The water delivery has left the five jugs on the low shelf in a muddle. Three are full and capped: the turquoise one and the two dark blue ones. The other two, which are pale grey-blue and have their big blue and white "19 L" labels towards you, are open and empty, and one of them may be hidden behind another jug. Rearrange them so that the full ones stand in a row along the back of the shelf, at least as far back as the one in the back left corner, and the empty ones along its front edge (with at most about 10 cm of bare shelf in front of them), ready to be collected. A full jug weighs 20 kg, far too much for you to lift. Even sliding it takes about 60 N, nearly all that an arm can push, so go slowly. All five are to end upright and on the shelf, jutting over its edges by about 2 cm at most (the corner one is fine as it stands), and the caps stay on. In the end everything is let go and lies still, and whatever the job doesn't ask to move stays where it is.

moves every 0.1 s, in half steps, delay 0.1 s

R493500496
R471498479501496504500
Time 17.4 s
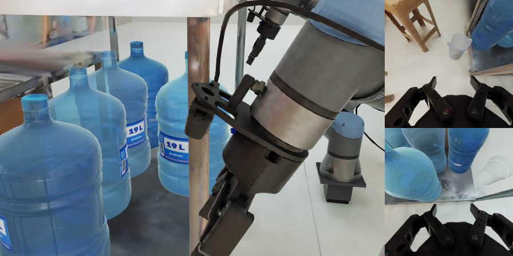C521 R553574618455589512521498598087 L501573348453588509518499598088

R441496455504494507500
R411494424505490511500
R392494394506488513500
R380492360505484517500
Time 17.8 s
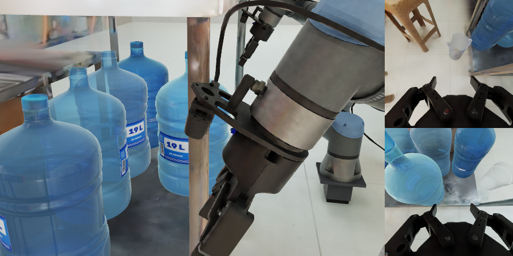C521 R541573608451586512517496598087 L501573348453588509518499598088

R378490325504482520500
R385492294500480523500
R402490266497480524500
R427492244493480525500
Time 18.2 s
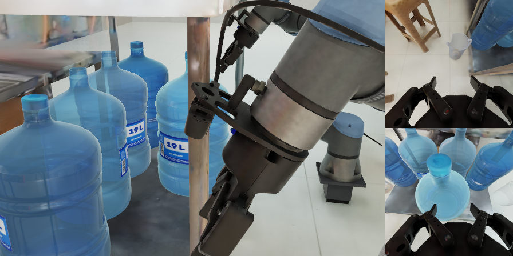C521 R520572576439579507506496600087 L501573348453588509518499598088

R454494230491480526500
R484496227488480524500
R512496238486480523500
R537498258485482519500
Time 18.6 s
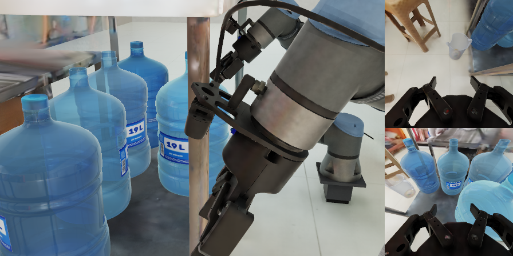C521 R513571527427568494493502600087 L501573348453588509518499598088

R552500289484484517500
R555500325485486513500
R549500371488488510500
R533502421493494506500
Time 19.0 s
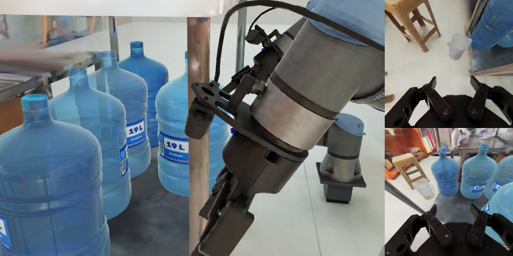C521 R522571487422559479482511598087 L501573348453588509518499598088

R515500466
R503500491
hold
hold
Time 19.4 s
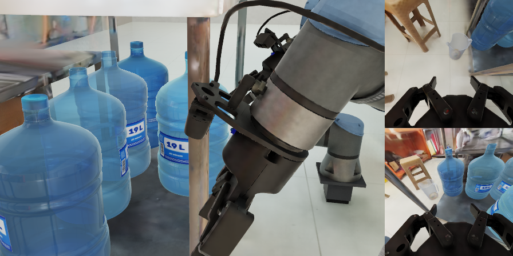C521 R524571483421557477481512597087 L501573348453588509518499598088

hold
R484494496
R442476494498504509500
R378456496499512517500
R317444510500520527500
R268444535503526530500
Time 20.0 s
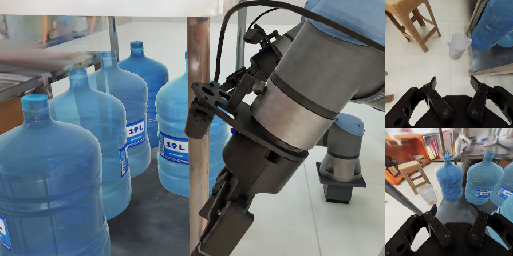C521 R510566482416551481484512598087 L501573348453588509518499598088

R239456571506532536500
R228472609511536536500
R239494648513540536500
R267514673513540531500
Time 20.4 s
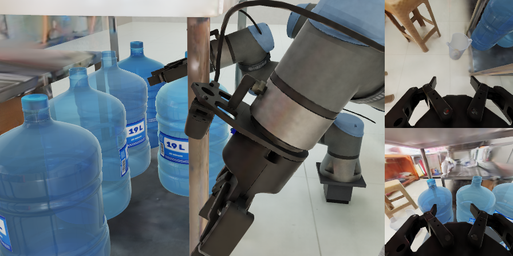C521 R464558496405532501503506600087 L501573348453588509518499598088

R310528677514536525500
R362532653512530519500
R418524605508520512500
R466514548504510505500
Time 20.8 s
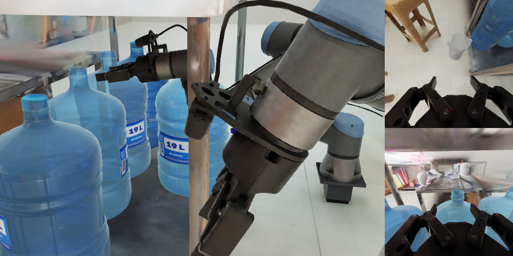C521 R431562526404515523524501597087 L501573348453588509518499598088

R491504513
hold
hold
hold
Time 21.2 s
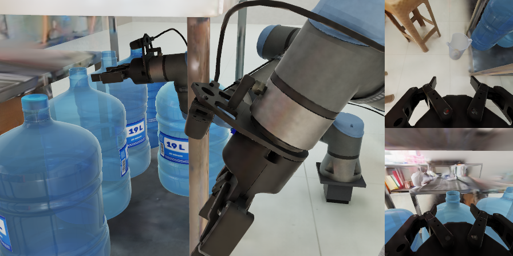C521 R428563529404514526526500597087 L501573348453588509518499598088

hold
R488502503
R478504509
R470506511
R469506509
R469506509
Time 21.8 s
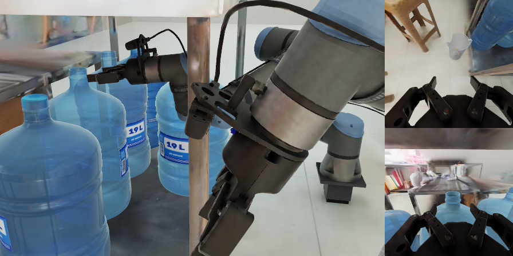C521 R425564531404514526526500596087 L501573348453588509518499598088

R467506510
R468506512
R479504506
R481504506
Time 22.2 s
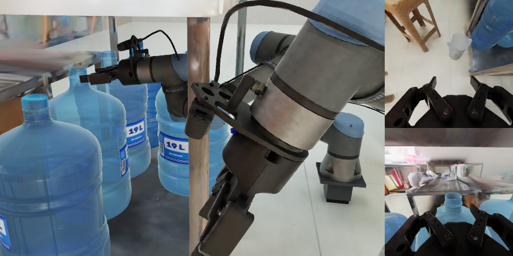C521 R419565532404514526526500596087 L501573348453588509518499598088

R477504507
R469506509
R469506509
R471506508
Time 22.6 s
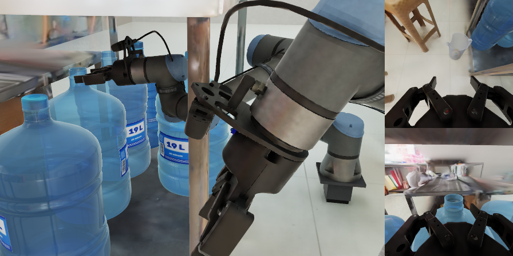C521 R414565533404514526526500596087 L501573348453588509518499598088

R474504510
R478504509
R479504506
R485504505
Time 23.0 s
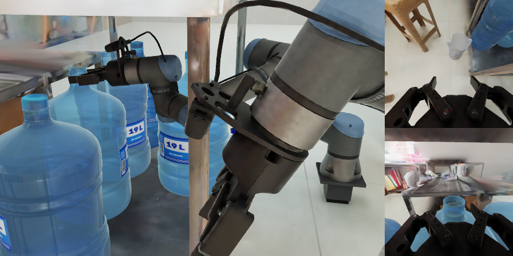C521 R410566535404514526526500596087 L501573348453588509518499598088

R492502502500498500460
R498502501500498500460
R500500500500498500460
R501498502500500500460
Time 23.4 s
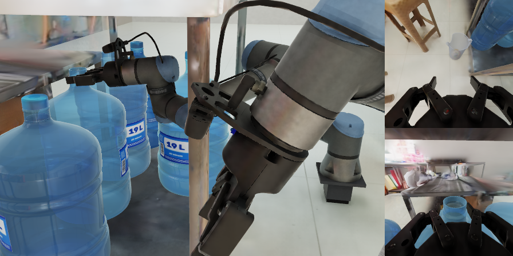C521 R408567535404514525525500597054 L501573348453588509518499598088

R501498502500500500460
R501498502500500500460
R501498502500500500460
R501498502500500500460
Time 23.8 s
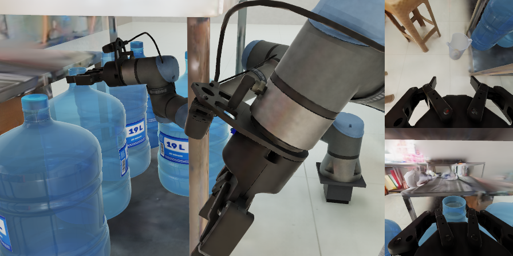C521 R408567535404514525525500597053 L501573348453588509518499598088

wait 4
R500488500
R500476500
R500456500
R502440499
R502456499
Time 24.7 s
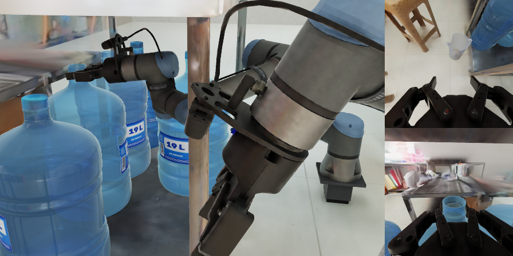C521 R408563536404515525525499597053 L501573348453588509518499598088

R502478499
R501494498
R501494498
R501494498
R501496498
R499496498
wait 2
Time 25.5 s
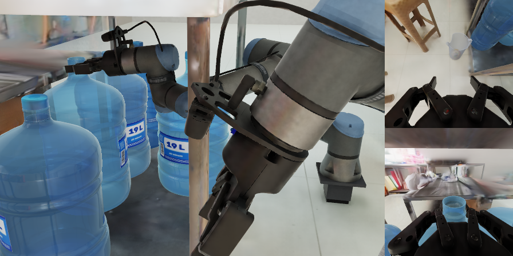C521 R408558535404514525525500597053 L501573348453588509518499598088

hold
hold
R504504499
R508506500
R520504498
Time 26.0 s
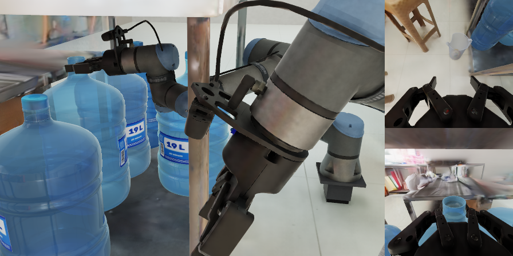C521 R409559535404514525525500597053 L501573348453588509518499598088

R529496498
R534496496500498500490
R526496496
R526496496
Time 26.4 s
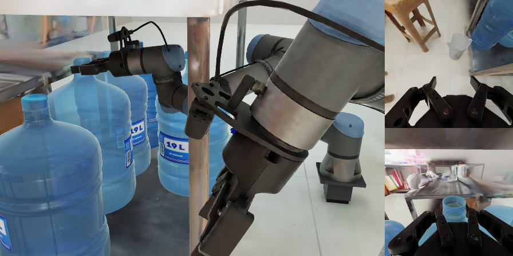C521 R413559535404514525525500597053 L501573348453588509518499598088

R527496494
R534498494500498500490
R533496492
R533496492
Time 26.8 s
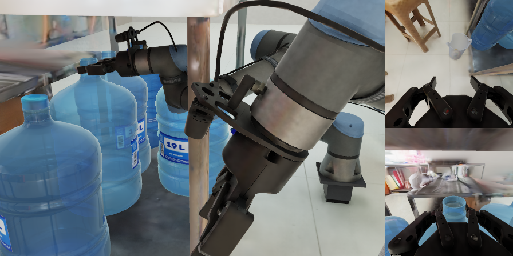C521 R418559534404514524524499597053 L501573348453588509518499598088

R529496493500498500490
R529498493
R529498492500496500490
R532498488
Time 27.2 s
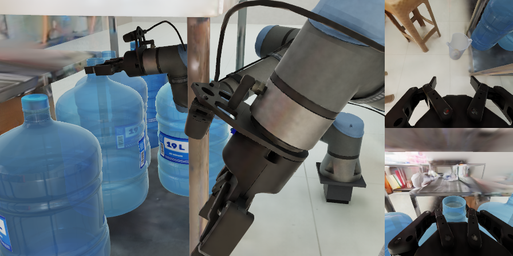C521 R424559532404515523523499597053 L501573348453588509518499598088

R530498489
R532496488
R530496489498498501490
R532496488
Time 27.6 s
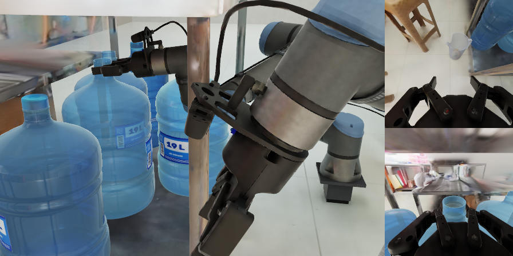C521 R429559530403515521522499598053 L501573348453588509518499598088

R530498487500496500490
R531498485
R530498487
R531498485498498501490
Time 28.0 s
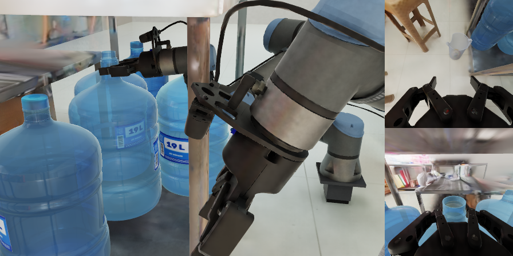C521 R435559528403515520520499598053 L501573348453588509518499598088

R530498487
R529498485498498501490
R528498483501498502490
R528498483
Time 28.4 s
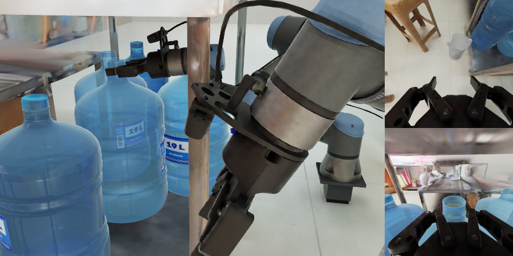C521 R440559525403515518519500598053 L501573348453588509518499598088

R528498483500498500490
R528498483500498500490
R528500481
R517500489
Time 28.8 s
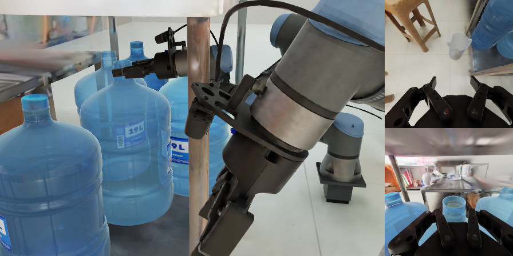C521 R446559521402514517517500599053 L501573348453588509518499598088

R517498489500498500490
R519498486
R527498479
R525498480500498500490
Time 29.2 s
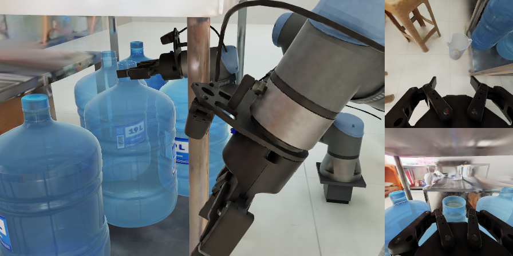C521 R449559519402514516516500599053 L501573348453588509518499598088

R528498481
R526500482500496500490
R517500487
R515500487
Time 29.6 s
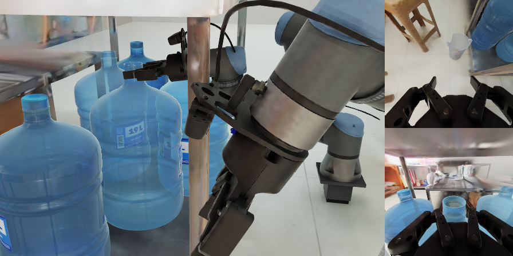C521 R453559515402515514514500599053 L501573348453588509518499598088

R518498482
R524498476
R522500477500498500490
R523500479
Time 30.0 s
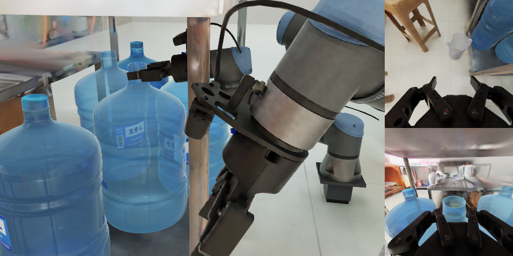C521 R457559511402514514514500599053 L501573348453588509518499598088

R523500479500496500490
R516498485
R514500485
R515500481
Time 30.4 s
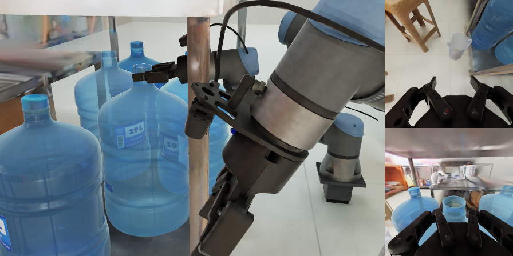C521 R460559508402515512512500599053 L501573348453588509518499598088

R522500475
R522500475500498500490
R522500475
R520500475500496500490
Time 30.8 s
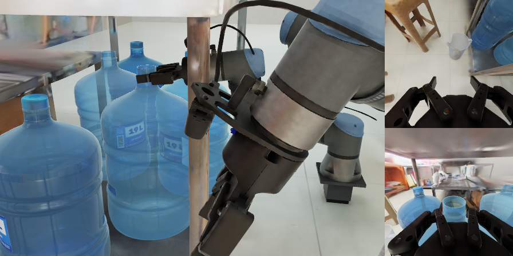C521 R464559504402514511511500599053 L501573348453588509518499598088

R512500484
R512500484
R513498480
R517500472500498500490
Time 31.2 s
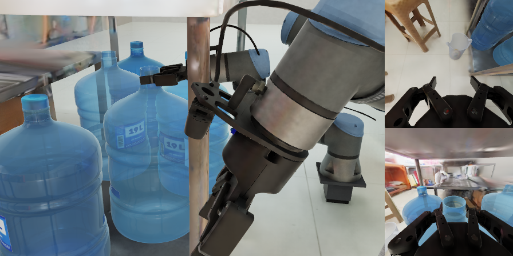C521 R466559500402514510510500600053 L501573348453588509518499598088

R517498472
R517500472
R517500472500498500490
R509500483
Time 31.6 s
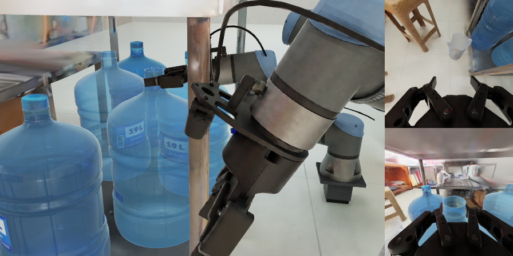C521 R469558495401514509509500600053 L501573348453588509518499598088

R509500481
R510500476
R511500467500498500490
R511504467
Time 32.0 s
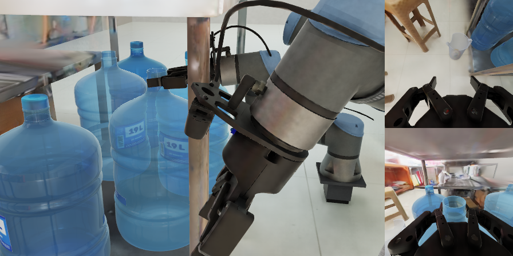C521 R472558491401514508508500600053 L501573348453588509518499598088

R512504469502496499490
R511504467
R506502479
R504502478
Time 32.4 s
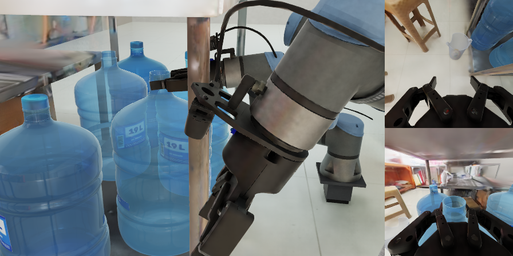C521 R474558486401514506506500600053 L501573348453588509518499598088

R503504476500498500490
R504504465
R504506465
R504504465
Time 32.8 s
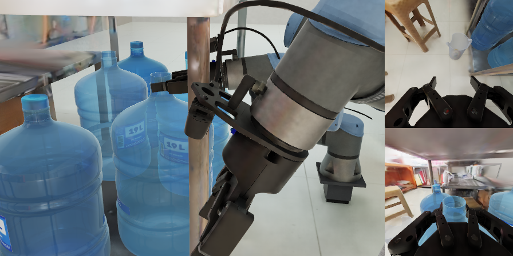C521 R475558481401514505505500600053 L501573348453588509518499598088

R502504472500498500490
R500508473
R496514472
R497516468500498500490
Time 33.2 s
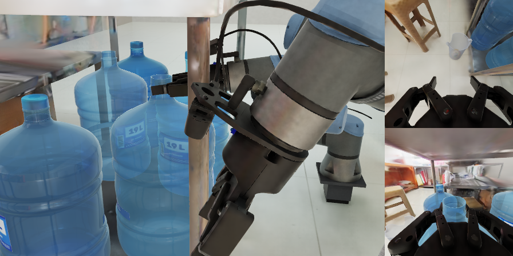C521 R475559476401514504504500600053 L501573348453588509518499598088

R495516468
R498512478
R496518480502498499490
R495522483
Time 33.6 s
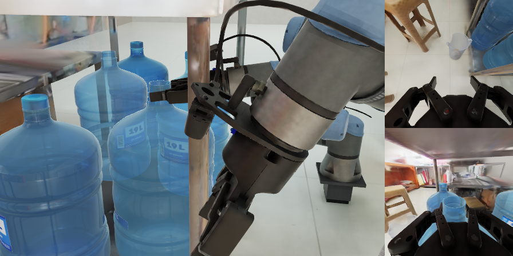C521 R474561471401514503503500600053 L501573348453588509518499598088

R494526479
R496520487
R498520492
R499512496500500500534
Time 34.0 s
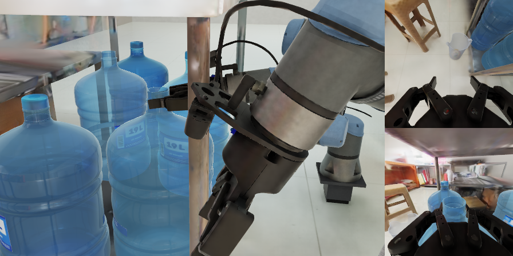C521 R474564469401514502502500600053 L501573348453588509518499598088

R499510498500500500534
R500504500500500500534
R499506498500500500527
R499506498502500499515
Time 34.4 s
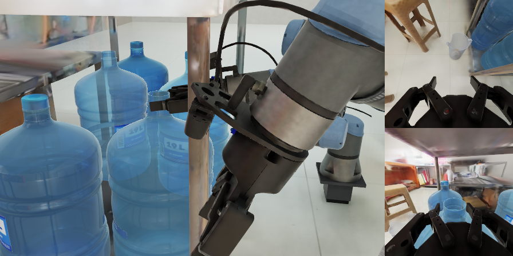C521 R474565468401514502502500600079 L501573348453588509518499598088

R499506498
R499506498
R500506500
hold
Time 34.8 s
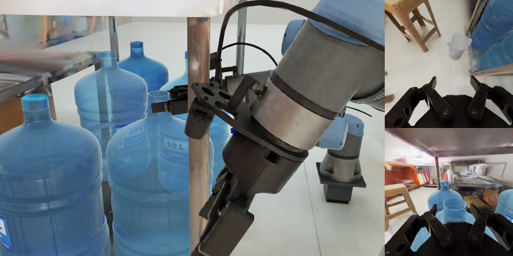C521 R474565468401514502502500600087 L501573348453588509518499598088

hold
hold
hold
hold
R508490500 L500500500500500500460
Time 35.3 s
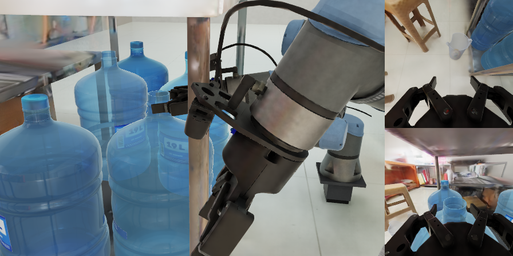C521 R474566468401514502502500600087 L501573348453588509518499598088

R516482499 L500500500500500500460
R523474500 L500500500500500500460
R523470501 L500500500500500500460
R523470501 L500500500500500500460
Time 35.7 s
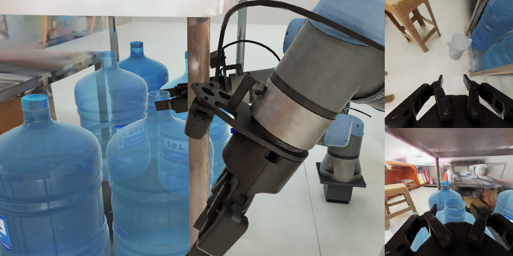C521 R476563468401514502502499600087 L501573348453588509518499598052

R517476501 L500500500500500500460
R517478501 L500500500500500500464
R519476501 L500500500500500500479
R523470501 L500500500500500500492
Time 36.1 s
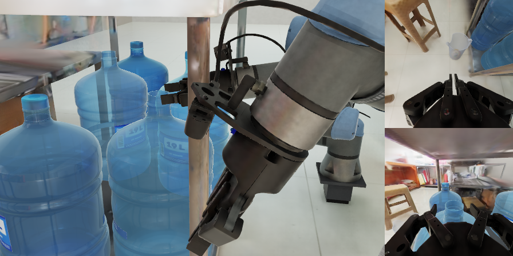C521 R480560468401514502502499600087 L501573348453588509518499598005

R523470501
R523472501
R523472501
R521474502
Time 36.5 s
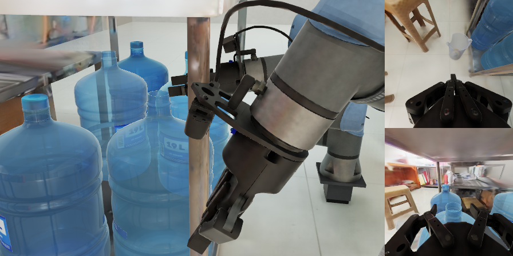C521 R484555468401514502502499600087 L501573348453588509518499598000

R524480503
R526488503
R526492503
R523492501
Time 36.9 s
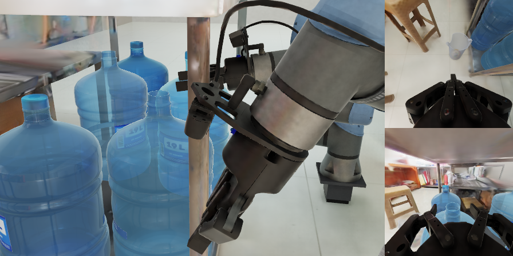C521 R489553468401514502502499600087 L501573348453588509518499598000

R519492501
R519494501
R517494501
R515494502
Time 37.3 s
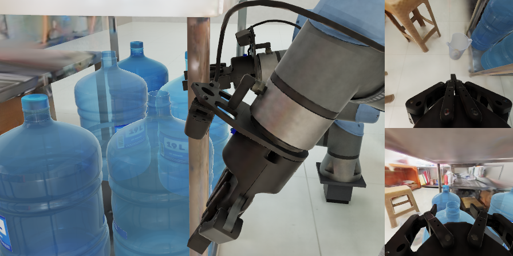C521 R492552467401514502502499600087 L501573348453588509518499598000

R511494503
R511494503498500501460
R511494503498500501460
R511494501498500501460
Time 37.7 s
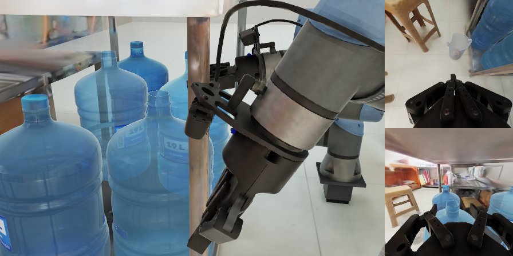C521 R494552468401514502502499600078 L501573348453588509518499598000

R509494502500500500460
R509494502500500500460
R509494503500500500460
R507494502498500501465
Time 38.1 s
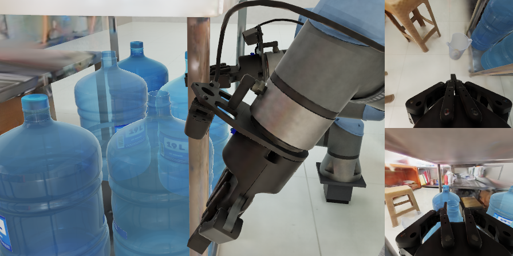C521 R496551467401514502502499600019 L501573348453588509518499598000

R507494502498500501481
R505496503498500501493
R507496502
R507496502
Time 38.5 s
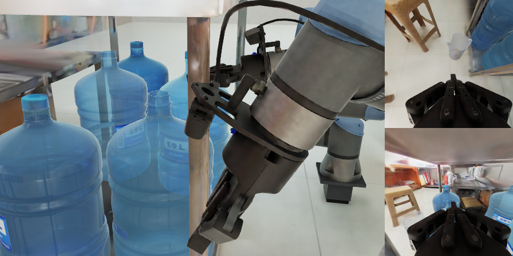C521 R496551467401514502502500600000 L501573348453588509518499598000

R507494502
R507494502
R505494503
R507494502
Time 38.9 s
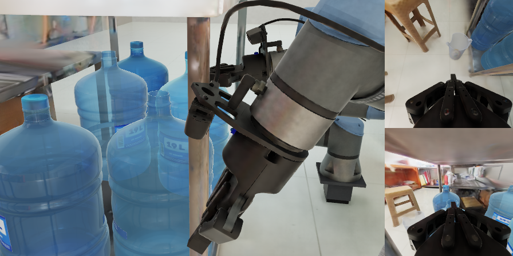C521 R498551467401514502502500600000 L501573348453588509518499598000

R505496503
R507496502
R502496501
R502496501
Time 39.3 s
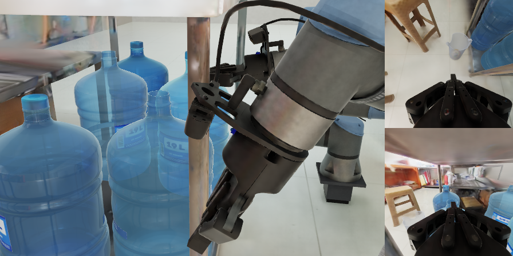C521 R498551467401514502502500600000 L501573348453588509518499598000

R501496502
R501496502
R501496502
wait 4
R495502512501498498500
R482506545
R466510596503494497500
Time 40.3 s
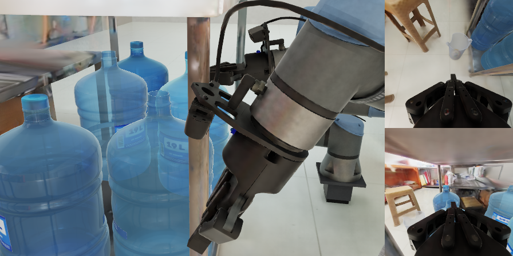C521 R498550469401515501501500600000 L501573348453588509518499598000

R455514645504490499500
R459512685507484502500
R473512714508482506500
R498506734512482513500
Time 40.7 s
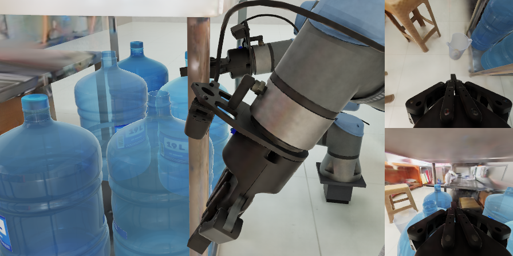C521 R491552496401515495494497600000 L501573348453588509518499598000

R528502742514482521500
R559496737519482528500
R590496722522484531500
R613494698525488534500
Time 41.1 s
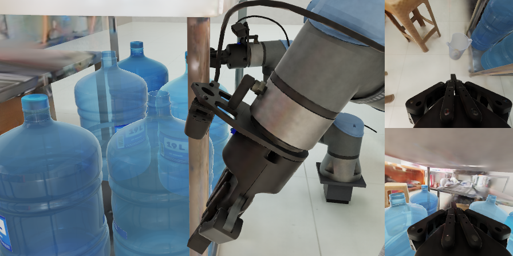C521 R497553539401502484484486598000 L501573348453588509518499598000

R623496668525492534500
R618498632524494531500
R599502594518496526500
R564502556513498517500
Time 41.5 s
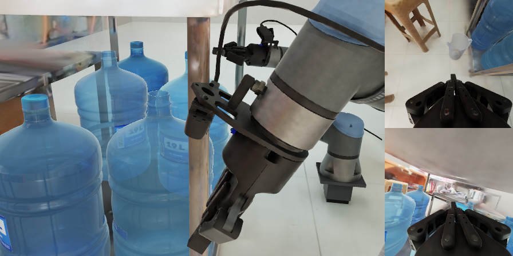C521 R519552569404485477483468593000 L501573348453588509518499598000

R528502523506500507500
R506502507
R500504500
hold
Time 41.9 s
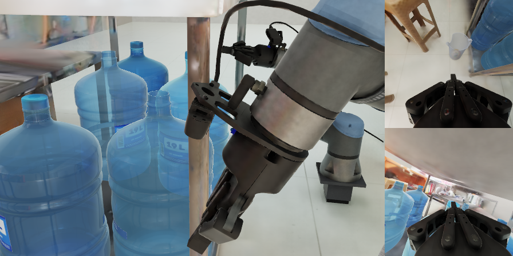C521 R525552574405481476485464592000 L501573348453588509518499598000

hold
R489518520508508498500
R468560576528526488500
R450614655553548474500
R452656720567560459500
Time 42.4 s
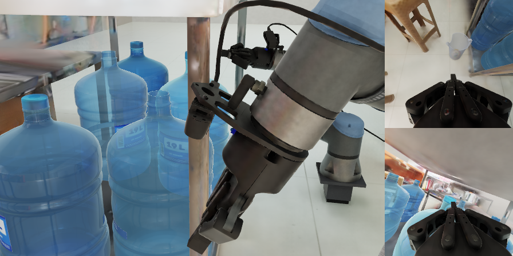C521 R521558582402487484492455589000 L501573348453588509518499598000

R479672746569560451500
R507656727559552451500
R520608659539534463500
R514550575518516482500
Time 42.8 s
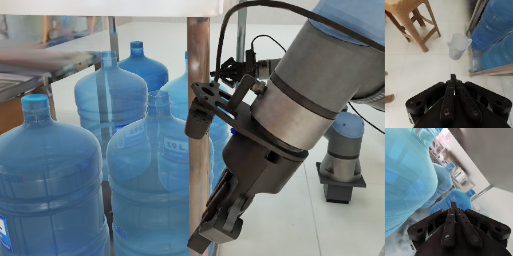C521 R518586623403515520502424565000 L501573348453588509518499598000

R505514517503504495500
hold
hold
hold
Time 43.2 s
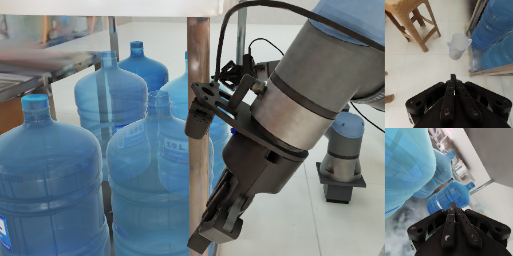C521 R519590629405519525501421562000 L501573348453588509518499598000

R492516494503496497500
R477554480513484488500
R461606459526470476500
R456652444535456469500
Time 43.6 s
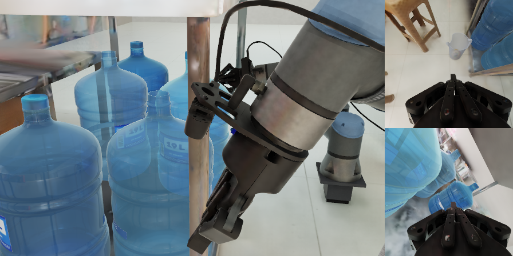C521 R517596626404522520493418558000 L501573348453588509518499598000

R462682436538448468500
R481690435535444471500
R499678440531446476500
R513644450522454483500
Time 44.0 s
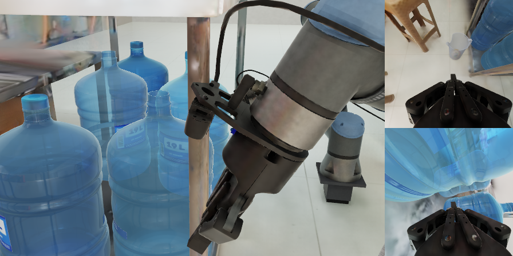C521 R511628615408539496462413530000 L501573348453588509518499598000

R514594469514470490500
R506540486507488496500
R501508498
hold
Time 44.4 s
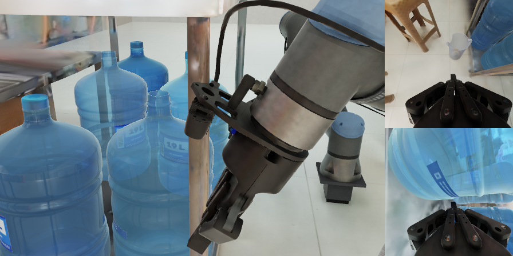C521 R513644609412545484453413516000 L501573348453588509518499598000

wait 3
L501500510500502500500
L502500541502510499500
L506500584504518499500
L516500625506528500500
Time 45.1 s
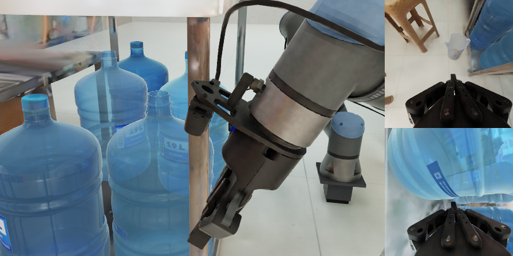C521 R513644609412545484453413515000 L501573352453588511521499598000

L529500654506534500500
L547502674508540500500
L566502683508544498500
L586502679507544496500
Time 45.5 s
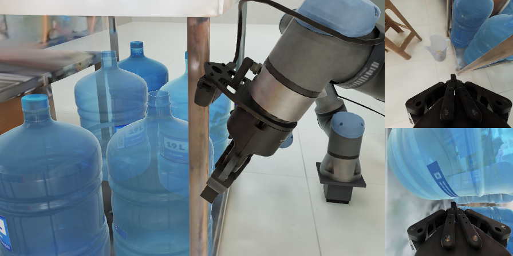C521 R513644609412545484453413515000 L507573380458587525542494591000

L599500665507544496500
L603502643507538496500
L597502615505534496500
L582502586503526497500
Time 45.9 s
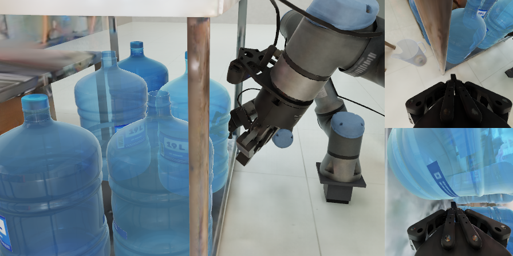C521 R513644609412545484453413515000 L525573409469587539564489576000

L553500551501516498500
L523500520501506498500
L506500505
hold
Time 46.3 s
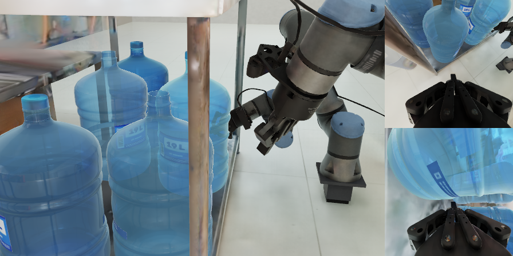C521 R513644609412545484453413515000 L534573418474587543571487569000

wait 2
L497496503
L491492513495502497500
L483486526490502495500
L474484545483502492500
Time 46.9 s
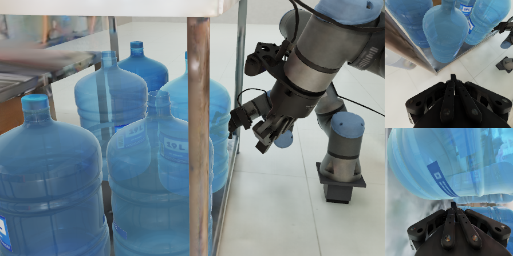C521 R513644609412545484453413515000 L533572420475588541571487569000

L467482566481500493500
L463486594476502495500
L461490622475502499500
L468500653471502502500
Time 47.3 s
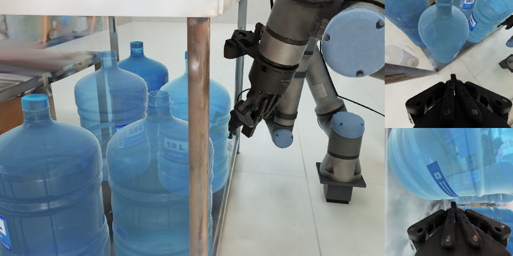C521 R513644609412545484453413515000 L526569436479594528572495570000

L483510682473502508500
L507524708475502514500
L533538724478502519500
L561550730481502522500
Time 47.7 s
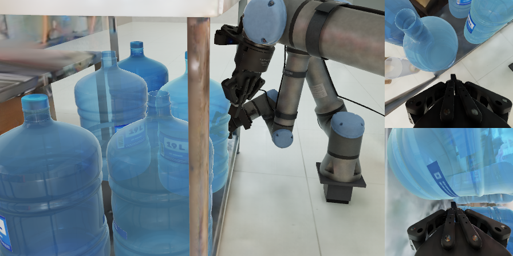C521 R513644609412545484453413515000 L525572467474595514572510569000

L587556725486504523500
L609562708490506524500
L618560680495506524500
L612556646498504521500
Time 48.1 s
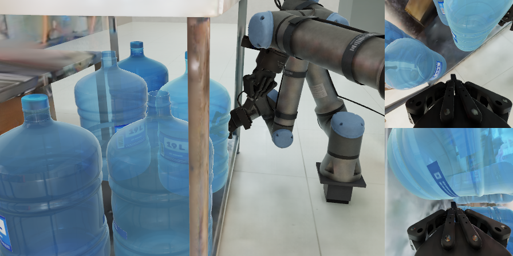C521 R513644609412545484453413515000 L541582507460591507571526565000

L592544606501504516500
L560528564500502508500
L527512528
L506504507
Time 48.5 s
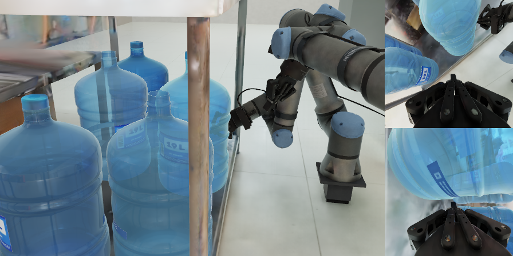C521 R513644609412545484453413515000 L556589525452587508570533564000

hold
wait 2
L494504521503500503500
L478510573512500507500
L456522642524500512500
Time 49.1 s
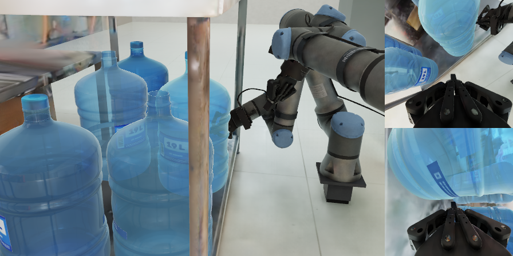C521 R513644609412545484453413515000 L556589528451587509569533564000

L440536693534502515500
L432552710539502518500
L434562701539500520500
L442566671537498518500
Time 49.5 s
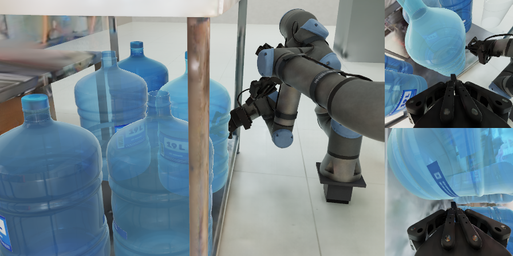C521 R513644609412545484453413515000 L545596562443578527567525570000

L454560628529498514500
L475542578519500509500
L489520533509500503500
L496506507
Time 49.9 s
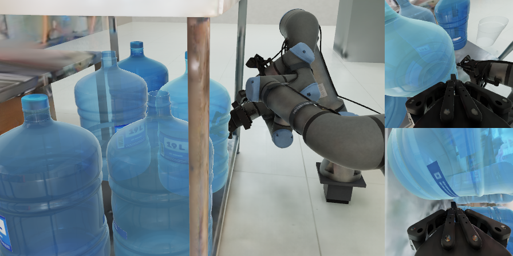C521 R513644609412545484453413515000 L538605583437567539565518574000

hold
hold
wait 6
R497502497 L497496497
R495504491 L491496497
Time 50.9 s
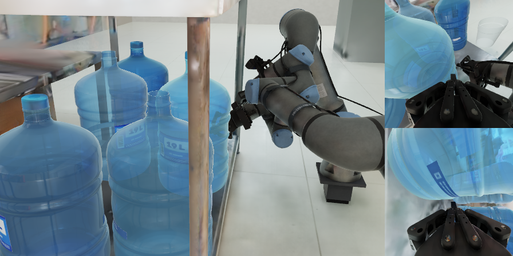C521 R513644609412545484453413515000 L538606584437566539565518574000

R493504490499500498500 L488498495
R493506490 L488502495
R491506492 L490500495
R491504492 L490500495
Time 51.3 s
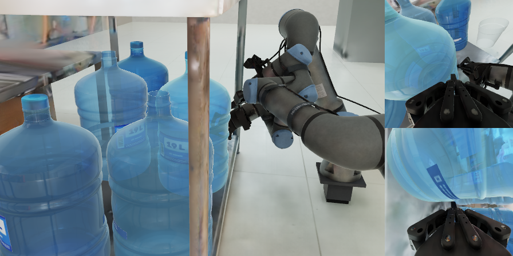C521 R512645607413546484452414515000 L536605583437566540565517574000

R494504493 L493500498
R496504495 L495502497
R497504497 L495502497
R497504497 L493504496
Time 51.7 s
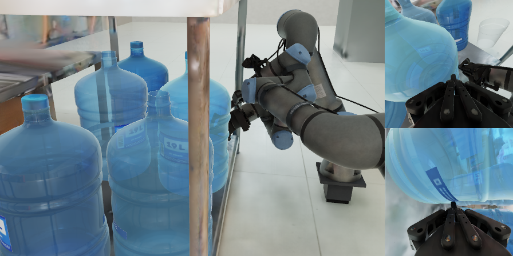C521 R511645606412546484452414515000 L535605582437566540565517574000

R495502497 L491502498
R494502495 L491502498
R493504496 L489504499
R494504493 L487506498
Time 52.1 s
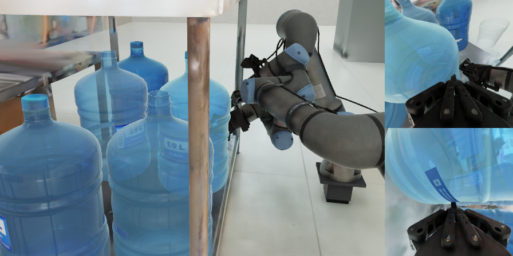C521 R511645606412546484452414516000 L534605582437566540565517574000

R493504492 L482506495
R495502489 L479506494
R488504487 L476506490
R489502484 L478506490
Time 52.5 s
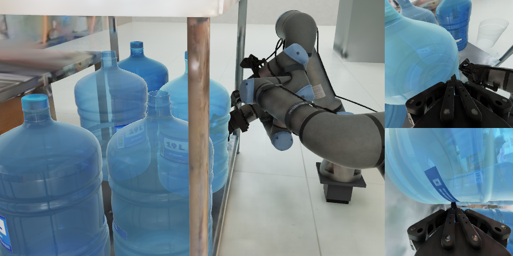C521 R510646606412546485452414516000 L534605582437566541566517574000

R482504482 L469508486
R488502481 L471508488
R481504478 L462510484
R482504476 L466514485
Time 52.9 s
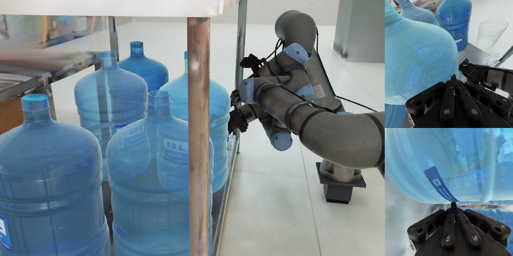C521 R510646606412546485452413516000 L533604582438566541566516573000

R476506474498498501500 L462510484496496501500
R500500500500500500500 L500500500500500500500
R500500500 L500500500500500500500
R511498509 L509506502
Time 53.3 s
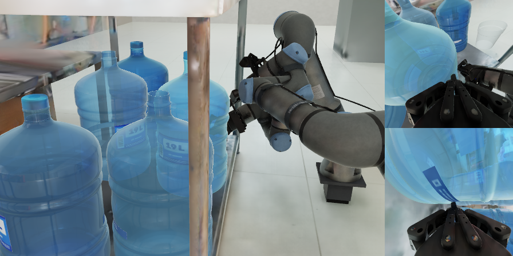C521 R508646606412546486453413516000 L533603582438566542566516574000

R512498505 L511510503
R506500505 L507500504
R500498500 L502512499
L502510499
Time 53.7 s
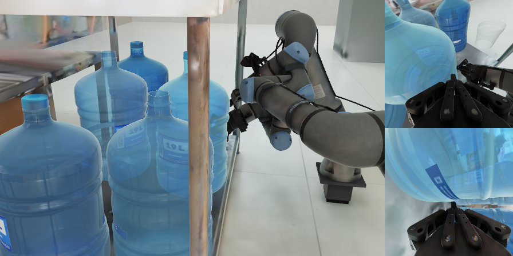C521 R509646607412546485452414516000 L534603583438566542566516573000

L502510499
L500506500
L500506500
R501496502487508500500 L502508499
R499492502474514497500 L499508498496500501500
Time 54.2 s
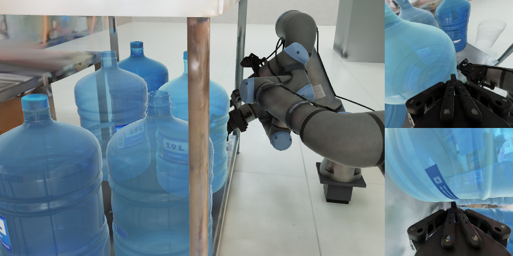C521 R509646607412546486452414517000 L534604582438566542566516573000

R498492501465518496500 L499508498
R498496501465518496500 L498504499494502502500
R498500501465518496500 L499506498
R500500500463518496500 L498506499496502501500
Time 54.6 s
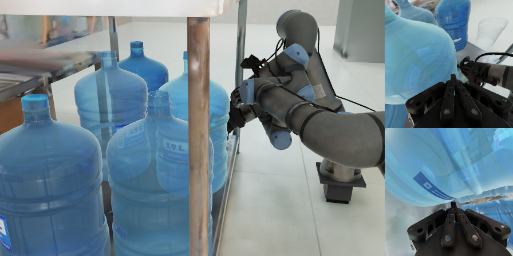C521 R509645607412545486453421539000 L534605582438567541567518572000

R502504499463516494500 L498506499497502503500
R502504499463516494500 L499500498
R502504501465516494500 L499504498497500503500
R502504499465518496500 L501506498496500501500
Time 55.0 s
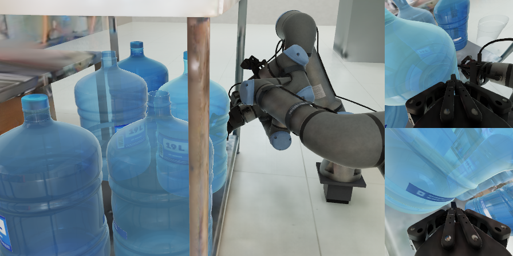C521 R509645606412545485456436563000 L534607582437567540567521571000

R502504501465518496500 L499502498496500501500
R504506499465516496500 L499506498496502501500
R504504499465516494500 L499506498496502501500
R504504499463516494500 L499506498494502502500
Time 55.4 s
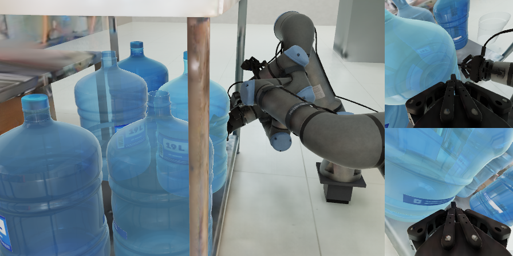C521 R510645606411544484462450578000 L533607581437567538567523570000

R503504495463518494500 L498504499
R502504491463516496500 L495502497496502501500
R498504492478510496500 L493502498
R497504497491504498500 L491500497
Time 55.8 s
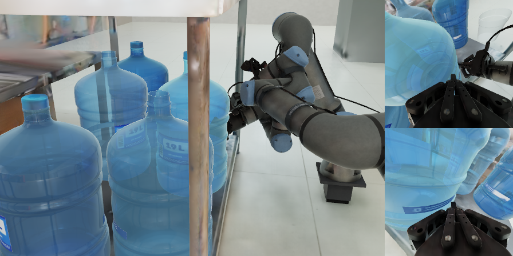C521 R510646605411543484469471591000 L533608581437568537568525569000

R496502495 L491492497
R496500495 L491494497
R496502495 L488492495
R495504497 L486492494
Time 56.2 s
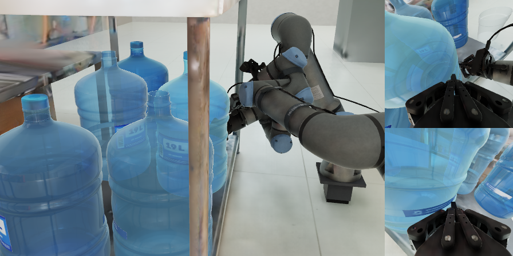C521 R510646605411543484470472591000 L532609581437568538568526569000

R494504493 L483492492
R495502491 L479492492
R495502489 L478492490
R495500489 L478492488
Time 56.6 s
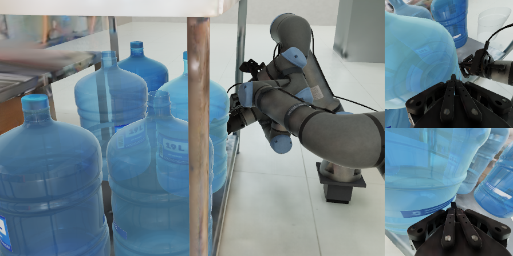C521 R509646605411543485471472592000 L532609581437568538569525568000

R490500486 L471490486
R489500484 L473486485
R484500482 L461482482
R486500481 L465480481501496502500
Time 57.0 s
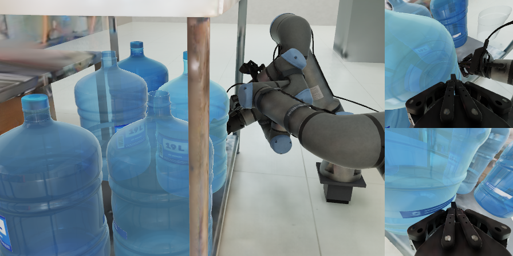C521 R509647605411543485471472592000 L533611581438569538569525567000

R481500478 L461476482501494502500
R486500479 L465476479
R500500500500500500500 L500500500500500500500
R500500500 L500500500
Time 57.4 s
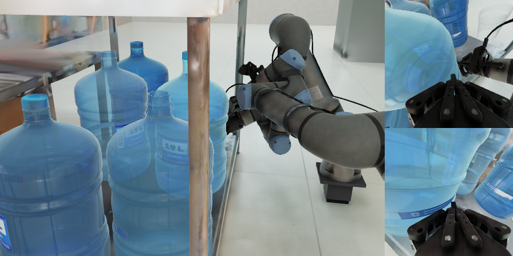C521 R507647605411543486472472592000 L532611580438569537569525568000

R498498492 L504502507
R493498498 L505498503
hold
hold
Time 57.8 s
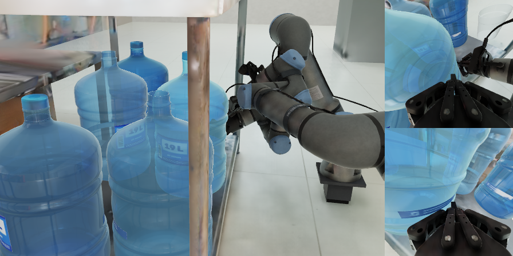C521 R507647604411543485471472592000 L532611581438569538569525568000

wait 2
R500498500 L498498499
L493498498
L491498497
R499502498 L489496497
R499502496 L491494497
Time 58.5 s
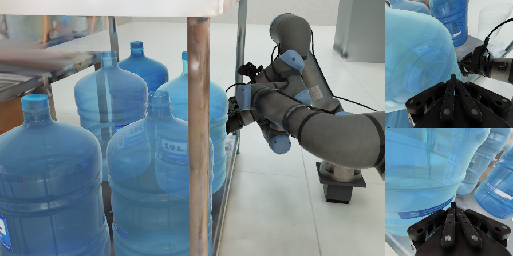C521 R507647604411543485471472592000 L531612580438569537569526567000

R498502494 L489490497
R496502495 L488488493
R498502494 L485488492
R498502492 L481486491
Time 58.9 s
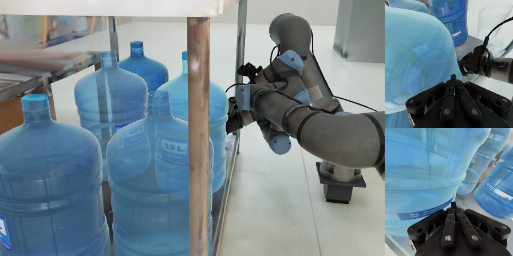C521 R507647604411543486472472592000 L531612580439569538570525567000

R497502488 L476486490502496501500
R497502488 L476486488
R496502487 L476484488
R496500487 L476484488
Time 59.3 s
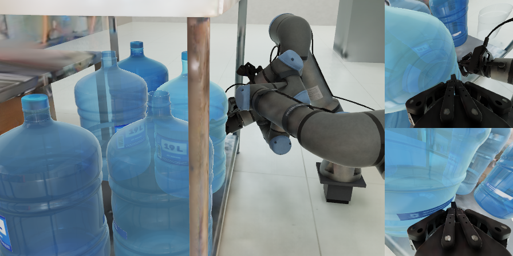C521 R506647604411543487472472592000 L531612580439569538570525567000

R494500487 L475484486
R494500485 L475482486
R492500488 L475482486
R492500488 L475484486
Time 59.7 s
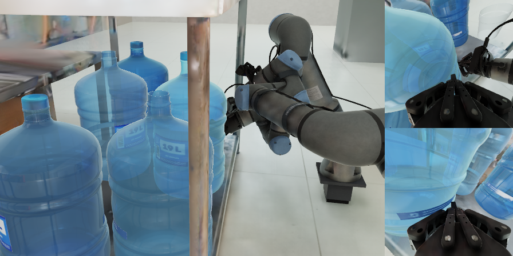C521 R506647603411543486472472592000 L530611579439569538570525567000

R492500488 L475484486
R492500488 L476484488501496502500
R493500490 L476484488
R492500488 L475482486
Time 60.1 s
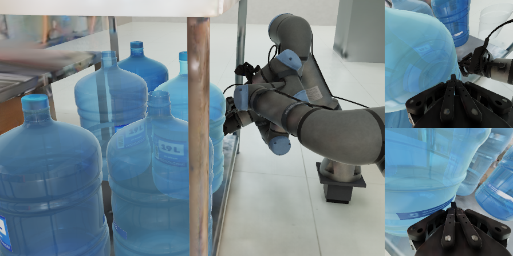C521 R505647602411543486472472592000 L529611578439569538569525567000

R494500487 L477484486
R494500487498500501500 L475484486
R495500489 L478484488
R492500488 L476484488501496502500
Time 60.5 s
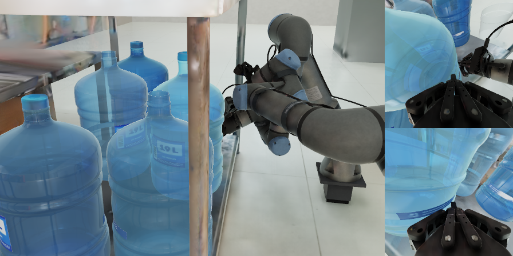C521 R504647601411543487473472592000 L528611577438570537569525568000

R492500488 L475482486
R492500488 L475482486
R492500488 L477482486
R493500490 L473480487
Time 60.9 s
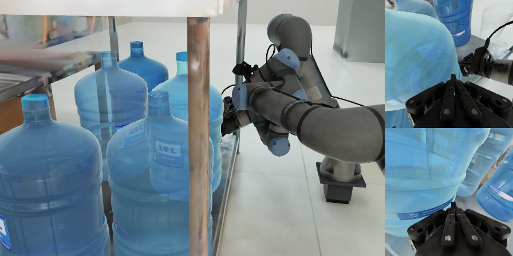C521 R503646600411543487473472592000 L527611576438570536569525568000

R492500486 L475478485502496501500
R487500485 L468470482502494501500
R484500482 L469470480
R487502485 L476482488
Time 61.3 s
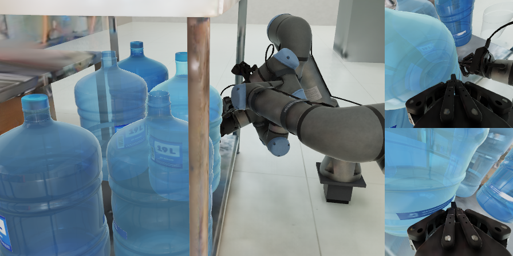C521 R502646599411543487473472592000 L526610575438570536568525569000

R482502480 L475478486
R491502484 L466472483
R484502480 L467470480
R489502483 L468470482
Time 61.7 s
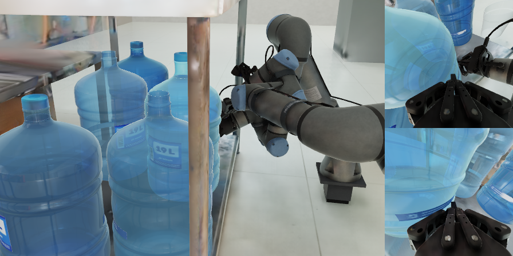C521 R501646599411543487473472592000 L526611575438570536568525569000

R483504478501498502500 L467466480
R486502481 L471476486
R485504477 L472472483
R491502482 L468474484
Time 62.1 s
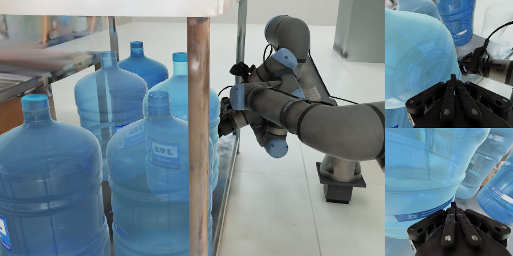C521 R499647598410542488474472592000 L524611573438570535568525569000

R485502477 L467468480
R489502483 L471476486502496501500
R482504476 L467468480503496503500
R500500500500500500500 L500500500500500500500
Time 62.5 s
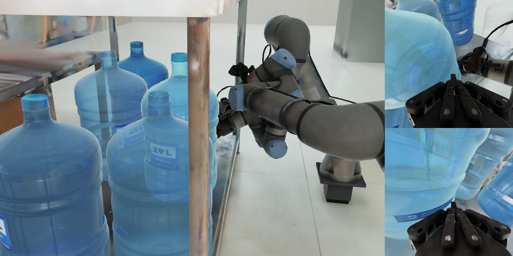C521 R498647596410542488474471592000 L523611573438570535568525569000

R500500500 L500500500
R506500505 L517514514
R503500503 L509504508
L506502505
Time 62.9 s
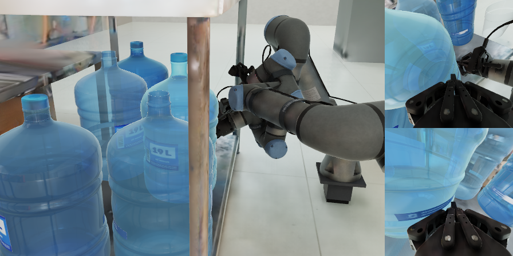C521 R497646596410542488474471592000 L524611573438570535568525569000

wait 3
R502500501 L497488497
L493478496
R502500499 L493472496
R501498498 L491468497
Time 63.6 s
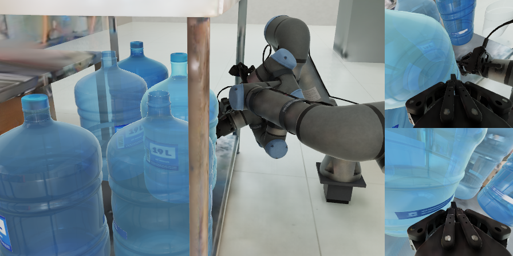C521 R498647597410542488474471592000 L524610573439571535568526568000

R503498497 L491474497
R503496497 L490480495
R503498497 L494484493
R503498495 L494486493
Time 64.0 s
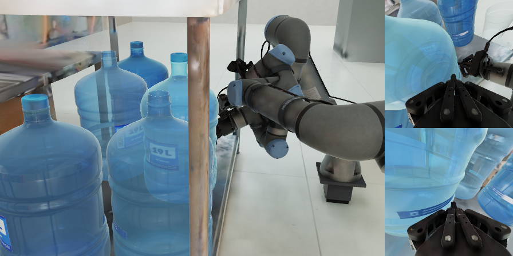C521 R498646596410542488474471592000 L522607572438571535568525568000

R505498494 L494488493
R501498496 L493490496
R499500496 L490490495
R494502495 L486490494
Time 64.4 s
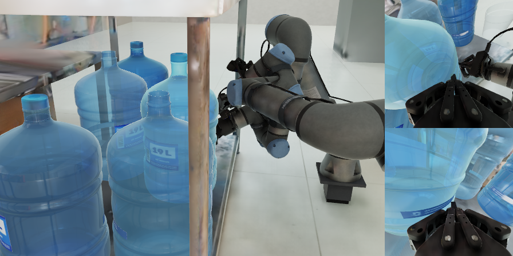C521 R499646596410542488474471592000 L522607572439571535569525568000

R494504493 L481490491
R491504492 L480490489
R491504492 L480490487
R490504488 L477490486501496502500
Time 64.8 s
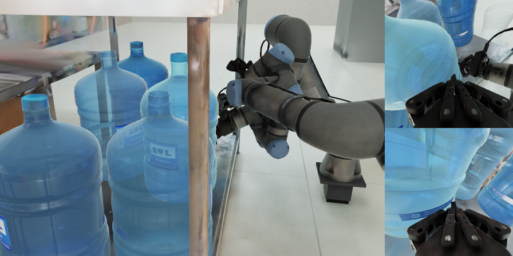C521 R498646595410542488474471592000 L522607572439571536569525568000

R490502488 L475490486
R492502488 L476490488
R492502488 L475490486
R492502488 L475490486
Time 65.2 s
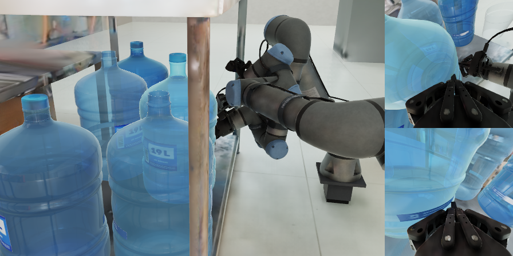C521 R497646595410542489475471592000 L521607571439571536569525568000

R492502486 L475490485500496500500
R492502488 L477490486
R492502488 L477490486
R492502488 L477490486
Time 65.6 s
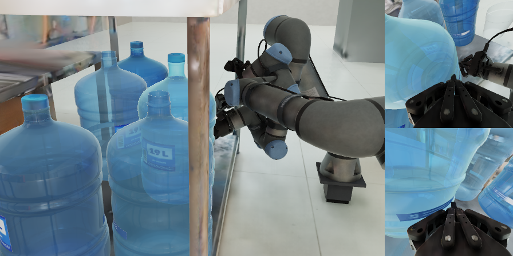C521 R496646594410542488475471592000 L520606570440571536569525568000

R492502488 L475490486
R492502486 L477490486
R492502486 L477490486501496502500
R492502486 L477490486
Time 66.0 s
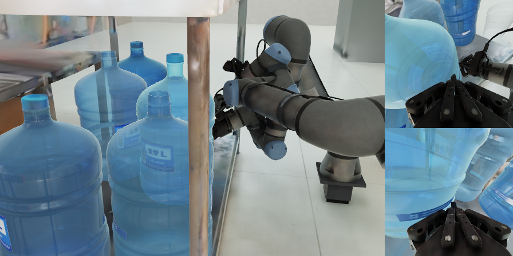C521 R494646593410542488475471592000 L519606569440571535569525568000

R492502488 L478490488
R492502488 L478490488
R494502485 L477490486
R494502485 L477490486
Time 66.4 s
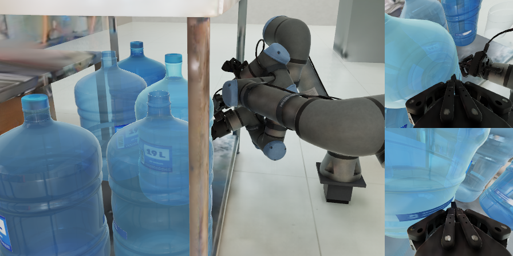C521 R493646592410542488475471592000 L518606568439571535569525569000

R494502485 L475490486501496502500
R492502486 L476490488
R492502486 L477490486
R492502486498500501500 L477490486
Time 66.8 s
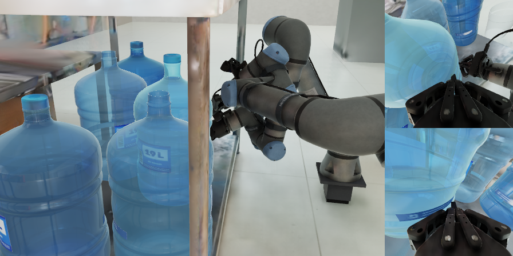C521 R492646591410542489475471592000 L516606567439571535568525569000

R494502485 L477490486
R492502488 L478490488
R492502486 L477490486500496500500
R492502486 L477490486
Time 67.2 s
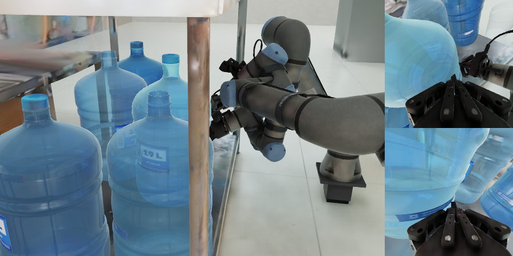C521 R491646590410542489476471593000 L515606566439571535568525569000

R494502485 L477490486
R492502486 L480490487
R492502486 L479490485
R492502486 L479490485
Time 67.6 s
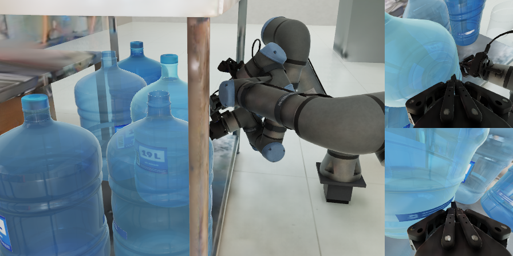C521 R490646589410542489476471593000 L514606565439572534568524569000

R494502485 L480490487
R492502488 L478490488
R492502486 L478490488501496502500
R494502485 L477490486
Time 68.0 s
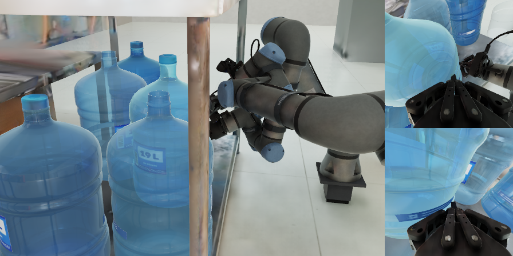C521 R489646589410542489476471593000 L513606564439572534568524569000

R494502485 L479490485
R491502484 L479490485
R486502479 L475490485
R488502481 L474490483
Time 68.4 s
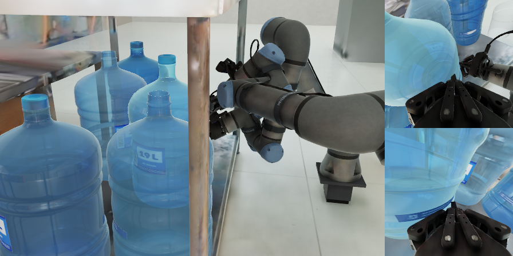C521 R489646588410542489476471593000 L513606563439572534568524570000

R482502476 L472490483
R492502481 L473490485501494502500
R485502477498500501500 L470488484
R486504481 L471488486497494503500
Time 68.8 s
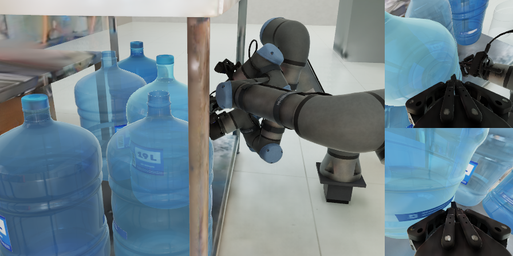C521 R487646587410542489476471593000 L512606562439572534567525570000

R480504475499500502500 L468486482495494504500
R490504480 L470484484495496504500
R482504476 L467484480493496504500
R491504482 L477494486495498504500
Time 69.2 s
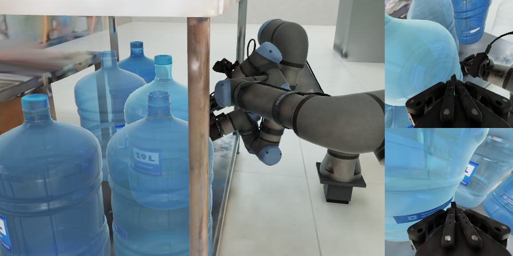C521 R485647586409540491478471593000 L510606561438572531566527570000

R485504477499498502500 L466488483493496504500
R489504478 L468490482493496504500
R482504476 L466490483495494504500
R500500500500500500500 L500500500500500500500
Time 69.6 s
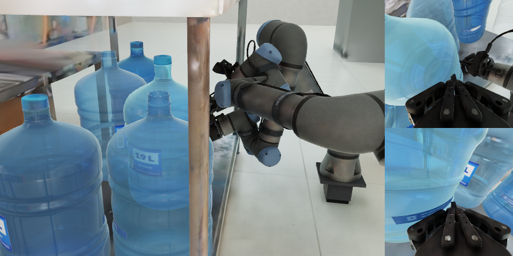C521 R484647586409540491478471593000 L510607561438573529566529569000

L500500500500500500500
R509498508 L495488497
R507498502 L499492498
R505498503 L500500500
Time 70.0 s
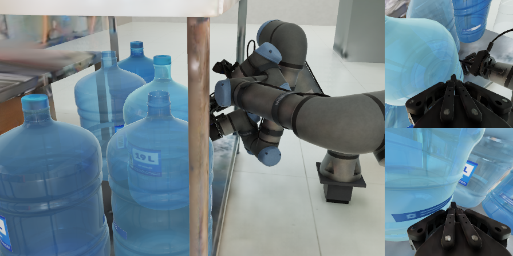C521 R485647587409540491479471593000 L510607561438573529566529569000

hold
hold
hold
hold
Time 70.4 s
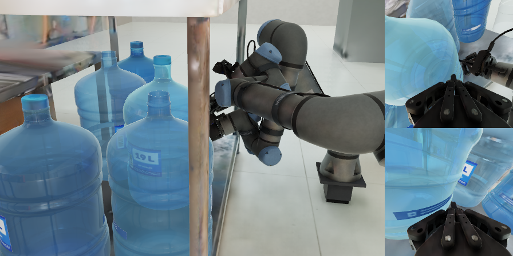C521 R486647587409540491478471593000 L510607561438573529566529569000

R511498495498500501500 L502496499
R522498491496502499500 L502496499
R518500491
R516500491494502500500 L502496499
R518500491494502500500 L502496499
R527502486491504498500 L504494499
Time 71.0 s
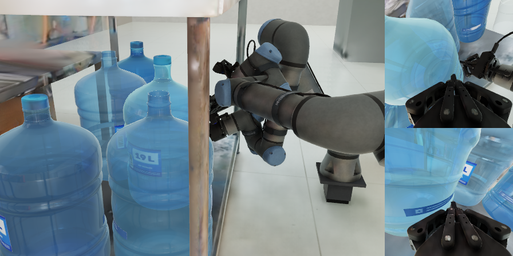C521 R489646585408539491479474594000 L510607561438573529566530569000

R526500482493504498500 L504494499498500501500
R516498485 L501496498
R507498490 L497496497
R503498495 L494500495
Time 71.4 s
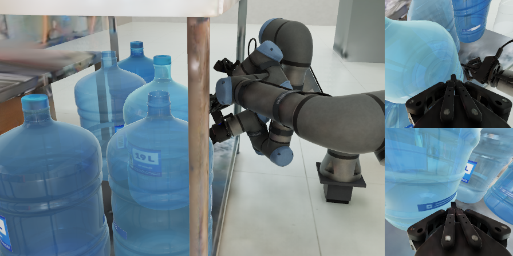C521 R493646583409540491481478596000 L510605560438573528566530569000

R503498495 L494498493
R501498496 L494496495498498501500
R498500494 L493498496
R496502495 L489500497
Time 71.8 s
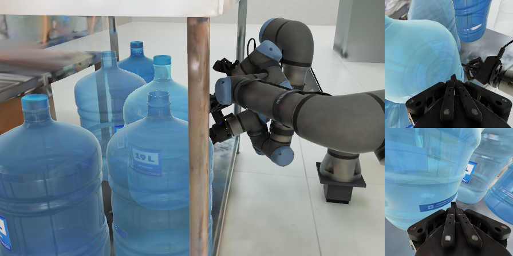C521 R493646582409540491481478596000 L510605560437573528566531569000

R492502494 L486506496
R492504494 L486506494496498499500
R491504492 L485506492
R492504488499498502500 L483506491494496502500
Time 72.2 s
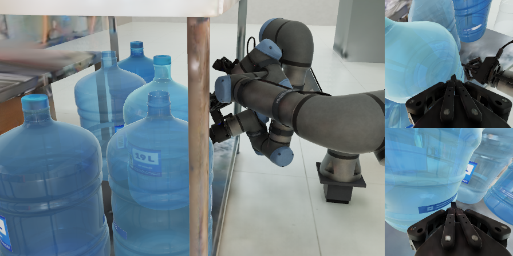C521 R492646582409540492482477596000 L509604560438574527566531568000

R485504484 L480506489495496504500
R489504483 L478506488492496502500
R484506482 L473506485492496502500
R500500500500500500500 L500500500500500500500
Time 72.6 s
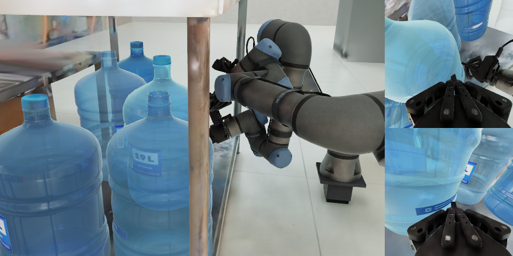C521 R491646583408539493483477596000 L509605559438574525566533568000

R500500500 L500500500500500500500
L509498502
R503504503 L515496508
R500502500 L515506508
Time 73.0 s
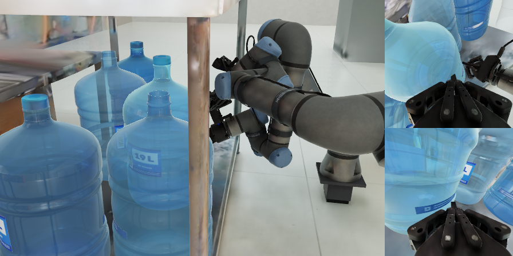C521 R491646583408538493483477596000 L510604559438574524566533568000

L506506507
L500508500
L500506500
L500506500
R502502499 L498512499
R503504497 L495520497
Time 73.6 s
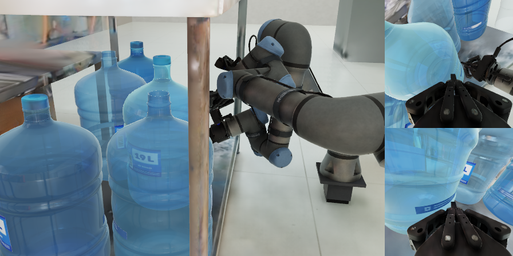C521 R491646583408538493483477596000 L511604560438574524566533568000

R503504497 L493518496
R503502497 L491510497
R503500497 L493500496
R503498495 L494496495
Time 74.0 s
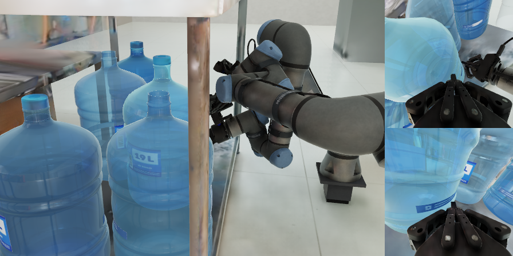C521 R492646583408539493483477596000 L510606559438574524566533568000

R503496495 L496494495
R503496497 L496488495
R503498495 L493490496
R499498496 L491494497
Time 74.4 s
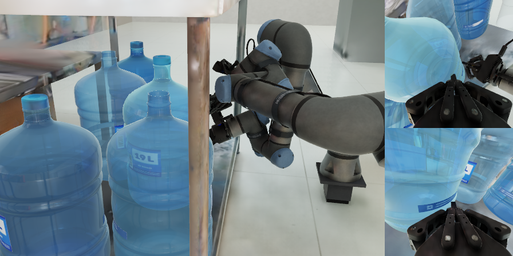C521 R492646582408539493483477596000 L509606559438574524566533567000

R496498495 L489498497498498501500
R494498493 L486496496
R492500494 L486496494
R491500492 L483496492496498501500
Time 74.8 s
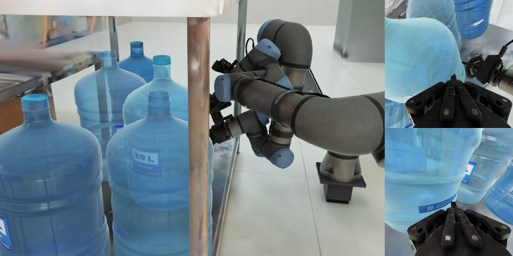C521 R492646582408539493483477596000 L509606559438575523566534567000

R490500488 L483496491
R485498486 L480498489494496502500
R485500484 L478496488497496503500
R486500481 L478496488495496504500
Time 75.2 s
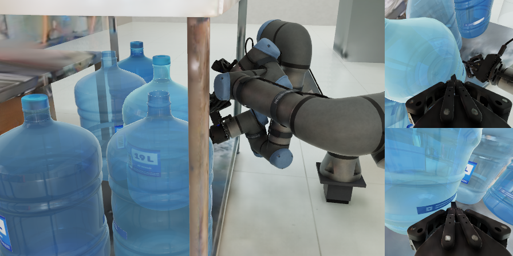C521 R491646582408539494484477596000 L509606558438575522566535567000

R479498479 L475496486495496504500
R481498478499500502500 L478498488495496504500
R482500476 L475496486495496504500
R491500482 L478498488
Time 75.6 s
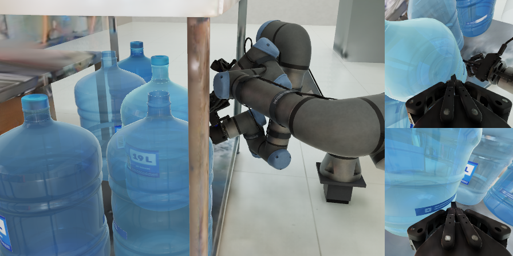C521 R489647582408539494484477596000 L508605557437575519565538566000

R482498476 L480498487496498501500
R491498482 L480498487496498501500
R485498477 L475494485494498502500
R482498476499498502500 L475496486494498502500
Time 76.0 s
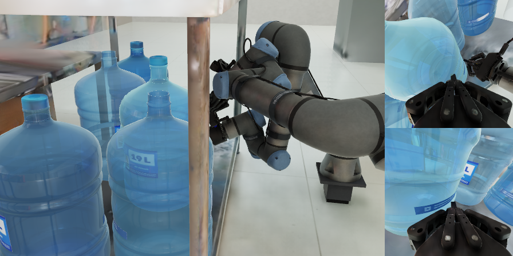C521 R488647581408538495485477596000 L507606557437575517565539566000

R486500479 L471494486494496502500
R480498475 L471492486492498502500
R487498477 L475498486494496502500
R479498473497498503500 L471490486492496502500
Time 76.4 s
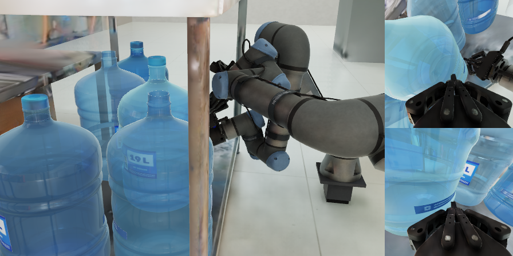C521 R486647580407537495486476596000 L506606555436576515564541565000

R491500478 L478496488
R482498474 L471490488495498504500
R491500478499498502500 L480498489496500501500
R481496472 L480498487494498502500
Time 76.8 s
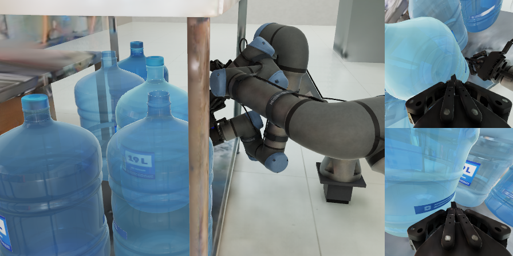C521 R484647579407536496487477596000 L504606554436576512564544564000

R491498476 L477496486494498502500
R483498472499500502500 L475494486494500502500
R500500500500500500500 L500500500
R500500500
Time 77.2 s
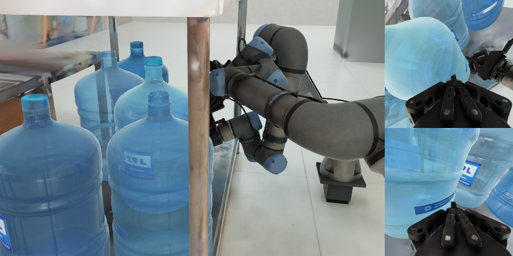C521 R483647579407536497488476596000 L503606553436576510564545562000

R507500508 L504500501
R505500503
hold
hold
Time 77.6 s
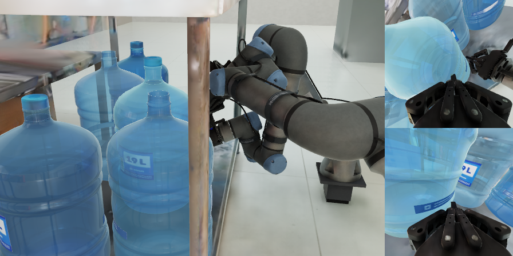C521 R484648579407536496487477596000 L503606553436576510563546563000

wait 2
R501496498 L498498501
R500494494 L496498499
R502492493 L495498497
R502494493 L494498495
R503496495 L494496495
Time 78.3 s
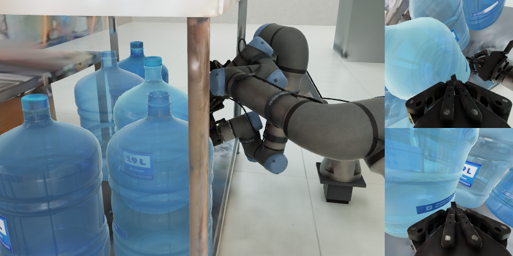C521 R484647579407536496487476596000 L503606553435576510563546563000

R503498495 L495492497
R501498496 L493494496
R499498496 L490494495
R494498495 L488492493
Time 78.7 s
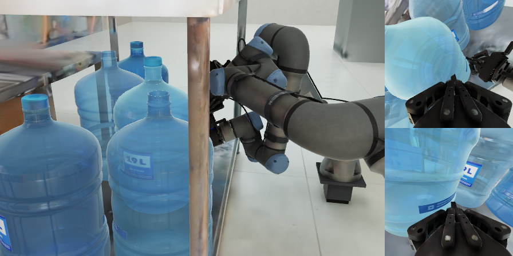C521 R484647578407536496487476596000 L502606553436576510564546562000

R492498494 L485492492
R491500492 L483492491
R493500490 L482492489498500501500
R492500488 L480492487
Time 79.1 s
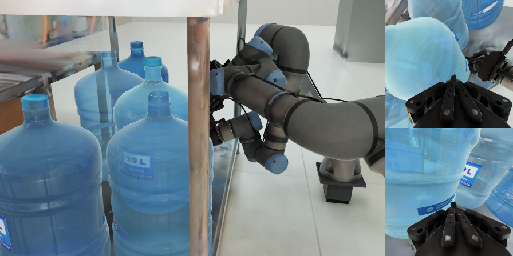C521 R484647578407536497488476596000 L502605553436576510564545562000

R494500485501500502500 L479492485496498501500
R494500485 L479492485
R494500485499502502500 L478492483496498501500
R493500483 L475494485496500501500
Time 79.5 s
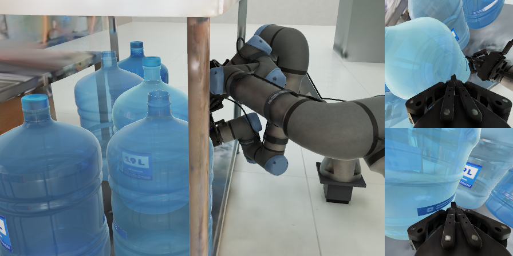C521 R483647577406535499490476596000 L502605552436577510565546561000

R492500481 L474492483494500502500
R492500481498500501500 L477492484
R487498477 L474492483497498503500
R489498478499502502500 L477492484494500502500
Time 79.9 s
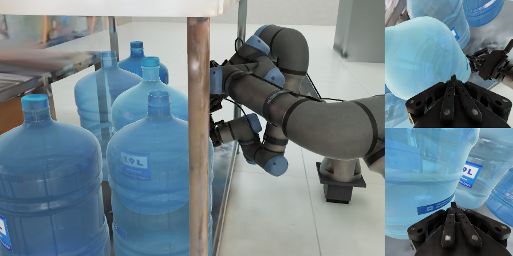C521 R482647577406535499490476597000 L501605551437577508565548559000

R486498475 L469492480494500502500
R488498474499502502500 L471494479494500502500
R486500473 L464492475494500502500
R500500500500500500500 L500500500500500500500
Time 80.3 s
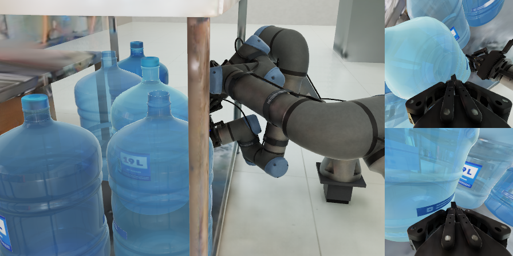C521 R481647577406534502493476597000 L501605550437577508566548557000

R500500500500500500500 L500500500500500500500
R504500507 L497500497
L497502497
hold
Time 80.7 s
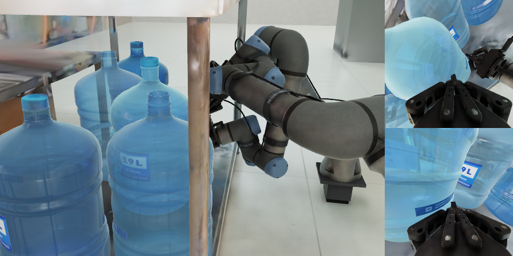C521 R481647577406535502494476597000 L501605550437577508567549556000

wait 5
R510496497499502502500 L502498499
R519496494
R523496487497504503500 L502500499
R520498482 L500504500
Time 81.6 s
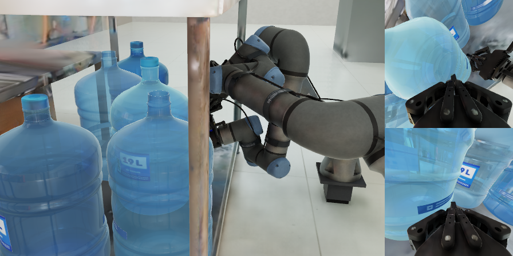C521 R483647577406533503495476597000 L501605550437577508567549556000

R512498484 L498502499
R505498488 L494500500
R500498494 L491500498
R502498493 L491500498
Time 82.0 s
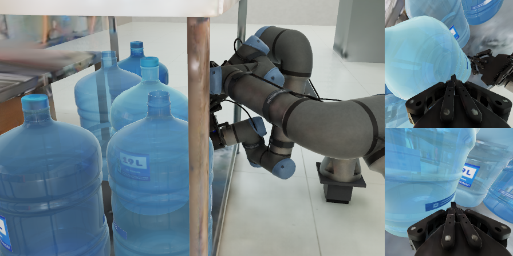C521 R485646575406533504496477597000 L500605550437577508567549556000

R498500494 L491502498
R496502495 L491502497
R492502494 L488500495
R492504494 L485500492
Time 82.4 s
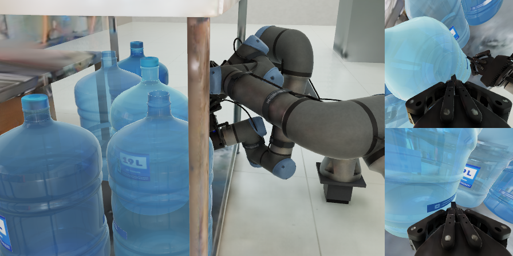C521 R485646574406533504496477597000 L500605550437577508567549556000

R492504494 L485498490
R491504492 L482498489498498501500
R491504490 L481498487496498501500
R490504488 L481498487494500502500
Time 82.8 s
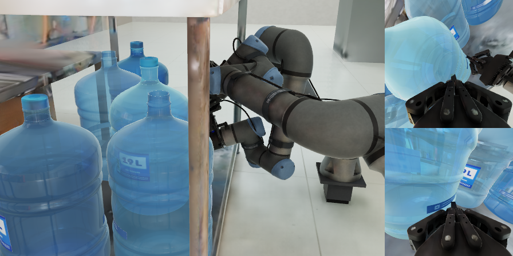C521 R484646574406533504497477597000 L500605549437578508567549556000

R490504488 L481500487
R492504488 L481500487494500502500
R492504488 L481500487
R492504488 L481498487496500501500
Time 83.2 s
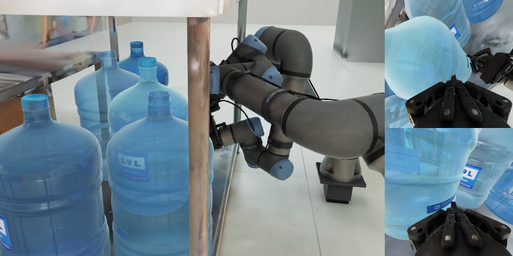C521 R483646573406533505497477597000 L498605548437578507568550554000

R492504486 L481500487496500501500
R492504486 L481500485
R492504486 L481500485494500502500
R492502486 L481498485
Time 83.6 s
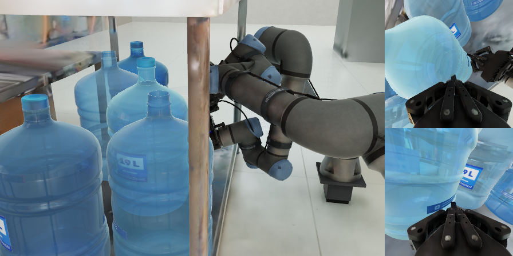C521 R482646573406533505497477597000 L497605547437578506568551552000

R492502486 L481498485494500502500
R492502486 L481498485
R489502484 L481498485496500501500
R489502483 L481496485496500501500
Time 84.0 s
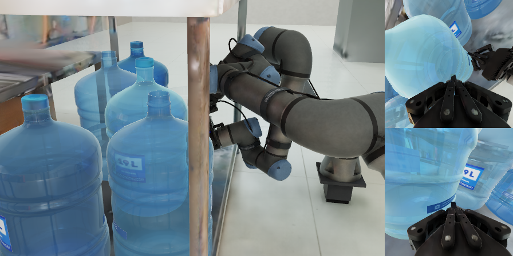C521 R481646572406533505497477597000 L496605545437578505569553550000

R482504482 L479496485496502501500
R489504483 L481498487496502501500
R481504478 L481496485
R500500500500500500500 L500500500500500500500
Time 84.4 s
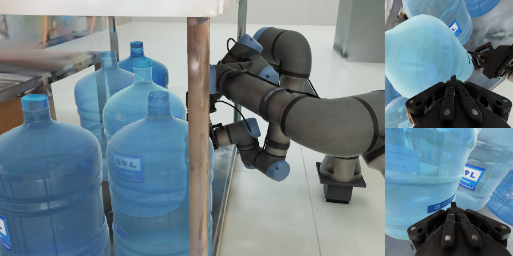C521 R479646572406532505497477597000 L495605544437578504570554547000

R500500500 L500500500
R505498503
hold
hold
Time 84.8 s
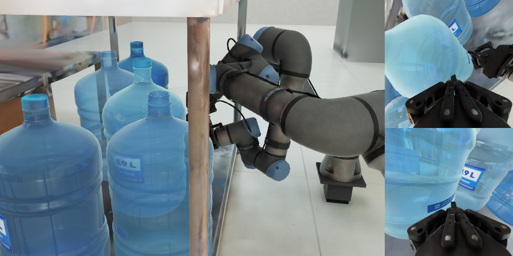C521 R480646572406533505497477597000 L495605544438578504570554547000

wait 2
R506490500501504502500
R511480501501510504500 L502500499
R514474498499512504500
R510482497499510502500
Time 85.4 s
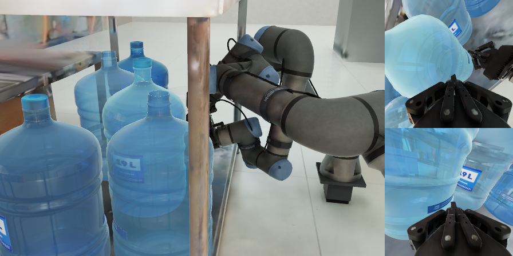C521 R481643572405531508501476597000 L496605544437578504570554547000

R510486491499512502500 L500500500
R510488485501516504500
R508490483501512504500 L498502501
R503496489 L496502499
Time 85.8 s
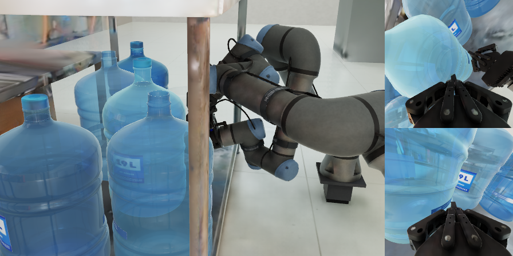C521 R483640571406529516510476597000 L496605544437578504570554547000

R500500492 L493502498
R502500491 L493502498
R498500494 L493504498
R496502495 L493504498
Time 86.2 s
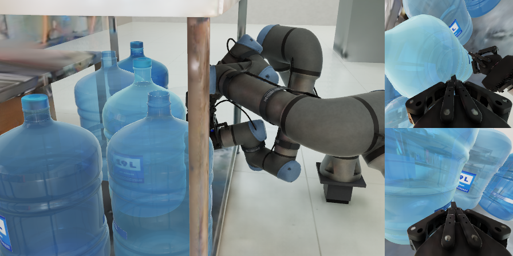C521 R483640569406528517511476597000 L495605544437578504570554547000

R494502493 L491502497
R492504494 L490502495
R490504495 L487502491
R490504495 L486500489496500501500
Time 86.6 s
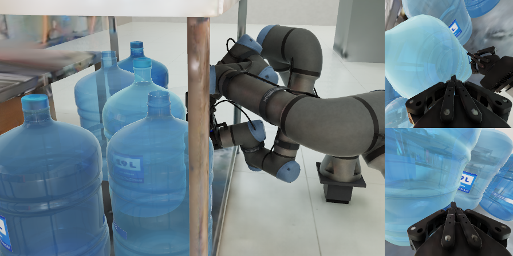C521 R482640569406528518511476597000 L495605544438578505570553547000

R490504493 L484500488
R485502490 L481500485494500502500
R488504489 L480502487
R490504488 L481502485496500499500
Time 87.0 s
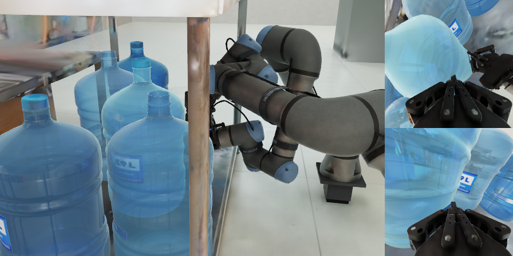C521 R481640569406528518512476596000 L494604543437578504571554545000

R490504488 L481502485496500499500
R490504488 L483502484494502500500
R490504488 L481500485
R490504488 L481498485496500501500
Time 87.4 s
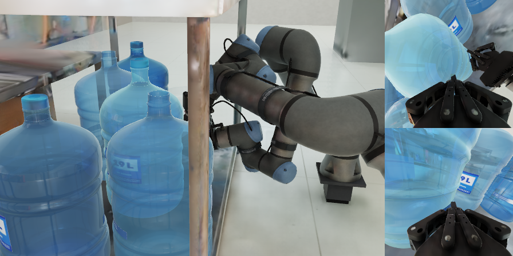C521 R479640568406528518512476596000 L493605541438578503572555543000

R490504488 L481498487496500501500
R483502486 L479498485
R490504486 L481498485496502501500
R480504483 L479498485496500501500
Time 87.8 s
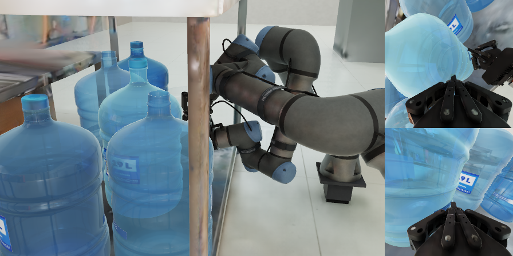C521 R478640568406528518512476596000 L492605540438578502572556541000

R488506487 L481498485494502502500
R478506483 L481498485
R488504487 L481500487496500501500
R483504486 L481500487496500499500
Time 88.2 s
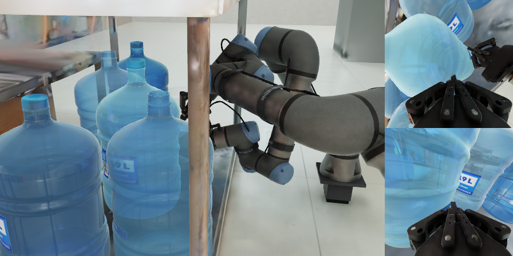C521 R476640567406528518512476596000 L490604539438578502573557538000

R490504486 L481500487
R480502483 L481500487496502501500
R487504485 L481502487496500501500
R478504481 L474502483494502500500
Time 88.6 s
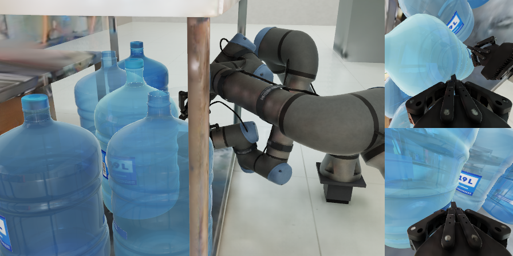C521 R475640567406528519512476596000 L490604538438578501573557537000

R485506484 L474500483494502500500
R475506480 L474500483
R489506483 L472502481492504500500
R477504480 L474502483
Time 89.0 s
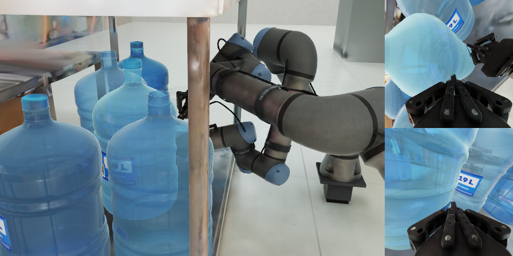C521 R473640567406528519512476596000 L488604537438579500574558534000

R486506481 L472500481494502502500
R480506481 L473498481496500501500
R500500500500500500500 L500500500500500500500
R500500500 L500500500500500500500
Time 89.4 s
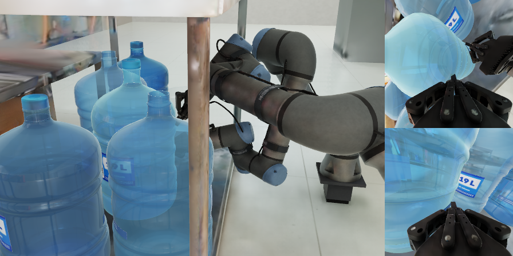C521 R471640567406528519512476596000 L488604536438579500574558533000

R507498502 L495502497
R504500499 L498504499
hold
hold
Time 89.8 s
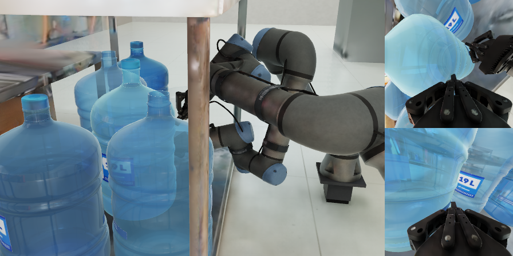C521 R472640567406528519512476596000 L488604536438579500575559531000

hold
R513500496501504502500
R523502493499508502500
R519502494499508502500
R516504491500510500500
R517504487501510502500
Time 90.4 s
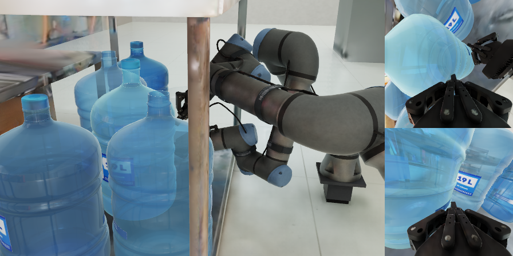C521 R475640567407527523517477596000 L488604536438579500575559531000

R520504477501512502500
R516500477499512502500 L500500500
R509502481500508500500 L498498499
R502500487 L498498499
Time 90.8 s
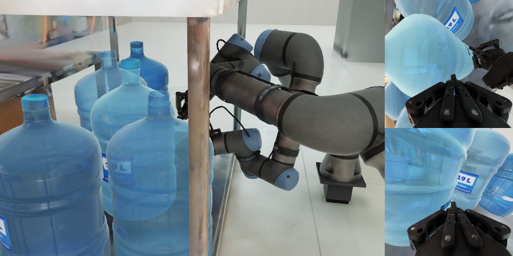C521 R478640563408526530524477594000 L488604536438579500575559531000

R500498494 L498496499
R502500493 L499494498
R500500494 L498496499
R496500495 L496496499
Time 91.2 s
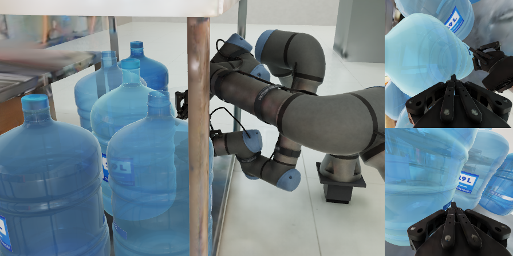C521 R478640562408526530524477594000 L487604536438579500575559531000

R493502496 L493498498
R493502496 L491500497
R491504497 L490502493
R490502495 L487500491498500501500
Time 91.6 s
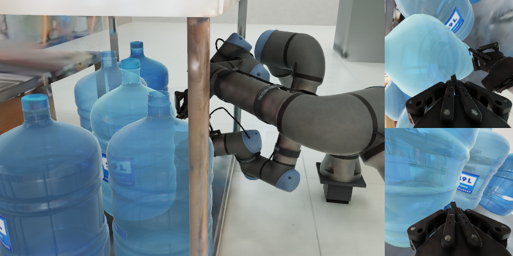C521 R477640562408526530525477594000 L487604536438579500575558531000

R490502493 L486498487496500501500
R491502492 L486496489494502502500
R491502490 L484498488
R491502490 L484500488496500499500
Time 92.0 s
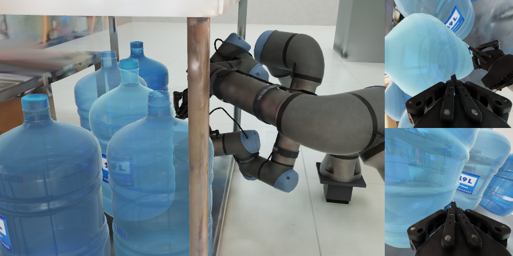C521 R476640562408526531525477594000 L486604535438579499575559529000

R490502488 L484498488496500499500
R490502488 L477498486
R490502486 L477498486496502499500
R490502488 L483502491
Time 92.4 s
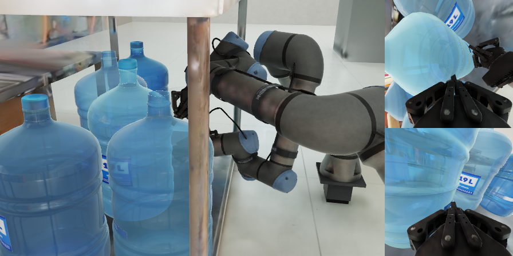C521 R475640561408526531525477594000 L484603533439579498576559527000

R490502488 L483502491
R490502488 L484500488499500502500
R490502488 L480498489
R490502488 L482498489
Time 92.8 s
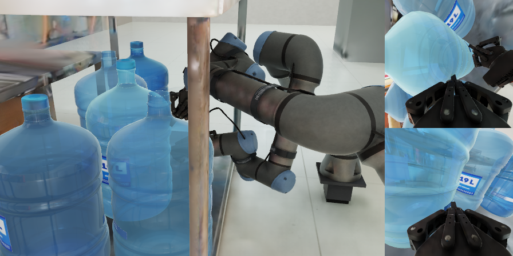C521 R474640561408526531525477594000 L483603532439579498576560526000

R490502488 L485496490498500501500
R488504489 L484496488
R489504491 L484496488
R488504489 L485496490501502502500
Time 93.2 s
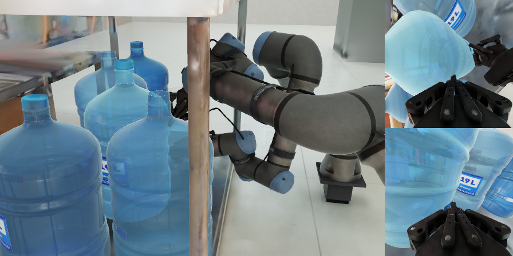C521 R473640560408526531525477594000 L482603531439579498576560525000

R484502488 L485496492
R481504487 L482496489
R486502487 L487496491
R478504488 L484496488
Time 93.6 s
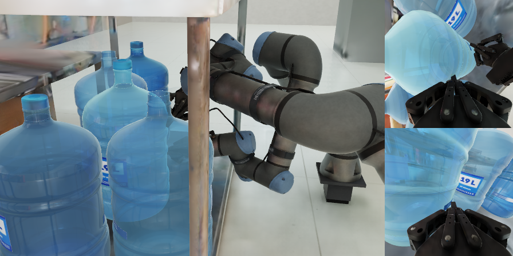C521 R472640560408526531525477594000 L480603530438579499576560524000

R486504489 L487496491498500501500
R476504488 L485496490
R500500500500500500500 L500500500
R500500500 L500500500
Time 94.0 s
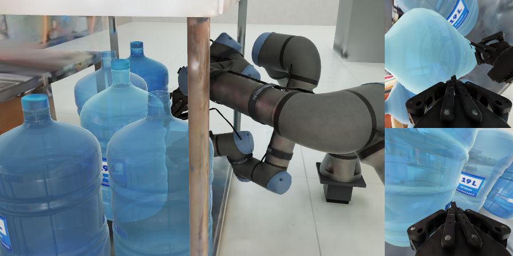C521 R469640560408525531525477594000 L478603528438579498576560523000

R511500503
R506498500
hold
hold
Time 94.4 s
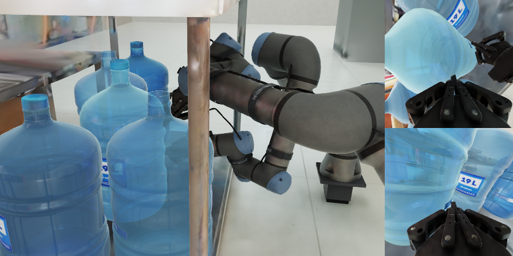C521 R471640560408526531525477594000 L478603529438579498576560524000

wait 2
R499498496 L500498500
R498500492
R496500493 L498498499
R494502495 L496502499
R495504497 L494502500
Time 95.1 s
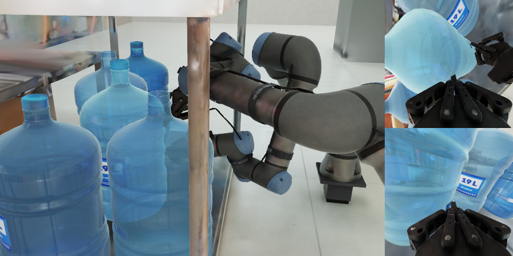C521 R471640559408525531525477594000 L478602529438579498576561523000

R493504498 L491502498
R493504498 L491504498
R491506497 L489504497
R491506497 L486502494
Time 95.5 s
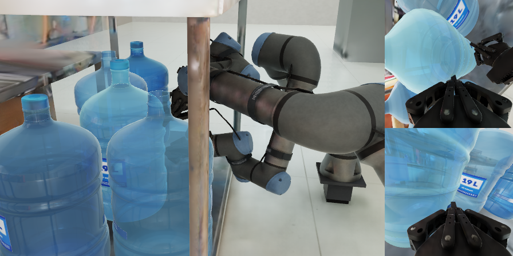C521 R470640559408525531526477594000 L478602529438579498576560523000

R490506495 L485502492
R483504492 L483502491
R479508494 L482502489500500500500
R500500500 L500500500
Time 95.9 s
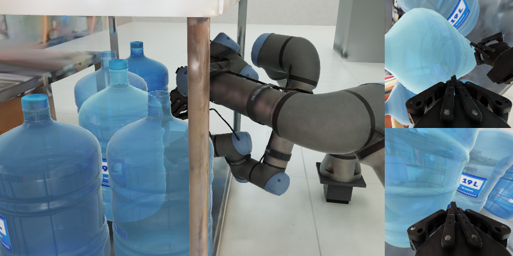C521 R469640559408525532526477594000 L477603528438579498576560523000

R500500500500500500500 L500500500
R515498500
R508498500
hold
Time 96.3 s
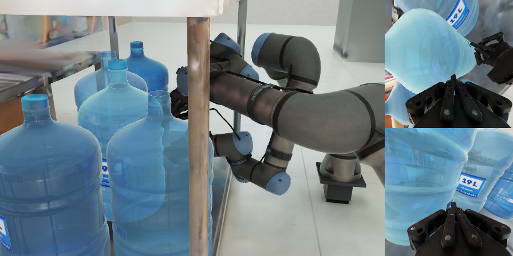C521 R470640559408525532526477594000 L477603528438579498577560523000

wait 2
R501500498 L500498500
R500500494 L500496500
R498500494 L499496498
R495500497 L498496499
R495500497 L498498499
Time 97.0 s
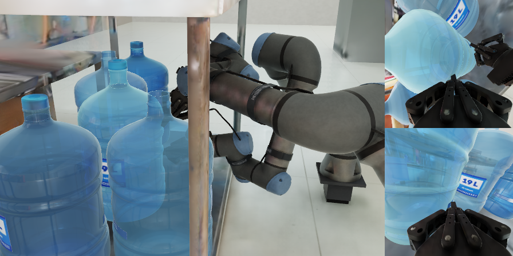C521 R470639558408525531526477594000 L477603529438579498576560523000

R495502497 L495498497
R493504498 L491500497
R491506498 L488500495
R489506499 L491500497
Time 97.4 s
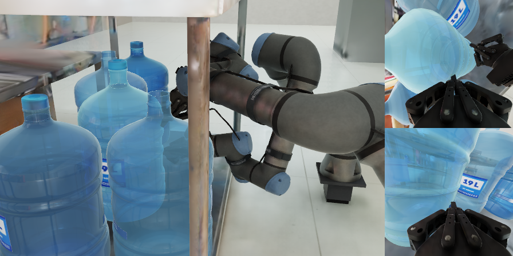C521 R469639558408525531526478594000 L477602528438579498576560523000

R491504497 L491502497
R482504497 L488502493
R486504494 L488502493
R482506495 L485502492498500501500
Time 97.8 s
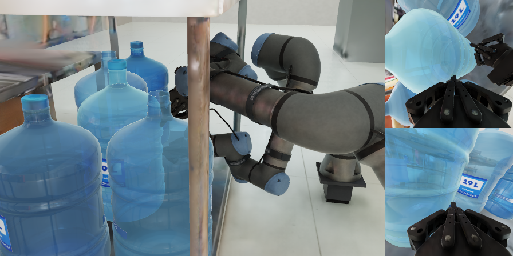C521 R469639558408525532527478594000 L476602528438579499577560522000

R500500500 L500500500500500500500
R500500500500500500500
R511498501 L505502503
R504500499
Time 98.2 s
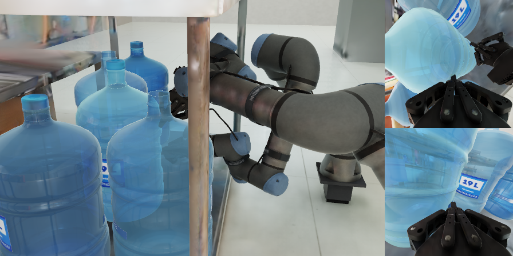C521 R468639558409524532527478594000 L475603528438579499577560522000

hold
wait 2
R498504509499496498500 L500502500
R497508520500492494500 L502502499
R488508524500490492500 L502502499
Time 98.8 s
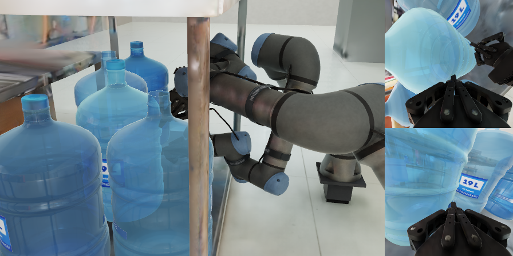C521 R468639559408525531525478594000 L476603528438579499577560522000

R483504520500490492500 L502502499
R486500508500494494500 L498500499
R494498502 L496500499
R499498496 L493498498
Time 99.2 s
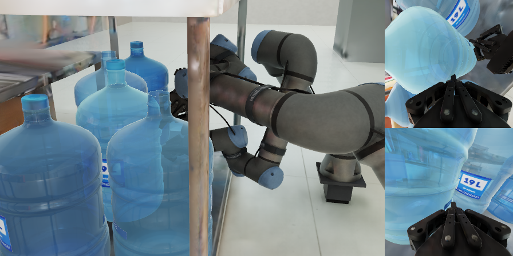C521 R466640561408530526519477595000 L476604528439579499577560522000

R501498496 L493498498
R499500496 L493496498
R497500497 L493498498
R495500497 L491500497
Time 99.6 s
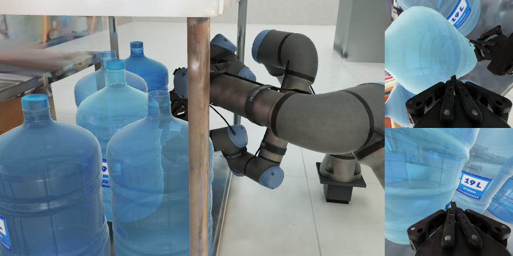C521 R466640561408530526519477595000 L475603528438579499577560522000

R493502496 L488500495
R491504498 L486500494
R489504499 L484500494
R491504497 L483498491499500502500
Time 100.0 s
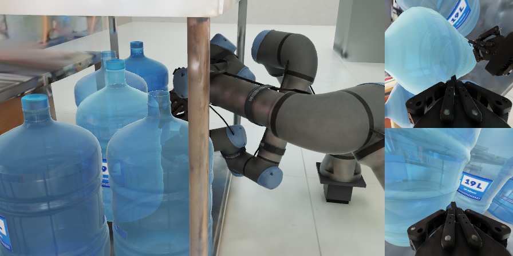C521 R465640560408530526520477595000 L475603528439579499577560522000

R486504496 L481498491
R480506495 L478498490
R486504494 L482496489
R477506494 L476494488
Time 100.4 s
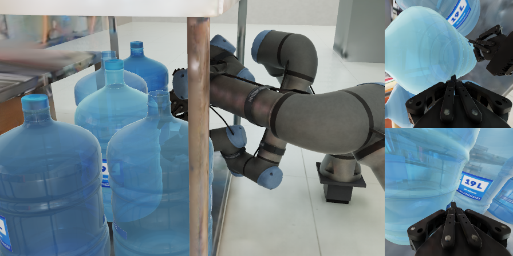C521 R464640560408530526520477595000 L473603527438579499577560521000

R500500500 L500500500
R500500500500500500500 L500500500500500500500
R520498503 L504502501
R515498502
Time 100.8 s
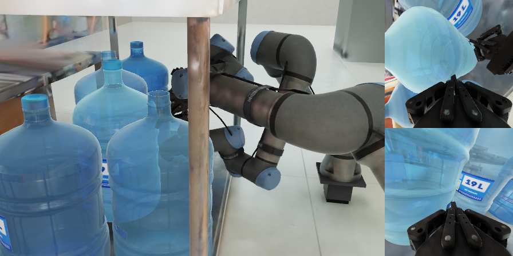C521 R464640560408529526520477595000 L473603527438579499577561521000

R507498502
L500496500
L500496500
L505496511504496499500
L510496520508492498500
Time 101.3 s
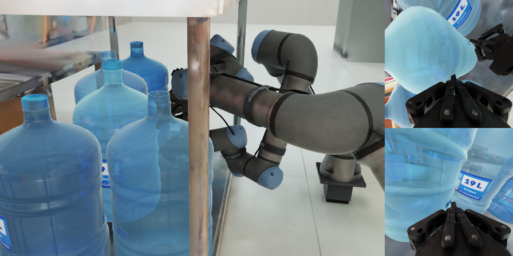C521 R465640560408529526520477595000 L473603527438579499577560521000

L514502525510492497500
L508510527508492498500
L505508530508492498500
L502506527508492498500
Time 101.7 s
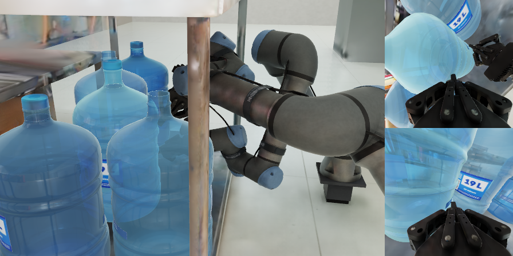C521 R465640560408529526520477595000 L475602531439579501576558529000

L502508527508492498500
L500508529510490497500
L500510527508492498500
L495510524508492498500
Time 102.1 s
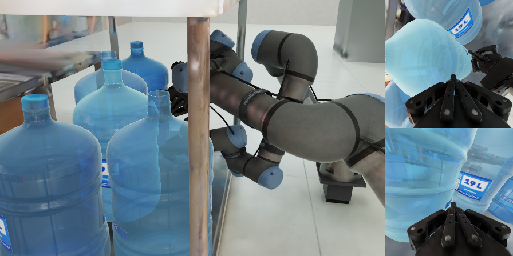C521 R465639560408529526520477595000 L475602536440580502575555537000

L491508526508492498500
L489508526508492498500
L491508513503496497500
L492508500
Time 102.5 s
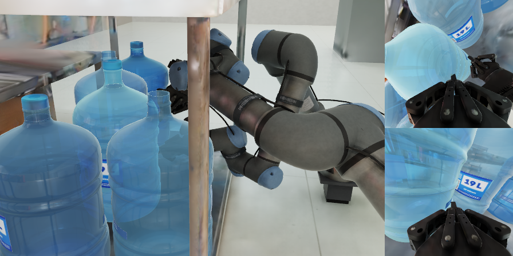C521 R465639560408529526520477595000 L474602540441580503574553543000

L491508497
L491508497
L488504493
L485504492
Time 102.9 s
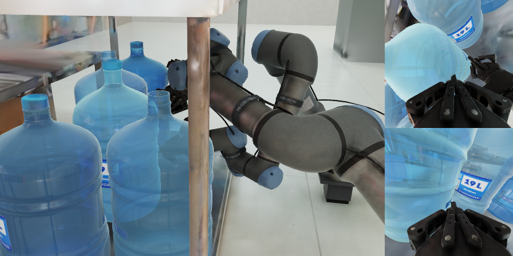C521 R465639560408529526520477595000 L473602540441581504574552543000

L483504491
L480502489
L477502486
L475500485
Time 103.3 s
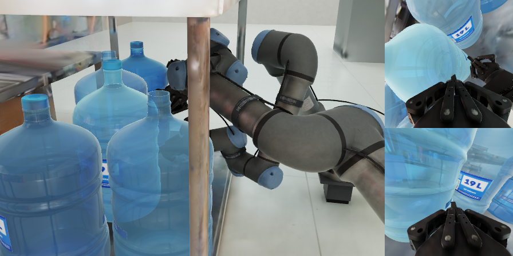C521 R465639560408529526520477595000 L473602540442581504575551542000

L472500483
L470500484
L468500482499496504500
L465500481499496504500
L465500481499494504500
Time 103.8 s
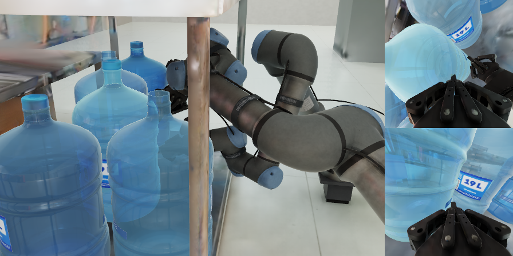C521 R465639560408529526520477595000 L473602540442581505575551542000

L465500481
L465500481
L466500483
L466502483
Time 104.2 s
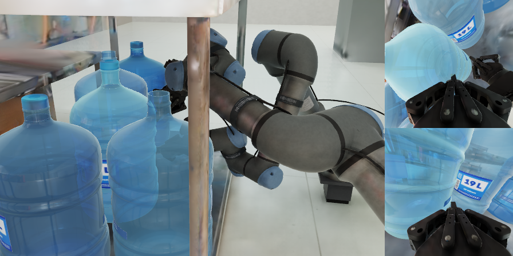C521 R465639560408529526520477595000 L471602539441581504574552543000

L466502483
L468502482499496504500
L468502482
L468502482
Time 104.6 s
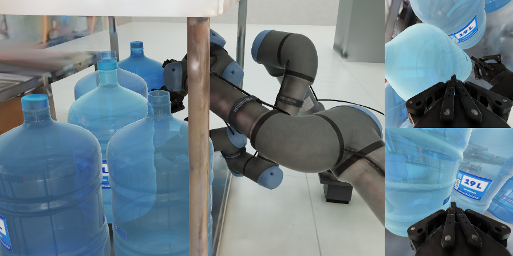C521 R465639560408529526520477595000 L469602539441580504574552543000

L468502482
L466502483
L466502483
L468502482
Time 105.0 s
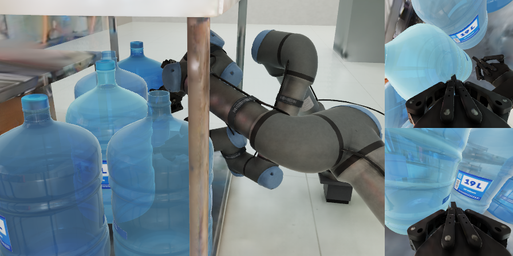C521 R465639560408529526520477595000 L468602539440580504573553543000

L468502482499496504500
L466504483
L465504481
L467502480
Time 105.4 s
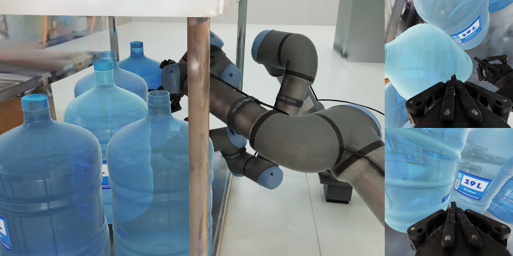C521 R465639560408529526520477595000 L467602538439579504573553543000

L467502480
L467502480
L466502483
L466502483
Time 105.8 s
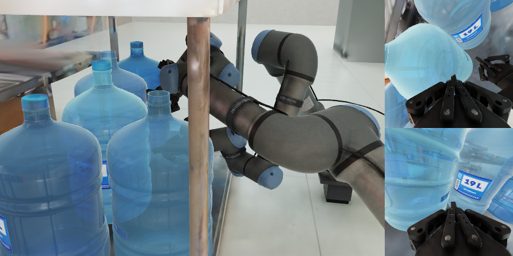C521 R465639560408529526520477595000 L465601537439579504573553543000

L468502482499496504500
L468502482
L468502482499496504500
L468502482
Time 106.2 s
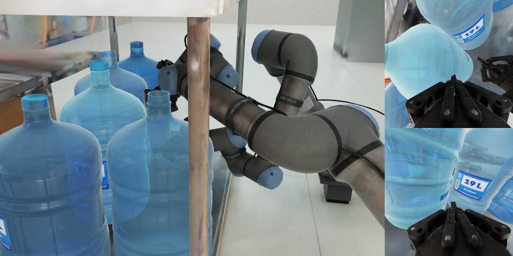C521 R465639560408529526520477595000 L464601537439579504572554543000

L467502480
L467502480
L467502480
L467502480
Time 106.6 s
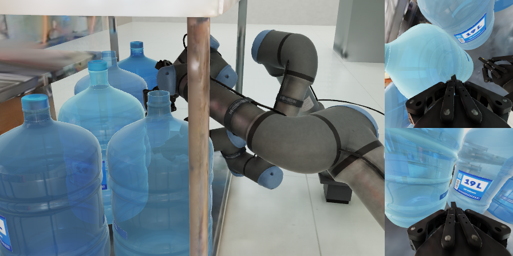C521 R465639560408529526520477595000 L463601536438579504572554543000

L468502482499496502500
L468502482499496504500
L468502482499496504500
L467502480499496504500
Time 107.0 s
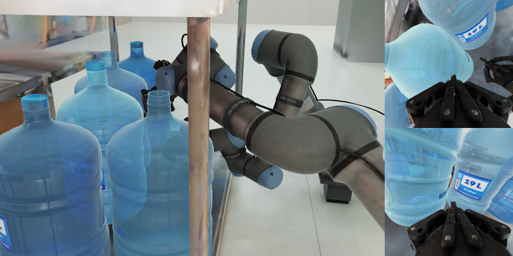C521 R465639560408529526520477595000 L462601536438578504572555543000

L460502478
L461500482
L456502478499494502500
L459502483499496504500
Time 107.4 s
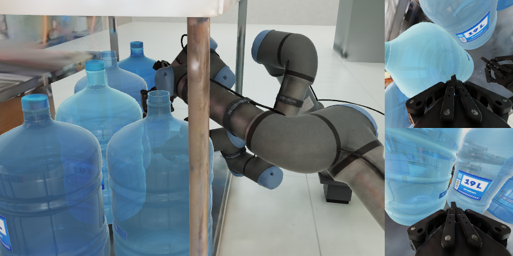C521 R465639560408529526520477595000 L462601536438578504572555543000

L500500500500500500500
L500500500
L504498499
L507500502
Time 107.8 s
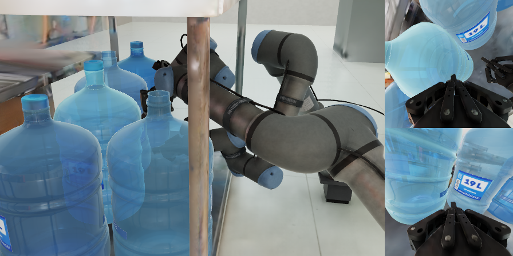C521 R465639560408529526520477595000 L461601535438578504572555543000

L507500502
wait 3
L496506499500498500500
L489510499
L487510498
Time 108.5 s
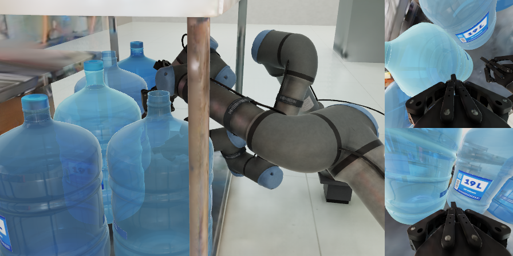C521 R465639560408529526520477595000 L461601536438578504571555543000

L488512495
L490506495
L490506493
L487500491
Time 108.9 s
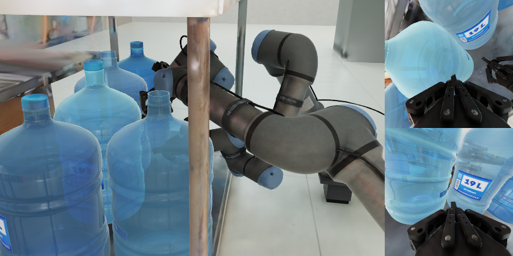C521 R465639560408529526520477595000 L460602535438578504572555543000

L485498490
L482498489
L480496487
L477496486
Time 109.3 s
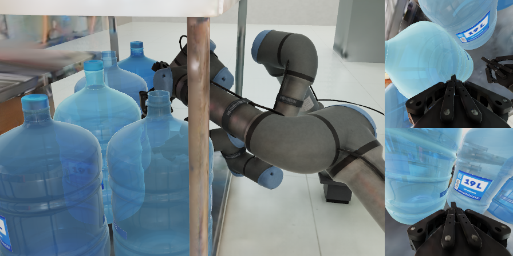C521 R465639560408529526520477595000 L460602535438579505572554543000

L474496483499496502500
L472496483499496504500
L470496482499494504500
L468496482499494504500
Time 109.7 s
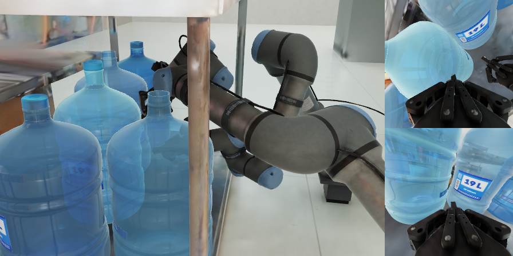C521 R465639560408529526520477595000 L460602535438578505572555542000

L468496482499496504500
L468498482
L468498482
L459496481
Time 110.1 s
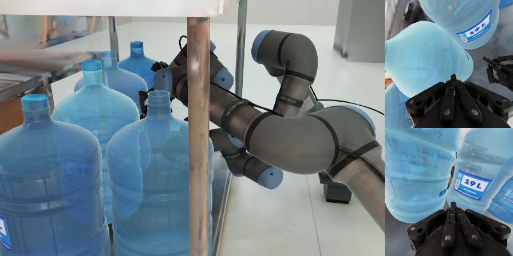C521 R465639560408529526520477595000 L459602535438578504572555543000

L462496484499496504500
L456496479499494504500
L460496485499496504500
L500500500500500500500
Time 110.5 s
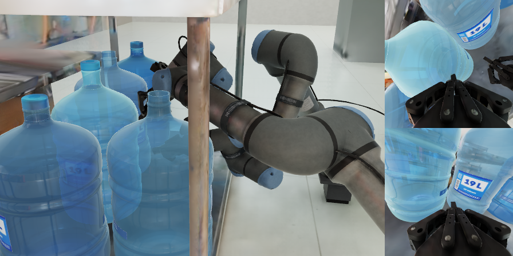C521 R465639560408529526520477595000 L458602535437578504571555543000

L500500500
L506496498
L506494500
L506496500
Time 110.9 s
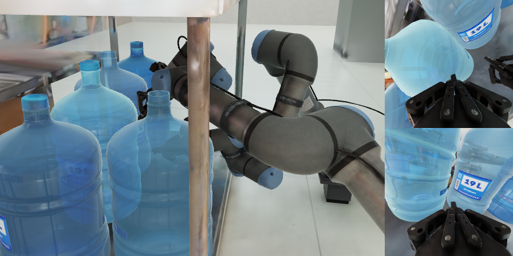C521 R465639560408529526520477595000 L459602534437578503571555543000

hold
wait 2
L498498501500498500500
L494500500
L490502501501496502500
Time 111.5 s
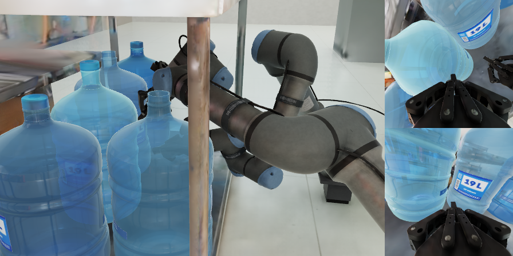C521 R465639560408529526520477595000 L459601534437578503571555543000

L487512500
L487508498
L491506497
L490504495
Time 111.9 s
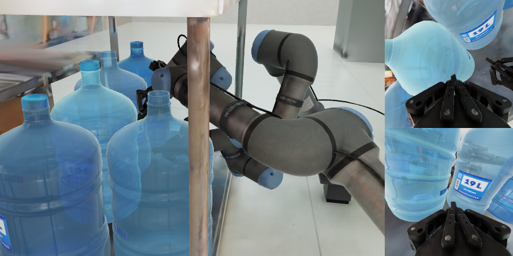C521 R465639560408529526520477595000 L458601534437577503570556544000

L488504493
L487504491
L485502490
L482502489
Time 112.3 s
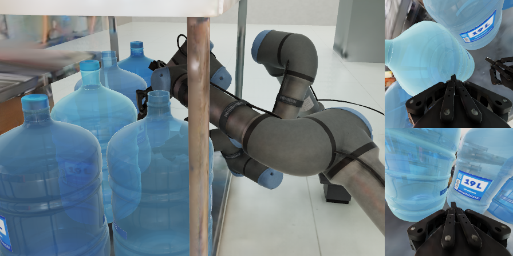C521 R465639560408529526520477595000 L458601535437577503571556544000

L477502484
L475498486
L467496480
L473496485
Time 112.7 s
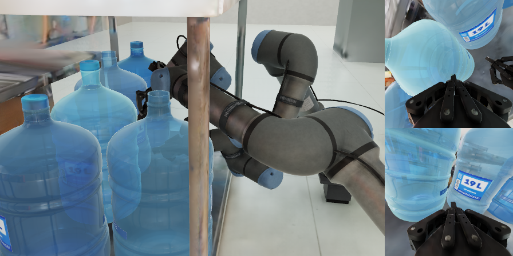C521 R465639560408529526520477595000 L458602534437578503571555543000

L465496481
L467494487
L500500500500500500500
L500500500
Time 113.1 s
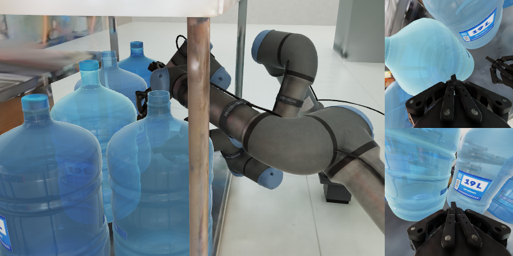C521 R465639560408529526520477595000 L458602534438578503571555543000

L510496499
L511496501
L509500502
hold
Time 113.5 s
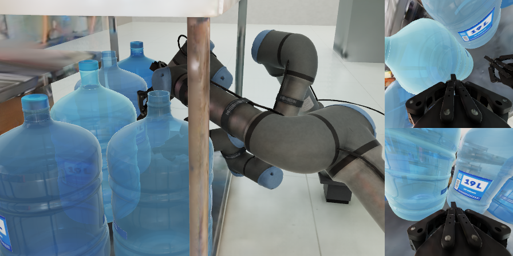C521 R465639560408529526520477595000 L459601534438578503571555543000

hold
hold
hold
L497504503500498500500
L491506505501496502500
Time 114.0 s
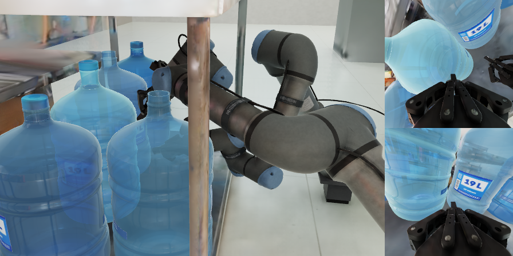C521 R465639560408529526520477595000 L459601534438578503571555543000

L485510506
L485512506499498502500
L488508503
L491504498
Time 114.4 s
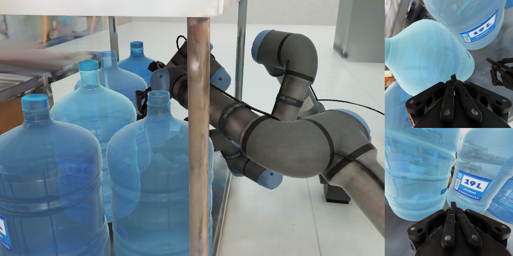C521 R465639560408529526520477595000 L457602535437577502570556545000

L490502495
L488502493
L487500491
L485500490
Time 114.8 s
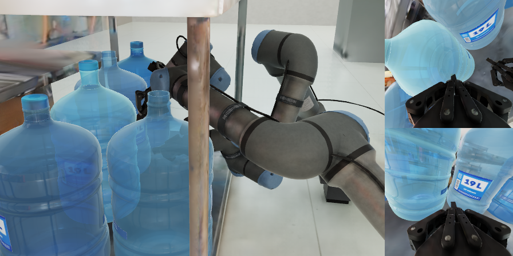C521 R465639560408529526520477595000 L457602535437577502570556544000

L482498489
L481498487
L479496485
L477496484
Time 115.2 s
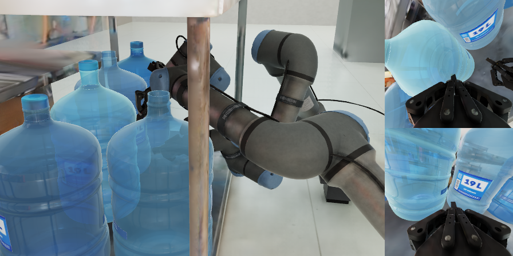C521 R465639560408529526520477595000 L457602535437578503571556544000

L477494484
L474494483
L474494483499494504500
L475494485501494504500
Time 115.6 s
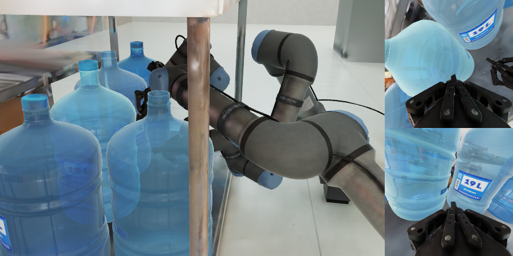C521 R465639560408529526520477595000 L456602535437578503571556543000

L475494485501494504500
L477494486
L477494486
L475494486
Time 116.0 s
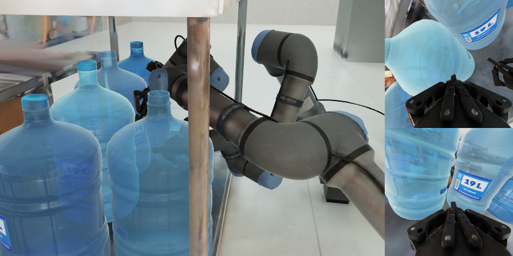C521 R465639560408529526520477595000 L456602534437577502570556544000

L475494485
L473494485
L475494485
L477494484
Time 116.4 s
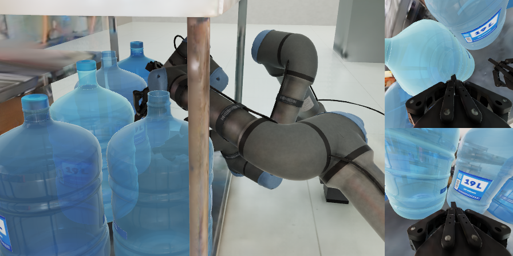C521 R465639560408529526520477595000 L455601534437577502570556544000

L477494484
L475492485499496504500
L477492486499496504500
L475492485499496504500
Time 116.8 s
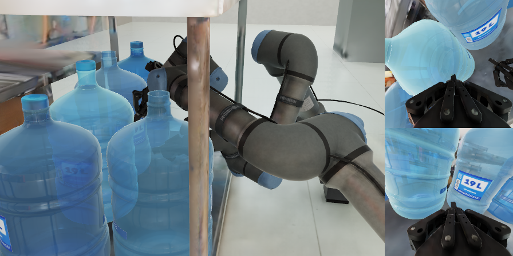C521 R465639560408529526520477595000 L455601534437577502570556544000

L477494486
L477494486
L479494485
L479494485
L481492487
L481492487
L500500500500500500500
L500500500
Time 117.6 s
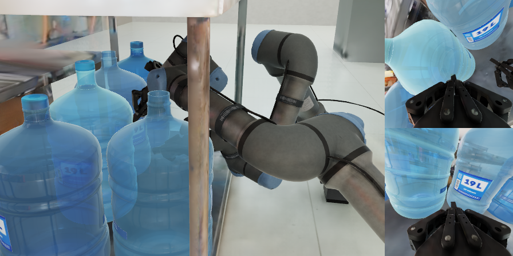C521 R465639560408529526520477595000 L454601534436577502569557544000

L502500499
hold
L501496498
L502494499
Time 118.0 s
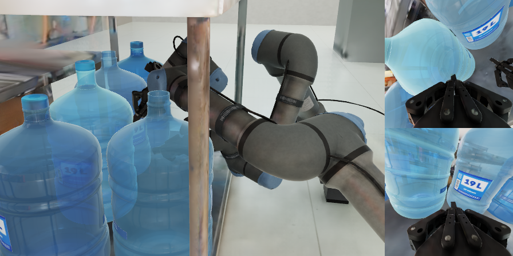C521 R465639560408529526520477595000 L454602534436577502570557544000

L502494499
L500494500
L500496500
L500496500
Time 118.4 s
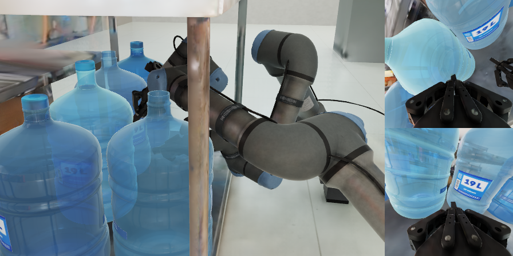C521 R465639560408529526520477595000 L454601534436577502569557544000

hold
hold
L506498498
L525496493501494496500
L552494485503488491500
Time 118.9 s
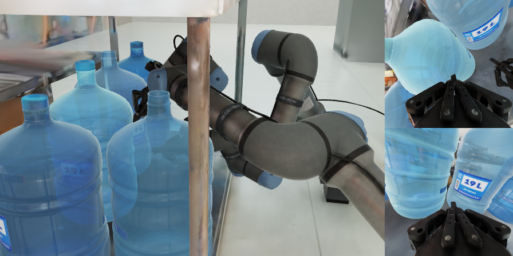C521 R465639560408529526520477595000 L455601533436577502569556545000

L581494472506482486500
L605492459506480486500
L627492442506474484500
L643496427505470482500
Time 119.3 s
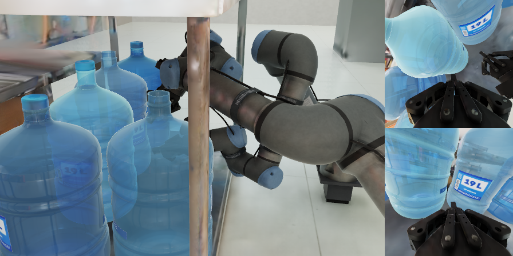C521 R465639560408529526520477595000 L470600528443582497568549554000

L656502406505466480500
L664506391503464482500
L664510379500464485500
L658514372499464488500
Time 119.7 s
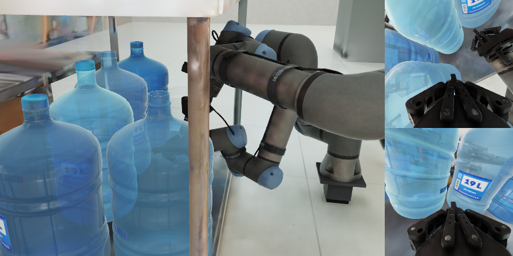C521 R465639560408529526520477595000 L499600510454588488560540569000

L648520371497466488500
L631522378497468490500
L610522393496474493500
L581518416497480497500
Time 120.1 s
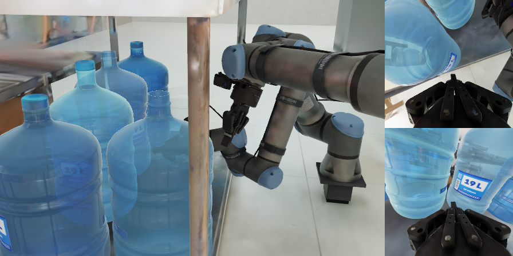C521 R465639560408529526520477595000 L525603487464591478546538580000

L551512447498488499500
L522506477
L507504494
hold
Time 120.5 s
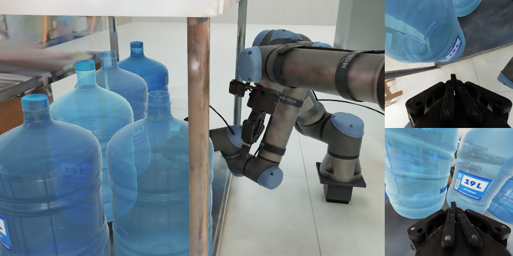C521 R465639560408529526520477595000 L534605478466591474541539583000

hold
hold
R500500500500500500540 L500502500500500500540
R500500500500500500540 L500502500500500500540
R500500500500500500540 L500502500500500500540
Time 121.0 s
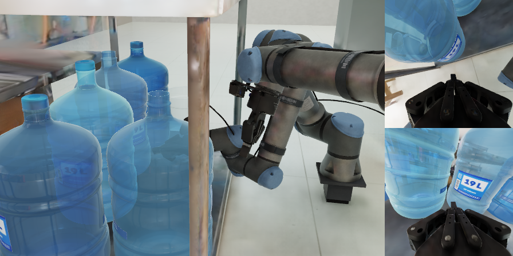C521 R465639560408529526520477595007 L534605478466591474541539583007

R500502500500500500540 L500500500500500500540
R500500500500500500540 L500500500500500500540
R500500500500500500540 L500500500500500500540
R500502500500500500536 L500500500500500500537
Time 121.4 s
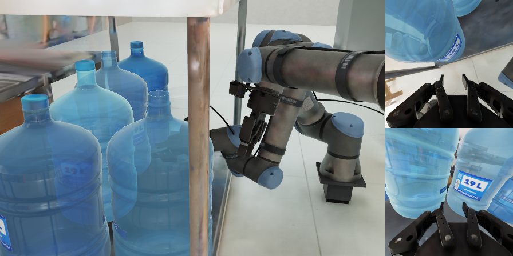C521 R465639560408529526520477595058 L534605478466591474541539583057

R500502500500500500523 L500500500500500500525
R500502500500500500510 L500500500500500500512
hold
hold
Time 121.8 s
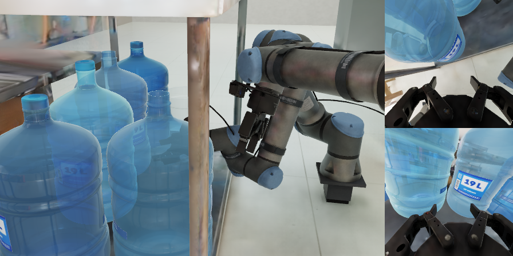C521 R465640560408529526520477595087 L534605478466591474541539583087

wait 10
R476436518496506507500
R432290566485522525500
R439302562486520525500
R446230599482526532500
R473274593487520527500
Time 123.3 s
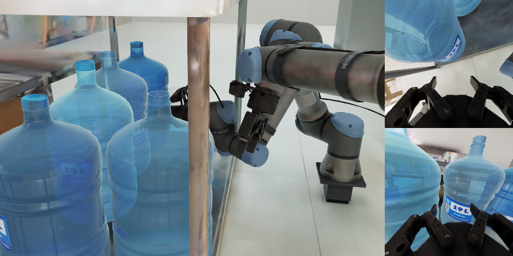C521 R456611570408520534532487594087 L534605478466591474541539583087

R480304581488518522500
R499448523498504507500
hold
hold
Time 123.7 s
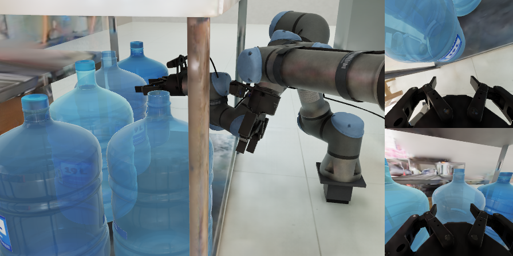C521 R453585581409512541541496591087 L534605478466591474541539583087

hold
R476476518498498499500
R429420563494494500500
R395362610492492500500
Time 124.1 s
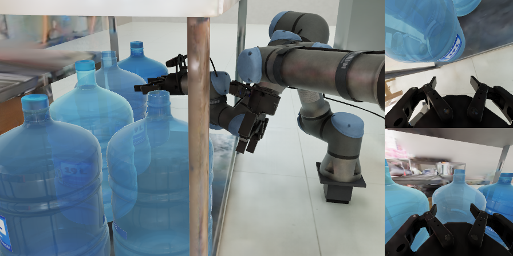C521 R448580584409513539539497592087 L534605478466591474541539583087

R412364611492492500500
R458424564
R491478519
R502496499
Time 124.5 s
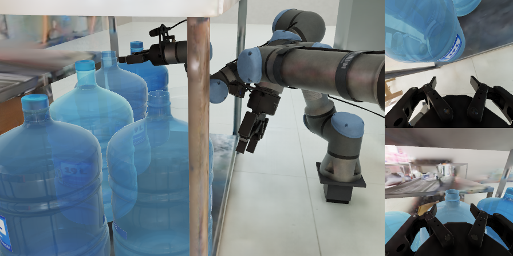C521 R437564598408515535536500593087 L534605478466591474541539583087

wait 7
R489502505
R478502509
R469504513
R467508514
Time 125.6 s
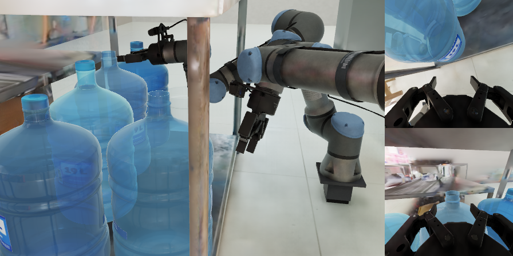C521 R435563599408514535536500593087 L534605478466591474541539583087

R467508514
R467508514
R469508513
R469508513
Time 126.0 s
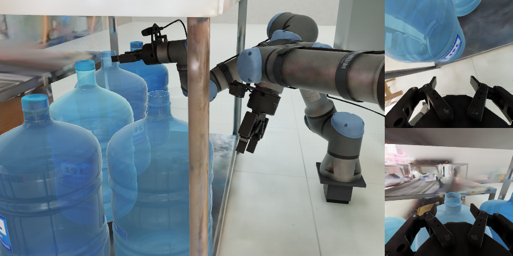C521 R429564601408514535536500593087 L534605478466591474541539583087

R469508513
R469508513
R469508513502500501500
R469508513
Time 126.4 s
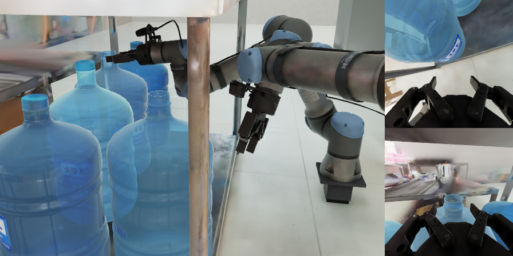C521 R424564603408514535536500593087 L534605478466591474541539583087

R470508513
R474508512
R478508511
R485506506499500498460
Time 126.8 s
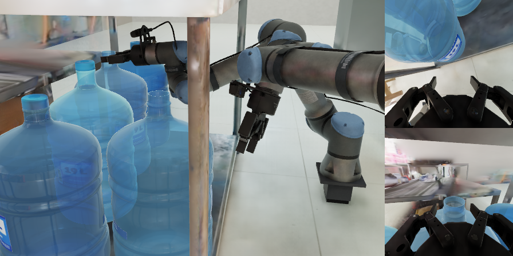C521 R419565605407513535536500593087 L534605478466591474541539583087

R493504504499500498460
R497504503500500500460
R499502502500500500460
R499502502500500500460
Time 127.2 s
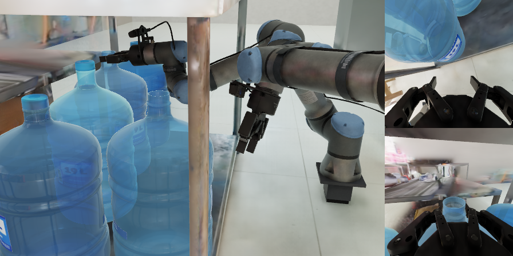C521 R418565605407513535536500593054 L534605478466591474541539583087

R498504501500500500460
R498502501500500500460
R498502501500500500460
hold
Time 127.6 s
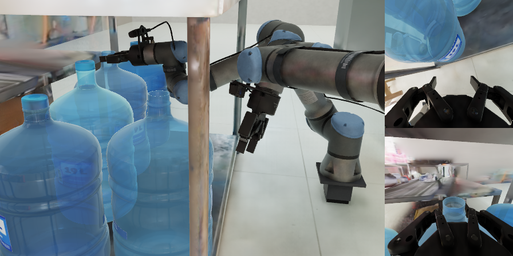C521 R418565605407513535536500593053 L534605478466591474541539583087

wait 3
R500492500
R500480500
R510460505
R522440510
R519450509
R509476503
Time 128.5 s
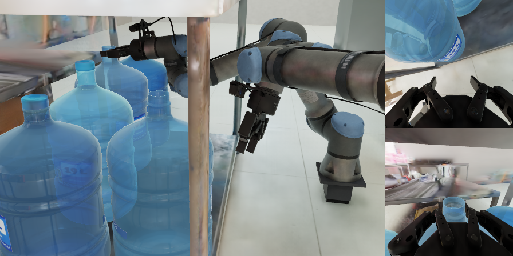C521 R419560606407514535536500593053 L534605478466591474541539583087

R502492501
R502494501
R502494501
R502494501
R502494501
R502496501
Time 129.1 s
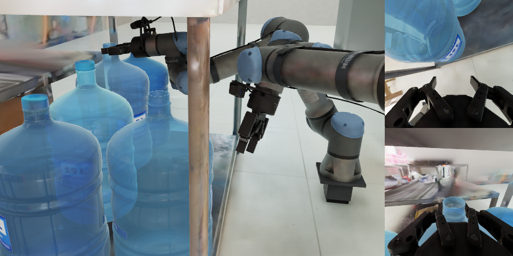C521 R420558606407514535536500593053 L534605478466591474541539583087

hold
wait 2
R508496498
R533488492
R568478484500496500490
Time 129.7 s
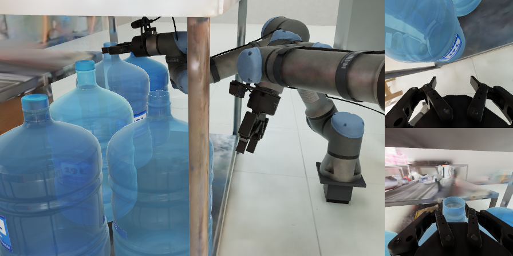C521 R421557607407514535536500593053 L534605478466591474541539583087

R606470477500492500490
R637468476500490500490
R660476478500490500490
R676488482500490500490
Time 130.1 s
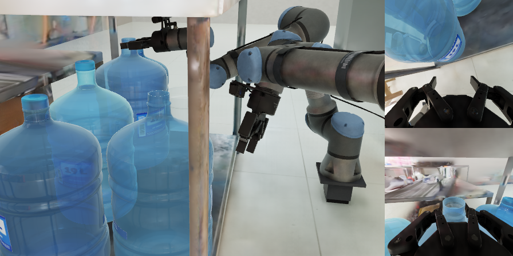C521 R445552603406514531531500595053 L534605478466591474541539583087

R683502490500490500490
R680514497500490500490
R668524503500490500490
R643530504500492500490
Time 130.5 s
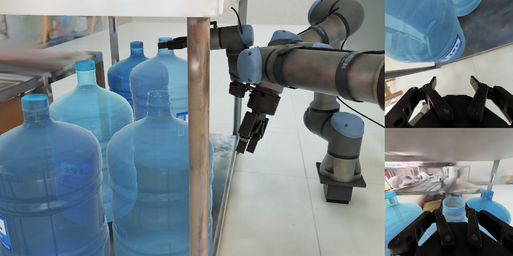C521 R475553602404514526526500597053 L534605478466591474541539583087

R610530505500494500490
R568522503
R528510502
R506502498
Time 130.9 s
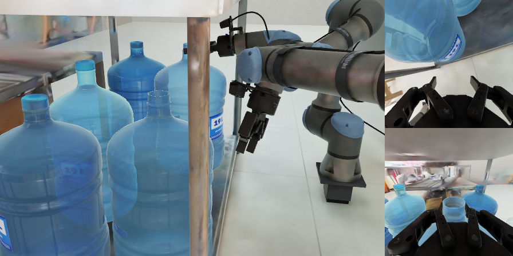C521 R493558603404514523523500597053 L534605478466591474541539583087

R498502499
hold
R498502499
R498502499
hold
R498514499
R498524499
R498534499
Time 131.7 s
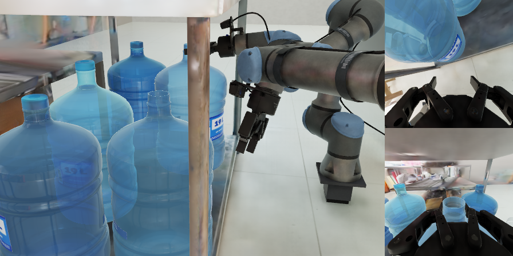C521 R493559603403514522523500597053 L534605478466591474541539583087

R498536499499498498490
R498536499
R500524500
R500512500500500500534
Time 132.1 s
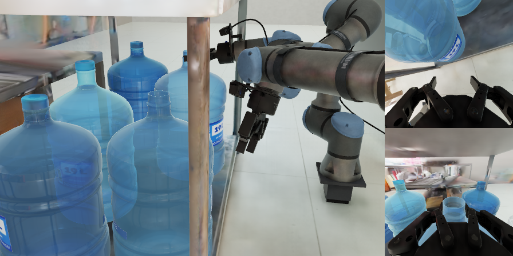C521 R493565603403514521522500598053 L534605478466591474541539583087

R500504500500500500534
R500504500499500498534
R500504500501500498527
R500504500501500498514
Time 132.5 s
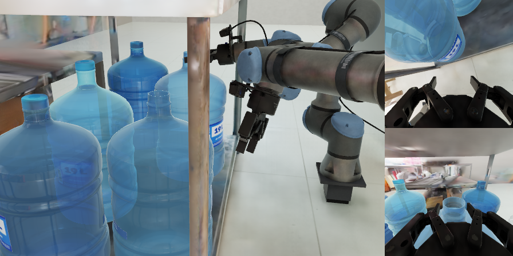C521 R493565603403514521522500598079 L534605478466591474541539583087

hold
hold
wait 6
R512500499
R524498495
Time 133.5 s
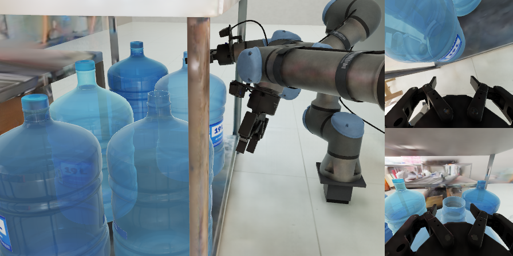C521 R493566603403515522522500598087 L534605478466591474541539583087

R533496492
R533494490
R533496492
R531496493
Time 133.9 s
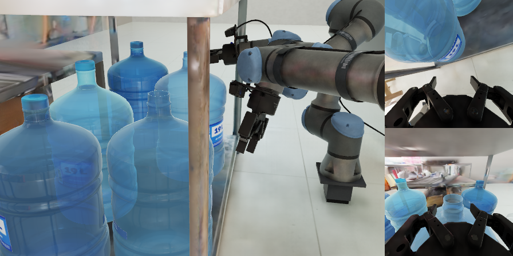C521 R498565602404515522522500598087 L534605478466591474541539583087

R529496493
R525496493
R523498493
R521498494
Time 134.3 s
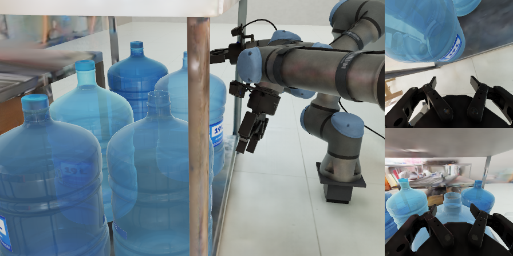C521 R503564601404515522522500598087 L534605478466591474541539583087

R520496496
R518496497
R516498497
R515498495
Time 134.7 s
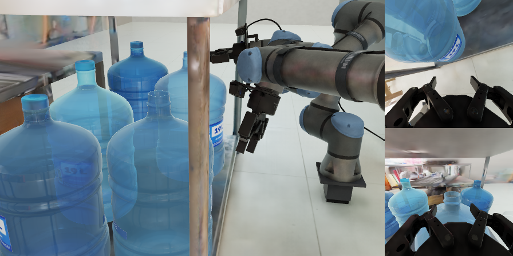C521 R507564600404515522522500598087 L534605478466591474541539583087

R513498496
R512498497
R510498497
R510498497
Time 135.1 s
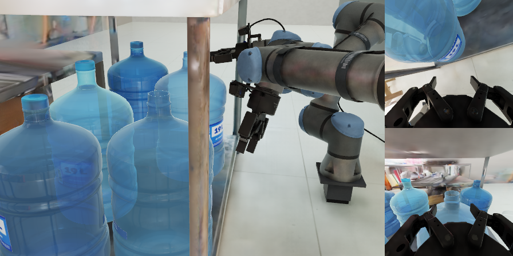C521 R509564599404515522522500598087 L534605478466591474541539583087

R510498497
R508500498
R508500498
R506500498
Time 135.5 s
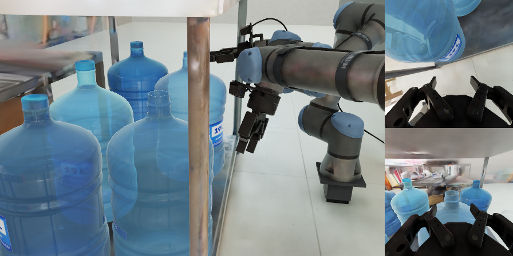C521 R510563599404515522522500598087 L534605478466591474541539583087

R506498498
R506498498
R506498498
R506500498
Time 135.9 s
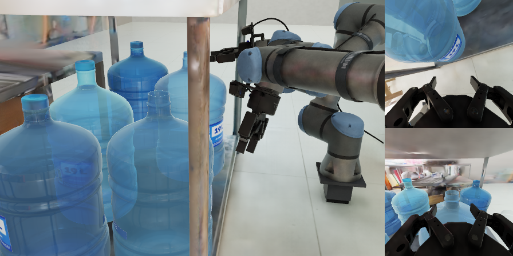C521 R511563599404515522522500598087 L534605478466591474541539583087

R506500498
R506500498
R506498498
R506500498
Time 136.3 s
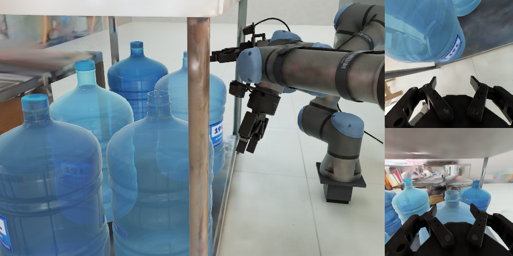C521 R512563599404515522522500598087 L534605478466591474541539583087

R508500498
R506500498
hold
hold
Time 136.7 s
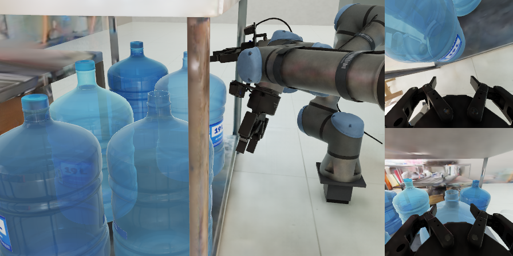C521 R513563598404515522522500598087 L534605478466591474541539583087

hold
hold
hold
hold
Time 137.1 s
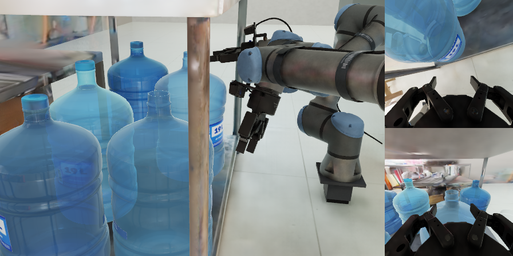C521 R513563598403515522522500598087 L534605478466591474541539583087

hold
hold
hold
hold
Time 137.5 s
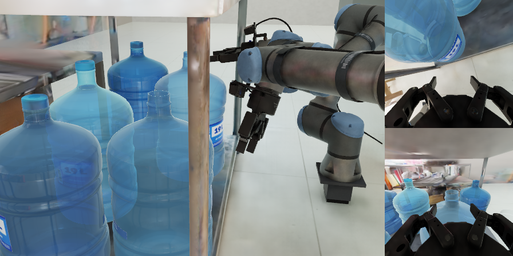C521 R513563598403515522522500598087 L534605478466591474541539583087

hold
hold
hold
hold
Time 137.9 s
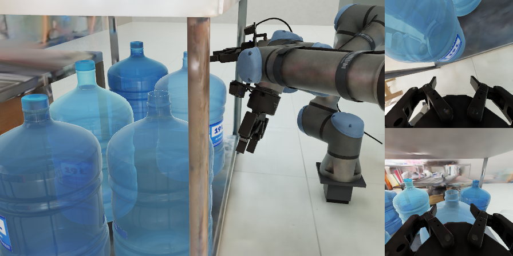C521 R513563598403515522522500598087 L534605478466591474541539583087

done
